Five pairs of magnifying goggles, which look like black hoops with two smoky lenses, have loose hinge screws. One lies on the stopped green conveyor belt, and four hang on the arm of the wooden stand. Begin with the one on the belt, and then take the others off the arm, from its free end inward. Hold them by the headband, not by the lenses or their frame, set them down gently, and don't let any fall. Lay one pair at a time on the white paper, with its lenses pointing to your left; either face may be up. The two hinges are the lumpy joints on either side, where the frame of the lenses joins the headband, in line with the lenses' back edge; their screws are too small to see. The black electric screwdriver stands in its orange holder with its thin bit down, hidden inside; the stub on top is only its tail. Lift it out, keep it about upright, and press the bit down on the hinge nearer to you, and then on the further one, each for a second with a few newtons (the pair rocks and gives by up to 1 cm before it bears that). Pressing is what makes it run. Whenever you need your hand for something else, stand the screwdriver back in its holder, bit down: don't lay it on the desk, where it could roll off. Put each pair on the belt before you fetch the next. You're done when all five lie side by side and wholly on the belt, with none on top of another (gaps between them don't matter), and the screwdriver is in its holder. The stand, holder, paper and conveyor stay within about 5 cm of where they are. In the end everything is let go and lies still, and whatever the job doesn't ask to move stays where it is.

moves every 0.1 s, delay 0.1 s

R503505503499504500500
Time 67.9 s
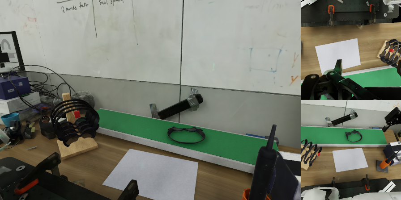C519 R493475333470595504415472544089e432411242

R505510506498509501500
R511519513497517502487
R516527518496523503487
R521536525495531504477
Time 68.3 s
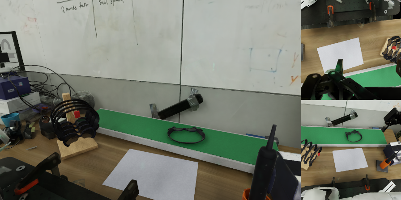C519 R495477334471595505419472552081e433411244

R525542529494537505486
R527546532493541505475
R528548533493542506484
R528548533492543506474
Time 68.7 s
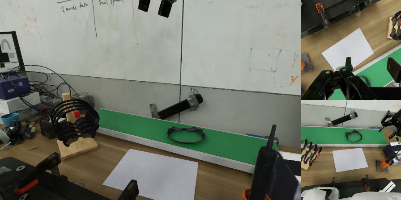C519 R501489342469595511444473579059e436407252

R528548533492543506482
R529548533492543505478
R529548533492544505487
R529548533492544506488
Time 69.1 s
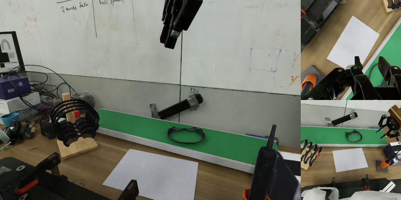C519 R510504351470594517484478596031e443404265

R529549533492544506500
R529549533492543507500
R530549533492543507500
R532547535493543508500
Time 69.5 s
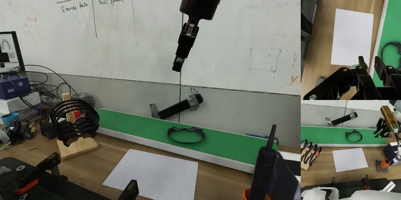C519 R517518360474594522528486595024e451403277

R533547536493543509500
R534547537494543510500
R535548537494543511500
R535548538494542512500
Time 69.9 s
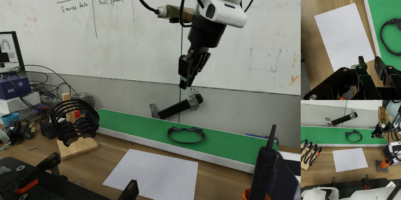C519 R525532368476593526567496575024e460405290

R535549539495542513500
R535549540495542514500
R535550540496542514500
R535550540496542513500
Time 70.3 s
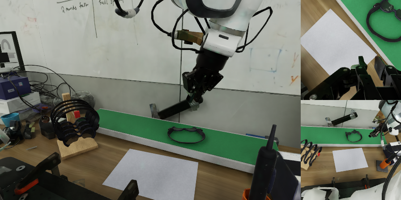C519 R533546376476592531591510540024e471412304

R536551541496542513500
R535551541496542513500
R536550541496542513500
R536551541497542513500
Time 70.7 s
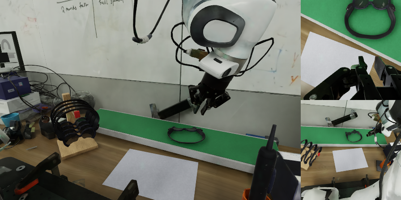C519 R541561385479591536597523499024e480422316

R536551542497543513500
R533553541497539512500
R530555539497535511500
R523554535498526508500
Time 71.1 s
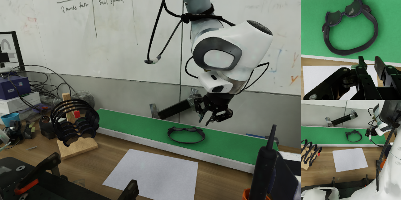C519 R549575394482590540585535460024e487435326

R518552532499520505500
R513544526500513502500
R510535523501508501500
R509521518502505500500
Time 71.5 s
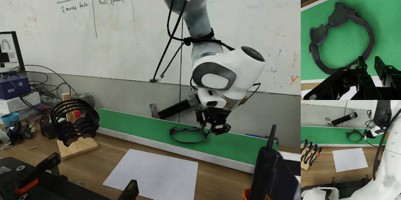C519 R552590400484590540574538444024e491447333

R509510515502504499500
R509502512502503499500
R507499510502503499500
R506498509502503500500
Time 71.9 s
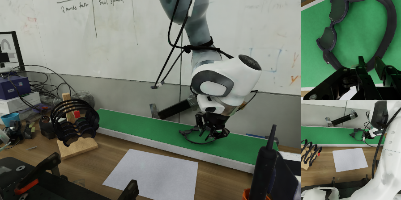C519 R553594401485590541573538443024e492451335

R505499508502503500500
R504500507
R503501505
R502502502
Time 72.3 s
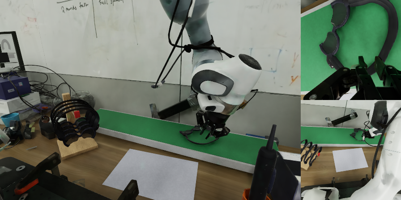C519 R554593403486590542572539442024e492452335

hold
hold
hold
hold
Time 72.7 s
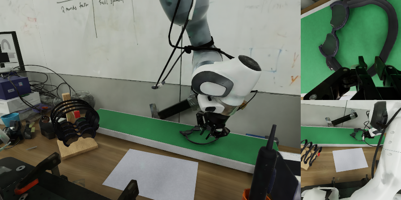C519 R554594404486589543571539442024e493453335

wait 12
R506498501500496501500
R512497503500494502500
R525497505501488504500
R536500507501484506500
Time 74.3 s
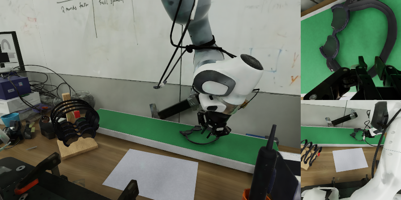C519 R556593405485589543573540444024e494454334

R545505507500482507500
R549510508500481508500
R542515508499484507500
R534518508498487505500
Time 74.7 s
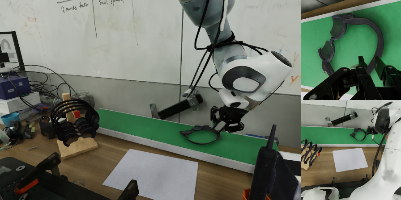C519 R567590406473586543578546458024e501462332

R520518506497491503500
R509516506496494502500
R502512504496496502500
R499508502496497502500
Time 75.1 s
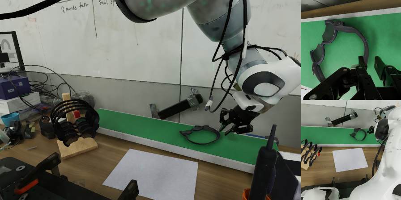C519 R574593408467585542580548465024e506475329

R499505499496498502500
R499504497496498501500
R499504497496499501500
R499503498
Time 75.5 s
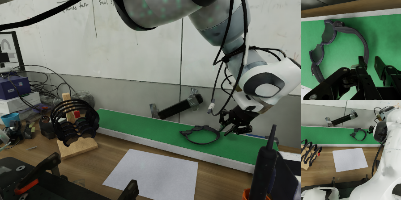C519 R574594408466585540580549466024e507479330

R499502499
hold
hold
hold
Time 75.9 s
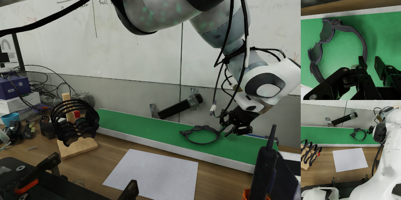C519 R575595408465586538580548465024e507480330

hold
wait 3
R498502502
R497506505
R496509506
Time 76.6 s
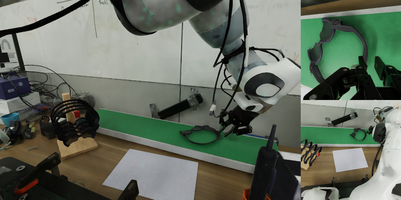C519 R574595408465586537580548465024e507480330

R496511507
R497511507
R499509507
R500508507
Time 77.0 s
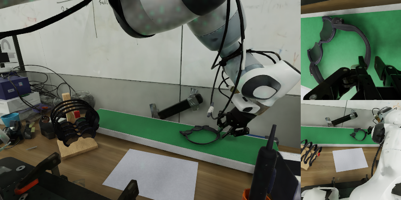C519 R572597409464586537580548465024e506482331

R501508507
R501508506
R501508505
R501506505
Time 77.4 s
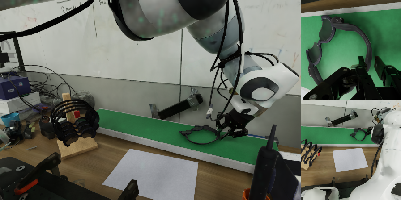C519 R571599409464586536580548465024e506483331

R502504505
R503503506
R503503506502501498500
R503503506502501498500
R503503506502501498500
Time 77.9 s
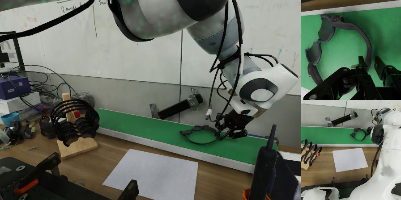C519 R571599409464586536580548465024e506483331

R503502505
R502502504
R502501502
hold
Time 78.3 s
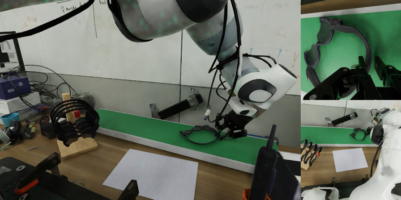C519 R572600410465586537581547465024e506484331

hold
hold
R500501500501500501488
R500503500501500501488
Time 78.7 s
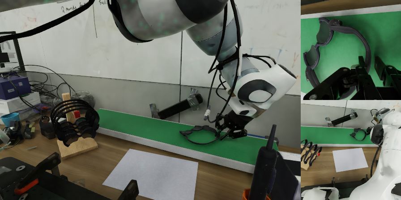C519 R572600411466586537581547465022e506484331

R500503500501500501479
R500502500501500501488
R500500500501500501489
R502501498500500500494
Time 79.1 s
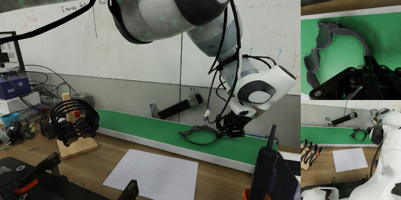C519 R571600411465586538580548465006e506485331

R501493497501500502494
R500485497502499503494
R498468498504498506495
R495452499505497509495
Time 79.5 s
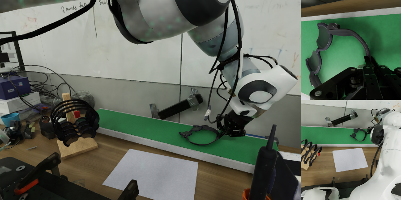C519 R572599411465585539580549465005e506484330

R482440497505495511495
R471434496505493512496
R449445489503488509496
R429457482501484507497
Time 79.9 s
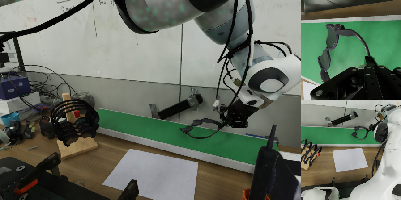C519 R571586412458581541578556471003e507478329

R414473472498481504497
R405482464496480503497
R405491454495479502497
R409497446496479500497
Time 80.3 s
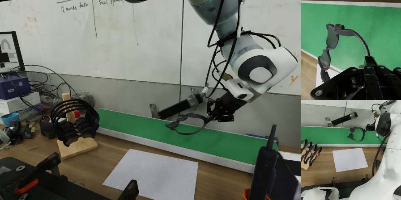C519 R553581409448578535579559486003e503464330

R415503439496479500497
R418506435497479500497
R420508435497479500497
R422508437497479500497
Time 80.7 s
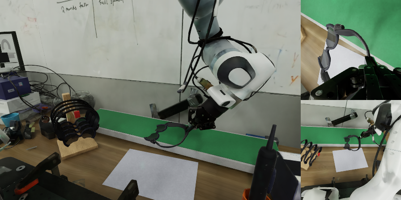C519 R532585397442578522580560502003e497453332

R433511446497482499497
R444514455498486499497
R460521467498490499497
R472527474498493499497
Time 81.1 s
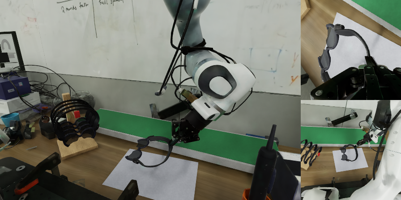C519 R515593385439578512579560514003e493449333

R482532481498495499497
R488537486498496500497
R491533490498497500497
R493527495
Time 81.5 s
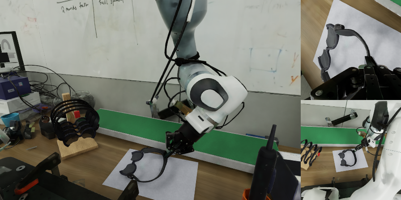C519 R511603380439579509579559516003e493453335

R495517497
R495509497
R495503498
R495501497
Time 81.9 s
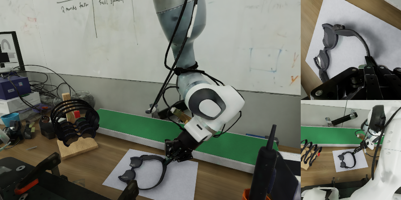C519 R510609380439579508579559516003e494458336

R495501497
R495501497
R495501497
R495501497
R496501497
R496501497
R496501497
R496501497
R496500497500500500514
R496500497500500500512
R497500497500500500512
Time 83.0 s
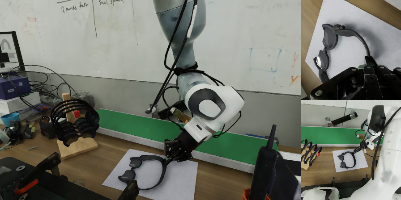C519 R510609380439579508579559517005e494458336

R498498498500500500508
R506489500
R512482500
R521470496498501499500
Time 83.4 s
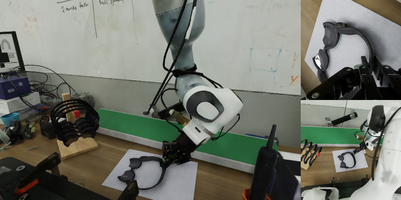C519 R509610379439579507578559517015e494458336

R529459492496501498500
R536446482491502494515
R538436473485503491515
R537430466481503489525
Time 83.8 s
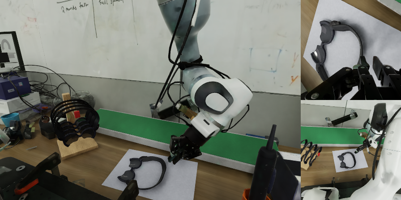C519 R519603377443582507582555515023e493453335

R534427463479503488515
R532427461478504487525
R532429460478504487518
R532432457478505486510
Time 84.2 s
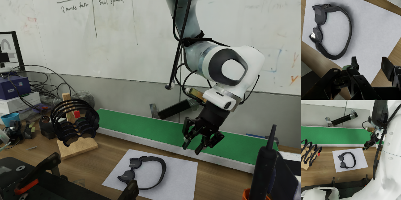C519 R532585368455589494589545503050e487442332

R533435455478505486500
R533439452479506485500
R533442450479506485500
R533447446480506485500
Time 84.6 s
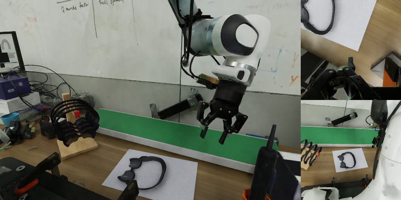C519 R545569356469593478595530492056e480433330

R532451444481506485500
R529458446483506485500
R525464449485506486500
R519471458488505488500
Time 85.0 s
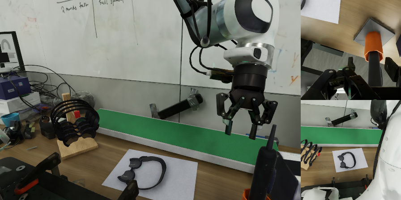C519 R556558341482591463598513484056e477429328

R515477467491504490500
R509483480494502493500
R504486489496502495500
R501488494497501496500
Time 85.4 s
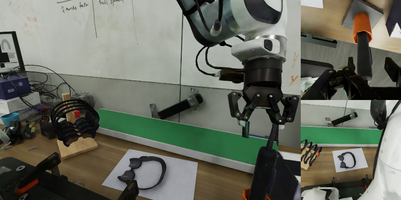C519 R561554332487589457598505481056e475427327

R501488496498501497500
R501488496498501497500
R501488496498501497500
R500490497
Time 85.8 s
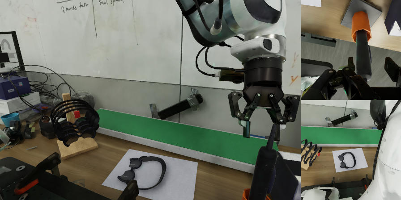C519 R561553331488589456598503480056e475427327

R499493499
R499496499
hold
hold
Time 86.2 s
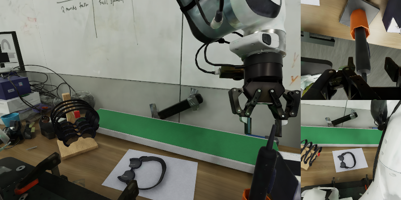C519 R561551331490589455598501480056e474425326

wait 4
R499504496
R498508492
R496514485500500500493
R497518480501499499493
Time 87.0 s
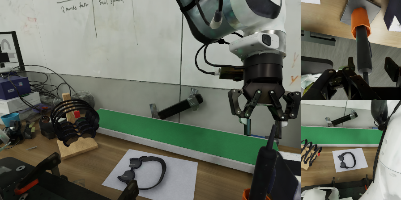C519 R560552330489589455598501479055e474425325

R498516483501499499495
R499515484
R499513486
R500512488
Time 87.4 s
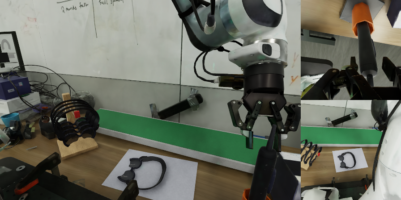C519 R558556324489588455598501479048e474425325

R501511488
R502509490
R503508491
R503508491502498499500
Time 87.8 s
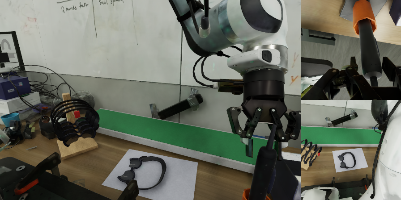C519 R557558322489588455598500478048e474425325

R503508491
R503508491
R503506494
R504504496
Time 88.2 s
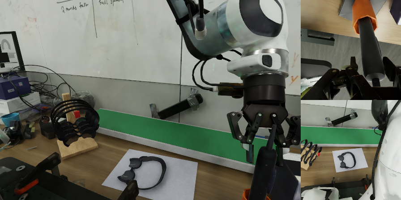C519 R556560319490589455598500478048e474425325

R505502498
R505502498
R504501498
R503501499
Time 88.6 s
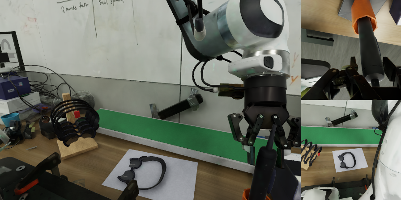C519 R557561319491589455598500480048e474425325

hold
hold
R499501502
R499501502
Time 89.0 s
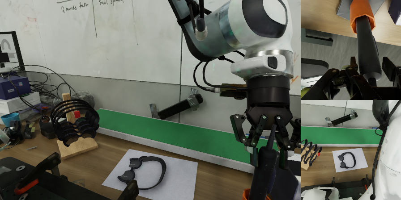C519 R558561318491589456598500480048e475425325

R499501502
hold
hold
hold
R500500501500501500460
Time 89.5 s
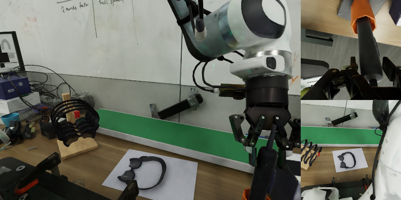C519 R557561319491589456598500481048e475425325

R500500501500501500460
R500500501500501500460
R500500501500500500465
R500500501500500500466
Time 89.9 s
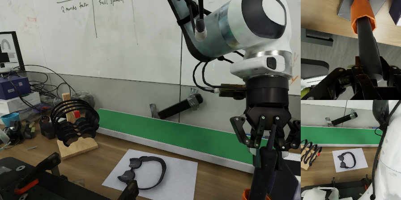C519 R557561318491589456598500480034e475425325

R500500501500500500466
R500500501500500500466
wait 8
R500491501
R500483501
R500468500
R499454499500501500468
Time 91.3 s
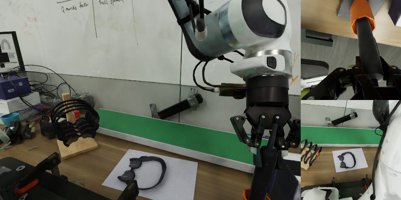C519 R558560319491590456598500481032e474424324

R498442497499501501468
R497435496499501501468
R496427496
R495422494
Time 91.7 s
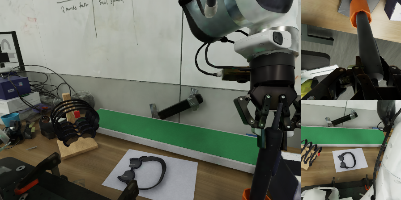C519 R559548320491590457598500480032e471419318

R490422496499499500490
R486424498499498500490
R471444505499493501490
R458463512499489501490
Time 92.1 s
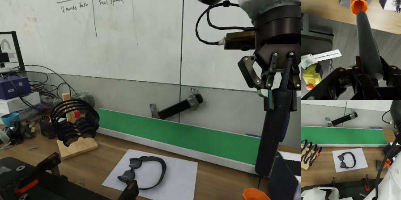C519 R558528321492590457598500482032e466411306

R442488519499484501490
R430506524498481501490
R423516526498478501490
R423520527499477500490
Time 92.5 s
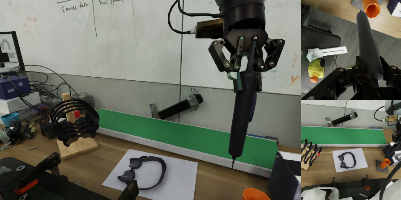C519 R543524329498589455600500497032e462406294

R427521528501476500490
R430521528502477500490
R431521528501477500490
R432520528501476499490
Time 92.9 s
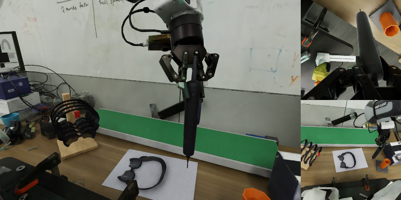C519 R521531340508589455598502521032e459404288

R433521528501476499490
R434521528500476499490
R437522527500477499490
R441522526500478499490
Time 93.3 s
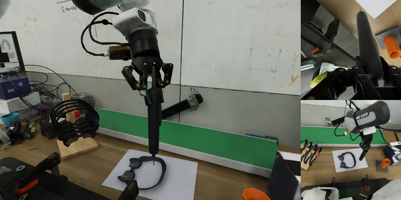C519 R499537350518589459590502543032e455404289

R455525520500483499490
R468529514499487499490
R482531508499492499490
R490533504498495499490
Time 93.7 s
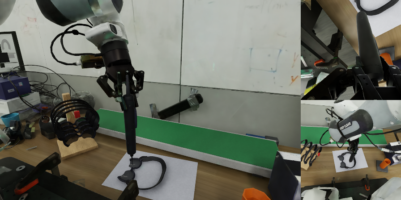C519 R485544358526590464581501559032e452404294

R495529501498497499490
R497525499
R498518498
R498513498
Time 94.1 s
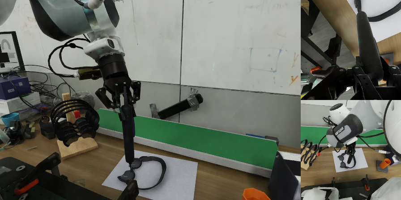C519 R483552358528589464579501562032e449406301

R498507499
R498504499
R498502499
R498501499
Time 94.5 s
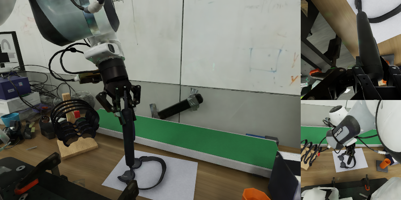C519 R483554358528589464578501562032e449407304

R498501499
R498501499
R498501499
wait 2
R502500498
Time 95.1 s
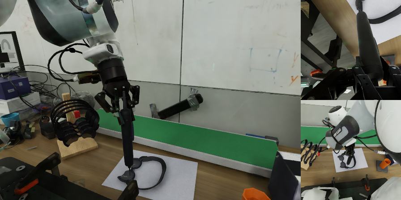C519 R482555358528589464578501562032e449407304

R502500499
hold
hold
hold
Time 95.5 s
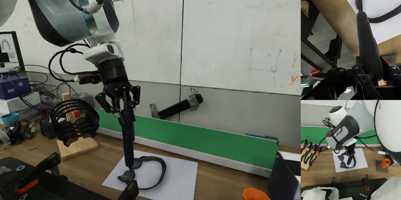C519 R483555358528589463579501562032e448407304

hold
R498500503
R496501506
R496504506
R497507505
R499509504
R500510504
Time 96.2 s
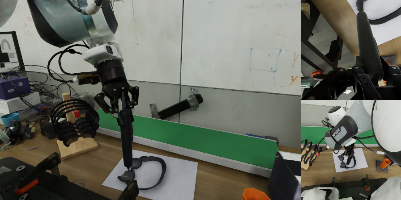C519 R482555359527589463579501562032e448407305

R500510504
R500510504
R500510504
R500509504
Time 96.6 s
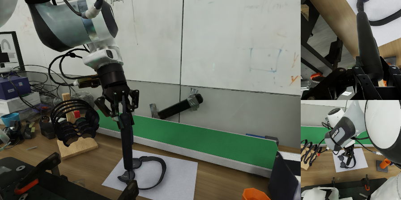C519 R482558358528589463579501562032e447408308

R500509504
R500508504
R500508504
R500508504
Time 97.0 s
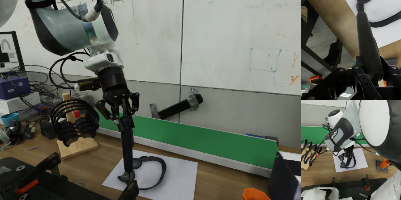C519 R482560358528589463579501562032e447409310

R500508504
R499507504
R500507504
R500507504
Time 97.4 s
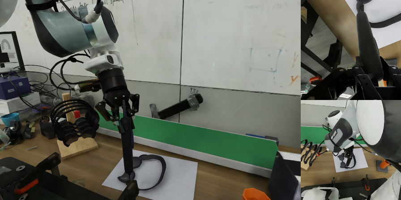C519 R482561358528589463579501562032e446410311

R500507503
R500507502
R500507502
R500507501
R500506501
R500506501
R500506501e495503506
R500506501e495503506
R500506501
R500506501
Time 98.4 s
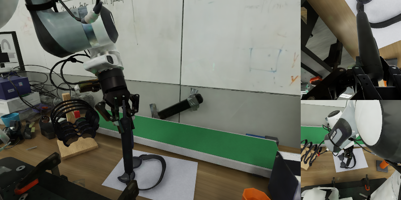C519 R482561358528589463579501561032e446410311

R500506501
R501506501
R501506501
R501506501
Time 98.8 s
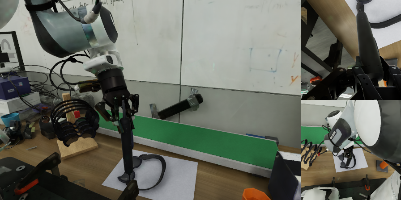C519 R481561359528588463579501561032e445410311

R501506501
R501506501
R501506501
R501506501
R501506501
R501506501
R501506501
R501506501
R501505501
R501505501
R501505501
R501505501
R501505501
R501505501
R500495496
R499484491
R500471494
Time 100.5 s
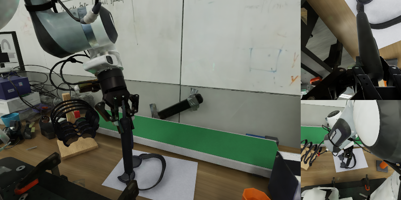C519 R481561359528589463579501561032e445410311

R501459498
R508459516
R514462534501499500490
R522472551
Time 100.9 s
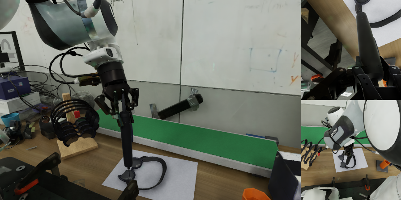C519 R482556362527590465579500561032e446408308

R525481560
R526489560498500500490
R527494558497500499490
R523500544496499499490
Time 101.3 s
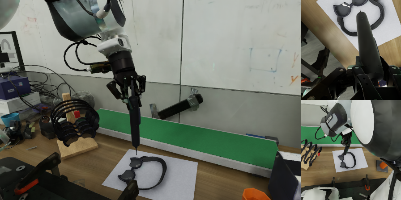C519 R487551379527591469579498561032e445411314

R518503532495499500490
R511505518495500500490
R508504509495500501490
R505500503496500501490
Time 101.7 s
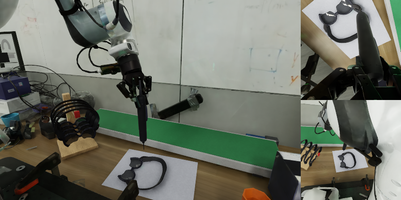C519 R492555390528591469579497562032e442417324

R504497501497500501490
R503493499497501501490
R502491499498501502490
R502490499
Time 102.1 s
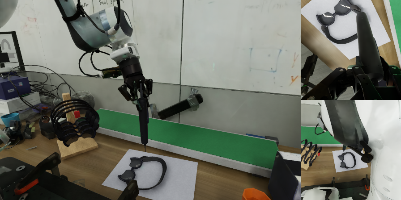C519 R493557391529590468578497562032e442420327

R501489498
R501489498
R501489497498500502490
R501490497
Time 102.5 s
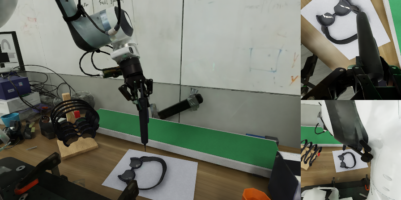C519 R493557391528590467579497562032e442420328

R500491497
R499493497
R498495498
R498498498
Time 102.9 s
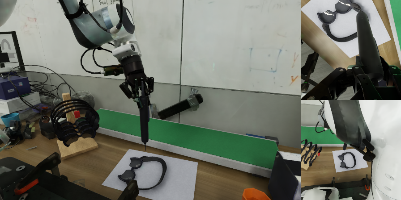C519 R493555391527590466579499561032e443419327

R499500498
R499501498
R500502498
R500502498
R500502498
R500501498
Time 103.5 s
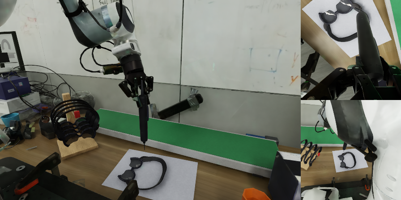C519 R493554391527590466579500561032e443419326

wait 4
R500503501
R500506502
R500509502
R500512502
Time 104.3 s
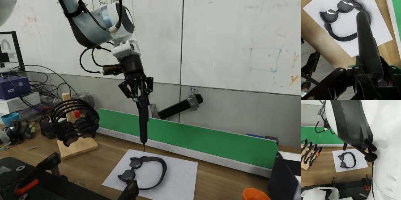C519 R493555390527590465579500561032e443419326

R501514503
R502515504
R502516504
R502516505
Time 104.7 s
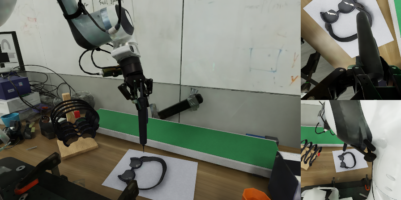C519 R492556390527590465578500562032e443419327

R502516505
R502516505
R502515505
R502515505
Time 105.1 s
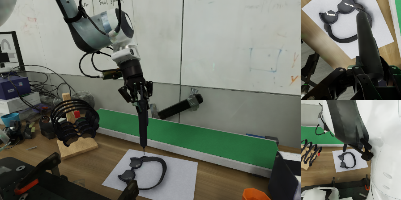C519 R492559389527590465578500562032e443420328

R501514505
R501514505
R501512505
R501510505
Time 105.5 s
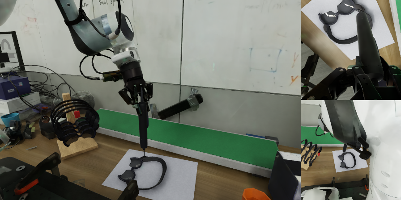C519 R492561389527590465578500563032e442421329

R501509504
R500508503
R500507503
R500506502
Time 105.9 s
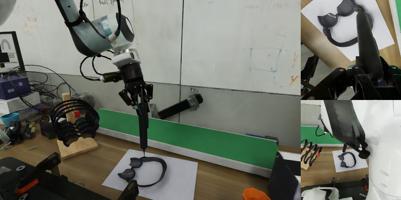C519 R492562390527590466578500562032e442421330

R500505502
R500505502
R500505502
R500505501
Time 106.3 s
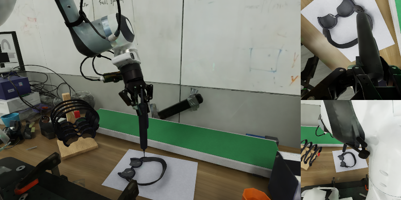C519 R492562390527590466579500562032e442422330

R500504501
R501503501
R501503501
R501503501
R501503501
R501503501
R501503501
R501503501
R501503501
R501503501
R501503501
R501503501
R501503501
R501503501
R501503501
R501503501
R501503501
R500493496
R499484492
R501470490
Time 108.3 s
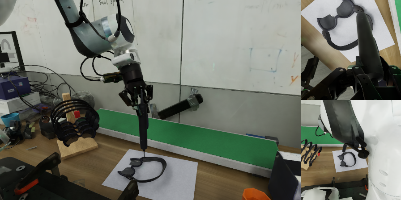C519 R492562390527590466579500561032e442422330

R503457487500502500490
R515448475499506500490
R526443462499509500490
R537445447499513500490
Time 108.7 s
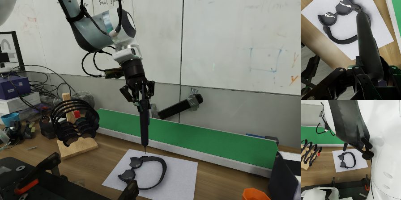C519 R495557389525591466581499558032e444419327

R543451437499516500490
R545456432499518501490
R545459431499518501490
R543461432500518502490
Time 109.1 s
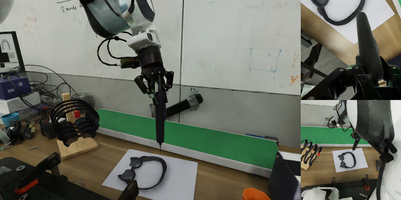C519 R510547375520591463590498543032e450413317

R541461434500518502490
R540462435500518502490
R539463436500518502490
R539466437499518502490
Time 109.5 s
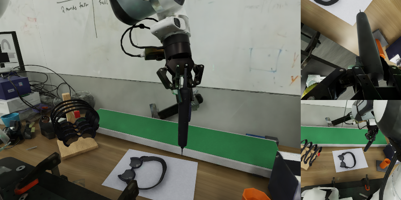C519 R526539358511591461597498524032e456409308

R539469437499518502490
R540473438498517502490
R542476439498517502490
R541480444498516502490
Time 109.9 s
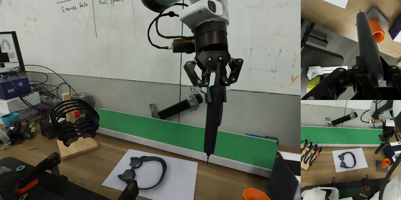C519 R540534341503592460600498503032e461408302

R539485448497515502490
R533489457497513503490
R527493464496511503490
R520494474496507504490
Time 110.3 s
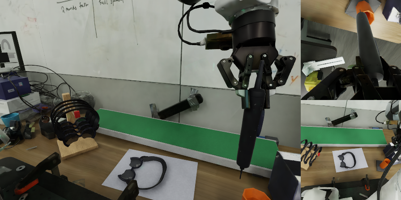C519 R552532326497592461599497486032e464409302

R514494480496505504490
R509492486497503504490
R505490489497502504490
R501489492498500504490
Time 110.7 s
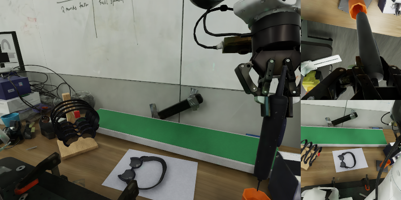C519 R558534320495591460598497479032e466411307

R499488494498500504490
R497487495499499504490
R496487495499499504490
R496487495499499504490
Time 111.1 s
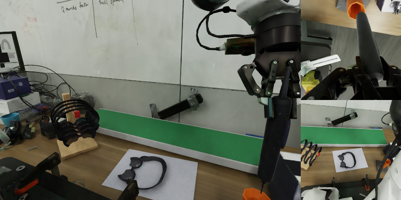C519 R559534320494591459598496478032e467412308

R496487495499499504490
R496488496499499503490
R496491497
R495495499
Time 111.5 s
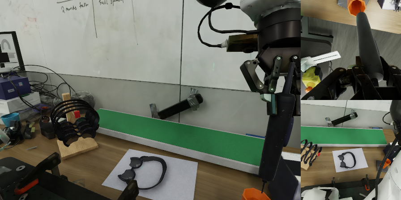C519 R559532319493590458598498479032e467412308

R495497500
R496499501
R498500500
R499501499
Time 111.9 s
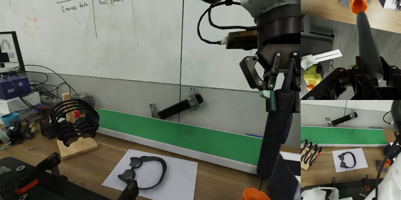C519 R558531319492590458598499479032e467411307

R499502498
R499502497
R499502498
hold
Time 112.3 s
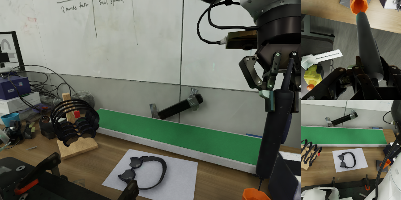C519 R558531319491590458598500479032e467411307

hold
hold
hold
hold
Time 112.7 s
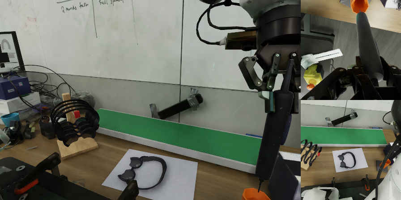C519 R557531318491590458598500480032e466411307

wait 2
R501508501
R501515501
R500524501
R500531502
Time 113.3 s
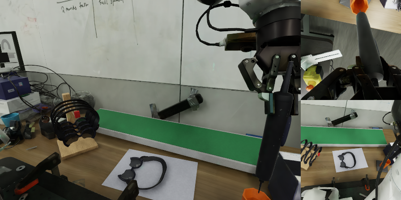C519 R557532318492590458598499480032e466411307

R501537503
R502540503
R504542502
R505542500
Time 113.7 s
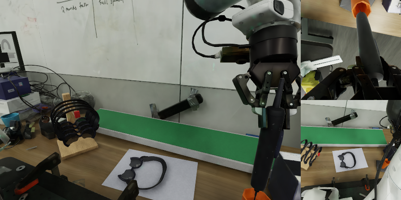C519 R556540319493590458598498480032e467413311

R505542499
R505542499
R505541499
R505540499
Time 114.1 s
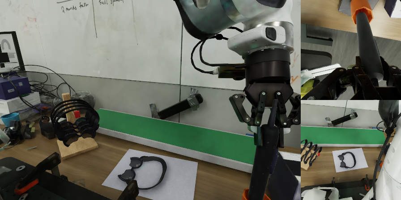C519 R556550319494590457598497480032e470418318

R505534498
R505529498
R505523498
R505519499
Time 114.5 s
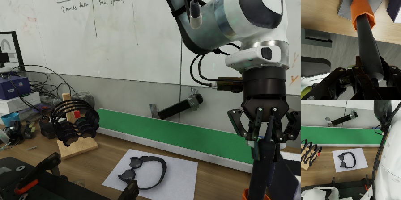C519 R556557319494590457598497480032e472421322

R505514500
R505512500
R505510500502501502522
R505510500502501502522
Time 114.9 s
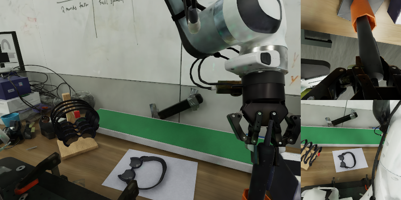C519 R556559319494590457598497480032e472422323

R505510500502501502522
R504510500502501502515
R503510499501500502505
R502509499
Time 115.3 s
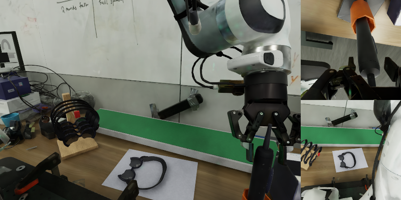C519 R557559319493591459598498479054e473423323

R502507499
R501504500
hold
hold
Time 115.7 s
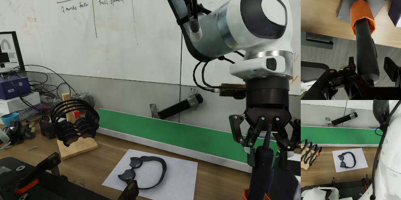C519 R557562319492590458598499479054e474424324

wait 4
R500496507
R502494515
R504491529
R504489539500499501500
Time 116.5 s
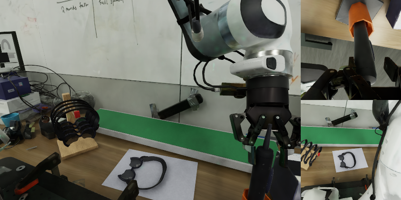C519 R559561321493591459598498480054e474425325

R497493542501489506495
R491499541502478511495
R483508534503466516490
R478513527504458520494
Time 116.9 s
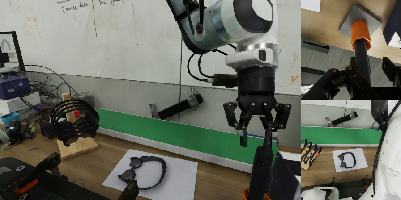C519 R559559334495592462600503495048e474425326

R476515522505453521489
R477514520506451521494
R478513521507449521487
R477512520508448521492
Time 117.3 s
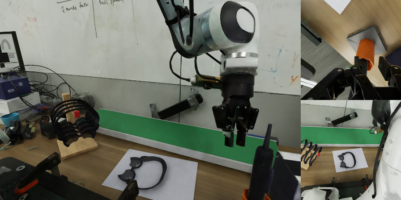C519 R552565343492593465588523541036e475426326

R476511520508448520488
R476511520508448520495
R475512519508447520500
R475512519508447520500
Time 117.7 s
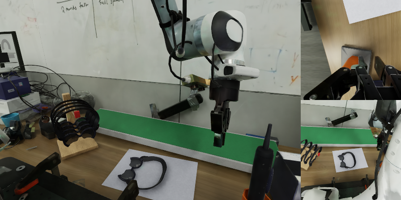C519 R545570352489594469549532581023e478427325

R476513519508447519500
R477514519509447518500
R478515520509447516500
R479517520509446515500
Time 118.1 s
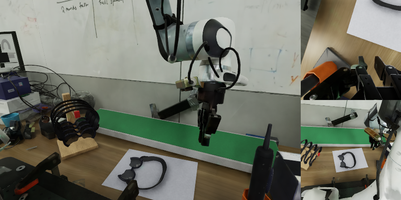C519 R537574359485595473493526596024e480427324

R478519519509446514500
R478520519510446514500
R478521519510446513500
R478521519511446512500
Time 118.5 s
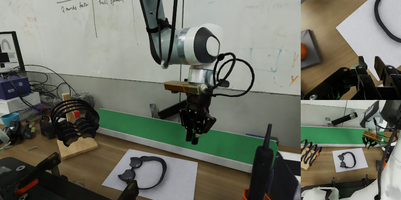C519 R530578367484596476441510580024e482429324

R478521520511446512500
R477522520512446512500
R477522520512446512500
R478522520512446512500
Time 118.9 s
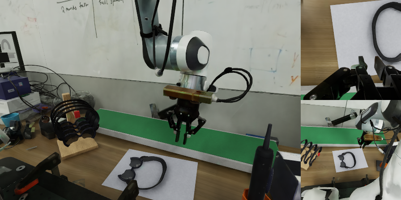C519 R523583375482596480408491537024e486431324

R479522521512446512500
R479522523512446513500e516521506
R481528522511450511500e517525509
R482533520510455510500
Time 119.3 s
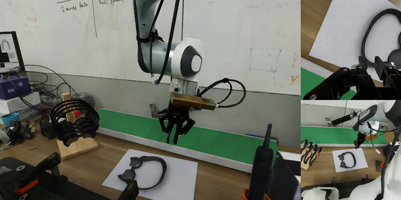C519 R515587381479596483405476482024e490435324

R485540514508466507500
R488545509505475505500
R493543504503485503500
R495539502501491501500
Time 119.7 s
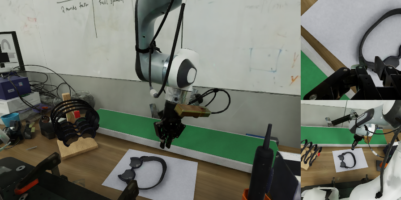C519 R511596385476596484418472450024e494442326

R498527502501494500500
R500517502500496499500
R501509502500497499500
R501506501
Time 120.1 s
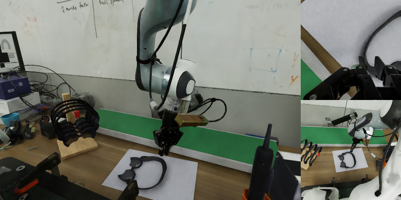C519 R510603386476596485421471446024e496447328

R500505500
R499505499
R498505499
R499504500
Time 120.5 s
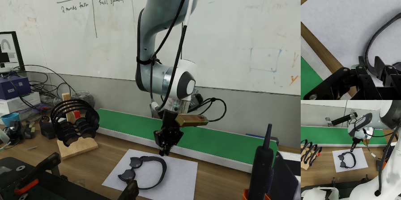C519 R510603386476596484422472445024e497448328

R499503500
hold
hold
hold
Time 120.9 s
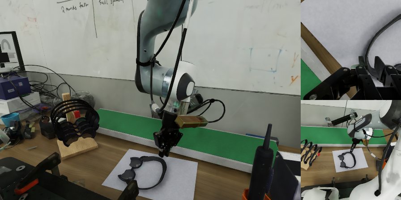C519 R510605386477596484422472444024e497449329

hold
hold
hold
R499503501
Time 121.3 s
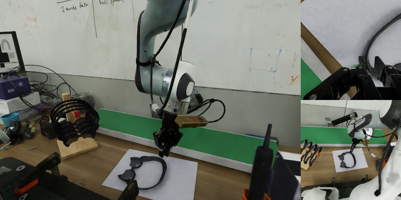C519 R510605386477596484422472444024e497449329

R498507501499499501500
R497511501
R497513501
R497513500
R497512499
R497511499
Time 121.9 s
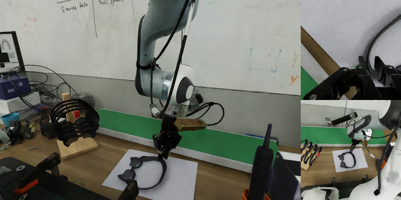C519 R509608386476596483422471444024e498451329

R498509499
R499507498
R500504499
R501503499
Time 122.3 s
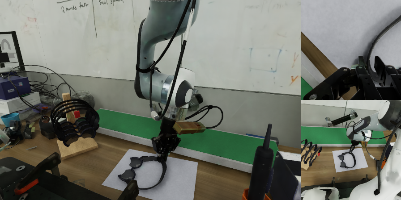C519 R508610385475595483422470444024e498453330

R501502499
hold
hold
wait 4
R501501500500500499488
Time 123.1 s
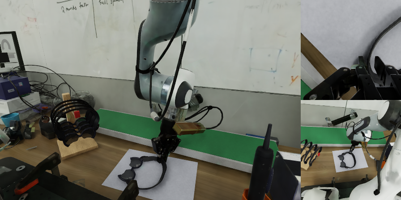C519 R508611385476596483423470444024e498453330

R500502500500500500488
R499502499500500500479
R499501499500500500489
R499501499500500500490
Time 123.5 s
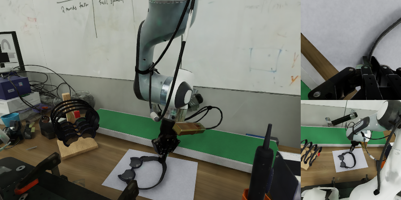C519 R508611385476596483423471444009e498453331

R500501499500500500492
R498493499499500501492
R497485498498500502492
R494468496497500505492
R492452493495500507492
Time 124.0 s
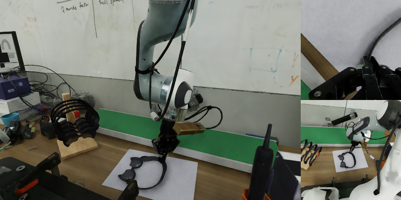C519 R508610385476596482423470444008e498452330

R487437497494503510493
R483428500494505511494
R478434515496510510495
R474443528497514509500
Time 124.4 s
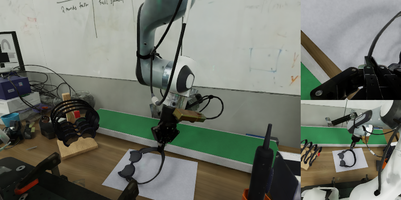C519 R506597386471593478423464448004e496446328

R469458544499520507500
R467470556500523505500
R466478563500526504496
R465482568500527503496
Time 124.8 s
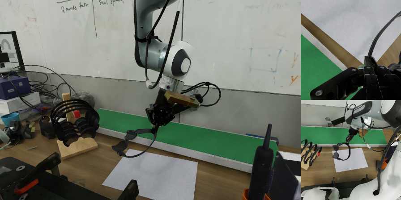C519 R499585400465592485415462463004e492442328

R464486571501527503496
R465489573502528503496
R462493570503528504496
R459495567503528504496
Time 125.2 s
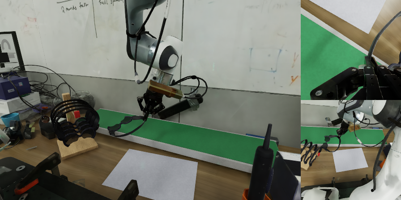C519 R489581420463593496408463486004e488444334

R454498562502528505496
R449499558502528506496
R444502554502528507496
R440504551502528508496
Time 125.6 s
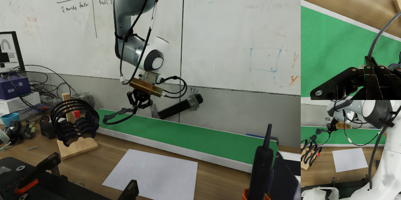C519 R475581439462592509409461511004e482448340

R437505548502528508496
R436506546502528508496
R438507544502527508496
R441508542502526508496
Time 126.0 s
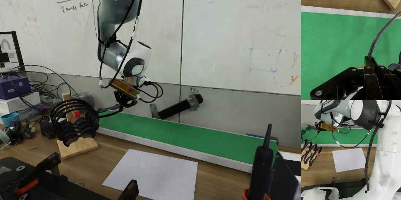C519 R456584452462590521417456534004e475453346

R456515534502521507496
R470522527502516506496
R487530518501510505496
R499536513501507504496
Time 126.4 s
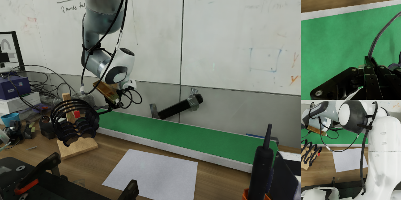C519 R441588461463588530426452548004e467459352

R504532510501504503496e497531509
R504526509501503503496e497526507
R501515508501502502496
R499508507
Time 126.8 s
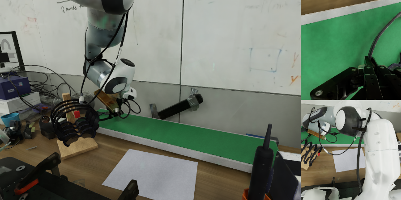C519 R441598462462587531429451551004e466467354

R499505505
R500505502
R501505501
R501505501
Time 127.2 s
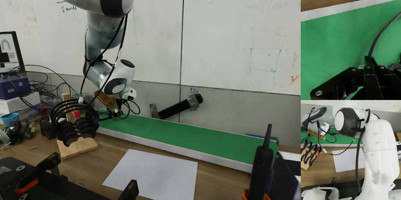C519 R441599463462587532430451552004e466469355

R501505501
R501505501
R501504501
R501503500
R501502500
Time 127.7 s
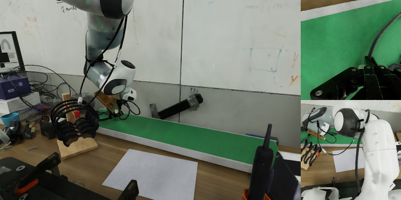C519 R441599463462587532430450551004e466469355

R501502500
R501502500
R501502499500500500514
R501501499500500500512
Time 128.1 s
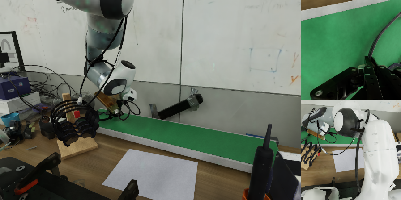C519 R441600464462586532430450551004e466469355

R501501499500500500510
R500497501
R502487500
R505481497
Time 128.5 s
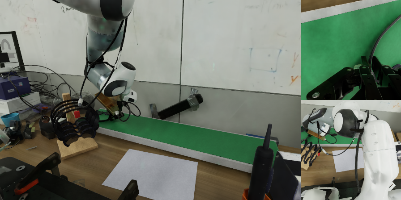C519 R442601463462587532430450552015e466470355

R510469489500500502500
R514458481
R517446464498503508500
R516439448497506513500
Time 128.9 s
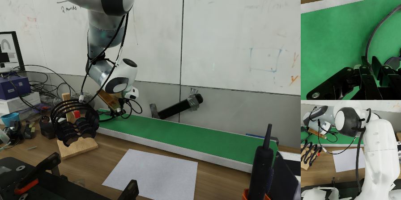C519 R445596464462586534431449552015e468466353

R515434434496508517505
R515433425495508518505
R513433420494508518506
R509434418494508519500
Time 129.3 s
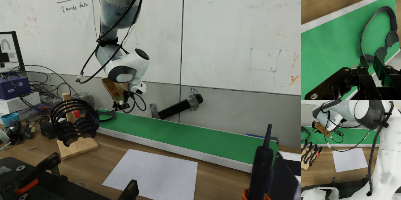C519 R452580453453579539447439560020e480452343

R507435417494508519500
R506436418494507519500
R506438417494507518500
R506440418494507518500
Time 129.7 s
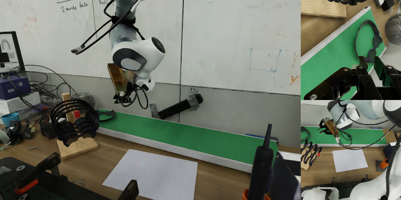C519 R457563437442569543469432567022e491438326

R503449415494507517500
R501458412493507517500e474444439
R495474407492506517500e471452448
R491485405491506517500
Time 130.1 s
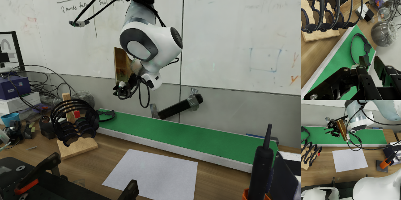C519 R461549419433557548491430571022e492426309

R482500417492504514500
R475510430492503512500
R466518454494501508500
R461522474496500506500
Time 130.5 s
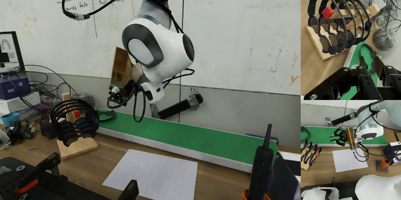C519 R459549400429550550506434575022e490421301

R464521488497499504500
R469522496497499502500
R477517496
R486510496
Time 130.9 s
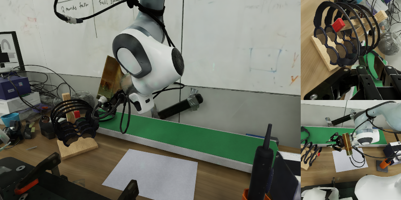C519 R451554398427547549509436576022e493424303

R493505495
R496502494
R497502493
R496502492
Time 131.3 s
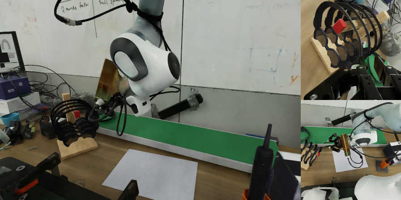C519 R449556399427547549510436576022e495426304

R496502492
R496501492
R496501493
R497500495
R499499497
R500498498
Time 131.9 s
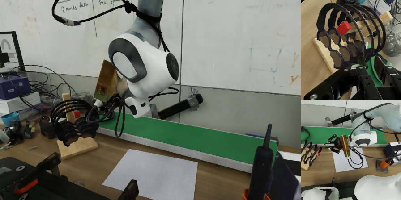C519 R448557397426548548509437577022e495426304

R501498499
R501498499
R501498499
R501498499
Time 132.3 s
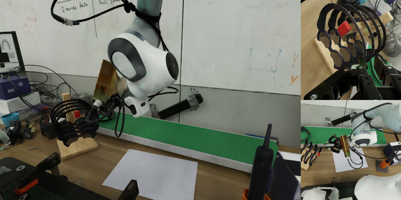C519 R448557397426548548509437577022e495426304

hold
hold
hold
hold
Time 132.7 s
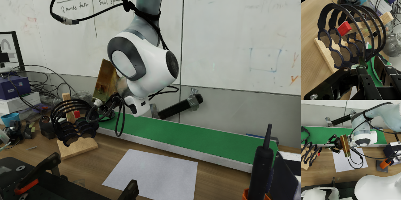C519 R448556397427548548508437577022e494425304

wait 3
R493504505
R487509508
R480514513499500499500
R475520518
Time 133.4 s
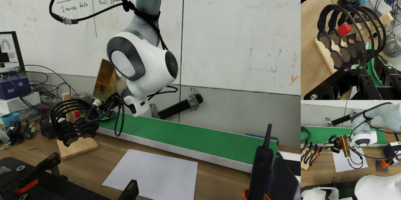C519 R447557397427548547508437577022e494425304

R476520519
R480518520
R488515518501501499500
R493512516
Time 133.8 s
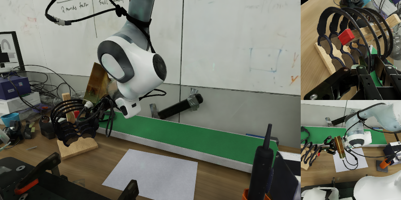C519 R440560399427550546507439579022e496428308

R497510514
R498508512
R499507511501501500478
R499507510501501500478
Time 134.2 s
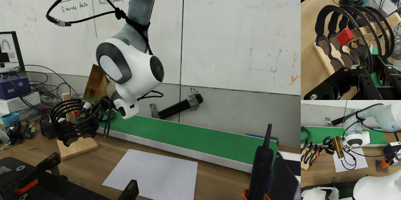C519 R439561400427550546507439579021e497430309

R499507509501501500481
R499507509501501499491
R499506508
R499505505
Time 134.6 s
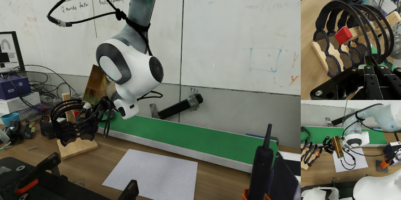C519 R439562402427550547508438578003e497431310

R500504503
R501503501
R501502500
R501502500
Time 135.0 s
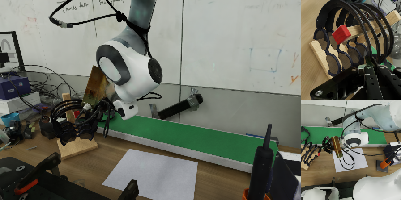C519 R439562403427550547508438578003e498432311

R501502499
R501502499
R501502499
R502502499
R502502499
R503494497
R505486495
R509477490
R512469485
R520468470
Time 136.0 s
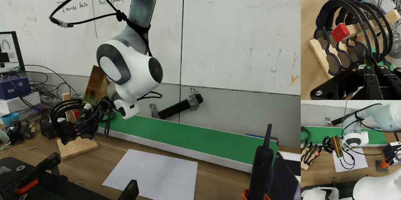C519 R440562404428550548507437577003e497431310

R525472454
R531481438496500503497e466458464
R534487430493501504497e466461465
R531496436485508508497
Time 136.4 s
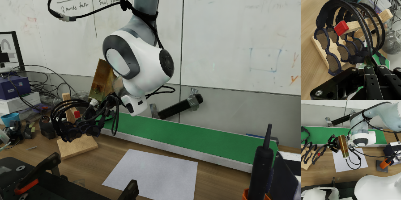C519 R449557396429550550509436576003e493424304

R527501446477515512497
R521505457471520516497
R517508464468523519497
R516509468467525520497
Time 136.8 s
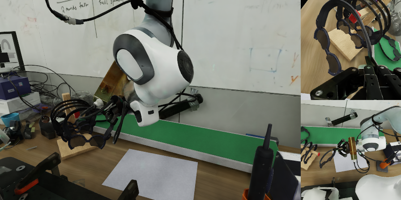C519 R460560385434553553530454584003e490420299

R517511469466526520497
R518512470466527519497
R518514471465527519497
R518515471465527519497
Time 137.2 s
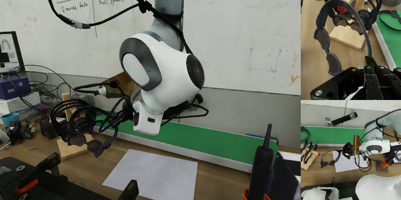C519 R467564379438557554560489579003e491420298

R517515472466528519497
R517515473467529520497e494497504
R518515475468529520497e496499504
R519515477469530520497
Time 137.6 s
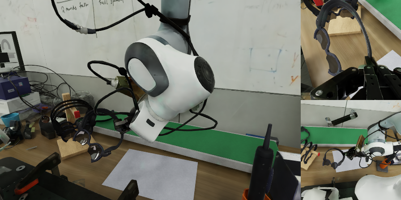C519 R475571373444563553580524556003e492421298

R520514479470532520497
R520515480472533520497
R520516481473534521497
R520517482474535521497
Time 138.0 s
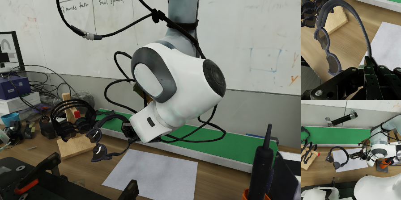C519 R483576367449569552585550517003e492422299

R520517484474536521497
R520517485475537520497
R520517486475537520497
R519518486476536519497
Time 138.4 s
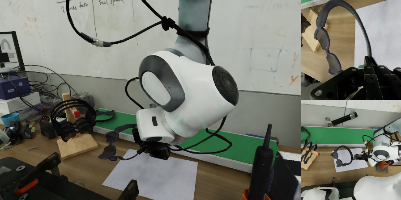C519 R490582361455573551572563472003e495424300

R519518487476535519497
R514522490481529516497e510514511
R510526494485523513497
R504534497491515509497
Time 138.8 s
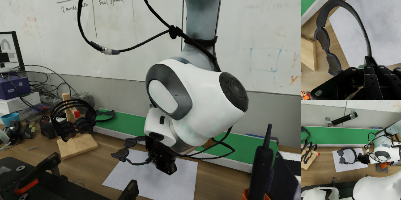C519 R497588357460578548548563438003e498428302

R501541500494510507497
R499544502497506506497
R498545504499504505497
R498537505500503503497
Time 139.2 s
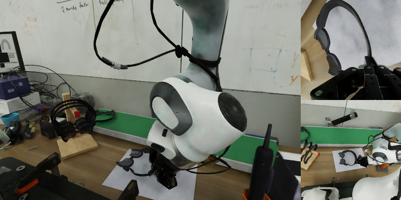C519 R498600355460580546538560430003e504436306

R498529505501502502497
R498517504
R499509503
R499503503
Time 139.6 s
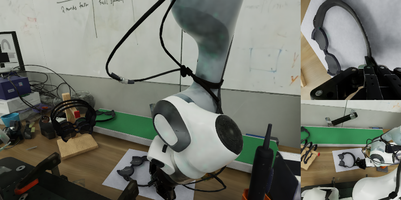C519 R498609355460579546537560429004e509445308

R499501503
R499500503
R499500503
R499500503
R499500503
R499500503
R499500503
R499500503501502502514
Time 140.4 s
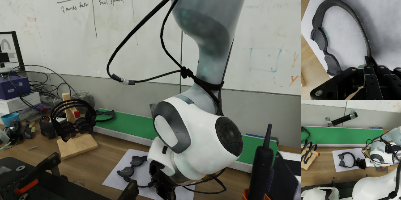C519 R498609355460579546537560429004e510446308

R499499503501502502512
R499499503501502502510
R498498502
R502490498
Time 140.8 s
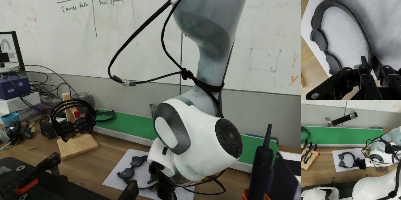C519 R498610356460579546537560429015e510447308

R505484494
R513472490500498500500
R520460486498495499500
R530446486493488496515
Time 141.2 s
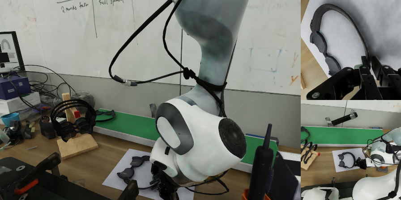C519 R501609355461580546536559428015e509445307

R536435487488482493515
R538427490484477491524
R537424493482475490515
R536425493481474490524
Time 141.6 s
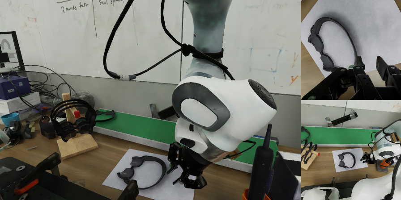C519 R516596352461587530553548430034e500434308

R538428491480475490517
R541434486480475491510
R543438482479476491500
R545444476479476492500
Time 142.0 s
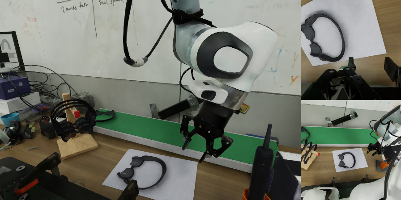C519 R530577351468595504575528440055e487423311

R547447472478476493500e481492507
R547452466478476494500e486496509
R547455462477476494500
R542462460479478496500
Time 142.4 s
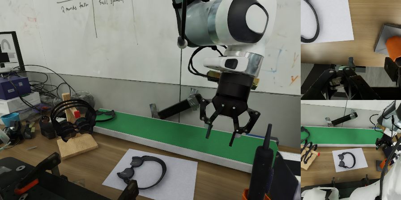C519 R545562345479595479590510457055e482421312

R539468460481480498500
R531476464484484499500
R525482468486487500500
R514488477489491501500
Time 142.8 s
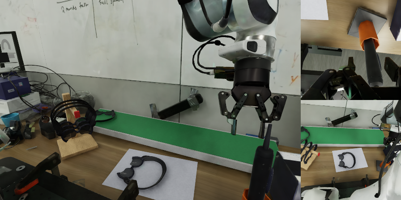C519 R557554336489592462596500473055e482421313

R507491485492494501500
R502492489494496501500
R501492491495497501500
R500491491495497502500
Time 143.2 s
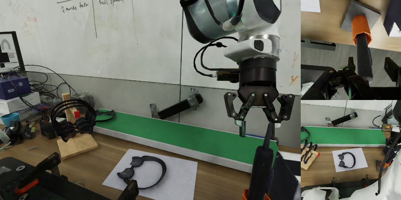C519 R559554333491590457597499477055e482422314

R500491490495497502500
R500493493497498501500
R500496495
R499498497
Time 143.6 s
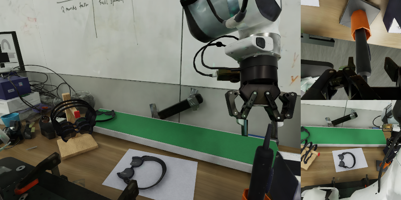C519 R560552332491588454598499479055e482422314

R499498499
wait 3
R497504494
R496509487
R494515481501500500491
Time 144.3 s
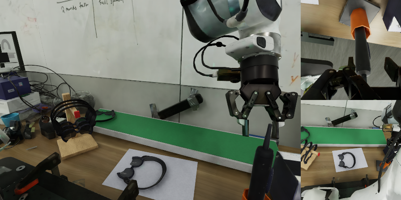C519 R560552331491588453598499479055e482422314

R493519478501500499491
R493521480502500499493
R494520483503500498500
R496516488503500498500
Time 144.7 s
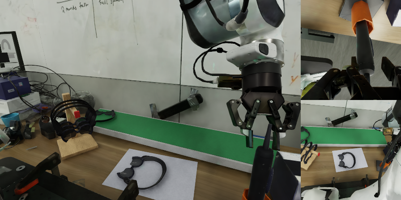C519 R558555325490587452598500479046e482422314

R497514490503500498500
R498512491503500498500
R498512492504500498500
R498512492504500498500
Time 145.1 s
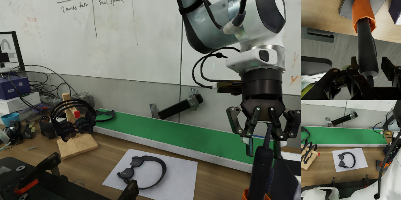C519 R557558322490587452598499479046e482422314

R498512491504500498500
R498511492503500498500
R498509495503500498500
R499507497503500498500
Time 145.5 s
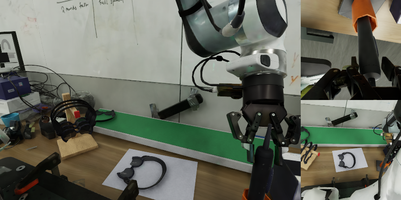C519 R557560320490587452598499479046e483422313

R499506499503500498500
R500505499503500498500
R500505499503500498500
R499504499503500499500
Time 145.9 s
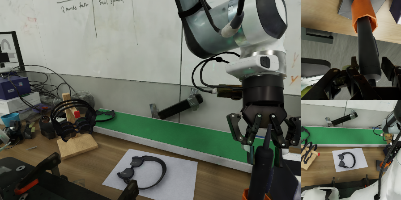C519 R557561319491588453598499479046e483422313

R498502499
R498500501
R498498502
R498498502
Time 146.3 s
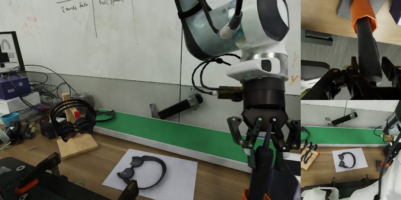C519 R557562319492589455598498479046e483421312

R499499502
hold
hold
hold
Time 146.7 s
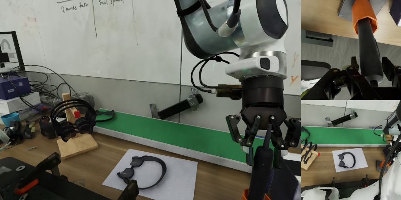C519 R556561319492589455598498479046e482421312

hold
R501501499499501500460
R501501499499501500460
R501501499499500500460
R500501500499500500466
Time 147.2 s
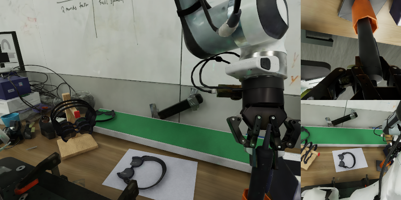C519 R556561319492589455598498479034e482421312

R500501500499500500466
R500501500499500500466
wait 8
R500493500
R500485500
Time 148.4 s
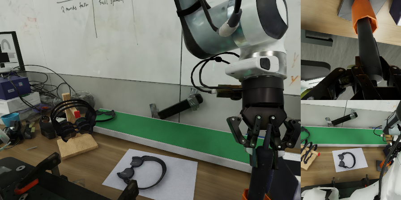C519 R556561319492589455598498479034e482420312

R500471500
R499458500
R499445501
R498436501
R498427501
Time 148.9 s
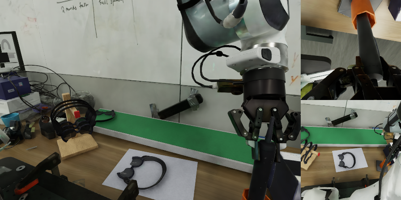C519 R556555319491588453598498479032e480419310

R497423500
R495419501
R493418502503498500490
R482431508503494500490
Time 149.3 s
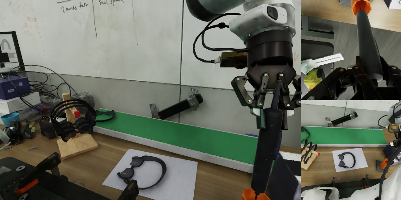C519 R556537320491588453598498478032e474413303

R472446513503490500490
R456471521503484501490
R442491526503480502490
R432504528503478502490
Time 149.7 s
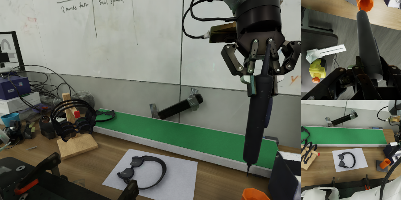C519 R549525325495588452599498486032e466408296

R430509529503477501490
R432511531504476500490
R433511531505476499490
R434511531506477499490
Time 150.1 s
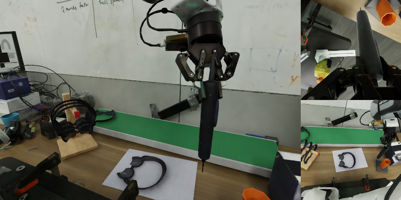C519 R529530335503587451600501509032e460406294

R435511531506477500490
R436511531506477500490
R437511531506477500490
R437511532505477500490
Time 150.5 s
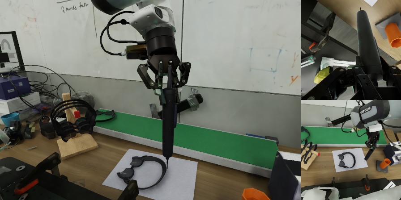C519 R509536346513588453595502531032e455405293

R437511533505478500490
R443512531505479500490
R448514530505481500490
R462518523504485501490
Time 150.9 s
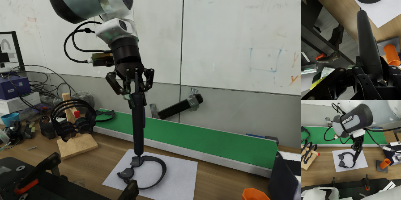C519 R489541355523588459586502551032e451405295

R474522518504489501490
R486524512503493501490
R493524509503495500490
R497520507503497500490
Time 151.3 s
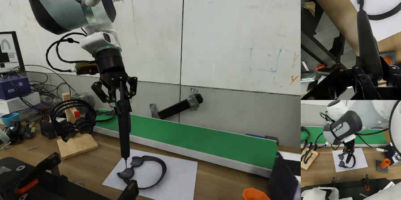C519 R480549360527589462580502560032e450406300

R498515507503498500490
R499509506503499500490
R500504507504499500490
R500499507504499500490
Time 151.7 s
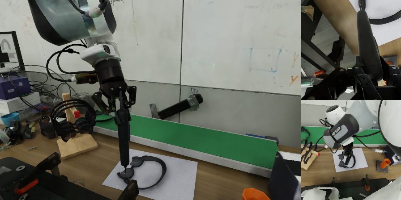C519 R479555359527588462579502561032e451408305

R501496508504499500490
R501494507504499500490
R501494507504499500490
R501494507504499501490
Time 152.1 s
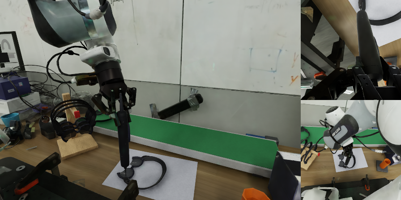C519 R479556360527589462579502561032e451408306

R501494505503499500490
R501494503
R501494501
R501496499
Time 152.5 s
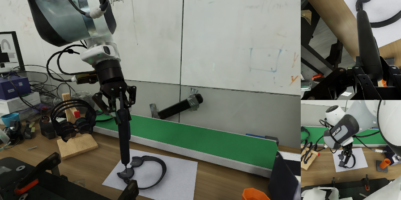C519 R479555362527589465579500562032e451408305

R500498498
R500500497
R499501497
R499501497
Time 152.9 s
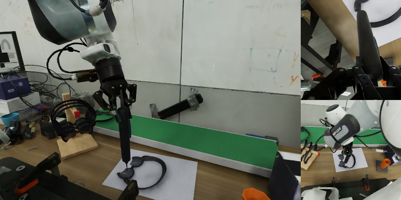C519 R480554362528590465579500562032e451407304

hold
hold
hold
hold
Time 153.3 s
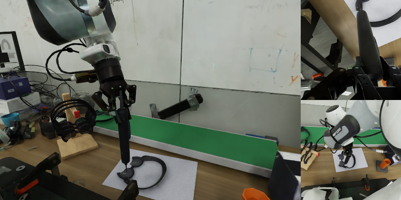C519 R479555361528590465578500562032e451407304

hold
R503501498
R505501496
R505504496
R503507497
R501509499
R500511500
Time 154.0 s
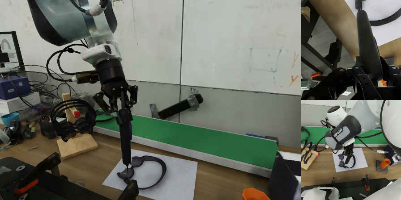C519 R481555360528590465578500562032e451407304

R501512500
R501514501
R501515501
R501515501
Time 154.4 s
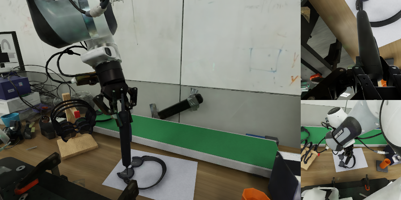C519 R480557360528590466577500563032e451407305

R501515501
R501514502
R501513502
R501513502
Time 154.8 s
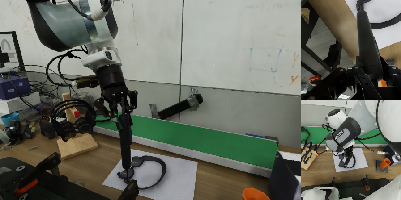C519 R480559359527590466577501564032e452408307

R501512502
R501512502
R501511503
R501509503
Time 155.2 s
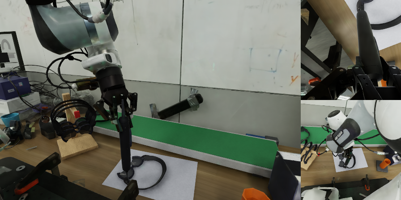C519 R480561359527590466577501564032e452409308

R502508502
R502508500
R502508500
R502508500
R502508500
R502508500
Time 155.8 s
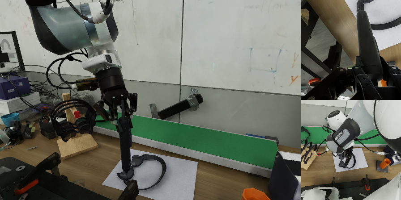C519 R480561359527590466577501564032e452409308

R502508501
R502507501
R501507502
R501507502
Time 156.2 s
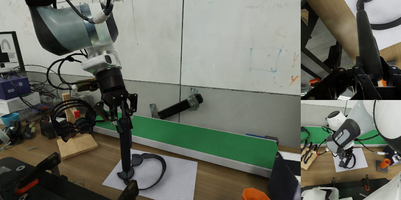C519 R480561359528590465578500563032e452409308

R501507502
R501506502
R501506502
R501506502
R501506502
R501506502
R501506502
R501506502
R501506502
R501506502
R500506502
R500506502
R500506502
R500506502
R500506502
R500506502
R499495497
R498484492
R499471496
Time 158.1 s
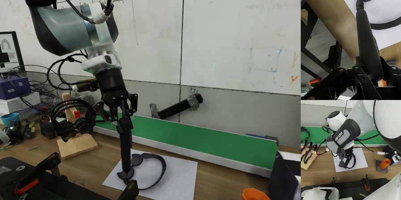C519 R481561359528590465578500562032e452409308

R501459499
R508459517
R514464534
R521474551498500501490
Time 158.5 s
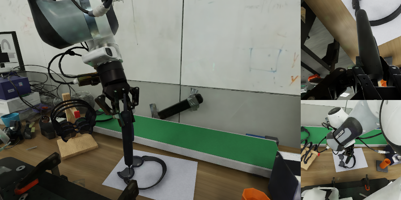C519 R483555361529590467578497562032e452408305

R525484562497500501490
R524492563495501501490
R523498561495501502490
R516504548494501503490
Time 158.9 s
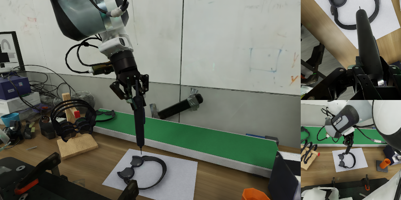C519 R491550378532590469578494562032e454410311

R510507537495500503490
R504507523495500503490
R499505514495500503490
R497501508496500503490
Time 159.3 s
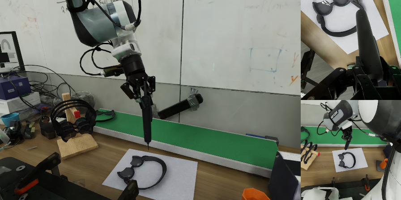C519 R496555389532589468578494562032e457417322

R496497505496500503490
R496493503497500503490
R495491502497500503490e494500501
R495490502497500503490e494499500
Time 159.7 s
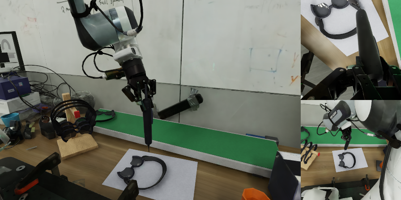C519 R497557390532589467578495562032e457419324

R494489502497500503490
R492490503497500503490
R491490503497499503490
R492491502497499503490
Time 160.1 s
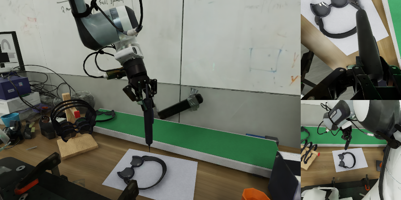C519 R497557390531589466579496562032e457419325

R495493500
R498496499
R501498498
R501499498
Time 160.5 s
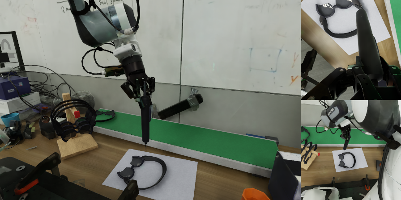C519 R495555391529589464578499562032e456419325

R501499498
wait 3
R499503499
R498506500
R498508500
R498511500
R498513500
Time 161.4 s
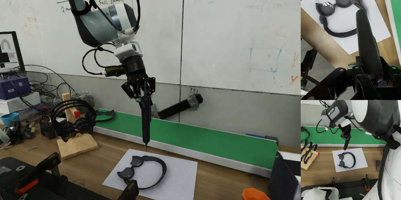C519 R495555390529589464578500562032e456419325

R498515501
R499515502
R499515503
R499514504
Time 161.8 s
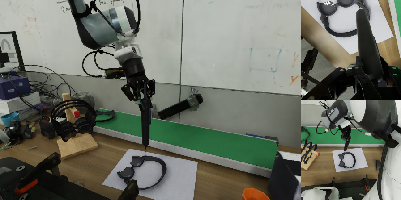C519 R495557389529588462578501562032e456420326

R500514506503501499490
R500514506503501499490
R500514506503501499490
R501514506503500499490e495505508
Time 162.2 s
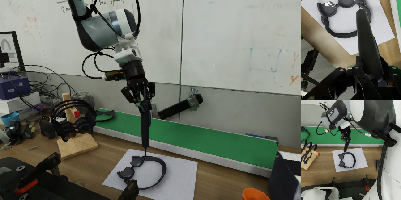C519 R495559389529588462578501562032e456420327

R501514506503500499490e494505508
R500512506503500499490
R499510506
R499508504
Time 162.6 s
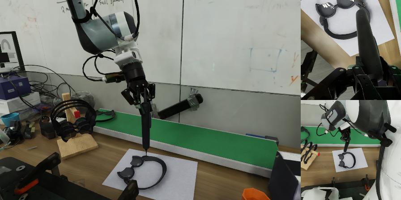C519 R495561389529588462578500562032e455421328

R499508503
R499507503
R499507503
R499507503
R499508503
R499508503
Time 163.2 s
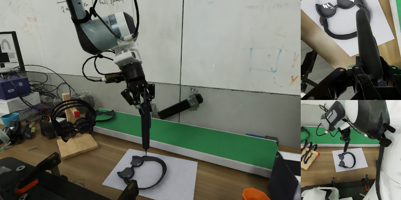C519 R495561389530588463578500562032e455421328

R499507502
R499506501
R499505501
R499504500
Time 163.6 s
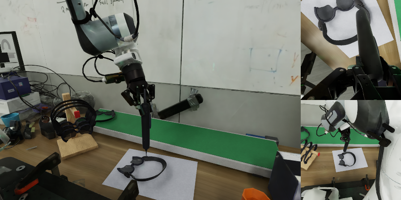C519 R495561390530588464578500563032e455421329

R499504500
R499504500
R499504500
R499504500
R499504500
R499504500
R499504500
R499504500
R499504500
R499504500
R499504500
R499504500
R500504500
R500504500
R500504500
R500504500
R499494496
R499484492
R501471489501502500490
R503458488
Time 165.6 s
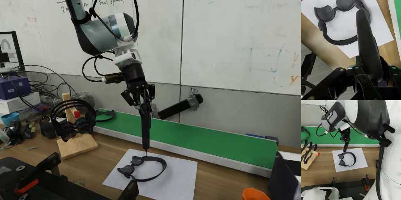C519 R495561389529589464578499562032e455421328

R513451477500506500490
R523448465499510500490
R535452449498515501490
R542457440498517501490
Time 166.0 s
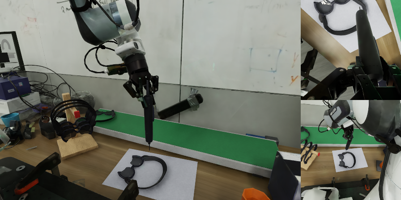C519 R499552386528589465582497557032e455416321

R546461435498519502490
R545463434498519502490
R543464436499519502490
R541464437499518503490
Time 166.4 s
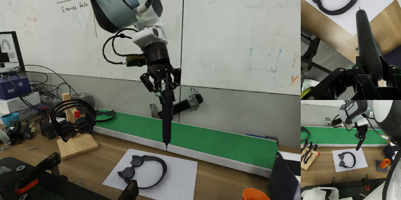C519 R515544370520590461592496539032e458411311

R540464438499518503490
R540465439499518503490
R540467440498518503490
R540470440498518503490
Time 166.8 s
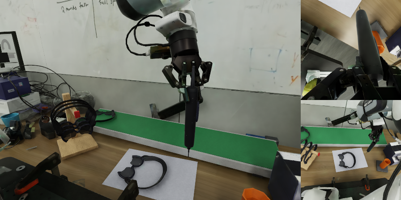C519 R529537353512590458598496519032e461408303

R541475441498519503490
R543478442497519503490
R542482446497518503490
R542485450496516503490
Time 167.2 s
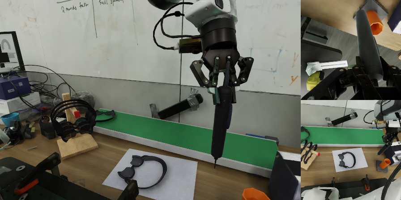C519 R542533335503591458600496499032e464408298

R536489460496513503490
R531492467495511503490
R523494476495508503490
R518494482495506503490
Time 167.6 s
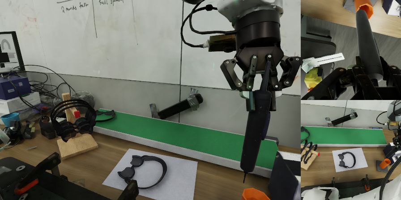C519 R553532323497590458599496484032e467409298

R513493488496504504490
R510492490496503504490
R507490493497502504490
R505489494497501504490
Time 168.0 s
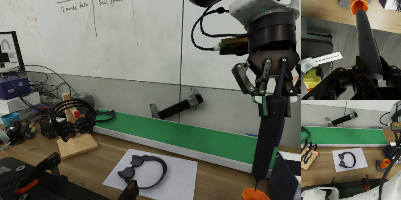C519 R556533320495590457598496479032e470410300

R503489495497500504490
R502489495497500504490
R502489495497500504490
R502489495497500503490
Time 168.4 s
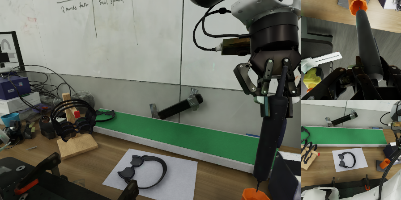C519 R557533319494590456598496479032e470410301

R502491496498500503490
R500494497
R498497498
R498500500
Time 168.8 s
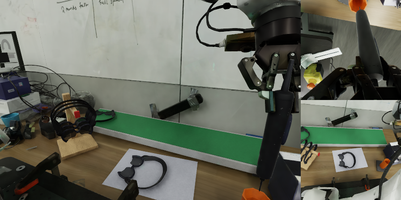C519 R558531318492589455598498479032e471410301

R498501500
hold
hold
hold
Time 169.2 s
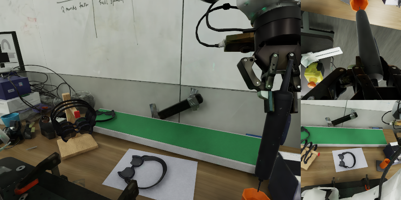C519 R557531318491589454598499479032e471411301

hold
R500507500
R499514501
R499523502
R500531503
R502537503
R502539502
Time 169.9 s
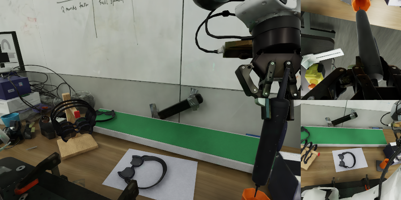C519 R557535319490588454598500478032e473412304

R502540501
R501539500
R501539500501499497490
R500538500501499497490
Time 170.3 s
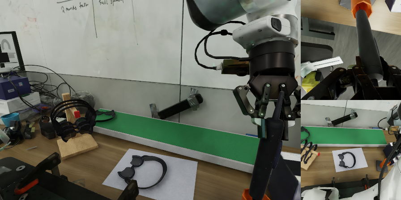C519 R557546319490588453598500479032e476416309

R500536500502500497490
R499534500502501498490
R499528500502501498490
R499523500502501498490
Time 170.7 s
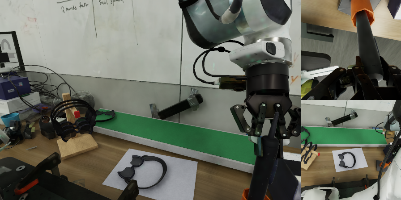C519 R557556319491588453598500480032e480420313

R500517501502501497490
R500512501502500497490
R500508501502500497490
R500505501502501497490
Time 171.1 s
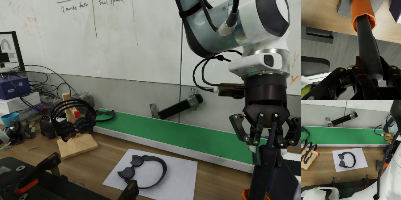C519 R557560319491588453598500480032e481422315

R499504500502501498522
R499503500502501498522
R500503500501501498522
R499503500501501498515
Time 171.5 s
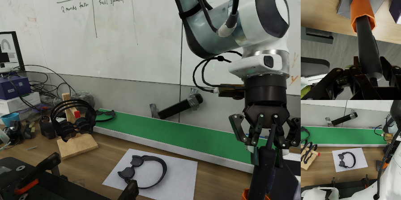C519 R557560319491588453598499480044e481422315

R498503500501500498505
R497503499
R496502498
R497500498
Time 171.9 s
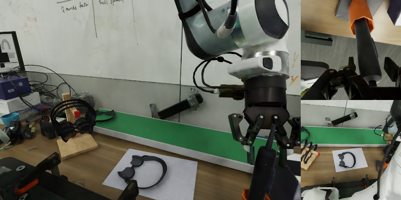C519 R558561319492589454598498479054e481422315

R498498499
R499497500
R500497500
hold
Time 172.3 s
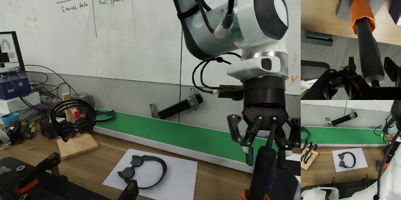C519 R557561319492589455598498479054e481421315

hold
hold
R502498508
R504496516
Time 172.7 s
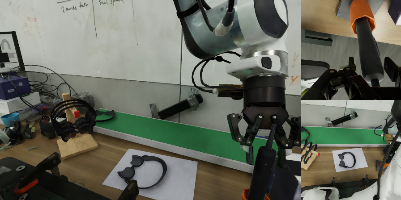C519 R557561319492589455598498479054e481421314

R507493530500499501500
R510489541500498502500
R503494544501487508494
R496502544503476514494
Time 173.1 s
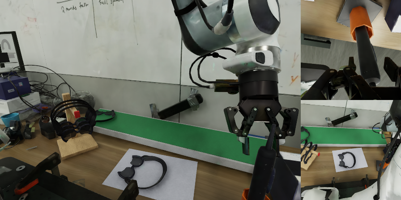C519 R558559327495590456599497483053e480421315

R487513538505463521489
R482519532506455525493
R481522528508451527488
R482524526509450527494
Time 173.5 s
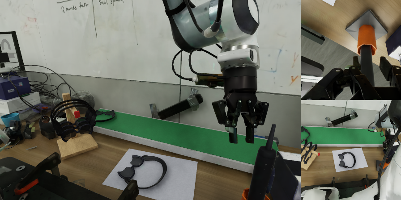C519 R553560339496591458597514521040e480422317

R482525526510449527489
R480526526511449527493
R478526527511449528490
R477526528511449528495
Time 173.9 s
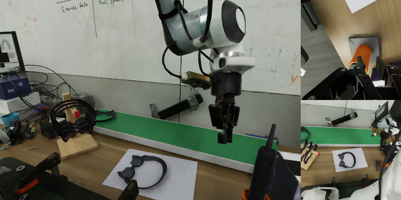C519 R547565347494593463566532568028e482423316

R477526528512448527500
R478526529512448527500
R479527530512448526500e515516508
R479527530513448525500e515517509
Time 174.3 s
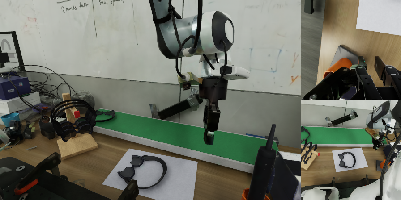C519 R539570354489594467512535593024e484425317

R480527532513448523500
R480527532514447522500
R481527532515447521500
R482526532515447520500
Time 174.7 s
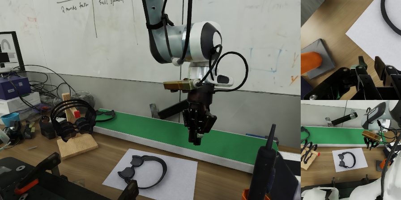C519 R531575363486595471454520587024e486427318

R483526530516446519500
R484526530516446518500
R484527530516446517500
R483527530516446517500
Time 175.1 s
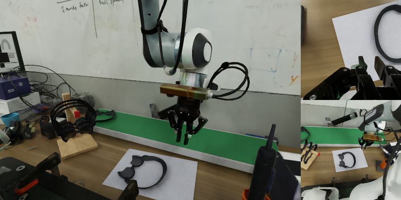C519 R523580371484596477413497550024e490430318

R483528531517446518500
R483528533517446518500
R486532531516450517500
R487536529515454516500
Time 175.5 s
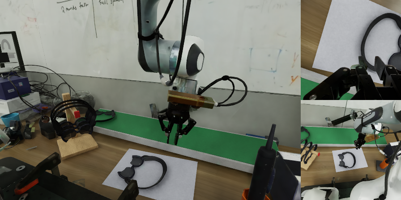C519 R515586378480596481403478494024e495435318

R490543524512465513500e526543511
R492549519509475510500e523545513
R497547513506485507500
R499544510504491504500
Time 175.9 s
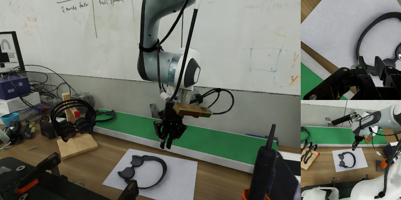C519 R510595383475595483414470458024e501443319

R502532509503495503500
R505522508502498502500
R508514507
R509510506
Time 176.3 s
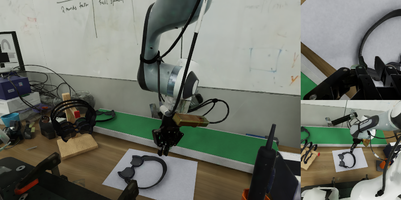C519 R508602384473595484417469453024e503449321

R508509505
R507509504
R505509503
R503508503
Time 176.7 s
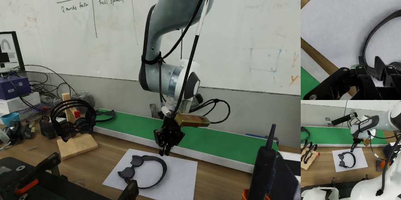C519 R510603385474595484417469453024e504450321

R501505502
R499502502
hold
R499497500
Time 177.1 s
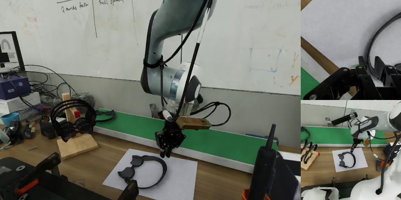C519 R511605385473595485418469452024e505452322

R499497499
R500497498
R499497498
R499497498
R499497498
R499497498
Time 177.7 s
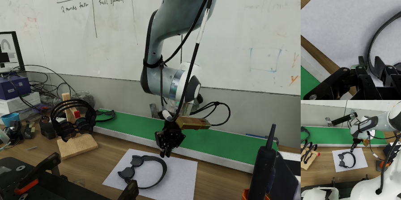C519 R511605386473595485418469452024e505452322

R500497498
R500497498
R499498498
R499498497
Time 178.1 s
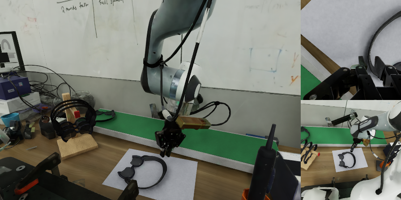C519 R511605386473595485418469453024e505452322

R498499497
R498499497
R498499498
hold
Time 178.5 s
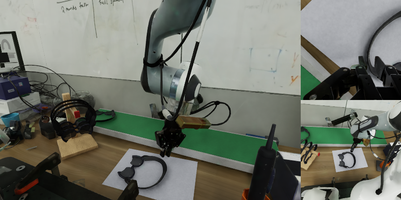C519 R511604385473595484418469453024e504452322

hold
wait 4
R500505500500500499500
R499509500
R498512500
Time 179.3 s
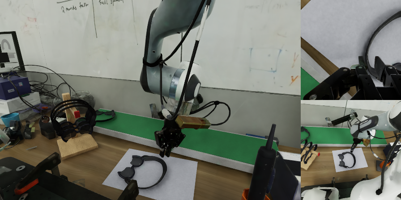C519 R510604385473595484418469453024e504451322

R498514502
R497516503
R498515504
R499516505
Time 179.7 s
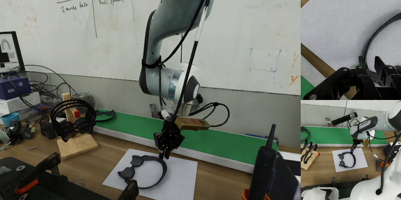C519 R509606383473595482418468452024e504452323

R499517505502501498500
R499516505503501498500
R499515505503501498500
R499513505503501498500
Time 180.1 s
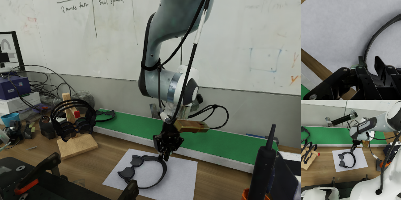C519 R509607383473595482418468452024e504453324

R501511505
R501510506
R501510506
R501510506
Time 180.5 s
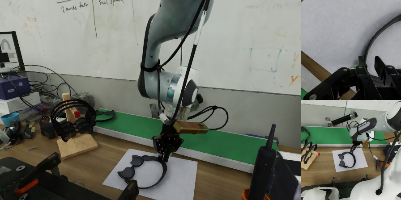C519 R508608383473595483418468452024e504453324

R501509505
R501507503
R501504502
R502501502
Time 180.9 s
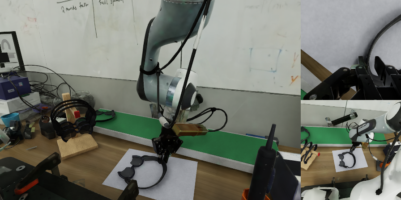C519 R508610383474595485417470452024e504454324

R503500502
R503499502
R502499502
hold
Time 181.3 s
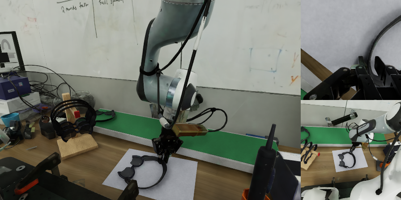C519 R509611384475596485417471452024e504455324

hold
hold
hold
R499502498499499501488
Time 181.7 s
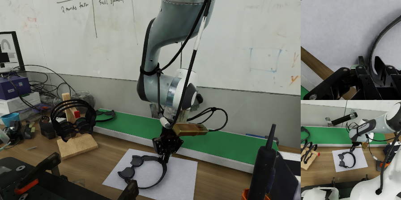C519 R509611384475596485417471452024e505455324

R498503497499499501488
R498503496499499501479
R498502495499500501488
R499500496499500500489
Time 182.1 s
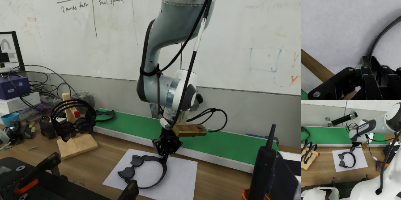C519 R508611384475596485417471452009e505455324

R500500496499500500493
R498492495499500502493
R497483495498500503493
R494466493496500506493
R491450491495500508493
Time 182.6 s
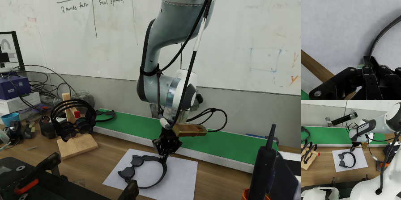C519 R508610384474595484417470452007e505454324

R488437494495502510493
R487430497496504511494
R486437506497509510500
R486447513499514508500
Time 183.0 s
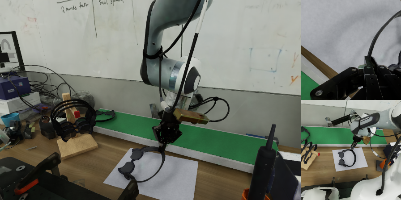C519 R507596385468593480418462457004e504448320

R486463522500519505500
R487474530500524503496
R488481535501527502496
R490484541502528501497
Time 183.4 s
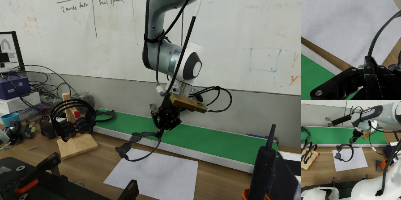C519 R505586392462592487413460473003e502443319

R491485544502529500497
R492486546502529500497
R491486547502529500497
R491487546503529500497
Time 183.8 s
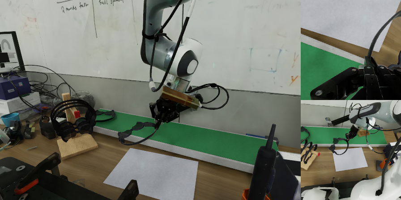C519 R503583405461592499408461498003e500443321

R489490544503529500497
R487492541502529501497e485497514
R483496538502529502497
R480499535502528503497
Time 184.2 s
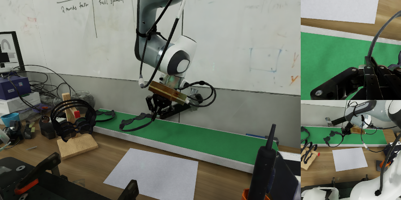C519 R500581419463592513411461524003e497443324

R476502531502528504497
R472505528502529505497
R469508524503529505497
R467509522503529506497
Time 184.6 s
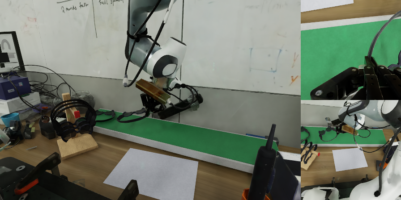C519 R492581430466591525422458546003e494445329

R465509520503528506497
R466509520503527507497
R474516515502522505497
R482522511502517504497
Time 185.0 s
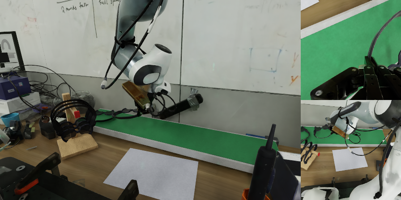C519 R482585438469588536439452564003e491448334

R491531505501512503497
R498537503501508502497
R502533504501505502497
R504528505501504501497
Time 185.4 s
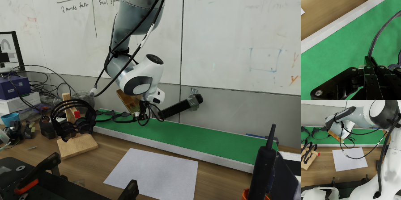C519 R478593439471587539447451569003e491454337

R504519504
R504512503
R503507502
R503505502
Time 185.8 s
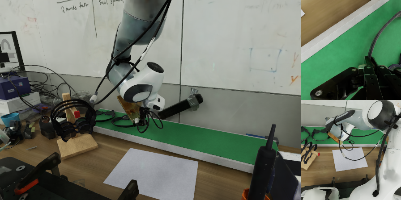C519 R478599439470587540450450571004e492460339

R503505502
R502505502
R502505502
R502505502
R502504501
R502504501
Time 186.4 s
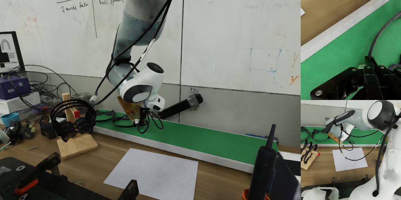C519 R478599439471587540449450570004e492460339

R502503501
R501502501
R501502501
R501502501
R501501501500501500514
R501501501500501500512
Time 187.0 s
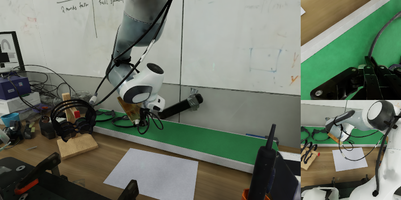C519 R478600439471587541449450570004e492461339

R501501501500501500510
hold
R503491496
R506484493
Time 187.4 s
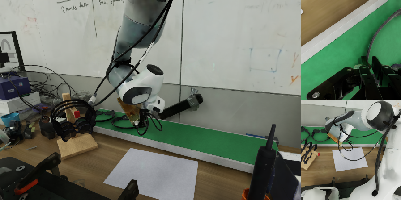C519 R478601440471586541450450571015e492461339

R508471485
R509459478500499502500
R500446464499501509500
R489437452499502516505
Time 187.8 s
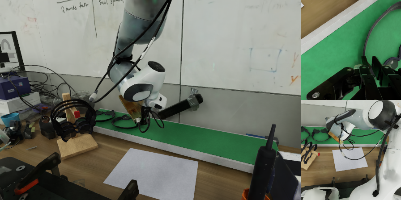C519 R481596440472586543451449571015e494458337

R478432441498503522508
R473430435498503525508
R468432432497503526500
R465434432497502526500
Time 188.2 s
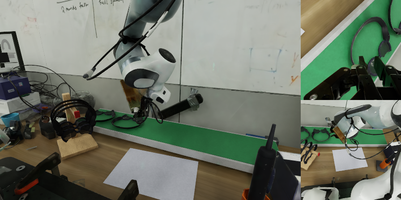C519 R478579430458578547468439573023e503448321

R459438432497501526500
R456441433496501525500
R451446435496501525500
R449451437495500524500
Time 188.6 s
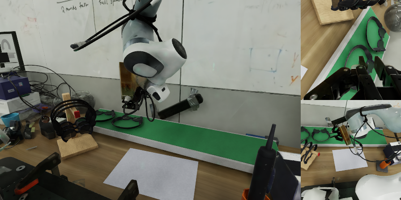C519 R468561417441564550490433574023e509441302

R447466447495500521500e498482459
R446479457495499517500
R449497473496498511500
R452508487497497508500
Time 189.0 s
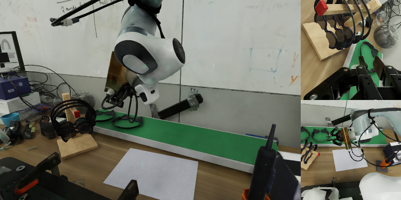C519 R455552406430551550507435576023e511439291

R461513496498498505500
R469517502499498502500
R480513501
R489507500
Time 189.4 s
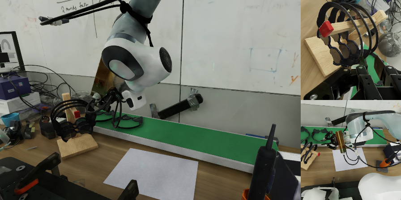C519 R444556405427549548508437577023e513444294

R496501498
R499499497
R500499496
R500499496
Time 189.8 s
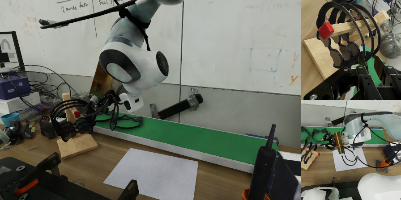C519 R443557406427548548509437577023e514446296

R500499496
R500499496
R500499496
R500499496
R500499496
R499499496
R499499496
R499498497
R499498498
R499498500
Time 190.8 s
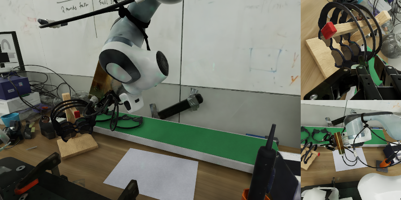C519 R443557405427549547508437577023e514446296

R499498500
R499498501
R499498500
hold
hold
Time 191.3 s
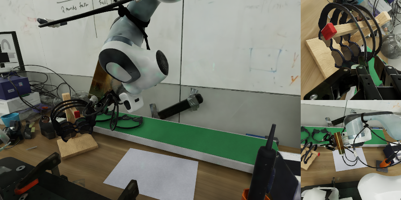C519 R443557405427549547508437577023e514445296

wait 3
R494504504
R487508508
R480514514499501500500
R474519519
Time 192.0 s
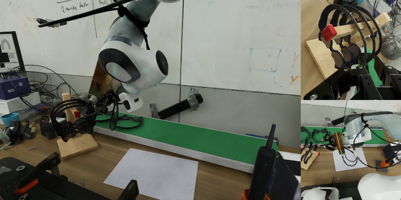C519 R442557405426549547507437577023e514446296

R476521521
R480520522499503499500
R488518519499503500500
R493516517499504500500
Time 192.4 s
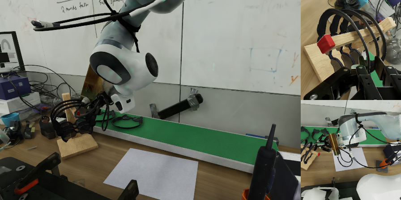C519 R434559407426549545506437578023e515450301

R498514514499504500500
R500513512499504499500
R501512510499503499477
R500512510499503499477
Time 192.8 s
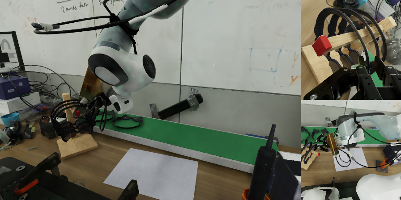C519 R433560409426549546506437578021e515452303

R500512509499503499480
R500512509499503499491
R499510508
R499507506
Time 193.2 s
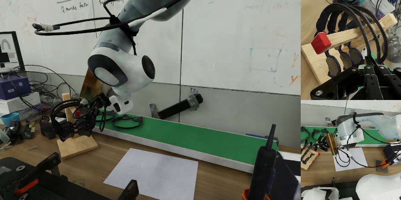C519 R433561410427550546507438578003e515453304

R500506504
R500504502
R501503500
R501502500
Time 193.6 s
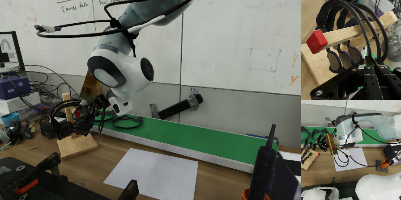C519 R433563411427550547508438578003e515455305

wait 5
R503493497
R505485495
R509477490
R512468485
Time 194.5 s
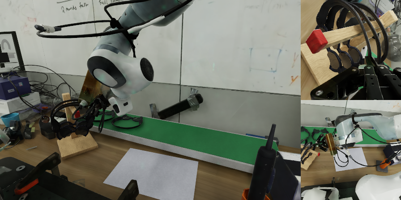C519 R433563411428550548508438578003e515455305

R519468470
R523472454
R530478437498498503497
R534483426498497503497
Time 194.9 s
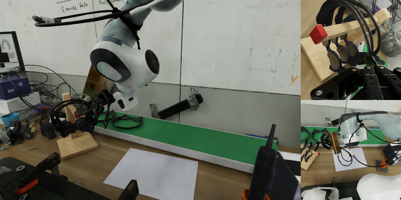C519 R440558408430551550508437577003e515449298

R535487424496499504497
R532490426493501505497
R525496438485508509497e471455464
R519503450477514513497e471460483
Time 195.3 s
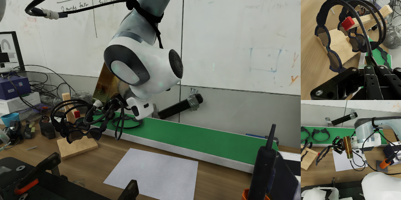C519 R454557391431550552515439578003e512439282

R514508461470519516497
R512510468467522518497
R512510472466524520497
R513511473466525520497
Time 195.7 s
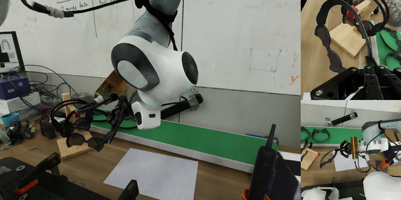C519 R463561382435554554540464584003e508433279

R514511474466526521497
R515510476466527521497
R516509479467528521497
R516509481468529521497
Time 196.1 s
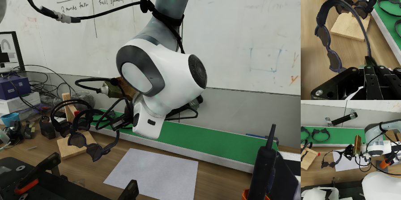C519 R470568376441561553566500575003e504429283

R516508482469530522497
R516508482470531523497e483486516
R516508482472532523497
R515508483473533523497
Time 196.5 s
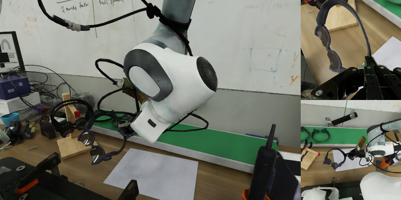C519 R478574371446567551583532545003e502427287

R515507484474534523497
R514508484475536523497
R514508484476536522497
R515510484476537522497
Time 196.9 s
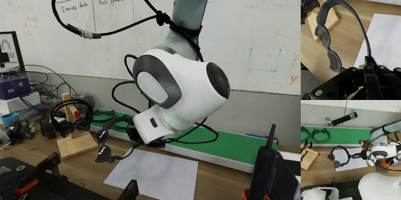C519 R486579366452571551584555504003e502427290

R515511484475537521497
R516512485475537521497e496499512
R514514486476535520497
R514515487477534520497
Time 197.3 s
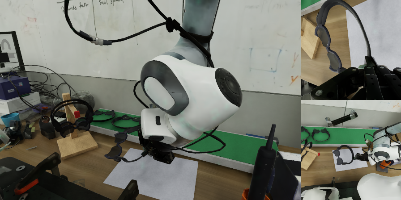C519 R494584361457575550566564460003e502428292

R509520490482528517497
R504525493486523514497
R498534497491515511497
R494543499495510509497
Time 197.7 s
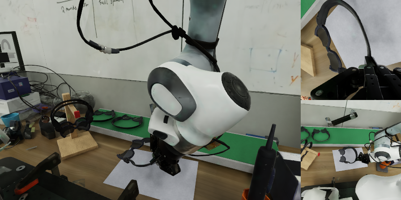C519 R500590357462579547545561434003e503431296

R492546502497507507497
R491547504499505507497e530547508
R490539505501503506497e524541507
R491531505502502505497
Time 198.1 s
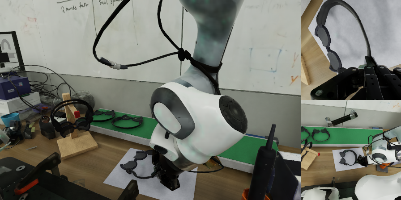C519 R500602356461580545538559429003e510441298

R491520504502501504497
R491512502502501503497
R491506502501501503497
R491503502501502503497
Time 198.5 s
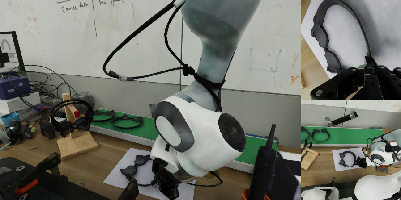C519 R500609356461580546538559429003e514448300

R491502502501502503497
R491502502501502503497
R491502502501502503497
R491502502501502503497
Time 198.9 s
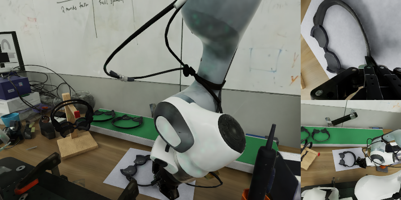C519 R500609356461580546538560429003e514448300

R491501502501501503497
R493501503
R494499503
R497498502
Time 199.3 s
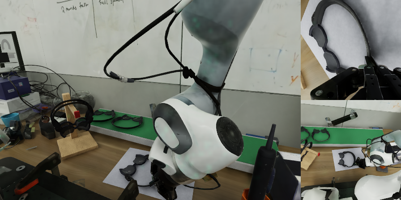C519 R499610357460579546536560429003e514449300

R499498501
R500498500
R501498499
R501498499
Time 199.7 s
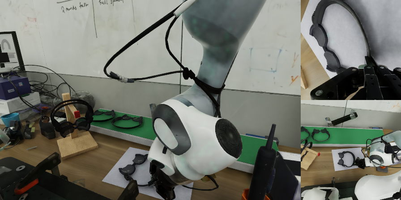C519 R498610357459578547535561429003e515450299

R501498499
R501498499
R501498499
R501498499
R500498499
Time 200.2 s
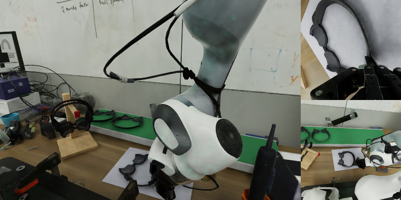C519 R498610357459578547536561429003e515450299

R500498500
R500498500
R500498500
R500498500
R500498500
R500498500
R500497500
R500496499
R499497499500500500514
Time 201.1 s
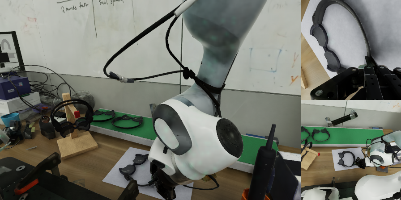C519 R498610357459578547536561429003e515449299

R499497499500500500512
R498498499500500500511
R497498499
R496499499
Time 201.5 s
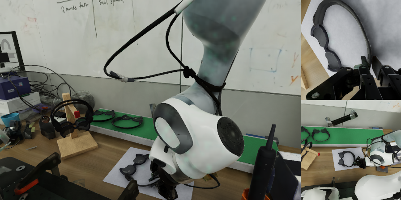C519 R499609357460578547535561429015e515449299

R497499499
R498499500
hold
hold
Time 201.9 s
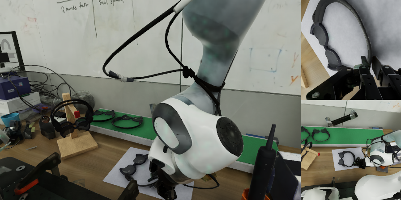C519 R498609357459578547535561429015e514448299

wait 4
R503495496
R506490493
R514478488499498499500
R521468484497496499500
R533456483492489496515
R541448485487483493515
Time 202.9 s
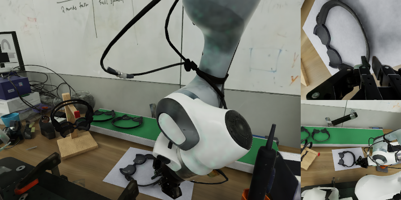C519 R503604355460579546538560430017e511443298

R545442488482478490524
R545438492480475489514
R546437494479475488524
R550440494480475488517
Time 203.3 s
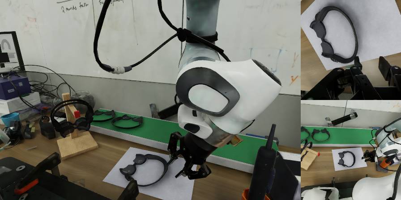C519 R516588351459588525558546433041e498428303

R554444490480476488511
R556449486480476489500e473487513
R558455480480476490500e482495514
R559458478479476490500
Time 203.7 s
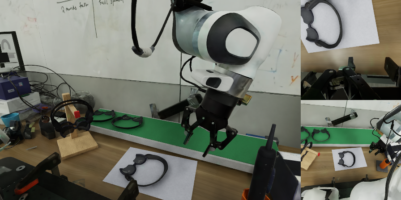C519 R531570348467594498579526444056e485419306

R560463474479476491500
R560466470479476492500
R556473469480478494500
R552478469482480495500
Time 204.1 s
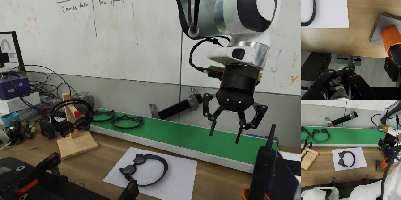C519 R545557339478594474592510462056e482418307

R544485475485483497500
R537491480487486498500
R528498489491490499500
R521502496493493499500
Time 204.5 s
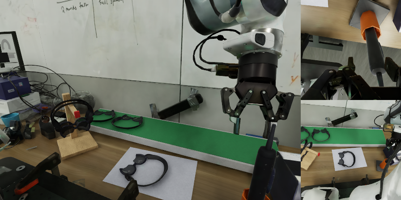C519 R555551330486591460597504474056e482418307

R516504500495495499500
R514503502496496499500
R513503502496496499500
R513502502496496499500
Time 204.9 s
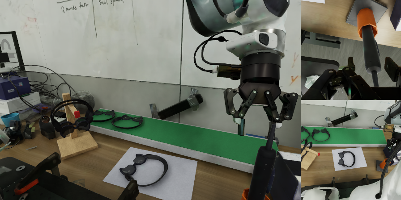C519 R556551330487590458597504477056e483419308

R511503502497497499500
R508503501
R504502500
hold
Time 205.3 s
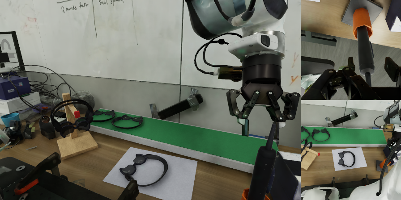C519 R559552330489589455598502479056e484421310

hold
R499498500
R499498500
R498499500
R498499500
R498499500
R498499500
R498499500
R498499500
R498499500
R498499500
R498499500
R498499499
R498500499
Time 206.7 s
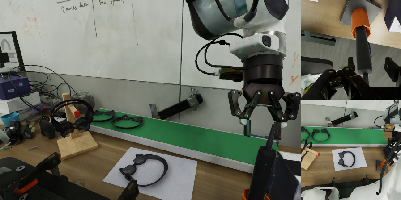C519 R560552330489589455598502480056e484421311

R498500499
R498501499
hold
hold
hold
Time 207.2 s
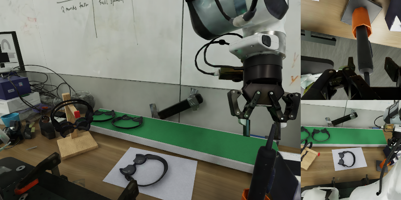C519 R559552330489589455598502479056e484421310

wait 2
R499506495
R498511489
R497517483500500500490
R499519481501500499490
R502519481501500498493
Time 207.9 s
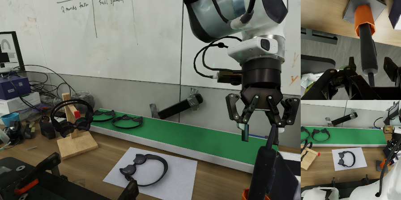C519 R557554327487588454598503479049e484421310

R503516483
R504513487
R505511490
R505510492
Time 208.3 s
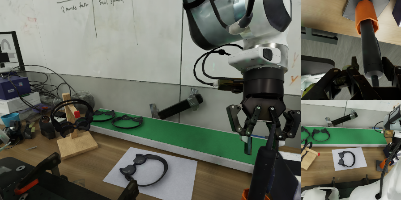C519 R556558322487588455598503478045e485421309

R506510492
R506510491
R506511491
R506510492
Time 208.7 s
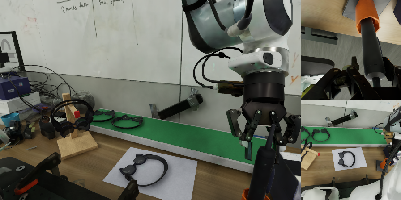C519 R556560321487588455598503478045e485421309

R506508494
R507506497
R508505498
R508505498
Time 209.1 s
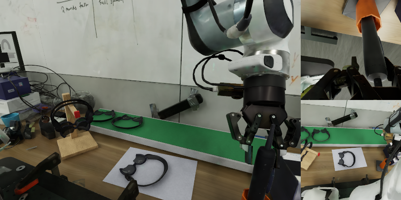C519 R555561319487588455598503478045e485421309

R508505498
R506504498
R505504499
R503503500
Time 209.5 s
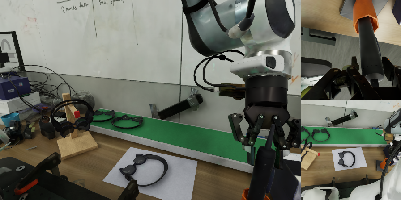C519 R557561319489589455598502479045e485421309

R502503500
hold
hold
hold
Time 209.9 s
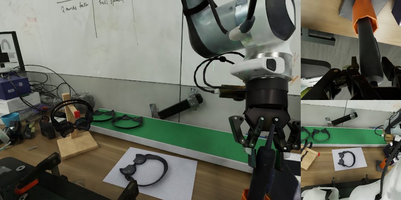C519 R557562319489589455598502479045e486421309

R501499501
R501499501
R501499501
R501499501
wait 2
R500499500500500500460
R500499500500500500460
R500500500500500500460
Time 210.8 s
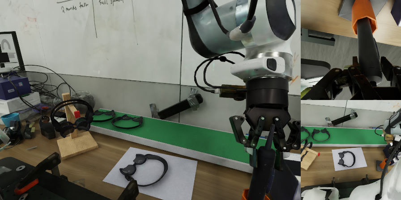C519 R557562319489589455598502479038e486421309

R500500500500500500465
R499500500500500500465
R499500500500500500465
hold
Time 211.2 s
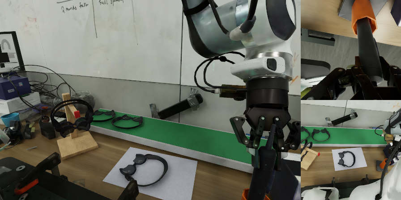C519 R557562319489589455598502479035e486421309

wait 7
R500492500
R500484500
R500469500
R500455500
R499443500
R498436499
R497429499
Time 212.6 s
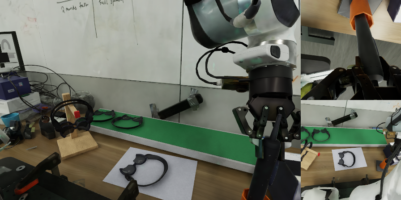C519 R558554319490589456598501479033e483418306

R497425499
R494422501
R491421502499498501490
R479436509499494501490
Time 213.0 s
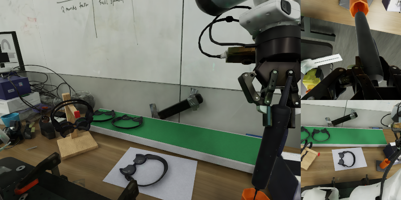C519 R559536319490589456598501478033e476413300

R468452515500490501490
R452476524500485501490
R438495529499481501490
R429507530499479501490
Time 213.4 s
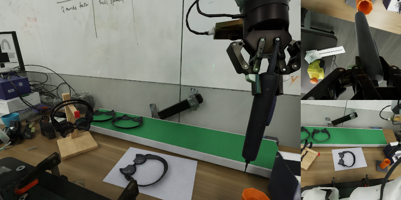C519 R551524326494589455599501488033e468408296

R428512531500478500490
R430513531502479499490
R432512530502479498490
R434512530503479498490
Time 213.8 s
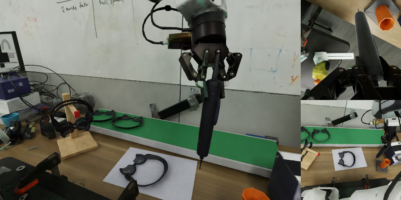C519 R531530337502588453599504510033e461406295

R434512531503479498490
R435512531503480498490
R436512531502480498490
R436512532502480497490
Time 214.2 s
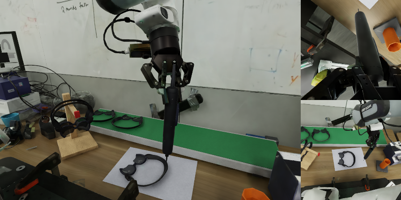C519 R510537348512589456595504532033e455405294

R437512533502479497490
R441514531502481498490
R446516530502482498490
R460520523502487499490
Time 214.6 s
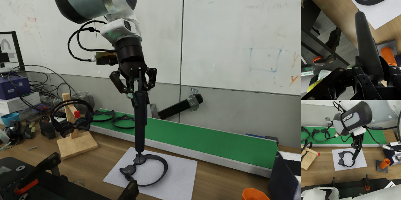C519 R491542359522589461585502552033e452405297

R472524518501490499490
R485526511501494499490
R492527508501497499490
R496522505
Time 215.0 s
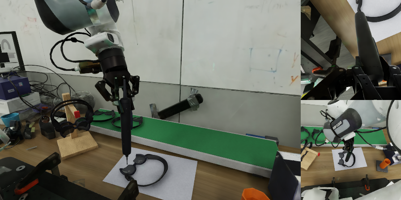C519 R481549364526589464579501561033e451407302

R497518504
R499511504
R500506504
R501501504
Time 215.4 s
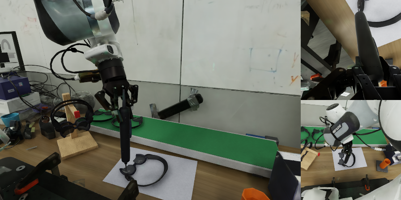C519 R480556364526589464579502562033e453408307

R501498504
R501497505
R502496505
R501496504
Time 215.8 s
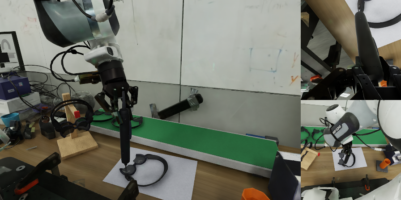C519 R480556364526590464579501562033e454409308

R501497503
R501497502
R500498501
hold
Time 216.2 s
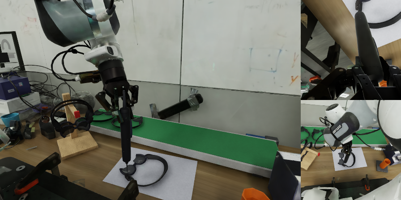C519 R481556365527590465579500561033e454409308

hold
R500498499
R501499499
R501499498
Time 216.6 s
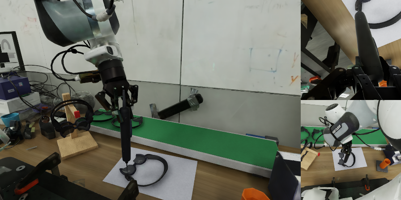C519 R480556365527590465579500561033e453409308

R500499498
hold
hold
hold
R500500498
R500500498
R500500498
R500500498
R500500498
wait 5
R503502501
R505505503
R505508503
R504511503
R502513504
R500515504
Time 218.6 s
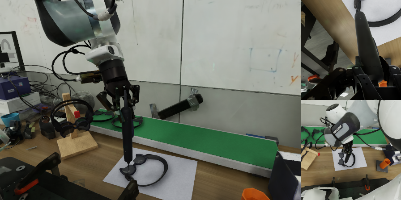C519 R482556364528589465579500562033e454409308

R500516505
R500517506
R500517508
R499517508
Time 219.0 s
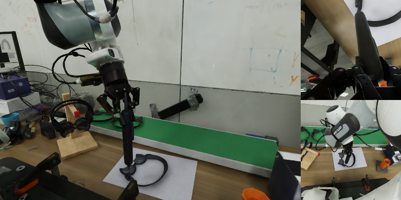C519 R482558363528589464578500562033e454409309

R499516509
R499516509
R500515509
R500515509e500507516
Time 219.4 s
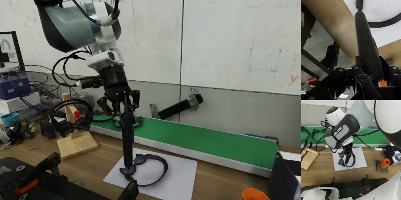C519 R482560363528589464578501562033e455410310

R500514509e500507514
R499512509
R497510508
R497510506
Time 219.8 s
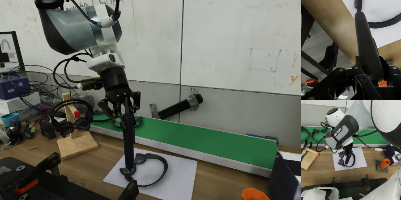C519 R482561363529589464578500562033e454411311

R497510506
R498509506
R498508506
R498508506
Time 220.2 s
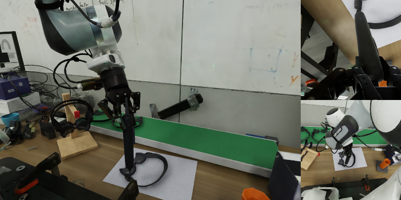C519 R482561363529589464578500562033e454411312

R498508506
R498508506
R498508506
R498508505
R498508504
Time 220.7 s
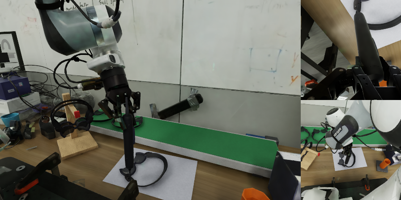C519 R482561364529589465578500562033e454411312

R498508503
R498508503
R498497497
R498486491
R497477493
R496468495
R494470500
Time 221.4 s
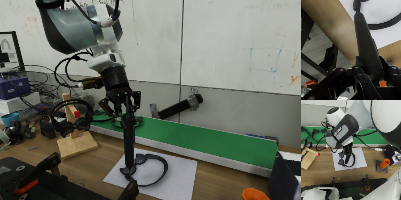C519 R482560365528590465579499561033e454410311

R492475503
R491484502497499500490
R492491500496499500490
R495494497496499500490
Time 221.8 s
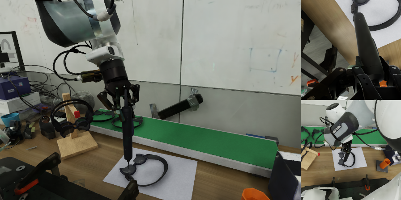C519 R481556367527591468579498561033e453409308

R497497496496499500490
R498496495496500500490
R498495496497500500490
R499494497497500500490
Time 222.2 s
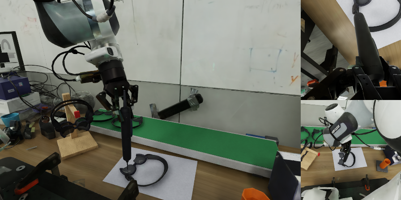C519 R480557367527590467579499562033e453409309

R499493497
R499493497
R499493497497500500490
R499494497
R499495497
R500496498
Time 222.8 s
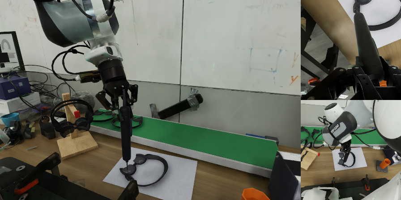C519 R480556367528590465579499561033e452409309

R501498498
R501498498
R501499499
R501499499
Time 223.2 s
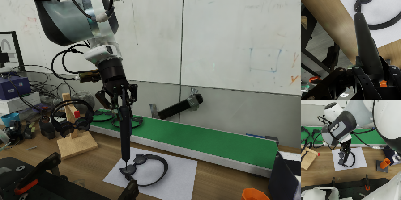C519 R480555367527589464579500562033e452409309

hold
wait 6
R503501499
R506501499
R506504499
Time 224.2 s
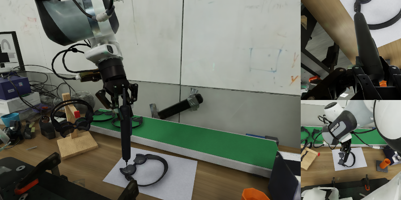C519 R480555367527589465579500562033e453409309

R505507500
R503510500
R502513501
R502515501
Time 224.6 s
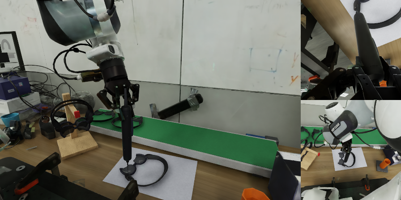C519 R481555366527589464579501561033e453409309

R502516502
R503517503
R503517505
R504517506
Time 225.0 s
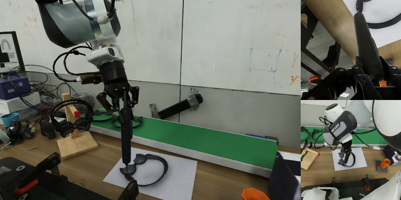C519 R481557365526589463579502561033e453410310

R504517506
R505516506
R506516507
R506515507502499498490
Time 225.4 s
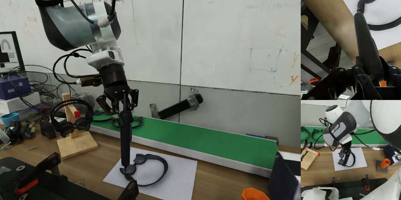C519 R480559365526589463579503561033e454410311

R506515507503500498490e497506514
R506514507503500498490e497506513
R505512507502500498490
R502510505
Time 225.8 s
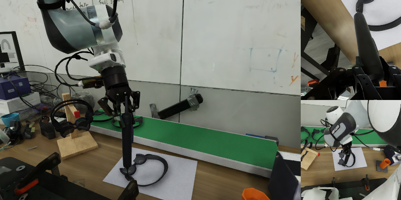C519 R481561365526589463579502561033e454411313

R501509504
R501509505
R501509505
R500509505
R500509505
R500509505
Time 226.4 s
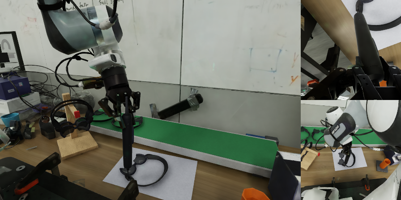C519 R482561365526589463579502561033e453411313

R501508504
R501506504
R502504504
R502503504
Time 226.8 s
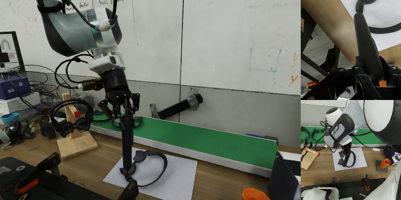C519 R481562365526589463579502561033e453412314

R502503504
R503503504
R503503504
R503503504
R503503504
R503503504
R503503504
R503503504
R503503504
R503503504
R503503504
R503503504
R503503504
R503503504
R503503503
R503503503
R503503503
R503503503
R503503503
R501493497
R499484491
R500472494
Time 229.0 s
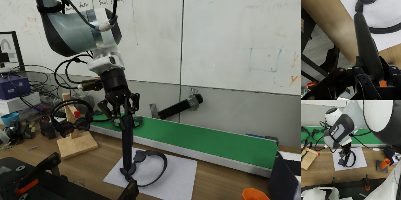C519 R481563365527589463579502562033e453412314

R502460496
R510459512502499499490
R519462525
R528471538500499499490
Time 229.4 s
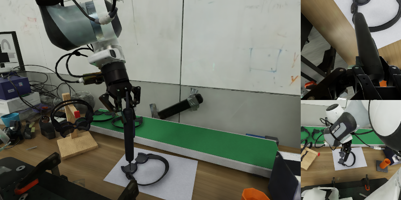C519 R483557369528591468579497561033e452410311

R534479548
R534488549498499500490
R532494547496499500490
R524501535495500501490
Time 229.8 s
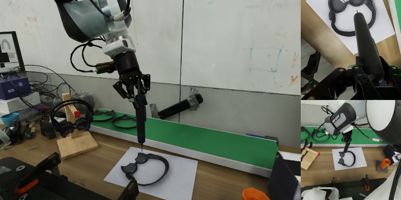C519 R492552385530592474579492561033e454412314

R517504524495500501490
R510505513494500502490
R505504505494499502490
R502500500495499502490e498505508
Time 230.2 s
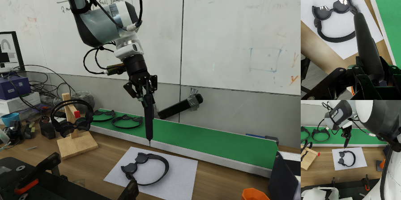C519 R498555394531591474579491561033e456417323

R501497497495499502490e497503505
R499494496495499502490
R496492497496499503490
R494492497496499503490
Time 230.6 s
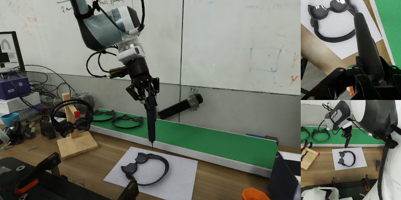C519 R500557394532591472579491561033e456419325

R494491497496499504490
R494491496496499504490
R494491496496500504490
R495492495497500503490
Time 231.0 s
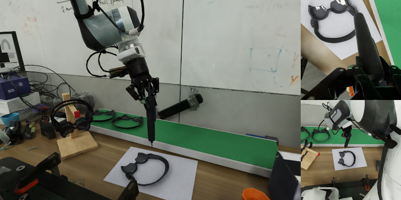C519 R499557395531591472578492561033e456419325

R496493495497500502490
R497494495
R498495496
R498496497
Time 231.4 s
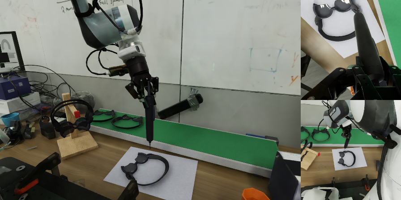C519 R498556394530591470578495562033e456419325

R499498498
hold
hold
R499501498
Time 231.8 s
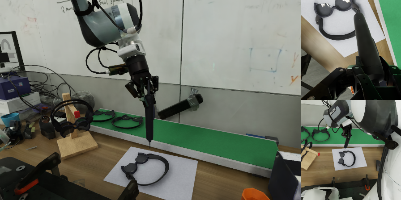C519 R498555394529591470579495562033e456419325

R499501498
R499501498
R499501498
hold
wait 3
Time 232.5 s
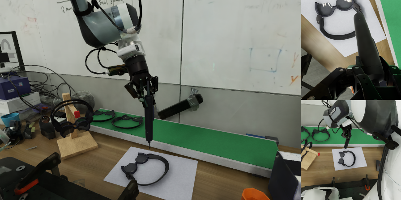C519 R498555393529591469578496562033e456419325

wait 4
R505501502
R508502503
R508505504
R507507504
R505510505
R504513506
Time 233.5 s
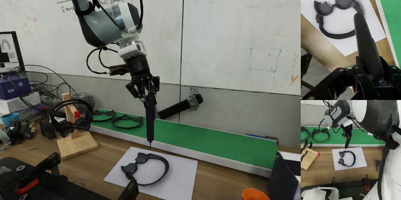C519 R499555393529591469579496561033e456418325

R503515506
R503516506
R504516506
R504516506
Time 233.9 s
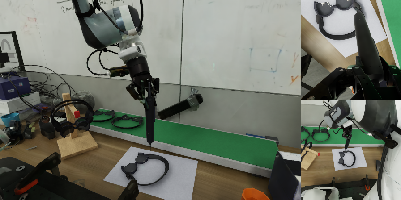C519 R499557392529591469579496561033e456419325

R505515506
R505514506
R505514506
R505513507
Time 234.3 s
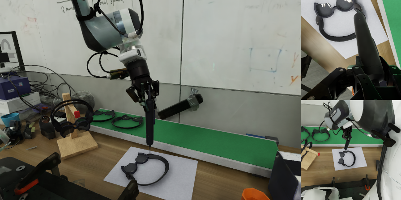C519 R499559392528591469579496562033e456420327

R505513507e496508511
R505513507e496508511
R505511507
R503509507
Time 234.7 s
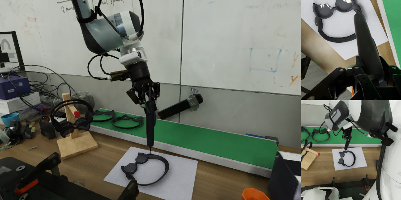C519 R499561392529591469579496562033e456421327

R502508506
R501507504
R501507504
R501506503
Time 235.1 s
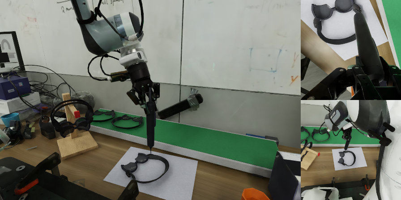C519 R499562393529591469579496562033e456421328

R502506503
R502506503
R502506503
R502506503
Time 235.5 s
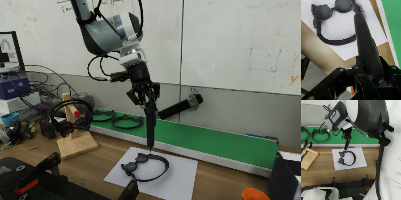C519 R499562393529591470579495562033e456421328

R502506503
R502506503
R501505502
R501504502
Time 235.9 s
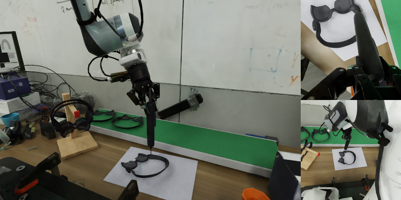C519 R500562393529591470579495562033e455421329

R501504502
R501504502
R501504502
R501504502
R501504502
R501504502
R501504502
R501504502
R501504502
R501504502
R501504502
R501504502
R501504502
R501504502
R501504502
R501504502
R500494497
R499484492
R501471489500501500490
R502458487
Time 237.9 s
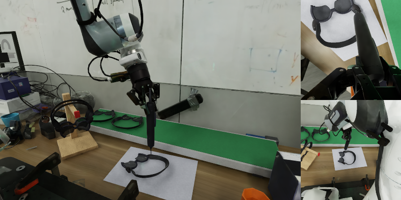C519 R500562393529591470579495562033e455421328

R511449474500506500490
R518445460499510500490
R527448444499514501490
R533454434499517502490
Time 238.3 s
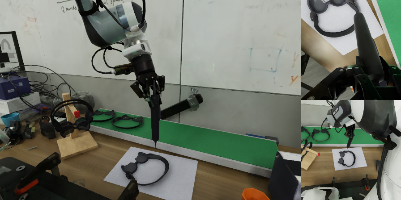C519 R505553390529591469582493556033e456417323

R536458429499519502490
R536461427500519503490
R534462429500519503490
R532463430500519503490
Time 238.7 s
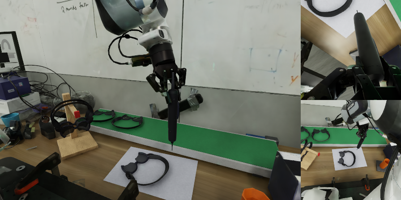C519 R520545373522591465592493539033e459412313

R530463432500519503490
R529464433500519503490
R529467434500519503490
R530469434500518503490
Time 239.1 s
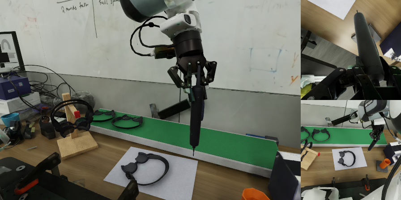C519 R533537355514591462598493519033e462409304

R530474435500518503490
R530478436499518503490
R528483440499518503490
R528486445499517503490
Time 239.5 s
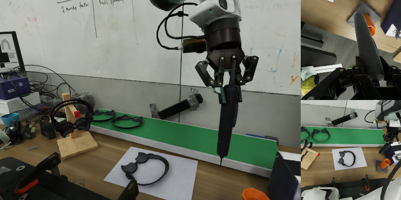C519 R546533337506591460600493499033e464408299

R524489455498514503490
R520492463498511503490
R514494474497508503490
R509495481497506503490
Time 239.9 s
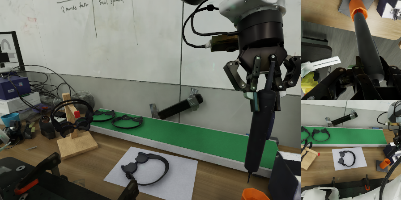C519 R555533323500592460598493484033e467408297

R504494487498504503490
R502493490498503503490
R499491492498502503490
R497490494499501503490
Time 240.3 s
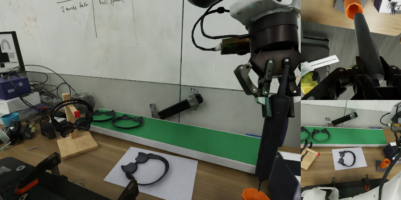C519 R558534320499591459598492480033e469409299

R496490494499501503490
R495490495499501503490
R495490495499501503490
R495490495499501503490
R495490496499500503490
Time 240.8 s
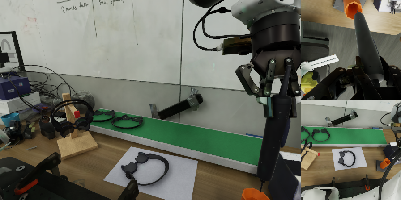C519 R558533319498591458597493479033e469410299

R496492498
R496495499
R496497500
R497498500
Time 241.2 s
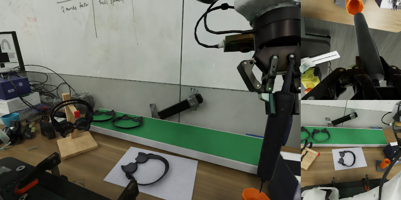C519 R558531319496590457598494479033e469409299

R498500500
R498501499
R498502499
R498502499
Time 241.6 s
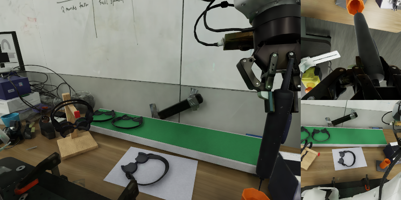C519 R558531319496591458598495479033e469409298

R498502499
R499502499
hold
hold
hold
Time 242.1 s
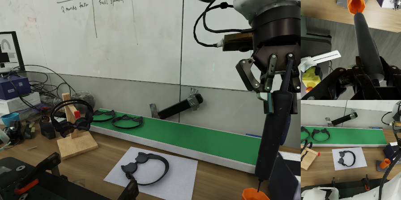C519 R557531318495590457598495479033e469409298

hold
R501507501
R501514501
R501524502
R502531503
R504537503
R505540503
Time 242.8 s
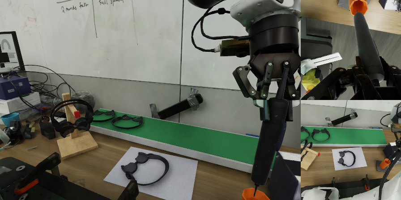C519 R556536318495591458598496480033e470410300

R506541502
R506541502
R506541502
R506540502
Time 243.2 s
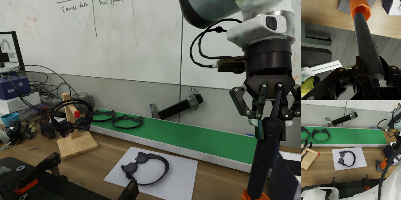C519 R556546319495591458598496480033e473413305

R506539501
R506537501
R505532500
R504527501
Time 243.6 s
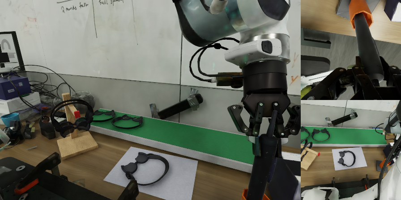C519 R556555319496591458598495480033e476416310

R504521501
R504517501
R504512501
R504510501
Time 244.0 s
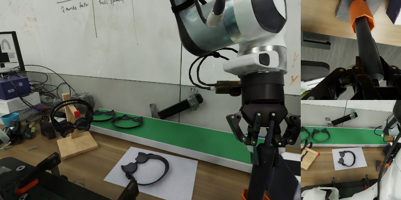C519 R556559319496591458598495480032e478418312

R504508501500501499522
R505508501500501499522
R505508501500501499522
R504508501499501499514
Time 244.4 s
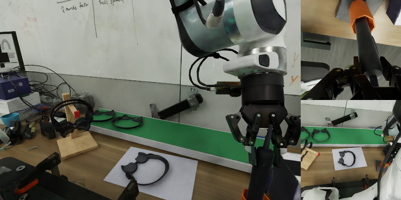C519 R556560319496591458598495480044e478419312

R504507501499501499505
R503506501
R502504501
R501502500
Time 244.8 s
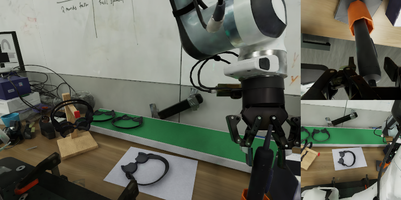C519 R557561319496591458598495479054e479420313

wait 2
R500498500
R499498500
R499498500
R499498500
R501496507
R502494514
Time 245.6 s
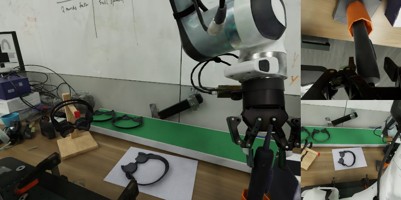C519 R558562319496590458598494479054e480420314

R504492528
R505490537
R495497546501497505490
R486506551502494507490
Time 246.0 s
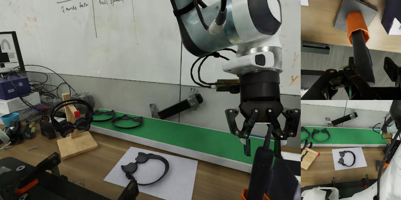C519 R559560327498592460598494479052e479421315

R473520551504491511480
R464529550506488513487
R459534548507486514483
R459535547509486514493
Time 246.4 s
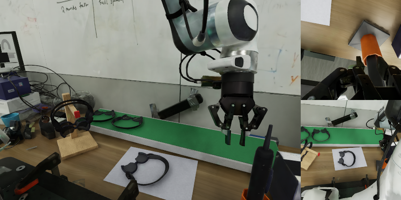C519 R551565344492594466599503487031e480424319

R461536548510485513494
R463536548511485513500e507519518
R464537548512485512500
R463537549513485512500
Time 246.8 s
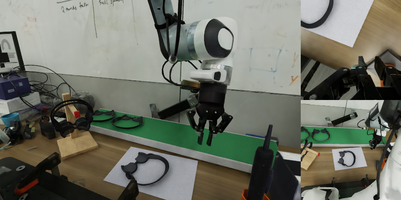C519 R537574360484595475599517501024e481428324

R463538550513485511500
R463538550513485511500
R466542545512486509500
R470545540511487508500
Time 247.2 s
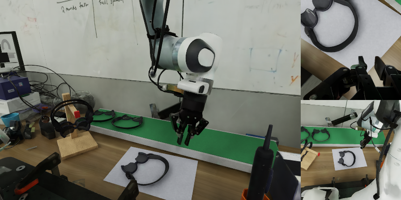C519 R524584375476596485595526517024e483434328

R477548528508490506500
R484549519506493505500
R491543510504495503500
R496537505503497502500
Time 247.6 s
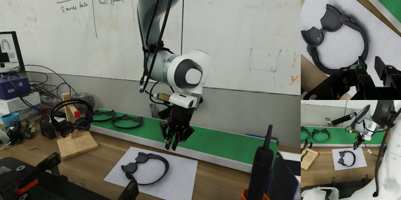C519 R516597384472595490591530527024e486442333

R499524503502498501500
R501514503
R501506503
R501503503
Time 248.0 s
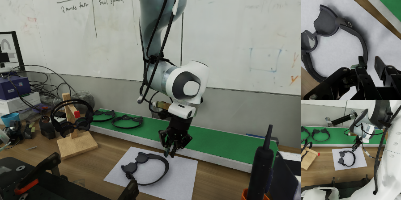C519 R515604384471595491591530528024e488447335

R500502501
R500503500
R499503500
R500503500
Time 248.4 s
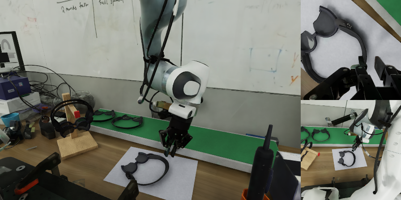C519 R515604385471595491591530529024e489447335

R500502500
hold
hold
hold
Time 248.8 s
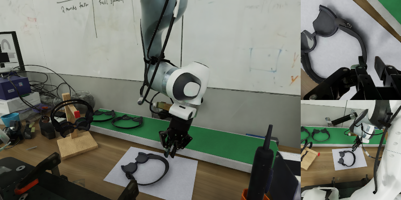C519 R515605385471595491590531530024e489448335

hold
R499504500
R498508500499500501500
R497511500
R497512500
R497512500
R497511500
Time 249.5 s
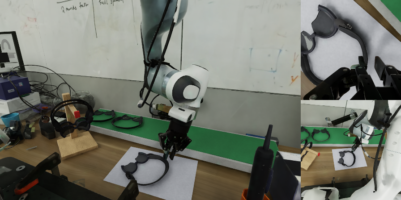C519 R514607385470595491590532530024e489450336

R497510500
R498508499
R498506498
R499503499
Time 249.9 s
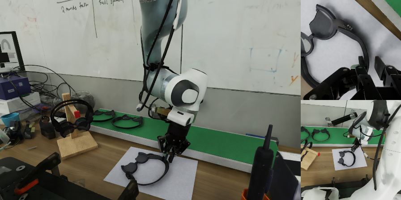C519 R513610384470595490590532530024e490452337

hold
hold
hold
R500501496500500500488
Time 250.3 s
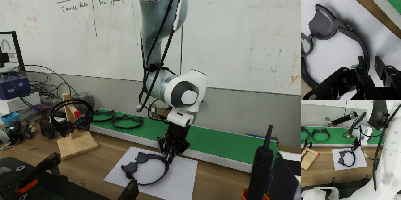C519 R513611384470595490590532530024e490452337

R499503491500500500488
R498503487500500500479
R498502484500500500488
R497500486500500500489
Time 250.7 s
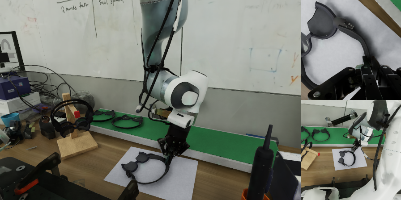C519 R513611384469595491590532530009e490452337

R498500487500500499493
R496492486499499501493
R495485486498499502493
R492469485497499505493
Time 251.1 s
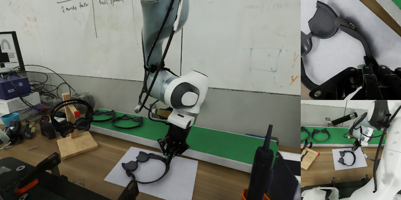C519 R513611383469595492590532530007e491452336

R489454484496499507494
R487439489496502510494
R487429494496505511495
R492436509497514509496
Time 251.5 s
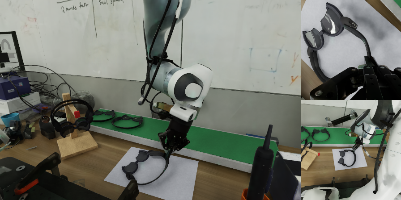C519 R512602383463593490588538529004e490447334

R498446522497523507500
R505465539497533505500
R511479553498539504500
R516488563498543505497
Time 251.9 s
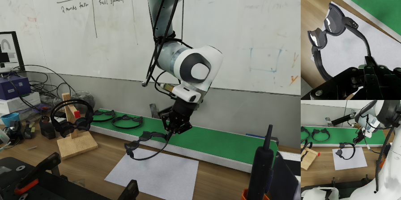C519 R514588392458591501590542508003e489441330

R520495568498545506497e503523515
R523501569499544506497e504529517
R525506568499542506497
R519517553498532505497
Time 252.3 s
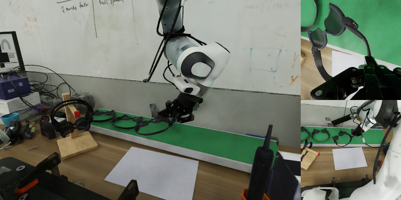C519 R519584411457588522582548470003e491445332

R514526541498524504497
R508535526498514502497
R505541517498508501497
R502536511498505500497
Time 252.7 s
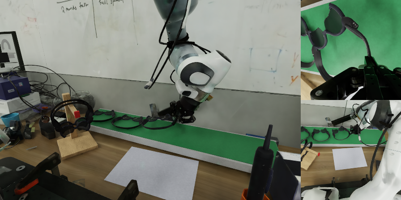C519 R524591422460586531571551452003e493454336

R501529509498503500497
R501519507
R500511506
R499506505
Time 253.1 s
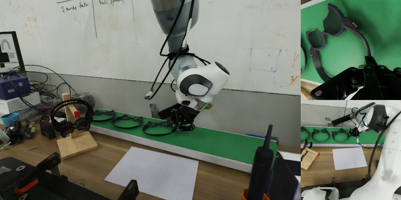C519 R524599423460586531570551451003e494461338

R499505505
R499505505
R499505504
R499505504
R499505504
R499504504
R499504504
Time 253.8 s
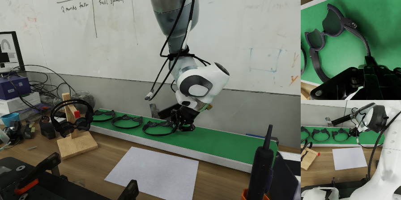C519 R524600423460586532570551450004e494461338

R499503502
R499502501
R499502500
hold
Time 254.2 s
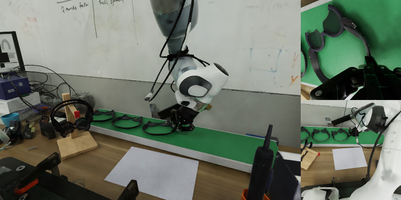C519 R524600424460586532569551449004e494462338

R500502498
R500501498
R500501498
R500501498
R500501498500500500514
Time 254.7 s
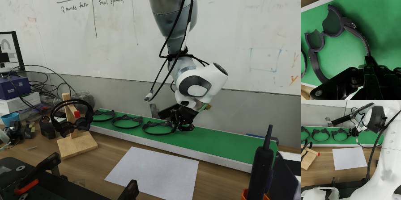C519 R524600424460586531569551449004e494462339

R500501498500500500512
R500501498500500500510
R501498498
R505489496
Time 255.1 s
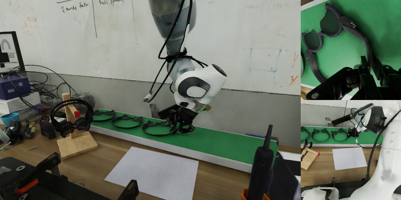C519 R523601424461586531570550449015e494463339

R508482494
R509470490502498500500
R509458486503495500500
R489449481512483498500
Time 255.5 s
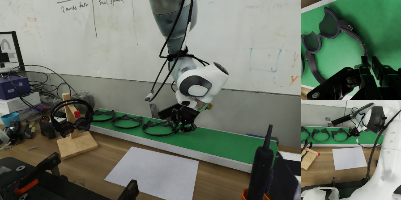C519 R526599424462587532570549449015e494461338

R469444475519471497500
R448442471526462496506
R437442469530457494506
R433442468532455493508
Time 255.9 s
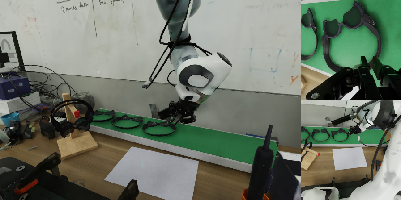C519 R521587423458583537583552478019e494451333

R433443467533454491500
R432445468534455490500
R432447468535456490500
R430450469536457489500
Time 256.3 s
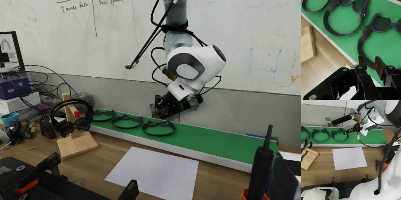C519 R504574419447574542585542533024e495440324

R429452469537457488500e481457469
R428454471539459488500e479460471
R428456472540460487500
R427459473542462487500
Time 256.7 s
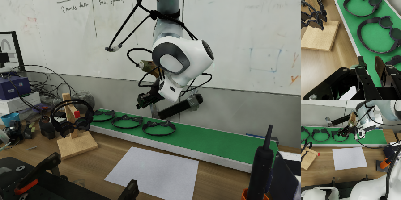C519 R484564416438565545565511575024e492431317

R427461474543463487500
R428464474543464487500
R429465475544465487500
R432475480538470488500
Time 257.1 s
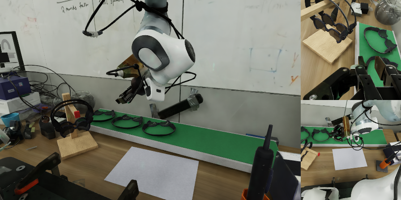C519 R463555414429554546533467589024e489426314

R435484485533474490500
R444499491523481493500
R452510497516487495500
R463518501509493497500e502513517
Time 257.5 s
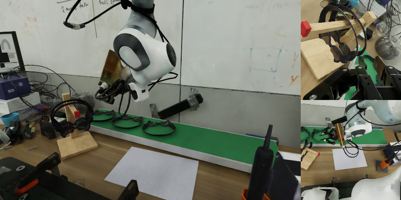C519 R445551412423547544508439579024e488426314

R470520504505496498500e502514518
R482514503503498498500
R492507503503498498500
R498502501503499498500
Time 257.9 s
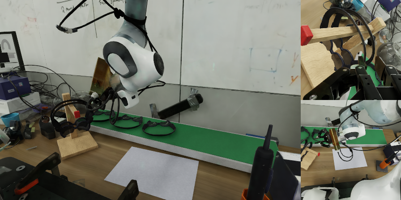C519 R436556413422546543505436577024e489429318

R501499499503499498500
R501499498
R500499497
R500499497
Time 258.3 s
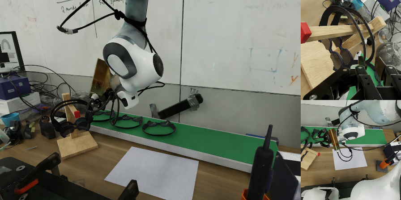C519 R436557414422545543504435576024e489430319

R500499497
R499499497
R499499497
R499499497
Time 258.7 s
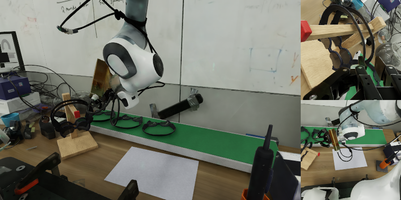C519 R436557414422545543503434575024e489430319

R499499497
R499499497
R500499497
R500499498
hold
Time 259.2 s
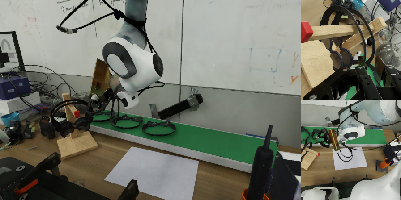C519 R436557414422545543503434575024e489430319

hold
hold
hold
hold
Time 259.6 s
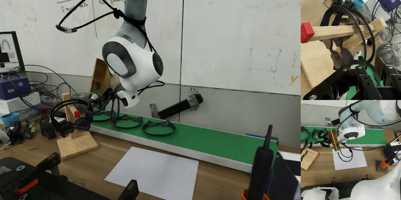C519 R436556413422546543503434575024e488429319

R493504504
R486508508499500500500
R479513512
R473516516498500500500
R476516518
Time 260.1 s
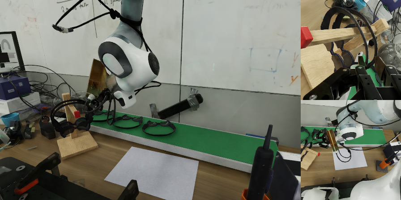C519 R433558414423548542501435576024e487430320

R481514519
R488511517
R494508516
R498506514
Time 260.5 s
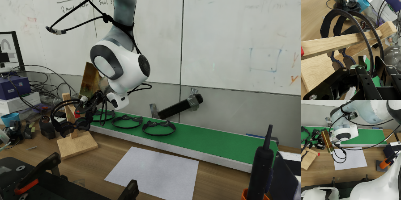C519 R426561416423549541500437577024e486432324

R499504513
R499503511501502501476
R499503510501501501476
R499502510502501501479
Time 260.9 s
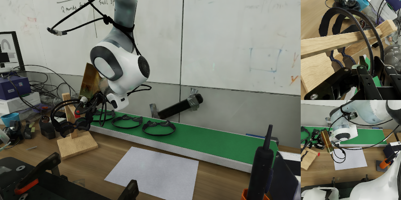C519 R426562417423549541501437577016e487433325

R499502509502501501489
R499503506
R500501504
hold
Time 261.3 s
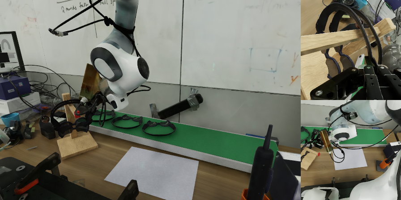C519 R426562419423548542502436577004e488435326

hold
hold
hold
R501500498
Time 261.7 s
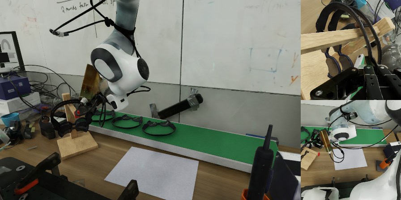C519 R426562419423548543502435576004e488436326

R501500498
R501500498
R501500498
R501499498
R502492496
R503484494
R506476489
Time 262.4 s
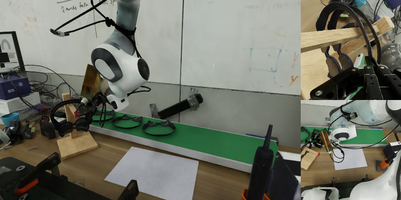C519 R426562420423547543503435576004e488435326

R509469483
R516472469
R522476456
R530482441497498501496
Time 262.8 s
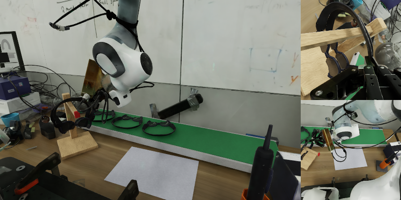C519 R430557418424547545503434575004e488431321

R536487431497498501496e479461462
R539489424498497501496e477463462
R540490422499496500496
R537491427496499502496
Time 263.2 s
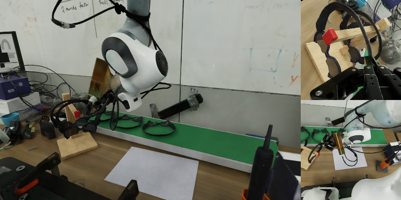C519 R442556402425547546505435576004e487423312

R535493433492502503496
R529498448484510507496
R524503461476517511496
R520506471471522515496
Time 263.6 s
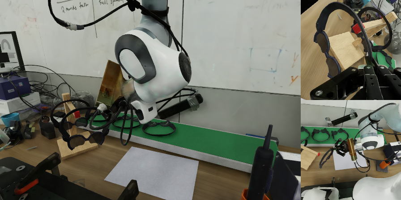C519 R455557385427549548513441580004e485419304

R519508477468525517496
R522511480467527517496
R524513481466529516496
R525514482466529516496
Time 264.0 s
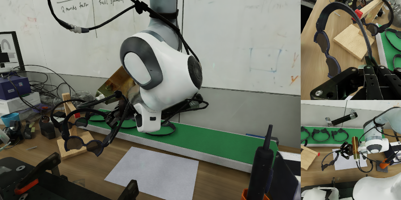C519 R462562379432552551542471586004e486419302

R524515483466530516496
R524515484467531517496
R524516485468531517496
R523517485469532518496e498501507
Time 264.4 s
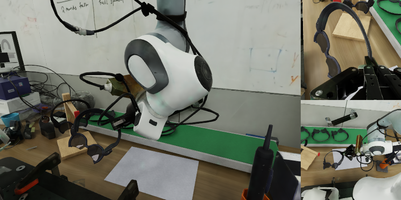C519 R471567375439559553568506573004e487419302

R523519486470533518496e500503508
R522519487471533519496
R522519489473534519496
R524519490474535519496
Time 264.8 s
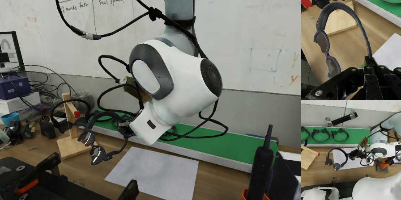C519 R479573369446565554584537540004e488420302

R526520491476536519496
R527520492476537519496
R527520493477537519496
R527520493477537519496
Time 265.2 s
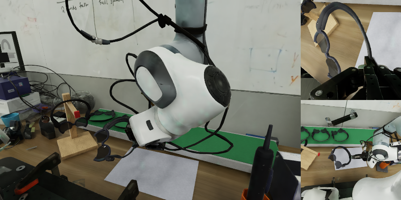C519 R486578365454569556582557497004e491422303

R528520493478537519496
R527521494478536518496
R526523495479535517496
R521527498483528514496
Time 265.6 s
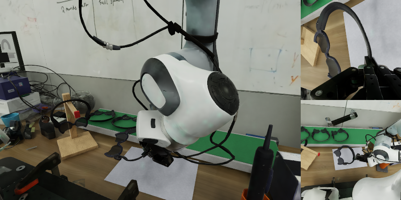C519 R494585361463574555562564455004e494425303

R517531500487522511496
R512538503492514508496
R509545504495509505496e522538524
R506547506497505503496e522541525
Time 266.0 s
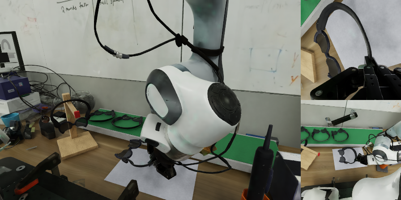C519 R498593359466578553544563436004e499431306

R505548506498502501496
R505540507
R506533506
R506523504
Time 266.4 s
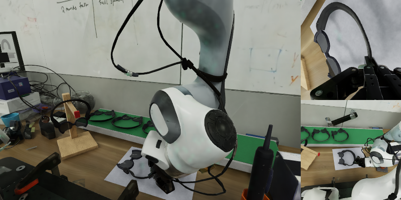C519 R498605359466578553540563433004e505441310

R506515503
R506508503
R506504504
R506501504
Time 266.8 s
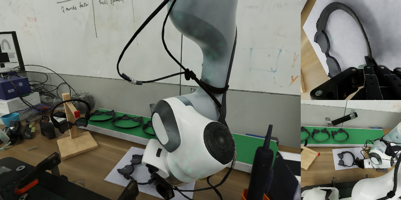C519 R498609359466578553540563433004e508446311

R506500504
R505500503
R505500503
R503500503
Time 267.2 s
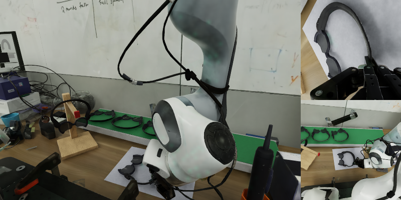C519 R499610359466578553540563433004e508446312

R502500503
R501499502
hold
hold
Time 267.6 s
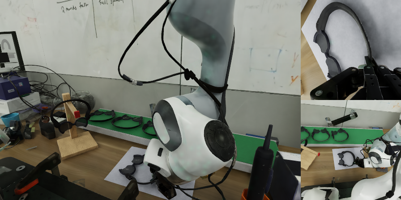C519 R500610360467579552541562433004e507446313

hold
R500498500
R500497500
R500497500500501501514
R500497500500501501512
R499497501500501501510
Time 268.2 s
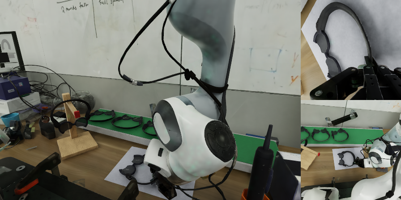C519 R500610359467579552541562433009e507446313

R499496501
R499497501
R499497500
R498498500
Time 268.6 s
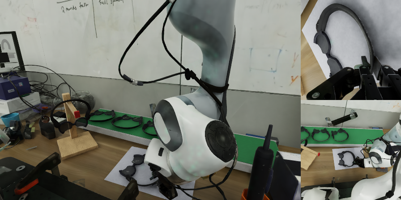C519 R500610360467578553540562433015e507446313

R498498499
R497499499
R497499499
R497499499
R498499499
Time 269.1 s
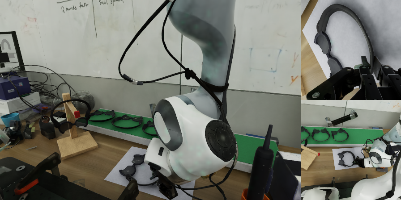C519 R500610360467578553540562433015e507446313

hold
hold
R502494496
R505490493
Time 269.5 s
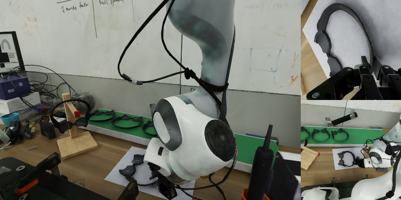C519 R500609359467578553540562433015e507445313

R512478487499497499500
R519469482497495498500
R532456481492490495515
R540448482487485492515
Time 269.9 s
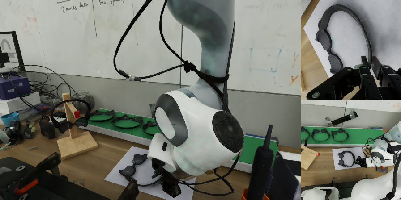C519 R503604357466580550543560433016e504440311

R546442485483480490524
R547439488480478488515
R546439489479477487524
R546440488479478488517
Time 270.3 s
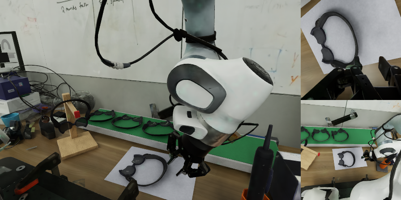C519 R517588352466590529562544435041e492427310

R548444484479478488510
R553448482479478489500
R556453478479478490500
R559457475479477491500
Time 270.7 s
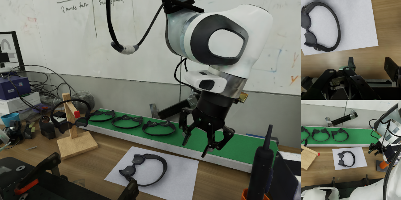C519 R530570348474596501580523445055e480418309

R560462471479477493500
R560465468479477494500
R556472468480479495500
R552477470482481496500e504511517
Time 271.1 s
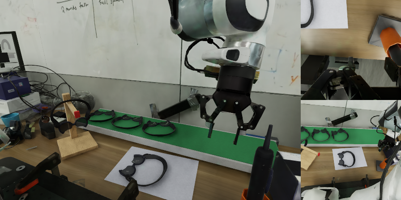C519 R544558338483596476592507462055e477416309

R543485476485484497500e505512518
R537491481487486498500
R528498489491489499500
R522501495494492500500
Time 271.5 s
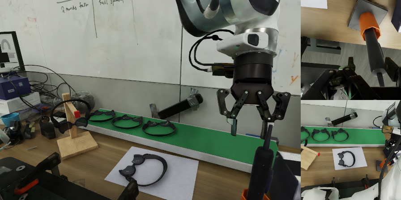C519 R553551330490592462597500474055e477416310

R517503499496494500500
R516503500497495500500
R515502501497496500500
R515502501497496500500
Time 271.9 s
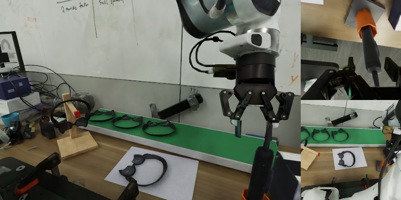C519 R555551329491591460597499476055e477417311

R512502501497497500500
R508503501
R504502501
hold
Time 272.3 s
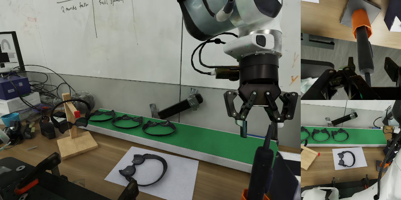C519 R558552329492590458598498479055e478419313

hold
R499498499
R499498499
R498498499
R498499500
R498499500
R498499500
R498499500
R498499500
R498499500
R498499500
R498500499
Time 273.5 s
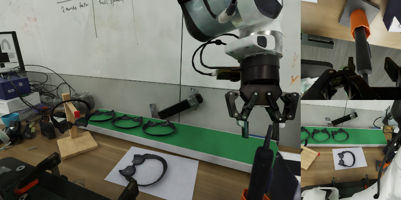C519 R559552329493590457598498479055e479420314

R498500499
R497501499
R498501499
hold
hold
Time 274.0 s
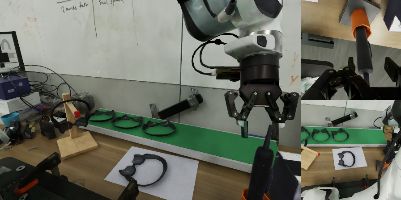C519 R558552329492590457598499479055e479419313

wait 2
R499506495
R498511490
R498516484500500500491
R500519482501500499491
R502519482501500499493
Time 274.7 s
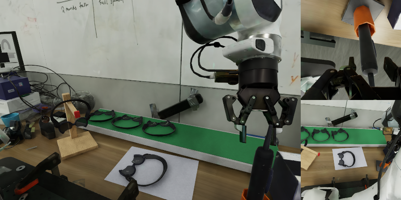C519 R556554327491590457598500479049e479419313

R504517484
R505514488
R506512491
R506512492
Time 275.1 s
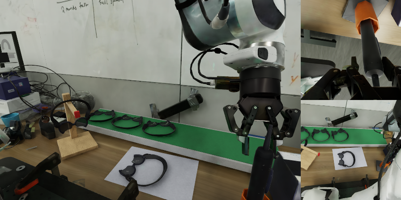C519 R555557322490590457598500478046e479419313

R507512492
R507513491
R507513491
R507512492
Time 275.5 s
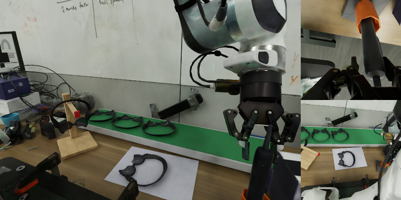C519 R554559320490590457598500478046e480419312

R508510495
R508509497
R508508498
R508507498
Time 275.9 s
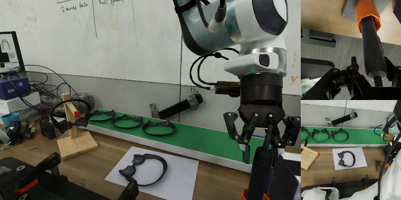C519 R554560319490590457598500478046e480419312

R508507498
R507507498
R506505498
R504502499
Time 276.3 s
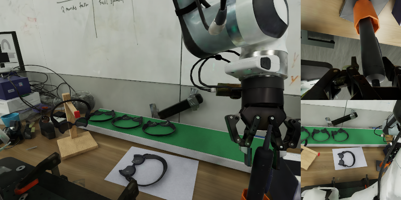C519 R555562319491590457598499479046e480420313

R503500500
R502498501
R502498502
R502498502
R501498501
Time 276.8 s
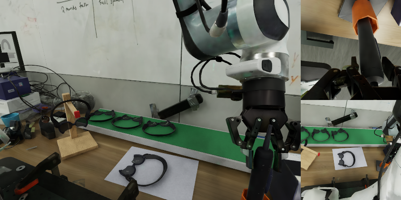C519 R556562318492590457598499479046e481420313

hold
hold
hold
R499499500499500501460
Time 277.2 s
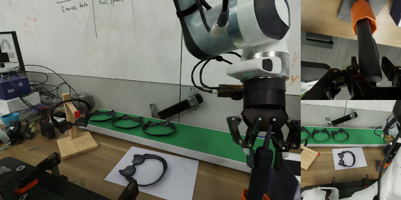C519 R556562319492590458598499479046e481420313

R499499500499500501460
R499499500499500501460
R499500499499500501466
R499500499499500501466
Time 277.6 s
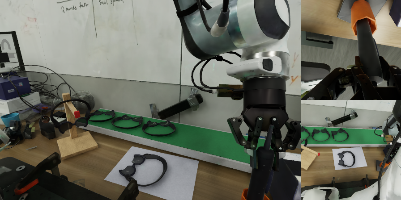C519 R556562319492590458598499479034e481421313

R499500499499500501466
hold
R498500499
R498500500
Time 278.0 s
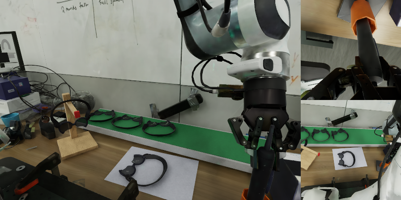C519 R557562319492590457598499479034e481421314

R498500500
R498500500
R498500500
R498500500
R498500500
R497492500
R497484500
R498470500
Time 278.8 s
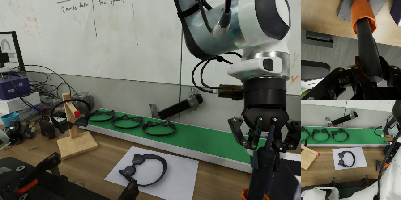C519 R556562318491590456598499479034e481421313

R498457500
R498445501
R498439502
R498433502503500498490
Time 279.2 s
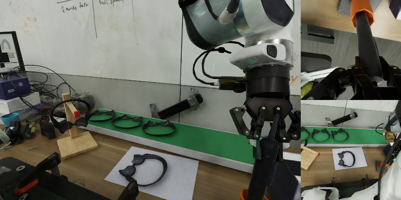C519 R556554318490589455598500479034e479418310

R498429502503500498490
R497426503503499498490
R495425504503498497490
R485439512503494497490
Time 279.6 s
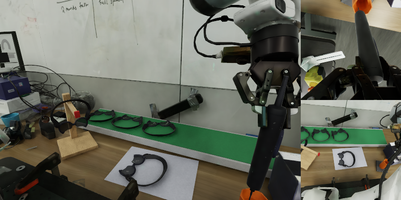C519 R555535318489589455598501479033e472411302

R475455518503491497490
R459480528503486498490
R446500534502482499490
R437512538502480499490
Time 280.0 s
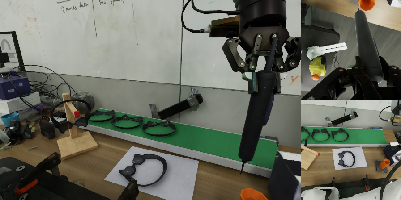C519 R548523323494589455599501489033e465407294

R435518539503479498490
R436519540504479497490
R438519541506479496490
R439519541506479496490
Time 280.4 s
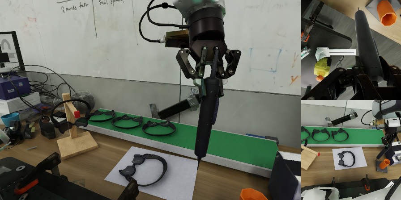C519 R529528334502587452599504511033e459405292

R439518541507479497490
R439519541507479498490
R439519542507480498490
R439519542506480498490
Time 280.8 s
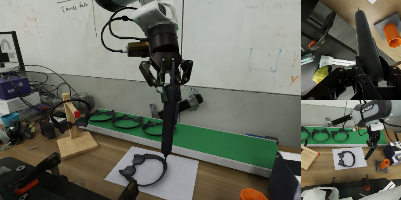C519 R510535346512588454594504533033e455405292

R439519543506480498490
R444521541506481498490
R449524540506482499490
R462527532505487499490
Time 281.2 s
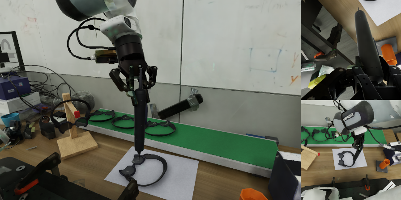C519 R491540357522588459585503552033e452405296

R472530525505490499490
R484531519505494499490
R490531515505497500490
R495526512505499500490
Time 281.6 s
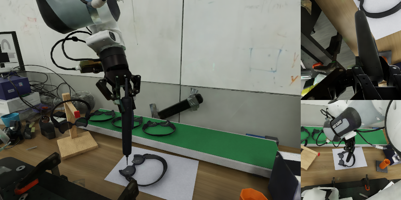C519 R482548362526588461579503562033e450406302

R496521511505500499490
R498515511505500499490
R498511511506501499490
R498506511506501499490
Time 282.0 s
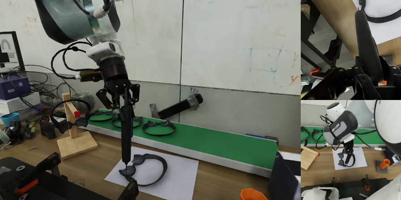C519 R482554362527588461578504563033e451408307

R498503511506501499490
R499501511506501499490
R499501511506501499490
R498501511506501500490
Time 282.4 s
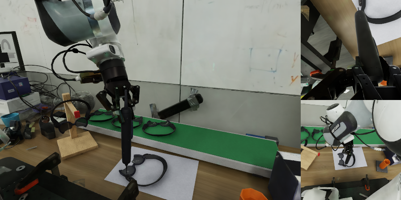C519 R482555363527588462578503562033e451409308

R498501508504500500490
R499500504
hold
hold
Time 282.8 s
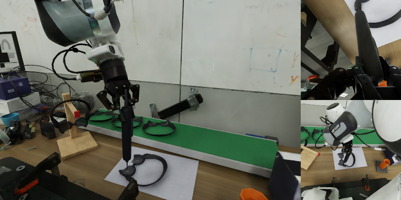C519 R481555365527590465578501562033e451409308

hold
hold
hold
hold
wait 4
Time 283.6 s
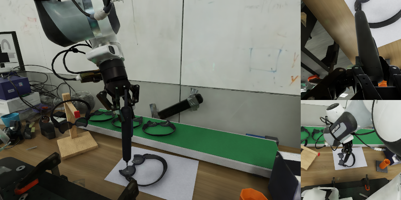C519 R481556365527590465578501562033e451409308

R504499498
R508500497
R507503497
R505506497
R502508498
R501510499
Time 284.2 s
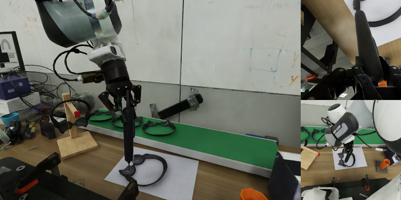C519 R483556364527590465578500562033e451409308

R501511500
R502512501
R502513501
R503513501
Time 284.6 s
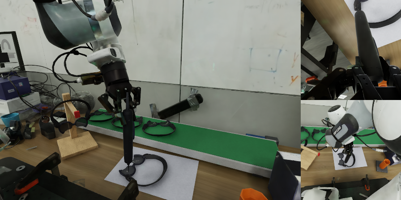C519 R483558364527590466578500563033e452409308

R503513501
R503513502
R502512502
R502512502
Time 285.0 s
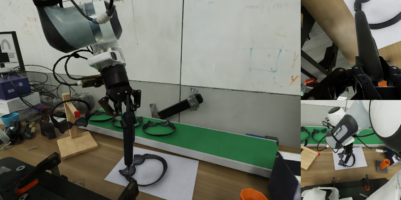C519 R483560364527590466578500563033e452410310

R503511502
R503511502
R503509502
R503508503
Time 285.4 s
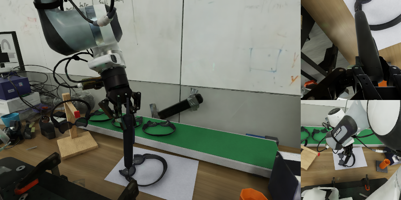C519 R483561363527590466578501563033e452410311

R503507502
R503507500
R503507500
R503507500e497503508
R503507500e497503508
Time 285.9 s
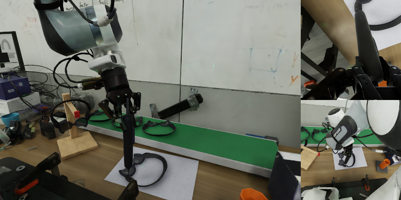C519 R483562363527590466578500563033e452410311

R502507500
R501507501
R501507501
R501507501
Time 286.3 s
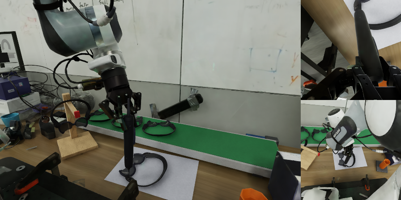C519 R483562363528590466578500563033e451410312

R500506502
R499506502
R499505503
R499505503
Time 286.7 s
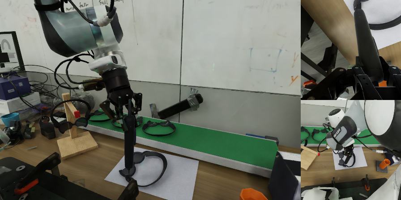C519 R484562363528590466578500562033e451410312

R499505503
R499505503
R499505503
R499505503
R499505503
R499505503
R499505503
R498505503
R498505503
R498505503
R498505503
R498505503
R498505503
R498505503
R498505503
R498505503
R498494497
R498484492
R500471495
R501459498
R507458516500500499490
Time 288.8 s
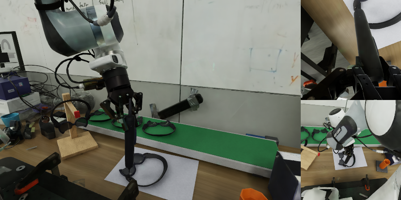C519 R484561363527590466578500562033e451410311

R513462533499500497490
R519471550498500496490
R523481561497500496490
R523490562496500496490
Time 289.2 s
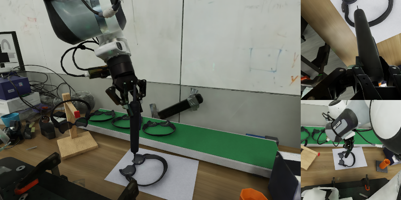C519 R488552373529590469578496562033e451410310

R523495559495500496490
R518501546495500497490
R513503534495501498490
R508503521495501499490
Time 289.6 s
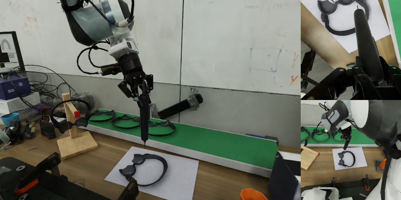C519 R494553389533589469578493562033e452416322

R505502511495501499490
R503498505496500500490
R502495502496500500490
R501491500497500500490e495500501
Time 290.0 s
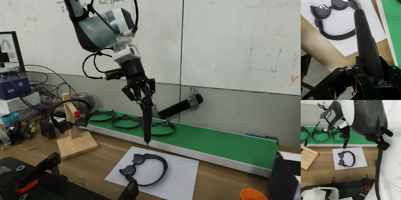C519 R496558394534588467578493562033e452420328

R501488500e495499499
R500487500
R499488500
R498488500
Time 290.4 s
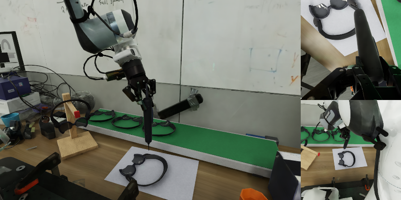C519 R497558394534588467578493562033e451421329

R499489499
R499489499
R499491498
R499493498
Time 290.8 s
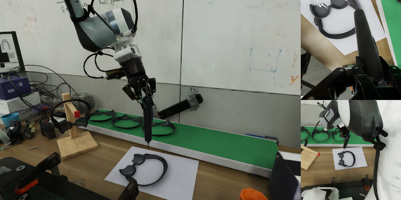C519 R497557394534588466578494562033e451421329

R499495497
R499497498
R499498498
R499500498
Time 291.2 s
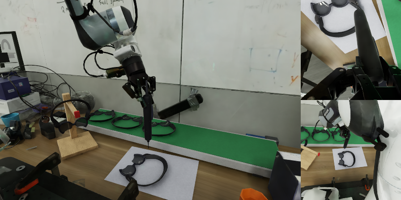C519 R497555394534587465578495562033e451421328

R499501498
R499501498
R499501498
R499501498
R499501498
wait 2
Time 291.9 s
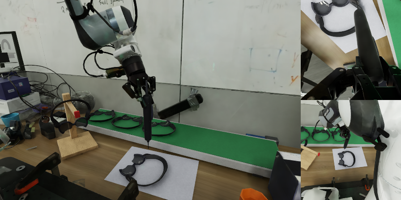C519 R497555394534587465578495562033e451420328

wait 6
R499504502
R498507503
R498510503
R499512503
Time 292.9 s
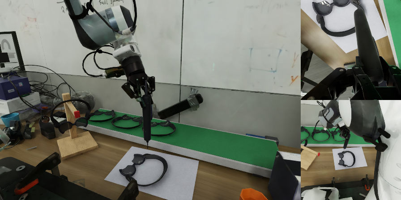C519 R496555393534587465578495562033e451420328

R500514503
R501516504
R502516504
R502516504
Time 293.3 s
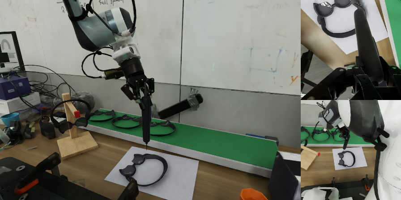C519 R495557393533587465578496563033e451421328

R502515504
R502515504
R502514505e495509511
R503514505e494509511
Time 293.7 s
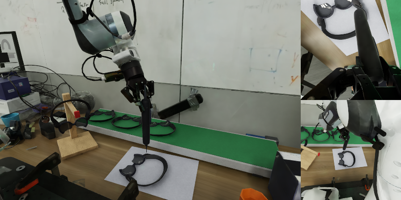C519 R495559393533588465578496563033e451422330

R503513505
R504513504
R504511504
R504509504
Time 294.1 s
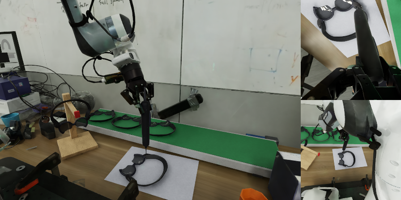C519 R495561393533588465578496562033e450423331

R504507503
R503507502
R503506502
R503505502
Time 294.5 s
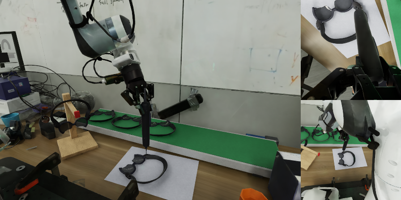C519 R495562393533588465578495562033e449423331

R502505501
R503505501
R503505501
R503504501
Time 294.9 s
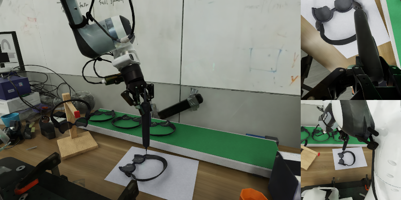C519 R495562393533588465578495562033e449423331

R502504501
R502504501
R502504501
R502503501
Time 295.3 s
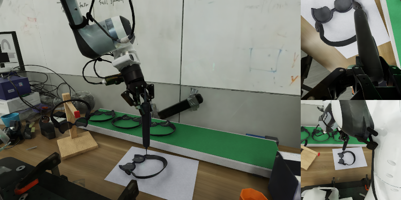C519 R495563393533588465578495562033e449423332

R502503502
R501503502
R501503502
R501503502
R501503502
R501503502
R501503502
R501503502
R501503502
R501503502
R501503502
R501503502
R501503502
R501503502
R501503502
R501503502
R501503502
R499493497
R498484492
R500471490500501500490
R502458487500502500490
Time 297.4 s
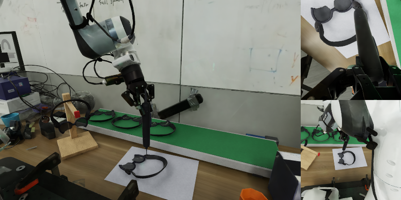C519 R495562393534588465578495562033e449423331

R512449474500507500490
R520444462500510501490
R528447447500514501490
R533453437500517502490
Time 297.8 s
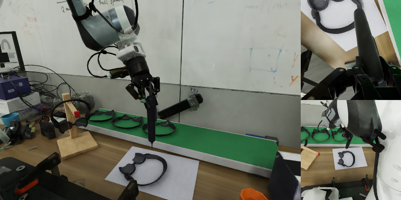C519 R502554389533587464582493557033e450419326

R535458432500519503490
R535461431500520503490
R534462432501520503490
R532462434501520503490
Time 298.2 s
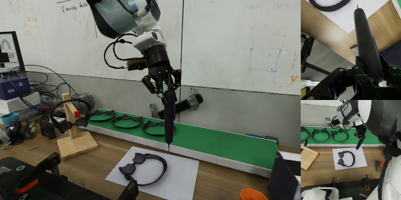C519 R517545372526587458591492540033e455413317

R530463436501520504490
R530463437501520504490
R530466439501520504490
R530469439501519503490
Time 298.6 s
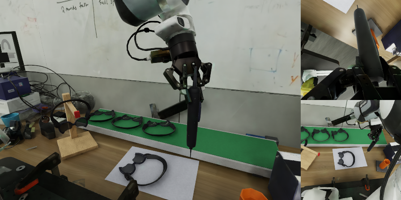C519 R531538355516588455598493520033e459410308

R531474440501519503490
R531478441500518504490
R530482444500517504490
R530485449499516504490
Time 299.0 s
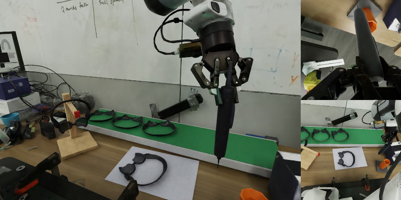C519 R544534336507588453600492499033e463409303

R526488459499514503490
R523491467498511503490
R516493477498508504490
R511494484498505504490
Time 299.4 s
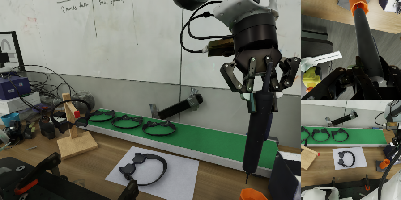C519 R554533322499588453598492484033e467409302

R506494490498503504490
R502492493498502504490
R499491496499501504490
R497490498499501504490
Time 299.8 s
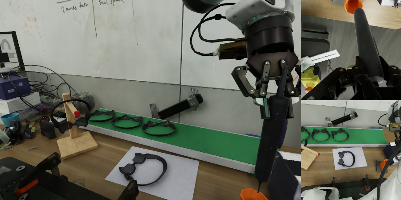C519 R557534319498588452598492480033e469411304

R496489498500500504490
R496489499500500504490
R495489498500500504490
R496490499500500503490
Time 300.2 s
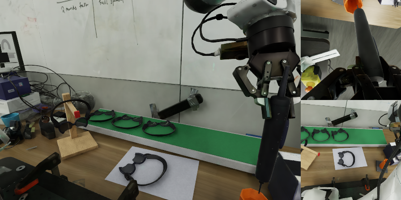C519 R557533319496587452597492479033e469411305

R496493500
R496496501
R496498501
R497499501
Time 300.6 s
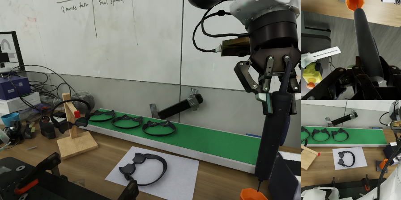C519 R557531319495587451598494479033e469411304

R498500500
R498501499
R498501499
R498502499
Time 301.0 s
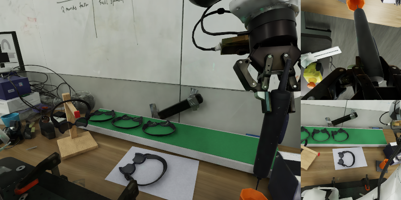C519 R556531319494587452598495479033e469411304

R498502499
R498502499
hold
hold
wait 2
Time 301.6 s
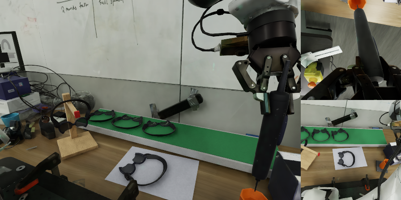C519 R556531318494587452598495479033e469411304

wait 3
R502508501
R502515501
R502524501499500499490
R503531501
R504537502
R505540502
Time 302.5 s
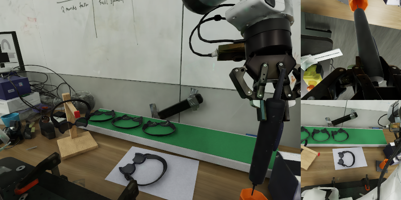C519 R555536319495587452598495480033e469411305

R505540501
R506540500
R506540499
R506540499
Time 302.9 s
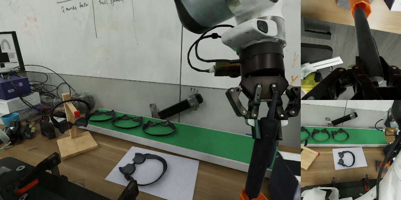C519 R555546319495587451598495480033e472415311

R506538499
R506536499
R505531499
R504527500
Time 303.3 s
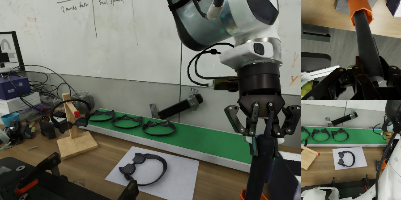C519 R555555319495587451598494480033e475419316

R504520500
R505516500
R505512500
R505509500
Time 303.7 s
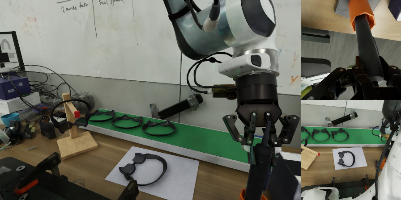C519 R555560319495587451598494480033e476421318

R505508500499500500521
R505507500499500500521
R505507500499500500521
R505507500499500500514
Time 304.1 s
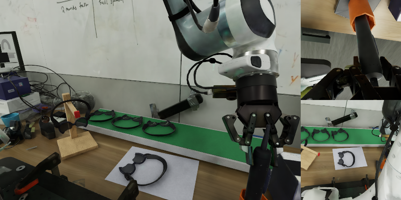C519 R555560319495587451598494480044e476421319

R504507500499500501505
R504507499
R503506499
R502503499
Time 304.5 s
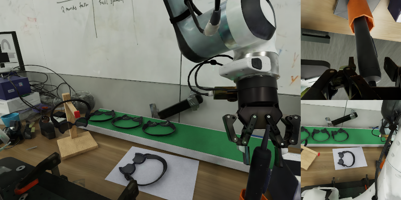C519 R556561319495587451598494480054e477422320

hold
hold
R499498501
R498498500
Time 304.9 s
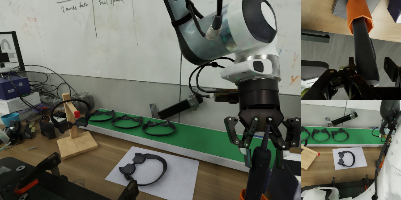C519 R557562319495587450598494480054e478424321

R498498500
R498498500
R500496507
R501494514
R504491528
R506489538
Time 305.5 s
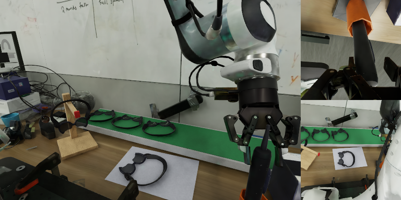C519 R557562321495587451598494480054e478424321

R497497547502497503490
R487507552504495506490
R474521552506491510479
R465530550508488512487
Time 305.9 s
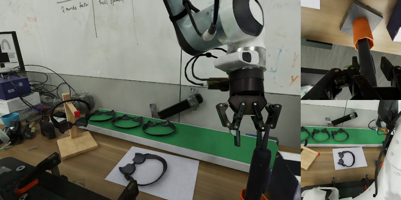C519 R555560336494589456599499484042e477425323

R461535548509487513483
R461536548511486513493
R463537549512486512494
R464537550513486511500
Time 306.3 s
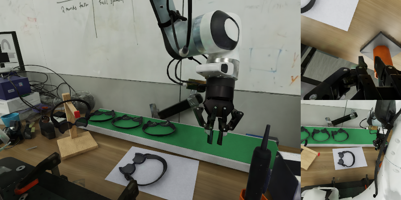C519 R541569353486592464599514498024e478428326

R464538550514485510500
R464539551514485510500
R463539550514485509500
R463540551514485509500
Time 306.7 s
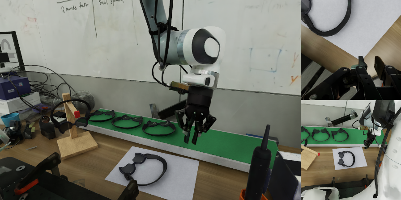C519 R528579369479595476595526516024e479432329

R466543546513487508500
R469547541512488507500e509532521
R478550528509491505500e509535522
R484552518506494503500
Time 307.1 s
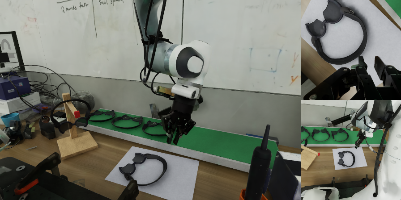C519 R516589383472595486589531533024e482438333

R492547509503496501500
R496541504
R500528502
R502517502
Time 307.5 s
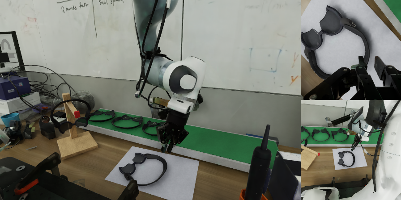C519 R512601386470595488587532538024e484445337

R503510501
R503506501
R502506500
R501506499
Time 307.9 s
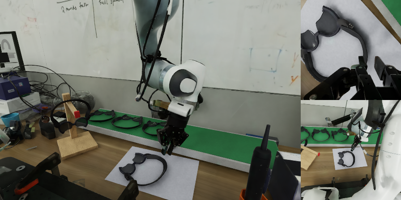C519 R512603387470595489587532538024e485448338

R500506499
R500505499
R500503500
hold
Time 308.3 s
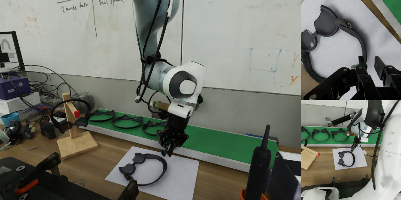C519 R513604386471595489587532538024e485448339

hold
hold
hold
hold
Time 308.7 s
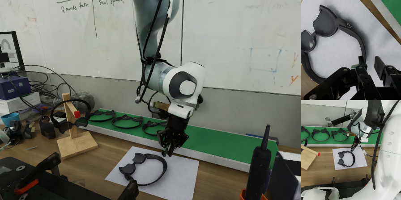C519 R513605387471595489587531538024e485449339

hold
R498504499
R497508499499501500500
R497511499
R497513499
R497513500
R497512500
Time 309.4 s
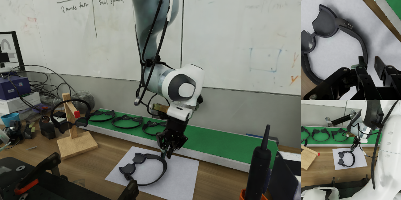C519 R512607386470595488587532538024e485450339

R497511500
R498508499
R498506499
R499504499
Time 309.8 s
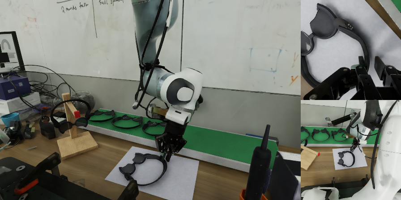C519 R511610385470595488587532538024e485452340

R500502500
hold
hold
hold
R498503496499500500488
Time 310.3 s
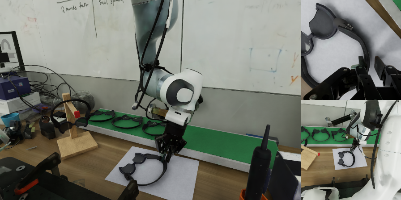C519 R511610385471595488587532538024e485452340

R496505491499500500488
R495504488500500500479
R494502485500500500489
R495500486500500500490
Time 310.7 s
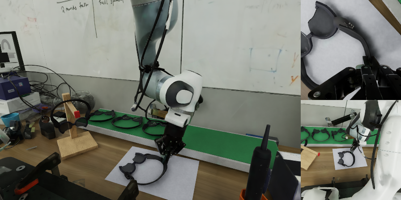C519 R510612385471595488587532537009e485453341

R495500487500500500492
R494492486499499501492
R492485486498499503493
R490470485497499505493
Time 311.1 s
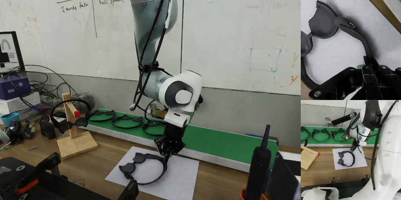C519 R510611384471595489588531537007e485452340

R488456484496499508493
R489441485495502510493
R493431486495504511494
R506436490496513509495
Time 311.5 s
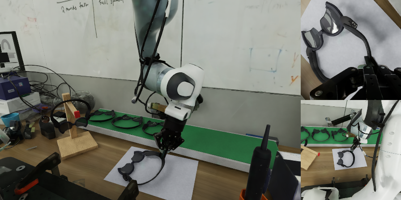C519 R508603384465593486586537536004e485447338

R518444494498520507500
R533461499499530504500
R545475504499536502500
R553485510500541501497
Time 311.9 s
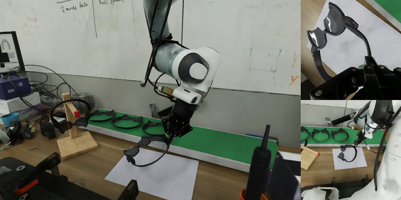C519 R515589385460591495590540516003e486440332

R557490515500543501497
R560494520501543502497
R563498522501544503497
R564501523502544505497
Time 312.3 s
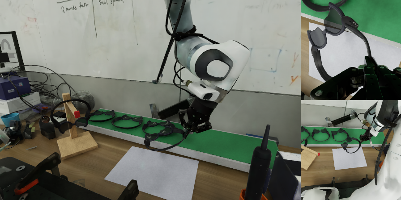C519 R532585390461591514588541477003e491441329

R566502524502544507497
R563504523503541507497e522529500
R561505522503539507497e520530501
R546515518502529506497
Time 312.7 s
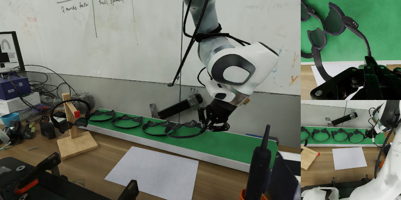C519 R550585396467588533567547443003e497448328

R534524514501520504497
R521533510500512502497
R514537507500507501497
R509532505501504501497
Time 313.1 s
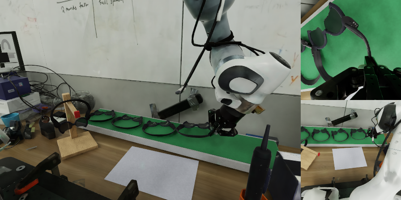C519 R559592399471587540552549431003e500455329

R508525505
R508515503
R507509502
R506506502
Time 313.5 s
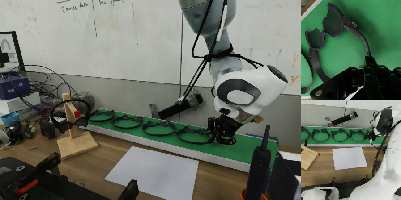C519 R559599400471587540550550429004e502462330

R506505502
R506504502
R506504502
R506504501
R506503501
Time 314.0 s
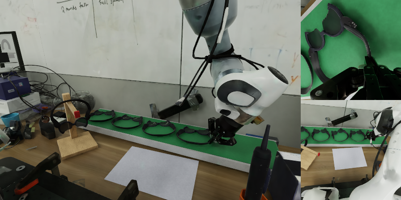C519 R559600400471586541550550430004e503462330

R506503501
R506503501
R506502501500500499514
R505502501500500499511
R505502501500500499510
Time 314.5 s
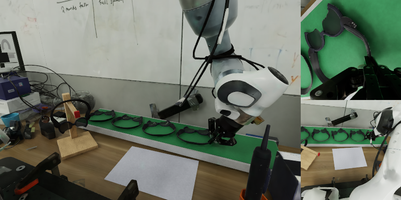C519 R560600400471586541550550430009e503463330

R503501500
R504492496
R505483492
R504470487502498500500
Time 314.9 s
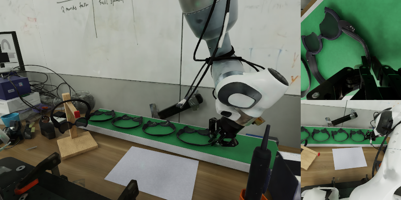C519 R561601400472587541550550429015e503464330

R500459483503495500500
R475452486508483497500
R448449489514472494500
R424449493518463492505
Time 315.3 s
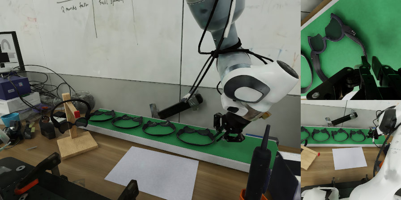C519 R564594399473586544557551436015e503459327

R411450495521459491505
R407450494522458490507
R408451492522457490500
R409452490523457489500
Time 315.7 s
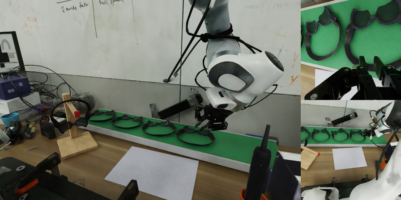C519 R544583403463579549581553475022e500446323

R409452490523457489500
R409453490524458489500
R410455490525459489500
R410458490527461488500
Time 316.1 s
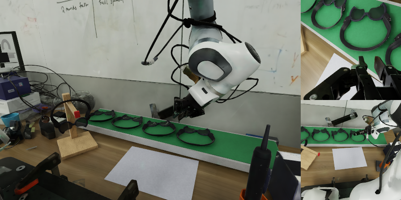C519 R521572406453573549588541524023e495436319

R410461490528462488500
R410464491530463488500
R410466492531464487500e469469488
R411469493532465487500e470472491
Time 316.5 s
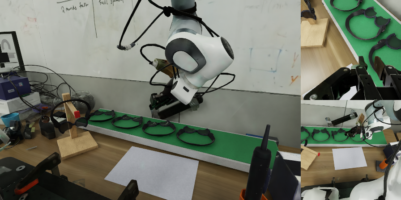C519 R498563411443565550575515565023e489429317

R412471493533466487500
R412473494533467487500
R412474494534467487500
R413475495534467487500
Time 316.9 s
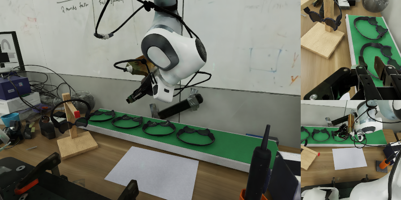C519 R474556415434555551549479585023e484425317

R414476495534467487500
R418484497530471488500
R422493499526474489500
R432507500518482492500
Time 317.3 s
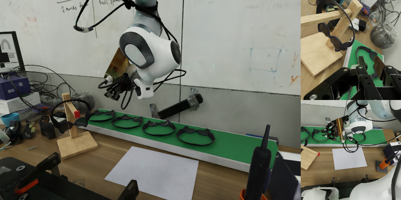C519 R450549419426547548518445582023e481424319

R442520502511488494500
R457527501505493496500
R468528502502496498500
R481521501e495511517
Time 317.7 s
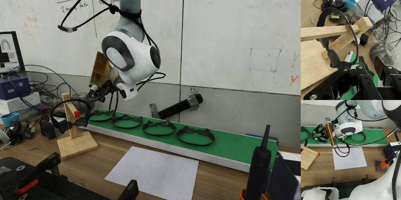C519 R434552422422545544505434575023e479426324

R489514498e494506511
R494509496
R496506494
R496504492
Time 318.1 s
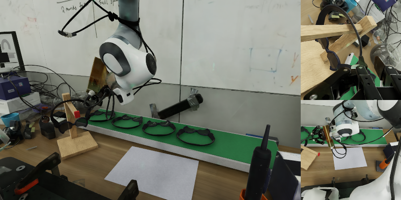C519 R431555424422544545506434575023e479430327

R496504491
R495503492
R496502492
R498500493
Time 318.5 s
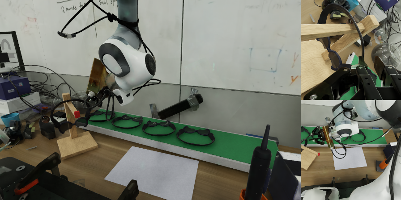C519 R430557423422545544504434575023e479430328

R500499494
R501498495
R501497496
R500497498
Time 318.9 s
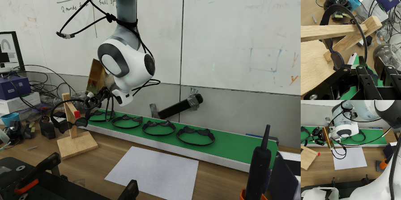C519 R430557422422545543503434575023e478429328

R500498499
hold
hold
hold
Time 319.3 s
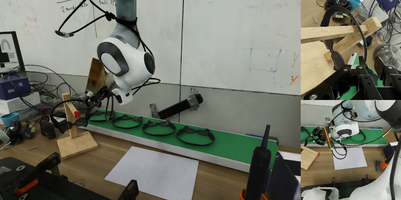C519 R430556422422546543503434575023e477429327

hold
R493503504
R487507508
R479512512499500499500
R473517516
R475518518
R479517519499501499500
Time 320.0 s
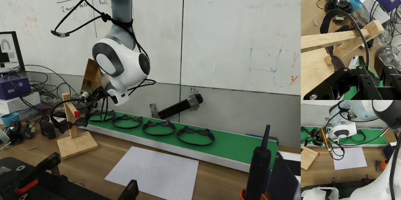C519 R425558422422546543503435576023e476429329

R487515518
R493513516
R497510514
R499508513
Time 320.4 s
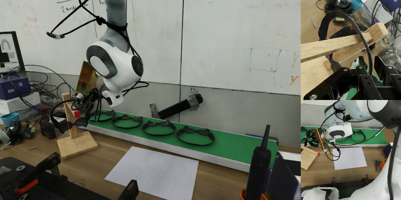C519 R420560424423547542503436577023e475431332

R499507512501501499477
R499507511501501499477
R499506510501501499480
R499507510501501499490
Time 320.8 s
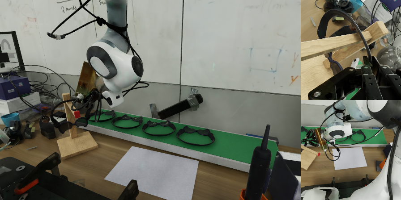C519 R420560425423547543503436577007e475432332

R498506509
R499504507
R499504504
R500503501
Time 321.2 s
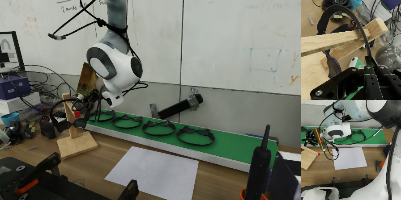C519 R420561427423547543503435576003e476434333

R500502500
R501502499
R501501499
hold
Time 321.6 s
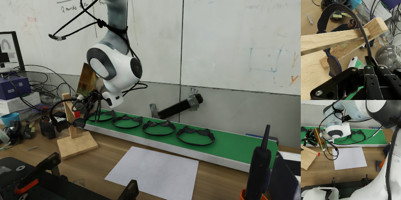C519 R420562428423547544503435576003e476434334

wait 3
R503493497
R504485495
R509476489
R513468484
R521468467
R528471452
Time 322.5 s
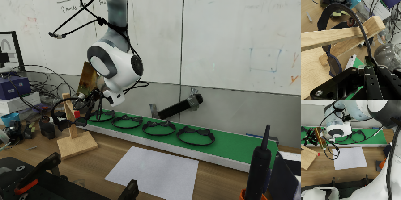C519 R422560428425548545503434575003e476432332

R535475435498499503497
R540479425499498503497
R543481418499497503497
R542482416500497503497
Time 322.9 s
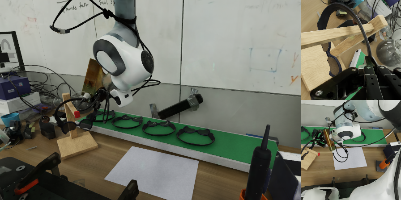C519 R434558414426549545503435576003e477425323

R540481417500497503496
R538481418500497503496
R534484429493503506496
R530488440487509509496
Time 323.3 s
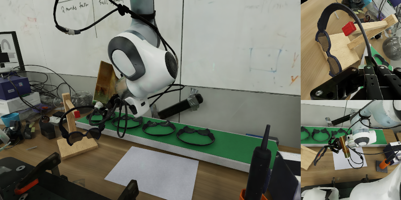C519 R449558394426550545504436576003e479420314

R524494455479517514496
R519498466473523517497
R517501473469527519496e493492492
R518504477467529520496
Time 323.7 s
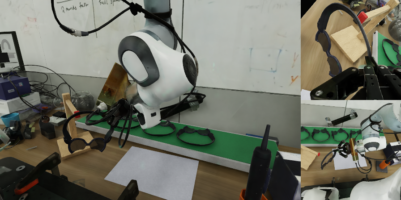C519 R459561382430552549524453585003e480418309

R521506479466531519496
R521508481466531519496
R520510483466532519496
R519511483467532519496
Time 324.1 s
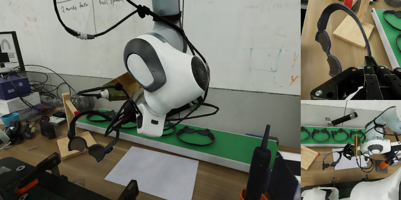C519 R468566377436557552556488582003e481418308

R519512484468533520496
R519513484469534520496
R520514484471535521496
R521514485472536521496
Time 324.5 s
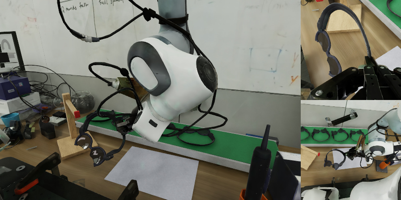C519 R476571373444564552579522557003e482419308

R522515487474537522496
R523515489475538522496
R524515490477539522496
R525515491477540522496
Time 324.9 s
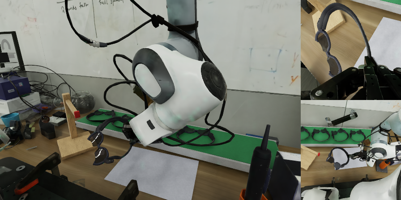C519 R484577367452569554586548516003e485421309

R525515491478540521496
R526515491478540521496
R526516492479540521496
R526516492479540520496e506509509
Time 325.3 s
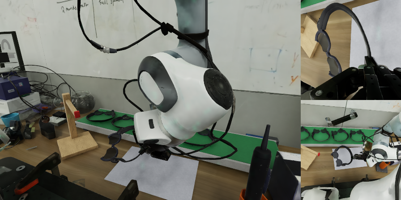C519 R492584363460574554573561470004e488424310

R521520495483533517496e509514512
R517524498487527514496
R510532502492518511496
R506539504495512508496
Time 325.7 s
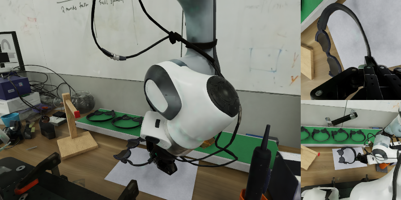C519 R499590360467579552550562439004e492428313

R503543505498507506496
R502545507499505504496
R502537507501503502496
R503529507
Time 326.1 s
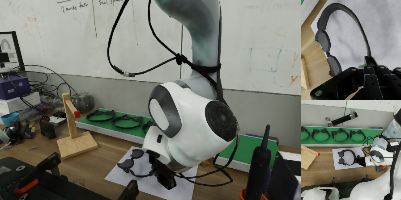C519 R499603359467579551542561433004e498438318

R503518506
R503509505
R503502505
R503498506
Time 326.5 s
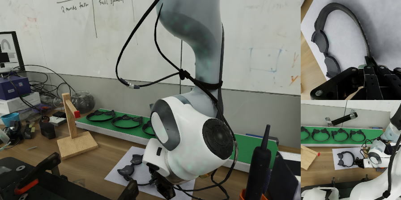C519 R499610359467579551542561432004e502445320

R503497506
R503497506
R503497506
R503497506
R503497506
R502497505
R501498504
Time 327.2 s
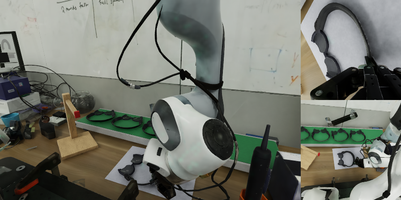C519 R500610360467579552542561433004e502445320

R498498502
R497497501
R497497500
R497498500
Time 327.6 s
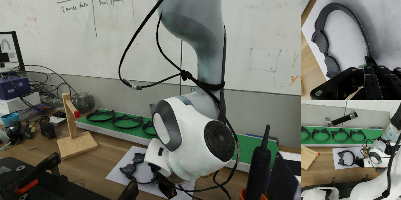C519 R500610360467578553541562433004e502445320

R498498499
R498498499
R498498498
R499498498
R499498498
R498498498
R498498499
R499498499
R500498500
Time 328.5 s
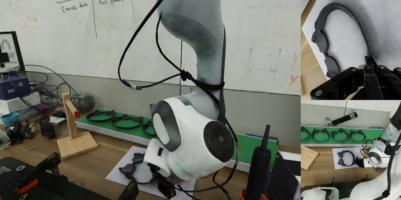C519 R500610360467578553540562433004e502445320

R500498500
R500498500
R500498500
R500497500
R500496500
R500496500500500500514
R500497500500500501512
R499499500500500501511
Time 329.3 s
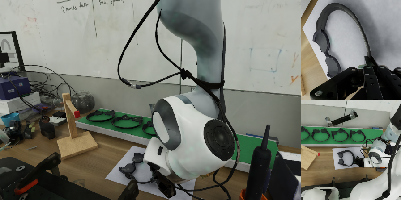C519 R500609360467578553541562433009e501444320

hold
hold
hold
hold
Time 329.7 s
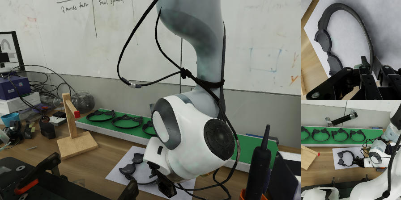C519 R499609361467578553541563433015e501444320

hold
hold
hold
hold
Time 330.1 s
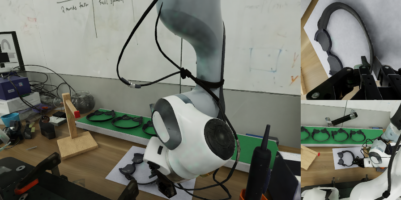C519 R499609360467578553540563433015e501444320

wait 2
R504496496
R506491492
R513479487498498499500
R518468484497496498500
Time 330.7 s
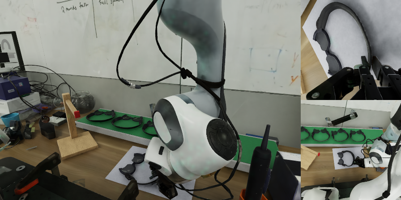C519 R500609359466578552541562433015e501443319

R530454484492490494514
R538444486487485491514
R544437488483481488523
R546435491480479486514
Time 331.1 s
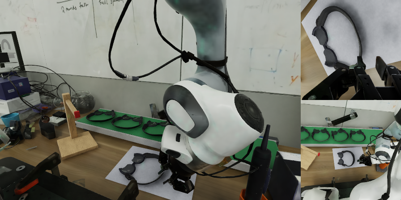C519 R510598353463583541550556434029e496434316

R545436492479478485525
R545438492479478485517
R545442490480478486511
R547444489481478488500
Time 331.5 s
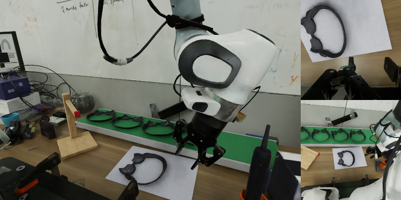C519 R524580349468594512572532439054e483422314

R550449485482478490500
R552452483481478492500
R552457479481478493500
R552461477481477494500
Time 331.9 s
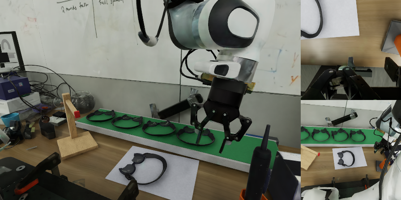C519 R538564341478597486588513453056e476418312

R547468478483479495500
R543473479484481497500
R535481485487484498500
R529487490490486499500
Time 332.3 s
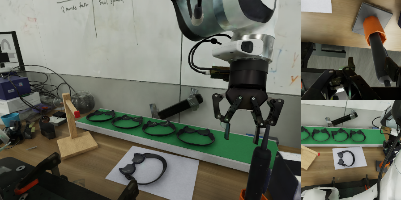C519 R551554331488593465595501470056e476417312

R520495499494490500500
R513499505497493501500
R508500509499495501500
R507500511499495501500
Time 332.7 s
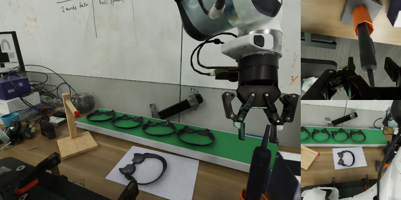C519 R555552327491590458597498476056e476418313

R506500511500495501500
R506500511500496501500
R505500510500497501500
R503501507
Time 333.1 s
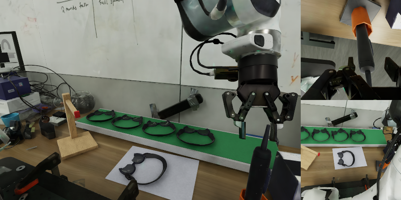C519 R557551328492590457598498479056e476419314

R501501504
R500501502
hold
R498500501
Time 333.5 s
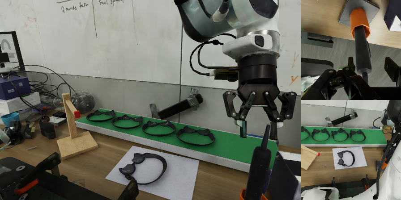C519 R558552329493590456598498481056e477420316

R498500501
R498500501
hold
hold
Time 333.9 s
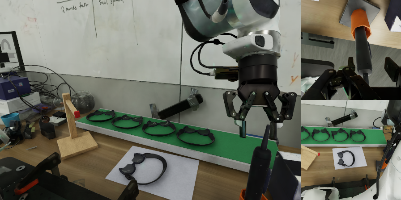C519 R557552329492590457598499480056e477420316

hold
R498505494
R496510488
R495516482500500500490
R495520479500500500490
R497521481501499499493
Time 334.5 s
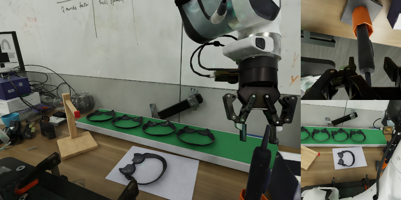C519 R556553327491589456598500479049e477420316

R499520483
R500516487
R501513489
R501512491
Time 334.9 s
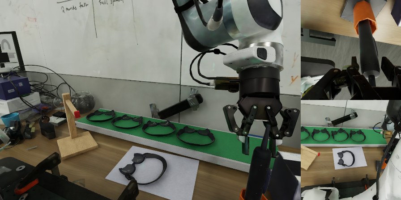C519 R555557322490589455598500479045e478420316

R501511491
R501512491
R501512490
R501511492
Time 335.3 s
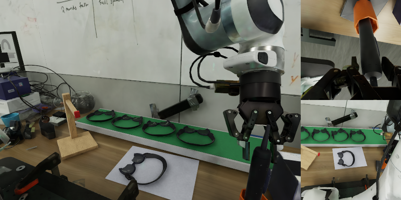C519 R554559320490589456598500479045e478421316

R502509494
R502507496
R503506497
R503505497
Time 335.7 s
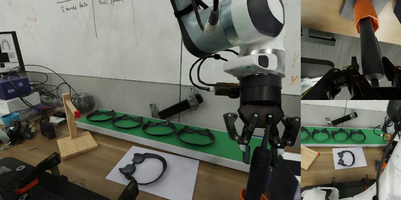C519 R554560319490589456598500479045e478421316

R503505497
R501504497
R500502497
R500501499
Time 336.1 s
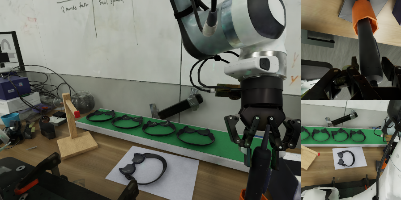C519 R555562319491590457598499479045e479421316

hold
R500498501
R499498501
R499498501
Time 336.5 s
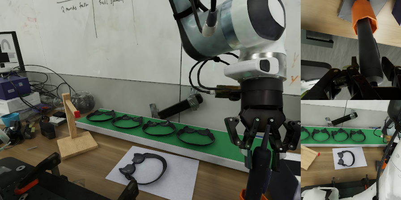C519 R555562318492590457598499480045e479421316

R499498501
R500498500
hold
hold
hold
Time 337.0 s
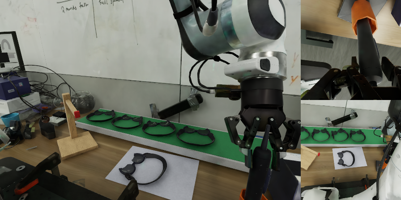C519 R555562319492590457598499481045e479421315

hold
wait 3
R499500500499501501460
R499499500499500501460
R499499500499500501460
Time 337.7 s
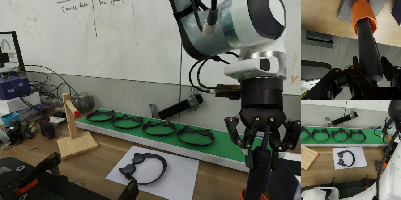C519 R555562319492590457598499480038e479420315

R499499500499500501465
R499499500499500501465
R499499500499500501465
hold
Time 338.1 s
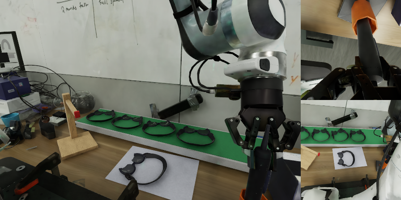C519 R555562319492590457598499480035e479420315

hold
hold
hold
hold
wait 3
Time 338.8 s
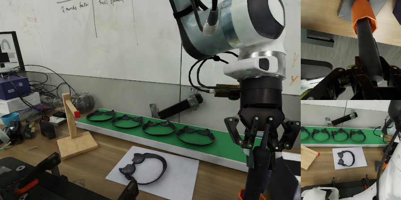C519 R554561319492590457598500480035e479421315

R501493500
R501485500
R501471500
R501459500
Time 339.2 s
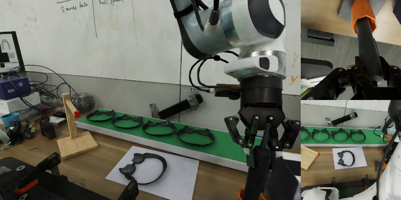C519 R554561319491589456598500480034e478420315

R500448500
R499443500
R498438501503500498490
R499435502503500498490
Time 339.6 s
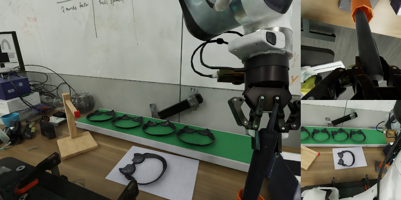C519 R554548318490588454598501480033e475416309

R498432503503499497490
R497430504503498497490
R487444512503495497490
R477458519503491497490
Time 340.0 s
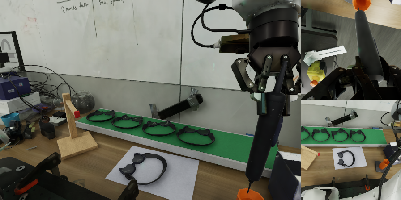C519 R553529318490589455598501481033e469409299

R462483529502486498490
R449503536502482498490
R439517540502480498490
R436523541503478498490
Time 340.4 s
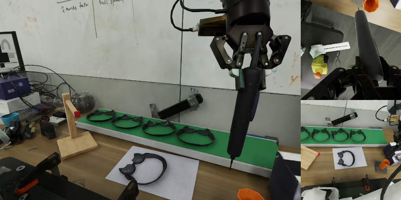C519 R543522326495588453600502493033e463406292

R438525542505477498490
R439525543506477498490
R440524543506477498490
R440523543506477499490
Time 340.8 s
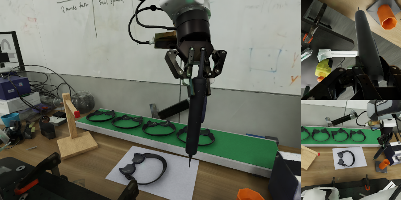C519 R524529337505587452599502515033e458405291

R440523544507477499490
R440524544507477499490
R441524544506477499490
R440524544506477500490
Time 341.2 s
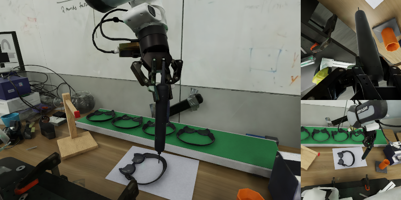C519 R505535349516588455593503537033e454404293

R444526542505479500490
R449529540505481500490
R462532533505485501490
R473535526504489501490
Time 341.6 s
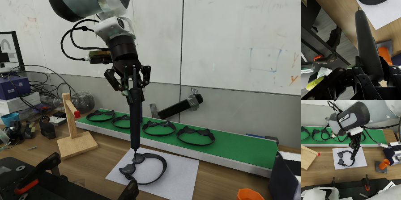C519 R488540360525588460583502556033e451405297

R484536519504493501490
R491535515504495500490
R495530513504497500490
R496526512505498500490
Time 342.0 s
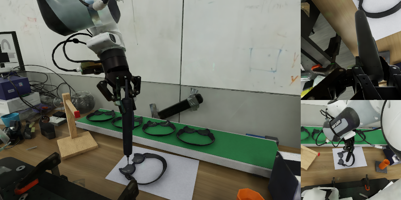C519 R483549363527588461579503561033e450407304

R496519512505498501490
R496515512505498501490
R497510511505498501490
R498507511505499500490
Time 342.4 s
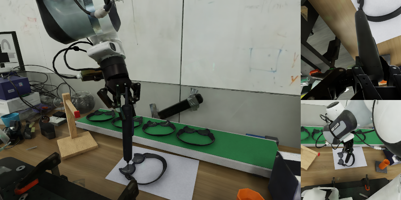C519 R482554363527588462579503562033e451408307

R498506511505499500490
R498506511505499500490
R497506511505499501490
R497506511505499501490
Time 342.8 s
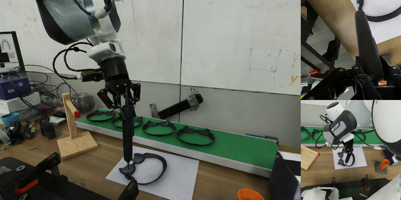C519 R482554364527588462579502562033e451409308

R497505508504499501490
R498503504
R499502501
hold
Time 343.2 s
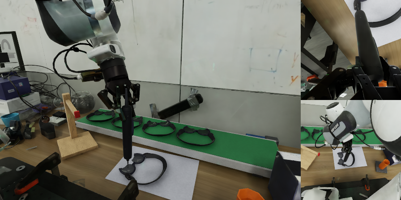C519 R482555366527590465578501563033e451409308

hold
R500500498
hold
hold
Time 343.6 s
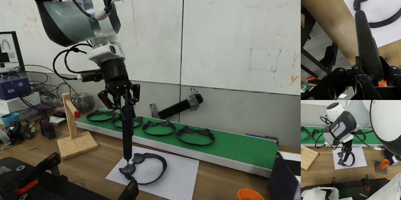C519 R482556366527590466578500563033e451409309

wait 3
R502501498
R504504496
R504507496
R503509497
R501510499
R501511500
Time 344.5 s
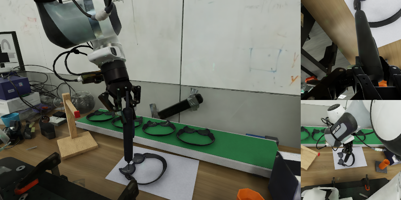C519 R483557365527590466578500563033e451409309

R501511501
R501511501
R502511501
R502511501
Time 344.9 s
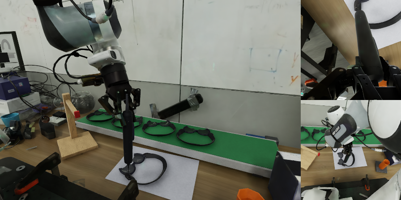C519 R482559365527590466578500563033e451410310

R502510501
R502509501
R502509501
R502508502
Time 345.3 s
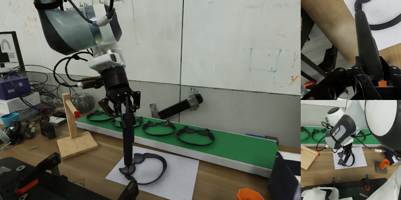C519 R482561365527590466578500563033e451410312

R503507502
R503506502
R503506501
R503506499e497503507
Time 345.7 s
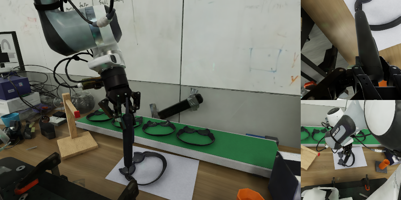C519 R482561365527590466578500563033e451411312

R503506499e497503507
R502506500
R501506501
R501506501
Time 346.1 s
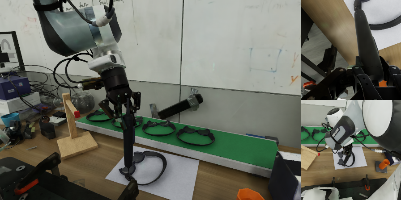C519 R483562364528590466578500563033e451410312

R501506501
R501506501
R500506501
R499506502
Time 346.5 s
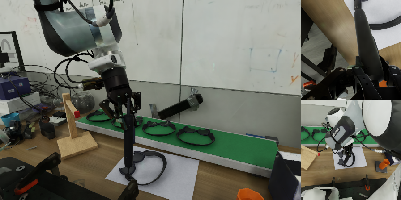C519 R483562364528590466578500563033e451411312

R499505502
R499505502
R499505502
R499505502
R499505502
R499505502
R499505502
R499505502
R498505502
R498505502
R498505502
R498505502
R498505502
R498505502
R498505502
R498505502
R498505502
R498505502
R498494497
R498484492
R499471495
R500459498
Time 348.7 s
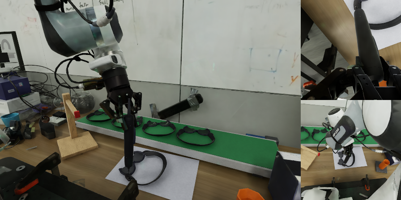C519 R483562364527590466578500562033e451410312

R507458516499500499490
R513461533499499498490
R519471550498499497490
R524481561497500496490
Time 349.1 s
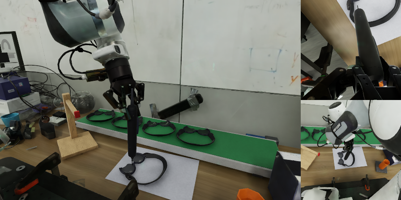C519 R486554370529590468578497563033e451410310

R524489561496500496490
R523495559495500496490
R518500546495501497490
R513503534495501498490
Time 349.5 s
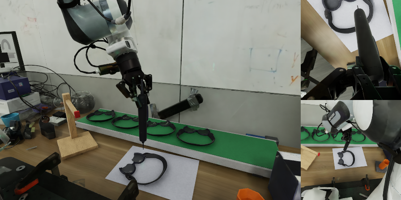C519 R494552387532590470578493563033e451414319

R508503521495501499490
R504501512495500500490
R502497506496500501490
R500494502496501501490
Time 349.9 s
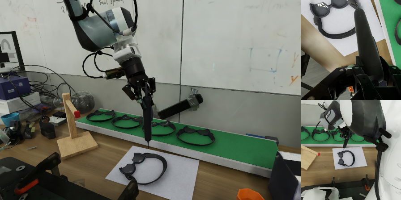C519 R497557394534588468577492563033e451420328

R499490501497501501490
R499488500497501501490
R499487499497501501490
R498486499497501501490
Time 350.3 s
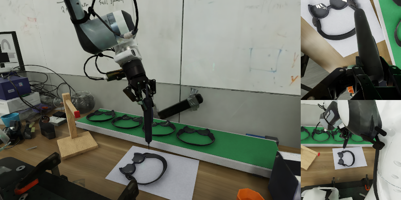C519 R497559395534588468577493563033e451421329

R498486498497501501490
R498487498497501501490
R498488498
R497490497
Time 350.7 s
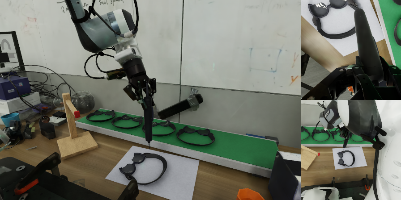C519 R497557396534588467578493562033e451421329

R497493497
R498496497
R499498497
R500499498
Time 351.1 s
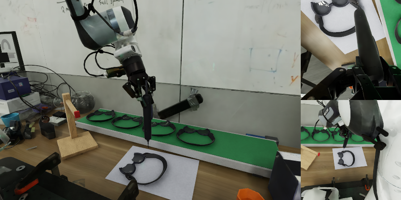C519 R497555395533588465578495562033e451421329

R500500498
R500501498
R499501498
R499501498
R499501498
hold
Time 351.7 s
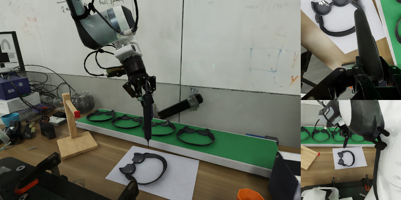C519 R497555395533588465578495562033e451421329

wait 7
R500504502
R499507503
R499510503
R499512503
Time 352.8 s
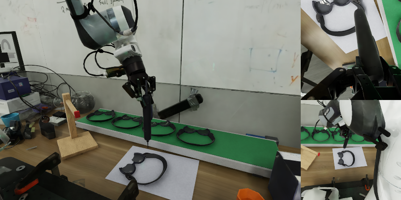C519 R496555394533588465578496562033e451421328

R500514503
R501515504
R501515504
R501515505
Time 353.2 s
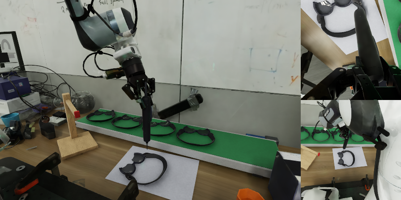C519 R496557394533588465578496563033e451421329

R502515505
R502515505
R502514505
R502514505
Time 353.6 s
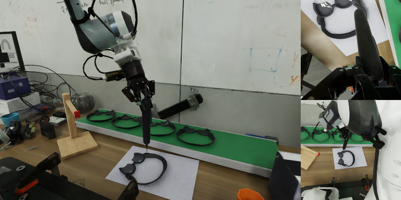C519 R496559394533588465577496563033e451422330

R502513505e494509510
R503512505e494509510
R503510505
R502509505
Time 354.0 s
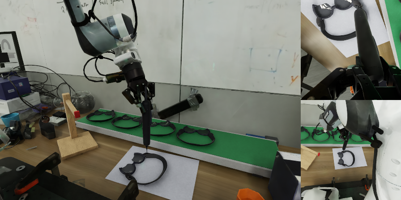C519 R496561394532588465578496563033e451423331

R501507504
R501507503
R501507503
R501507503
R501507503
R501507503
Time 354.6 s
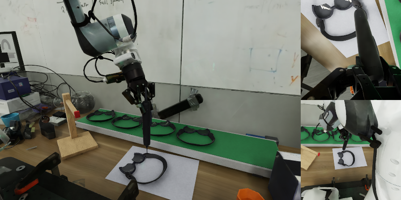C519 R496561394533588465578496563033e451423331

R501507503
R501507502
R501505501
R501504501
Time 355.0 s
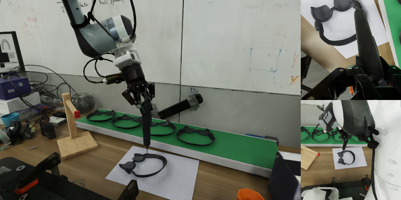C519 R496562394533588466578495563033e450423332

R501504501
R501504501
R501504501
R501504501
R501504501
R501504501
R501504501
R501504501
R501504501
R501504501
R501504501
R501504501
R501504501
R501504501
R501504501
R501504501
R501504501
R500494497
R498484492
R500471490
R502457487500502500490
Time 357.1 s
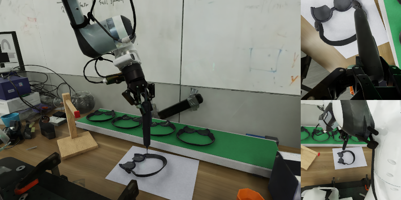C519 R496562394533588466578495563033e450423331

R512448474500506500490
R521443461500510501490
R530447446500514501490
R535453436500517502490
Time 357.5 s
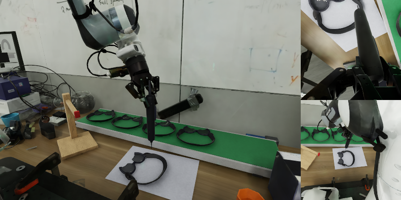C519 R501553391532588464582493557033e451419326

R537458431500519502490
R536461430500520503490
R534462431501520503490
R533462433501520503490
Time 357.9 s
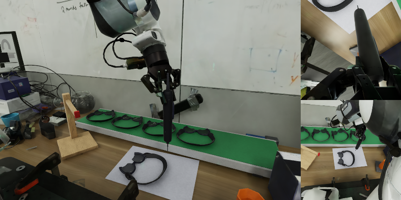C519 R516545373525588459591494541033e455413316

R532462434501520502490
R532462435501520502490
R531465436501519502490
R532468437501519502490
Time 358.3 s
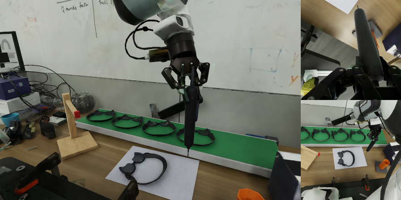C519 R529538355515588455598494521033e459410307

R532473437500519502490
R533478438500519502490
R531483441499518502490
R530486446499517502490
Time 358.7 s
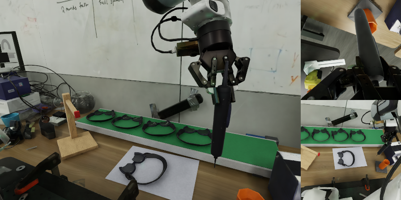C519 R542533337506588454600493501033e463408301

R526488456499514503490
R523490464498512503490
R517491475498508503490
R513492482497506503490
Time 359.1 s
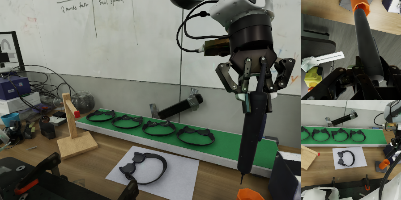C519 R551533322499589454599493484033e466409300

R508492488498503503490
R505491491498502503490
R502490494498501503490
R501489495499500503490
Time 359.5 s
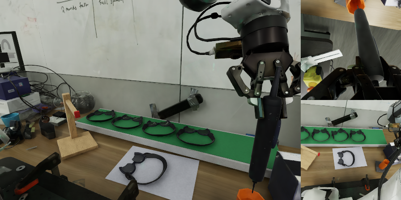C519 R554534319497588453598493480033e468410302

R499489497499500503490
R499488497499500503490
R499488497499500503490
R498488496499500503490
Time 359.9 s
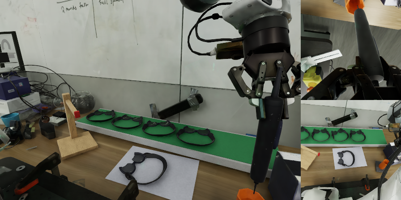C519 R555534319497588453598493480033e468410302

R498490497
R498493499
R497496500
R497497501
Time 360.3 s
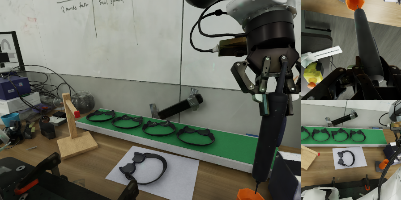C519 R555532318495587451598494479033e468410302

R497498501
R498499500
hold
hold
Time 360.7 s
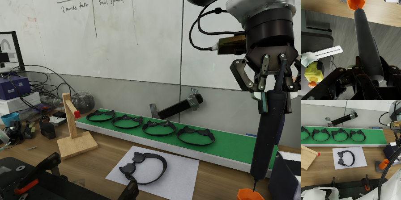C519 R555531318494587452598495480033e468410302

R499501499
R498502499
R498502499
R498502499
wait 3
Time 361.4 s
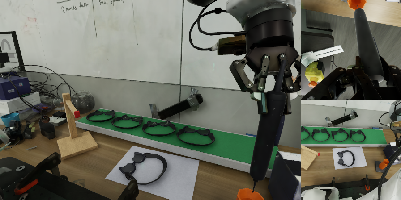C519 R554531318494587452598495480033e468410301

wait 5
R501508501
R501515502
R502524502
R503531502
R504537502
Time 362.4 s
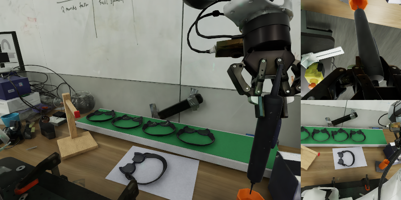C519 R553534318495588452598496480033e468410302

R504539502
R505541501
R506541501
R506540500
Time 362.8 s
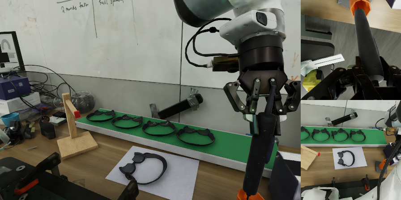C519 R553543319495588452598495481033e470413307

R506540500
R506538500
R505537499
R505531499
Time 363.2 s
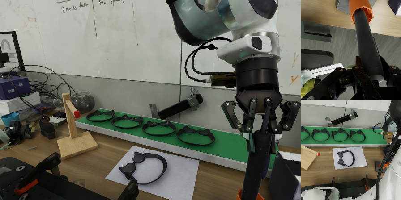C519 R553553319495588452598495481033e473417313

R504527500
R504521500
R504516500
R504512500
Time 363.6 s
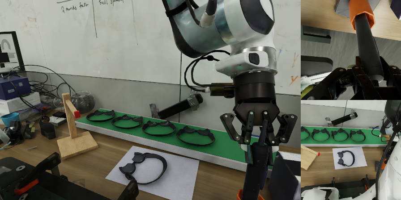C519 R553559319495588452598495480033e475419316

R505509500
R505508500500500500521
R505507500500500500521
R505507500500500500521
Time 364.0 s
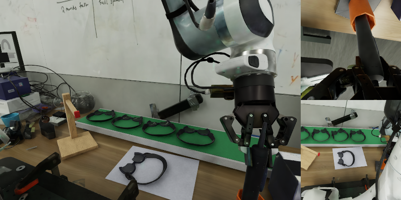C519 R553560318495588452598495480036e476420317

R504506500500500500514
R503505500500500500505
R501504500
R500503500
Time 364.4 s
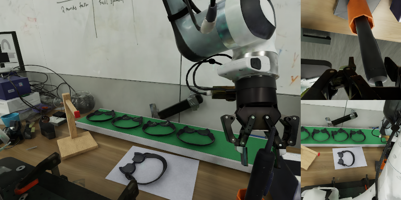C519 R554561318495588452598495480054e477421318

hold
hold
hold
hold
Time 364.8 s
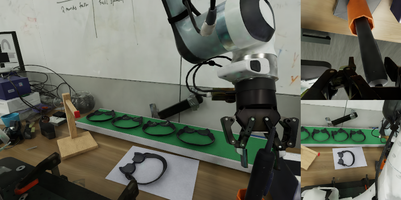C519 R554562319495588452598495480054e477422319

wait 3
R501497507
R503495514
R505492528
R506489537
R496497546501498505490
R487506551502496507490
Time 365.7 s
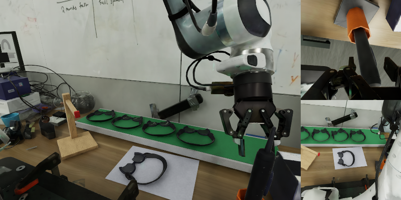C519 R556560327496589455598495481052e477422320

R474519552505493511480
R466528550507491513487
R461533548508490514483
R461534547509490514493
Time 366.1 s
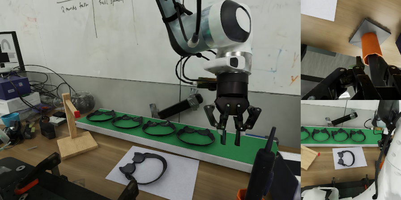C519 R548565345491592462599505488031e477425323

R463535549511489513494
R464536550512489513500
R464536551513489512500
R463537551513489511500
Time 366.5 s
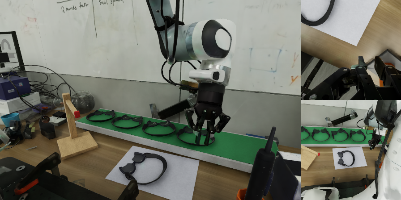C519 R535575360481594472598520501024e479429327

R463537551513489511500
R462538551514489511500
R465541546513490509500e509530520
R469545540511491508500e510533521
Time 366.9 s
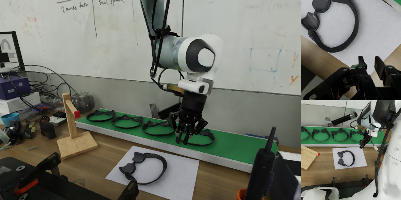C519 R523584376472595485594530515024e482435330

R476548528507493506500
R481549520505494504500
R488544511503497502500
R493538505
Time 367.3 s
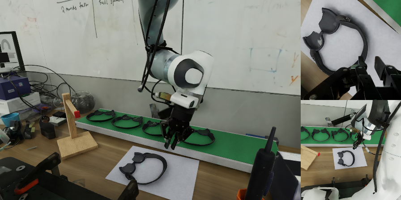C519 R515597385468594491591533525024e484443335

R497525502
R499514502
R499506502
R499503502
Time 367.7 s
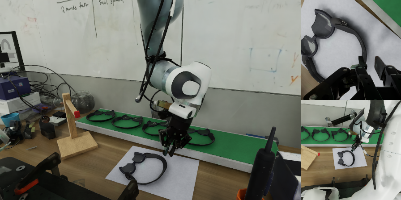C519 R514604386467594492591534526024e486448337

R498502501
R497503499
R497503499
R498503499
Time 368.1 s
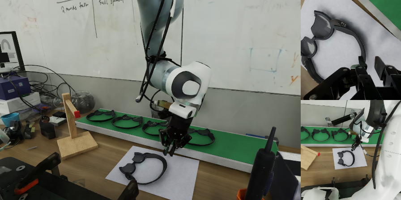C519 R514604386467594492591533526024e486448338

R499502499
hold
hold
hold
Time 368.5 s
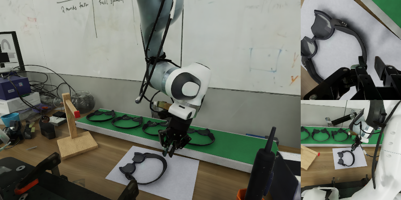C519 R513605386467594492590534526024e486449338

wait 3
R498504500499499501500
R497508500
R496511500
R495512499
R496511499
R496510500
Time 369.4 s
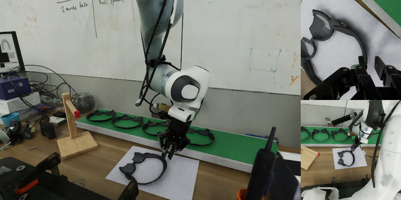C519 R513607386466594491590535526024e487451339

R497509500
R497507500
R498506500
R499504500
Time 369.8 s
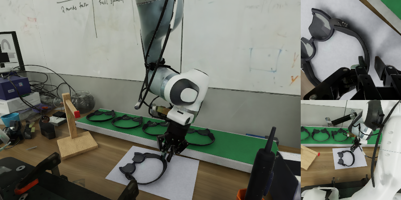C519 R511610385466593490590536526024e487453339

R500503501
R500502501
R500501502
R500501502
R500501502
hold
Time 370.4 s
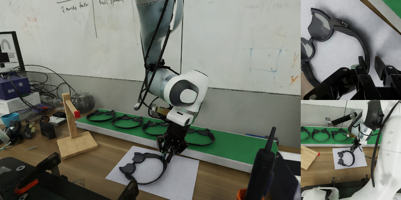C519 R511610385466594490590535526024e487453339

hold
hold
hold
R498501494499500500488
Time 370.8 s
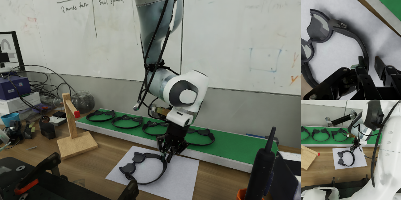C519 R511611386466594491590535526024e487453340

R497503490499500500488
R495503486499500500479
R495501483500500500488
R496500486500500500489
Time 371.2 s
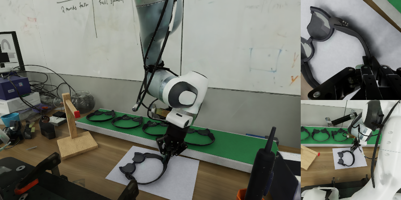C519 R511611385466594491590535526010e487453340

R496499487499500500491
R495491487499500502491
R494484486498500503491
R491468486497500506491
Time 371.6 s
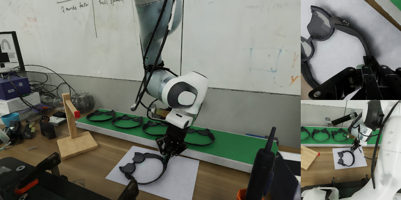C519 R510611384466594491590535526009e487452339

R488454486497499509491
R491439488496501511492
R495429489496502512493
R511434494497508509494
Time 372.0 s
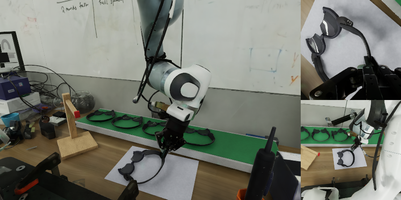C519 R508602384460591490587541526006e487448337

R525442498497513507495
R543457506497519504495
R555469513497524502500
R564479519497526500496
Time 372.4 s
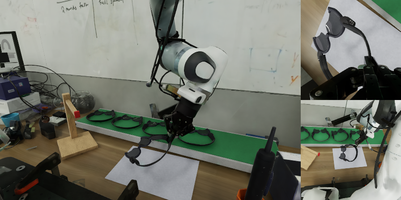C519 R517587386456589496588545515005e488441331

R567484522497528500496
R569489523497528500496
R570492523497528501496
R571495518497528502496
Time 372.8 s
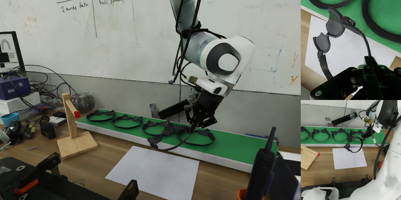C519 R537582392459591508591541491005e493444329

R571497514498528502496
R572499505498528503496
R572501499499528504496
R572503490499528505496
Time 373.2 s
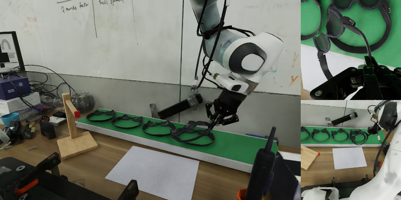C519 R558581395464591519585540466005e500452328

R572505484500528505496e528541488
R571507478501528506496e528542485
R571509474501528506496
R567511474501526506496
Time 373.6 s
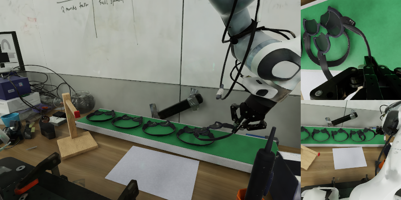C519 R580583390470590531571543444005e507462324

R564512475501525506496
R549518483501519505496
R536525490500514505496
R520531498500508504496
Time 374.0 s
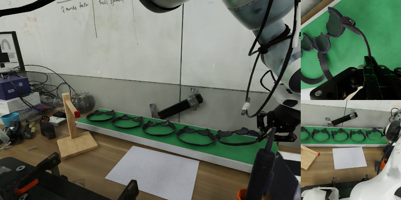C519 R597587382475589539555546431005e514473319

R511535503500505504496
R506530505500503503496
R505523504500502503495
R502517501500502503495
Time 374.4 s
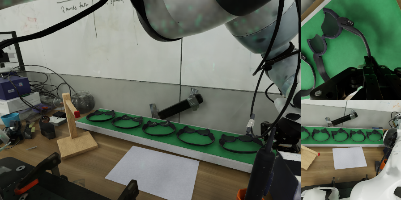C519 R601597381476589540552546428005e516484317

R500513500499502503495
R499510500499502503495
R498507500499502503494
R498506500499502503494
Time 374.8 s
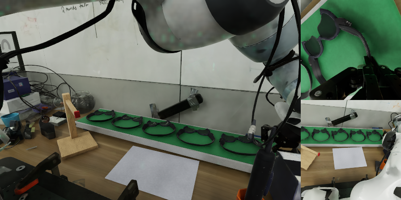C519 R601599381476588540552547429006e516489316

R498505500499502503494
R498505500499502503494
R498505500499502503494
R498505499499502503494
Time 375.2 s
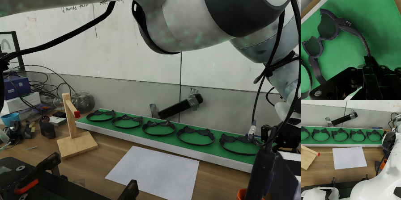C519 R601599381476588541552547429006e516489316

R498505499499502503494
R498505499499502503494
R498504499499502503514
R498504499499502503509
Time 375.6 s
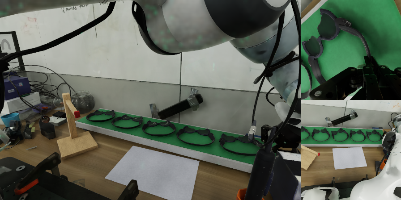C519 R601599381476588541552547429006e516490316

R498504499499502503509
R499501499
R503491495
R505485492
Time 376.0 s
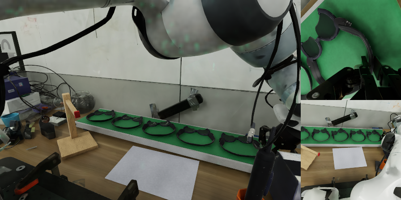C519 R601601382475588541550548428015e516491315

R506473488
R506463486
R502448488499499500520
R496437489498499500520
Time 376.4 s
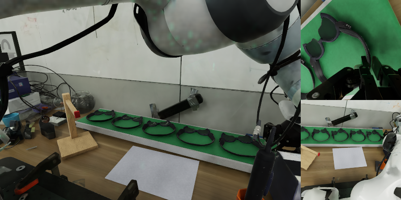C519 R604596381476587542549549428016e517489314

R489436490497499501522
R484439490497498501513
R481451490496498502500
R480462489496498502500
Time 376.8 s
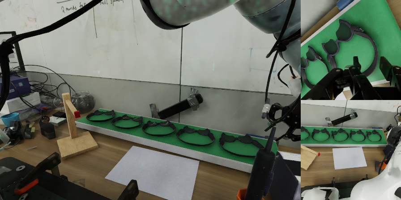C519 R606579382476587544550549429040e517478315

R482477488496499501500e487461509
R484488487496499501500e489470509
R486493488497500501500
R488494491
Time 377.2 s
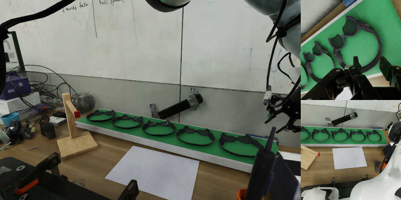C519 R604573381475588541550548428040e515471316

R490493492
R491492492
R491493492
R490498492
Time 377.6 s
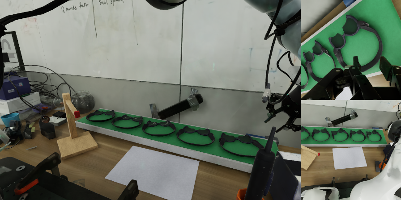C519 R603571381476588541550547428040e514469317

R489505491
R490512491
R493514493
R497511496
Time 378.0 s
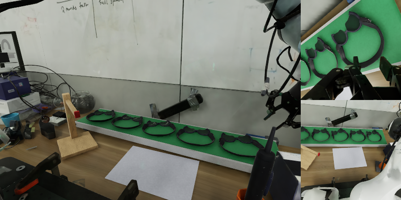C519 R601570379475588541550548428040e513465317

R502505500
R505501502
R505500503
R505500503
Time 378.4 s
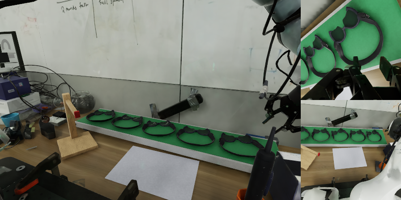C519 R600572378474588540549548427040e513465317

R504500503
R503500503
R503500502
R502501502
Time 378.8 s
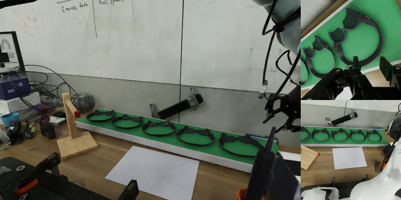C519 R600571378475588540550548427040e513465317

R502501501
R501502501
R501502501
R501503500
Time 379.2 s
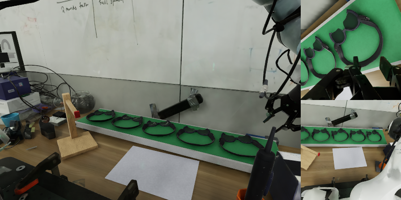C519 R601571379475588540550548428040e513465317

R500502500
hold
hold
hold
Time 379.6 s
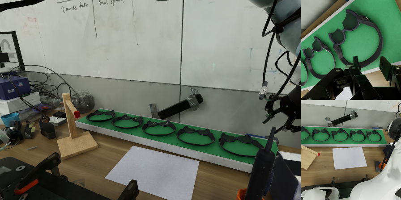C519 R601572379475588540550547427040e513466317

hold
hold
hold
hold
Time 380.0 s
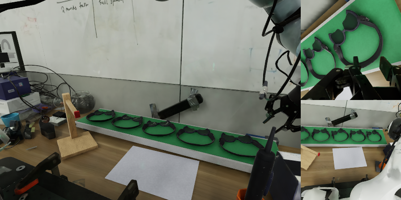C519 R601572379475588540550547427040e513466317

hold
hold
hold
hold
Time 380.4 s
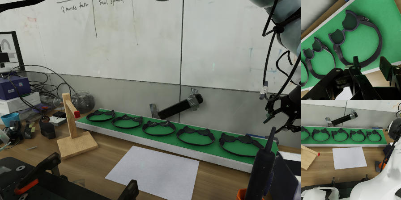C519 R601572379475588540549547427040e513466317

hold
hold
hold
hold
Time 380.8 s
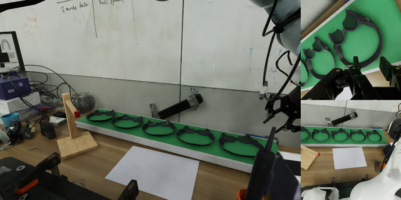C519 R601572379475588540549548427040e513466317

hold
hold
hold
hold
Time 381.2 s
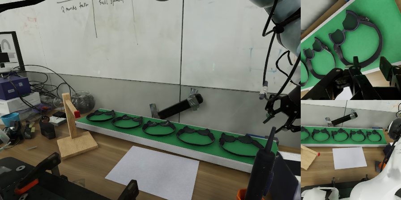C519 R601572379475588541549548427040e513466317

done
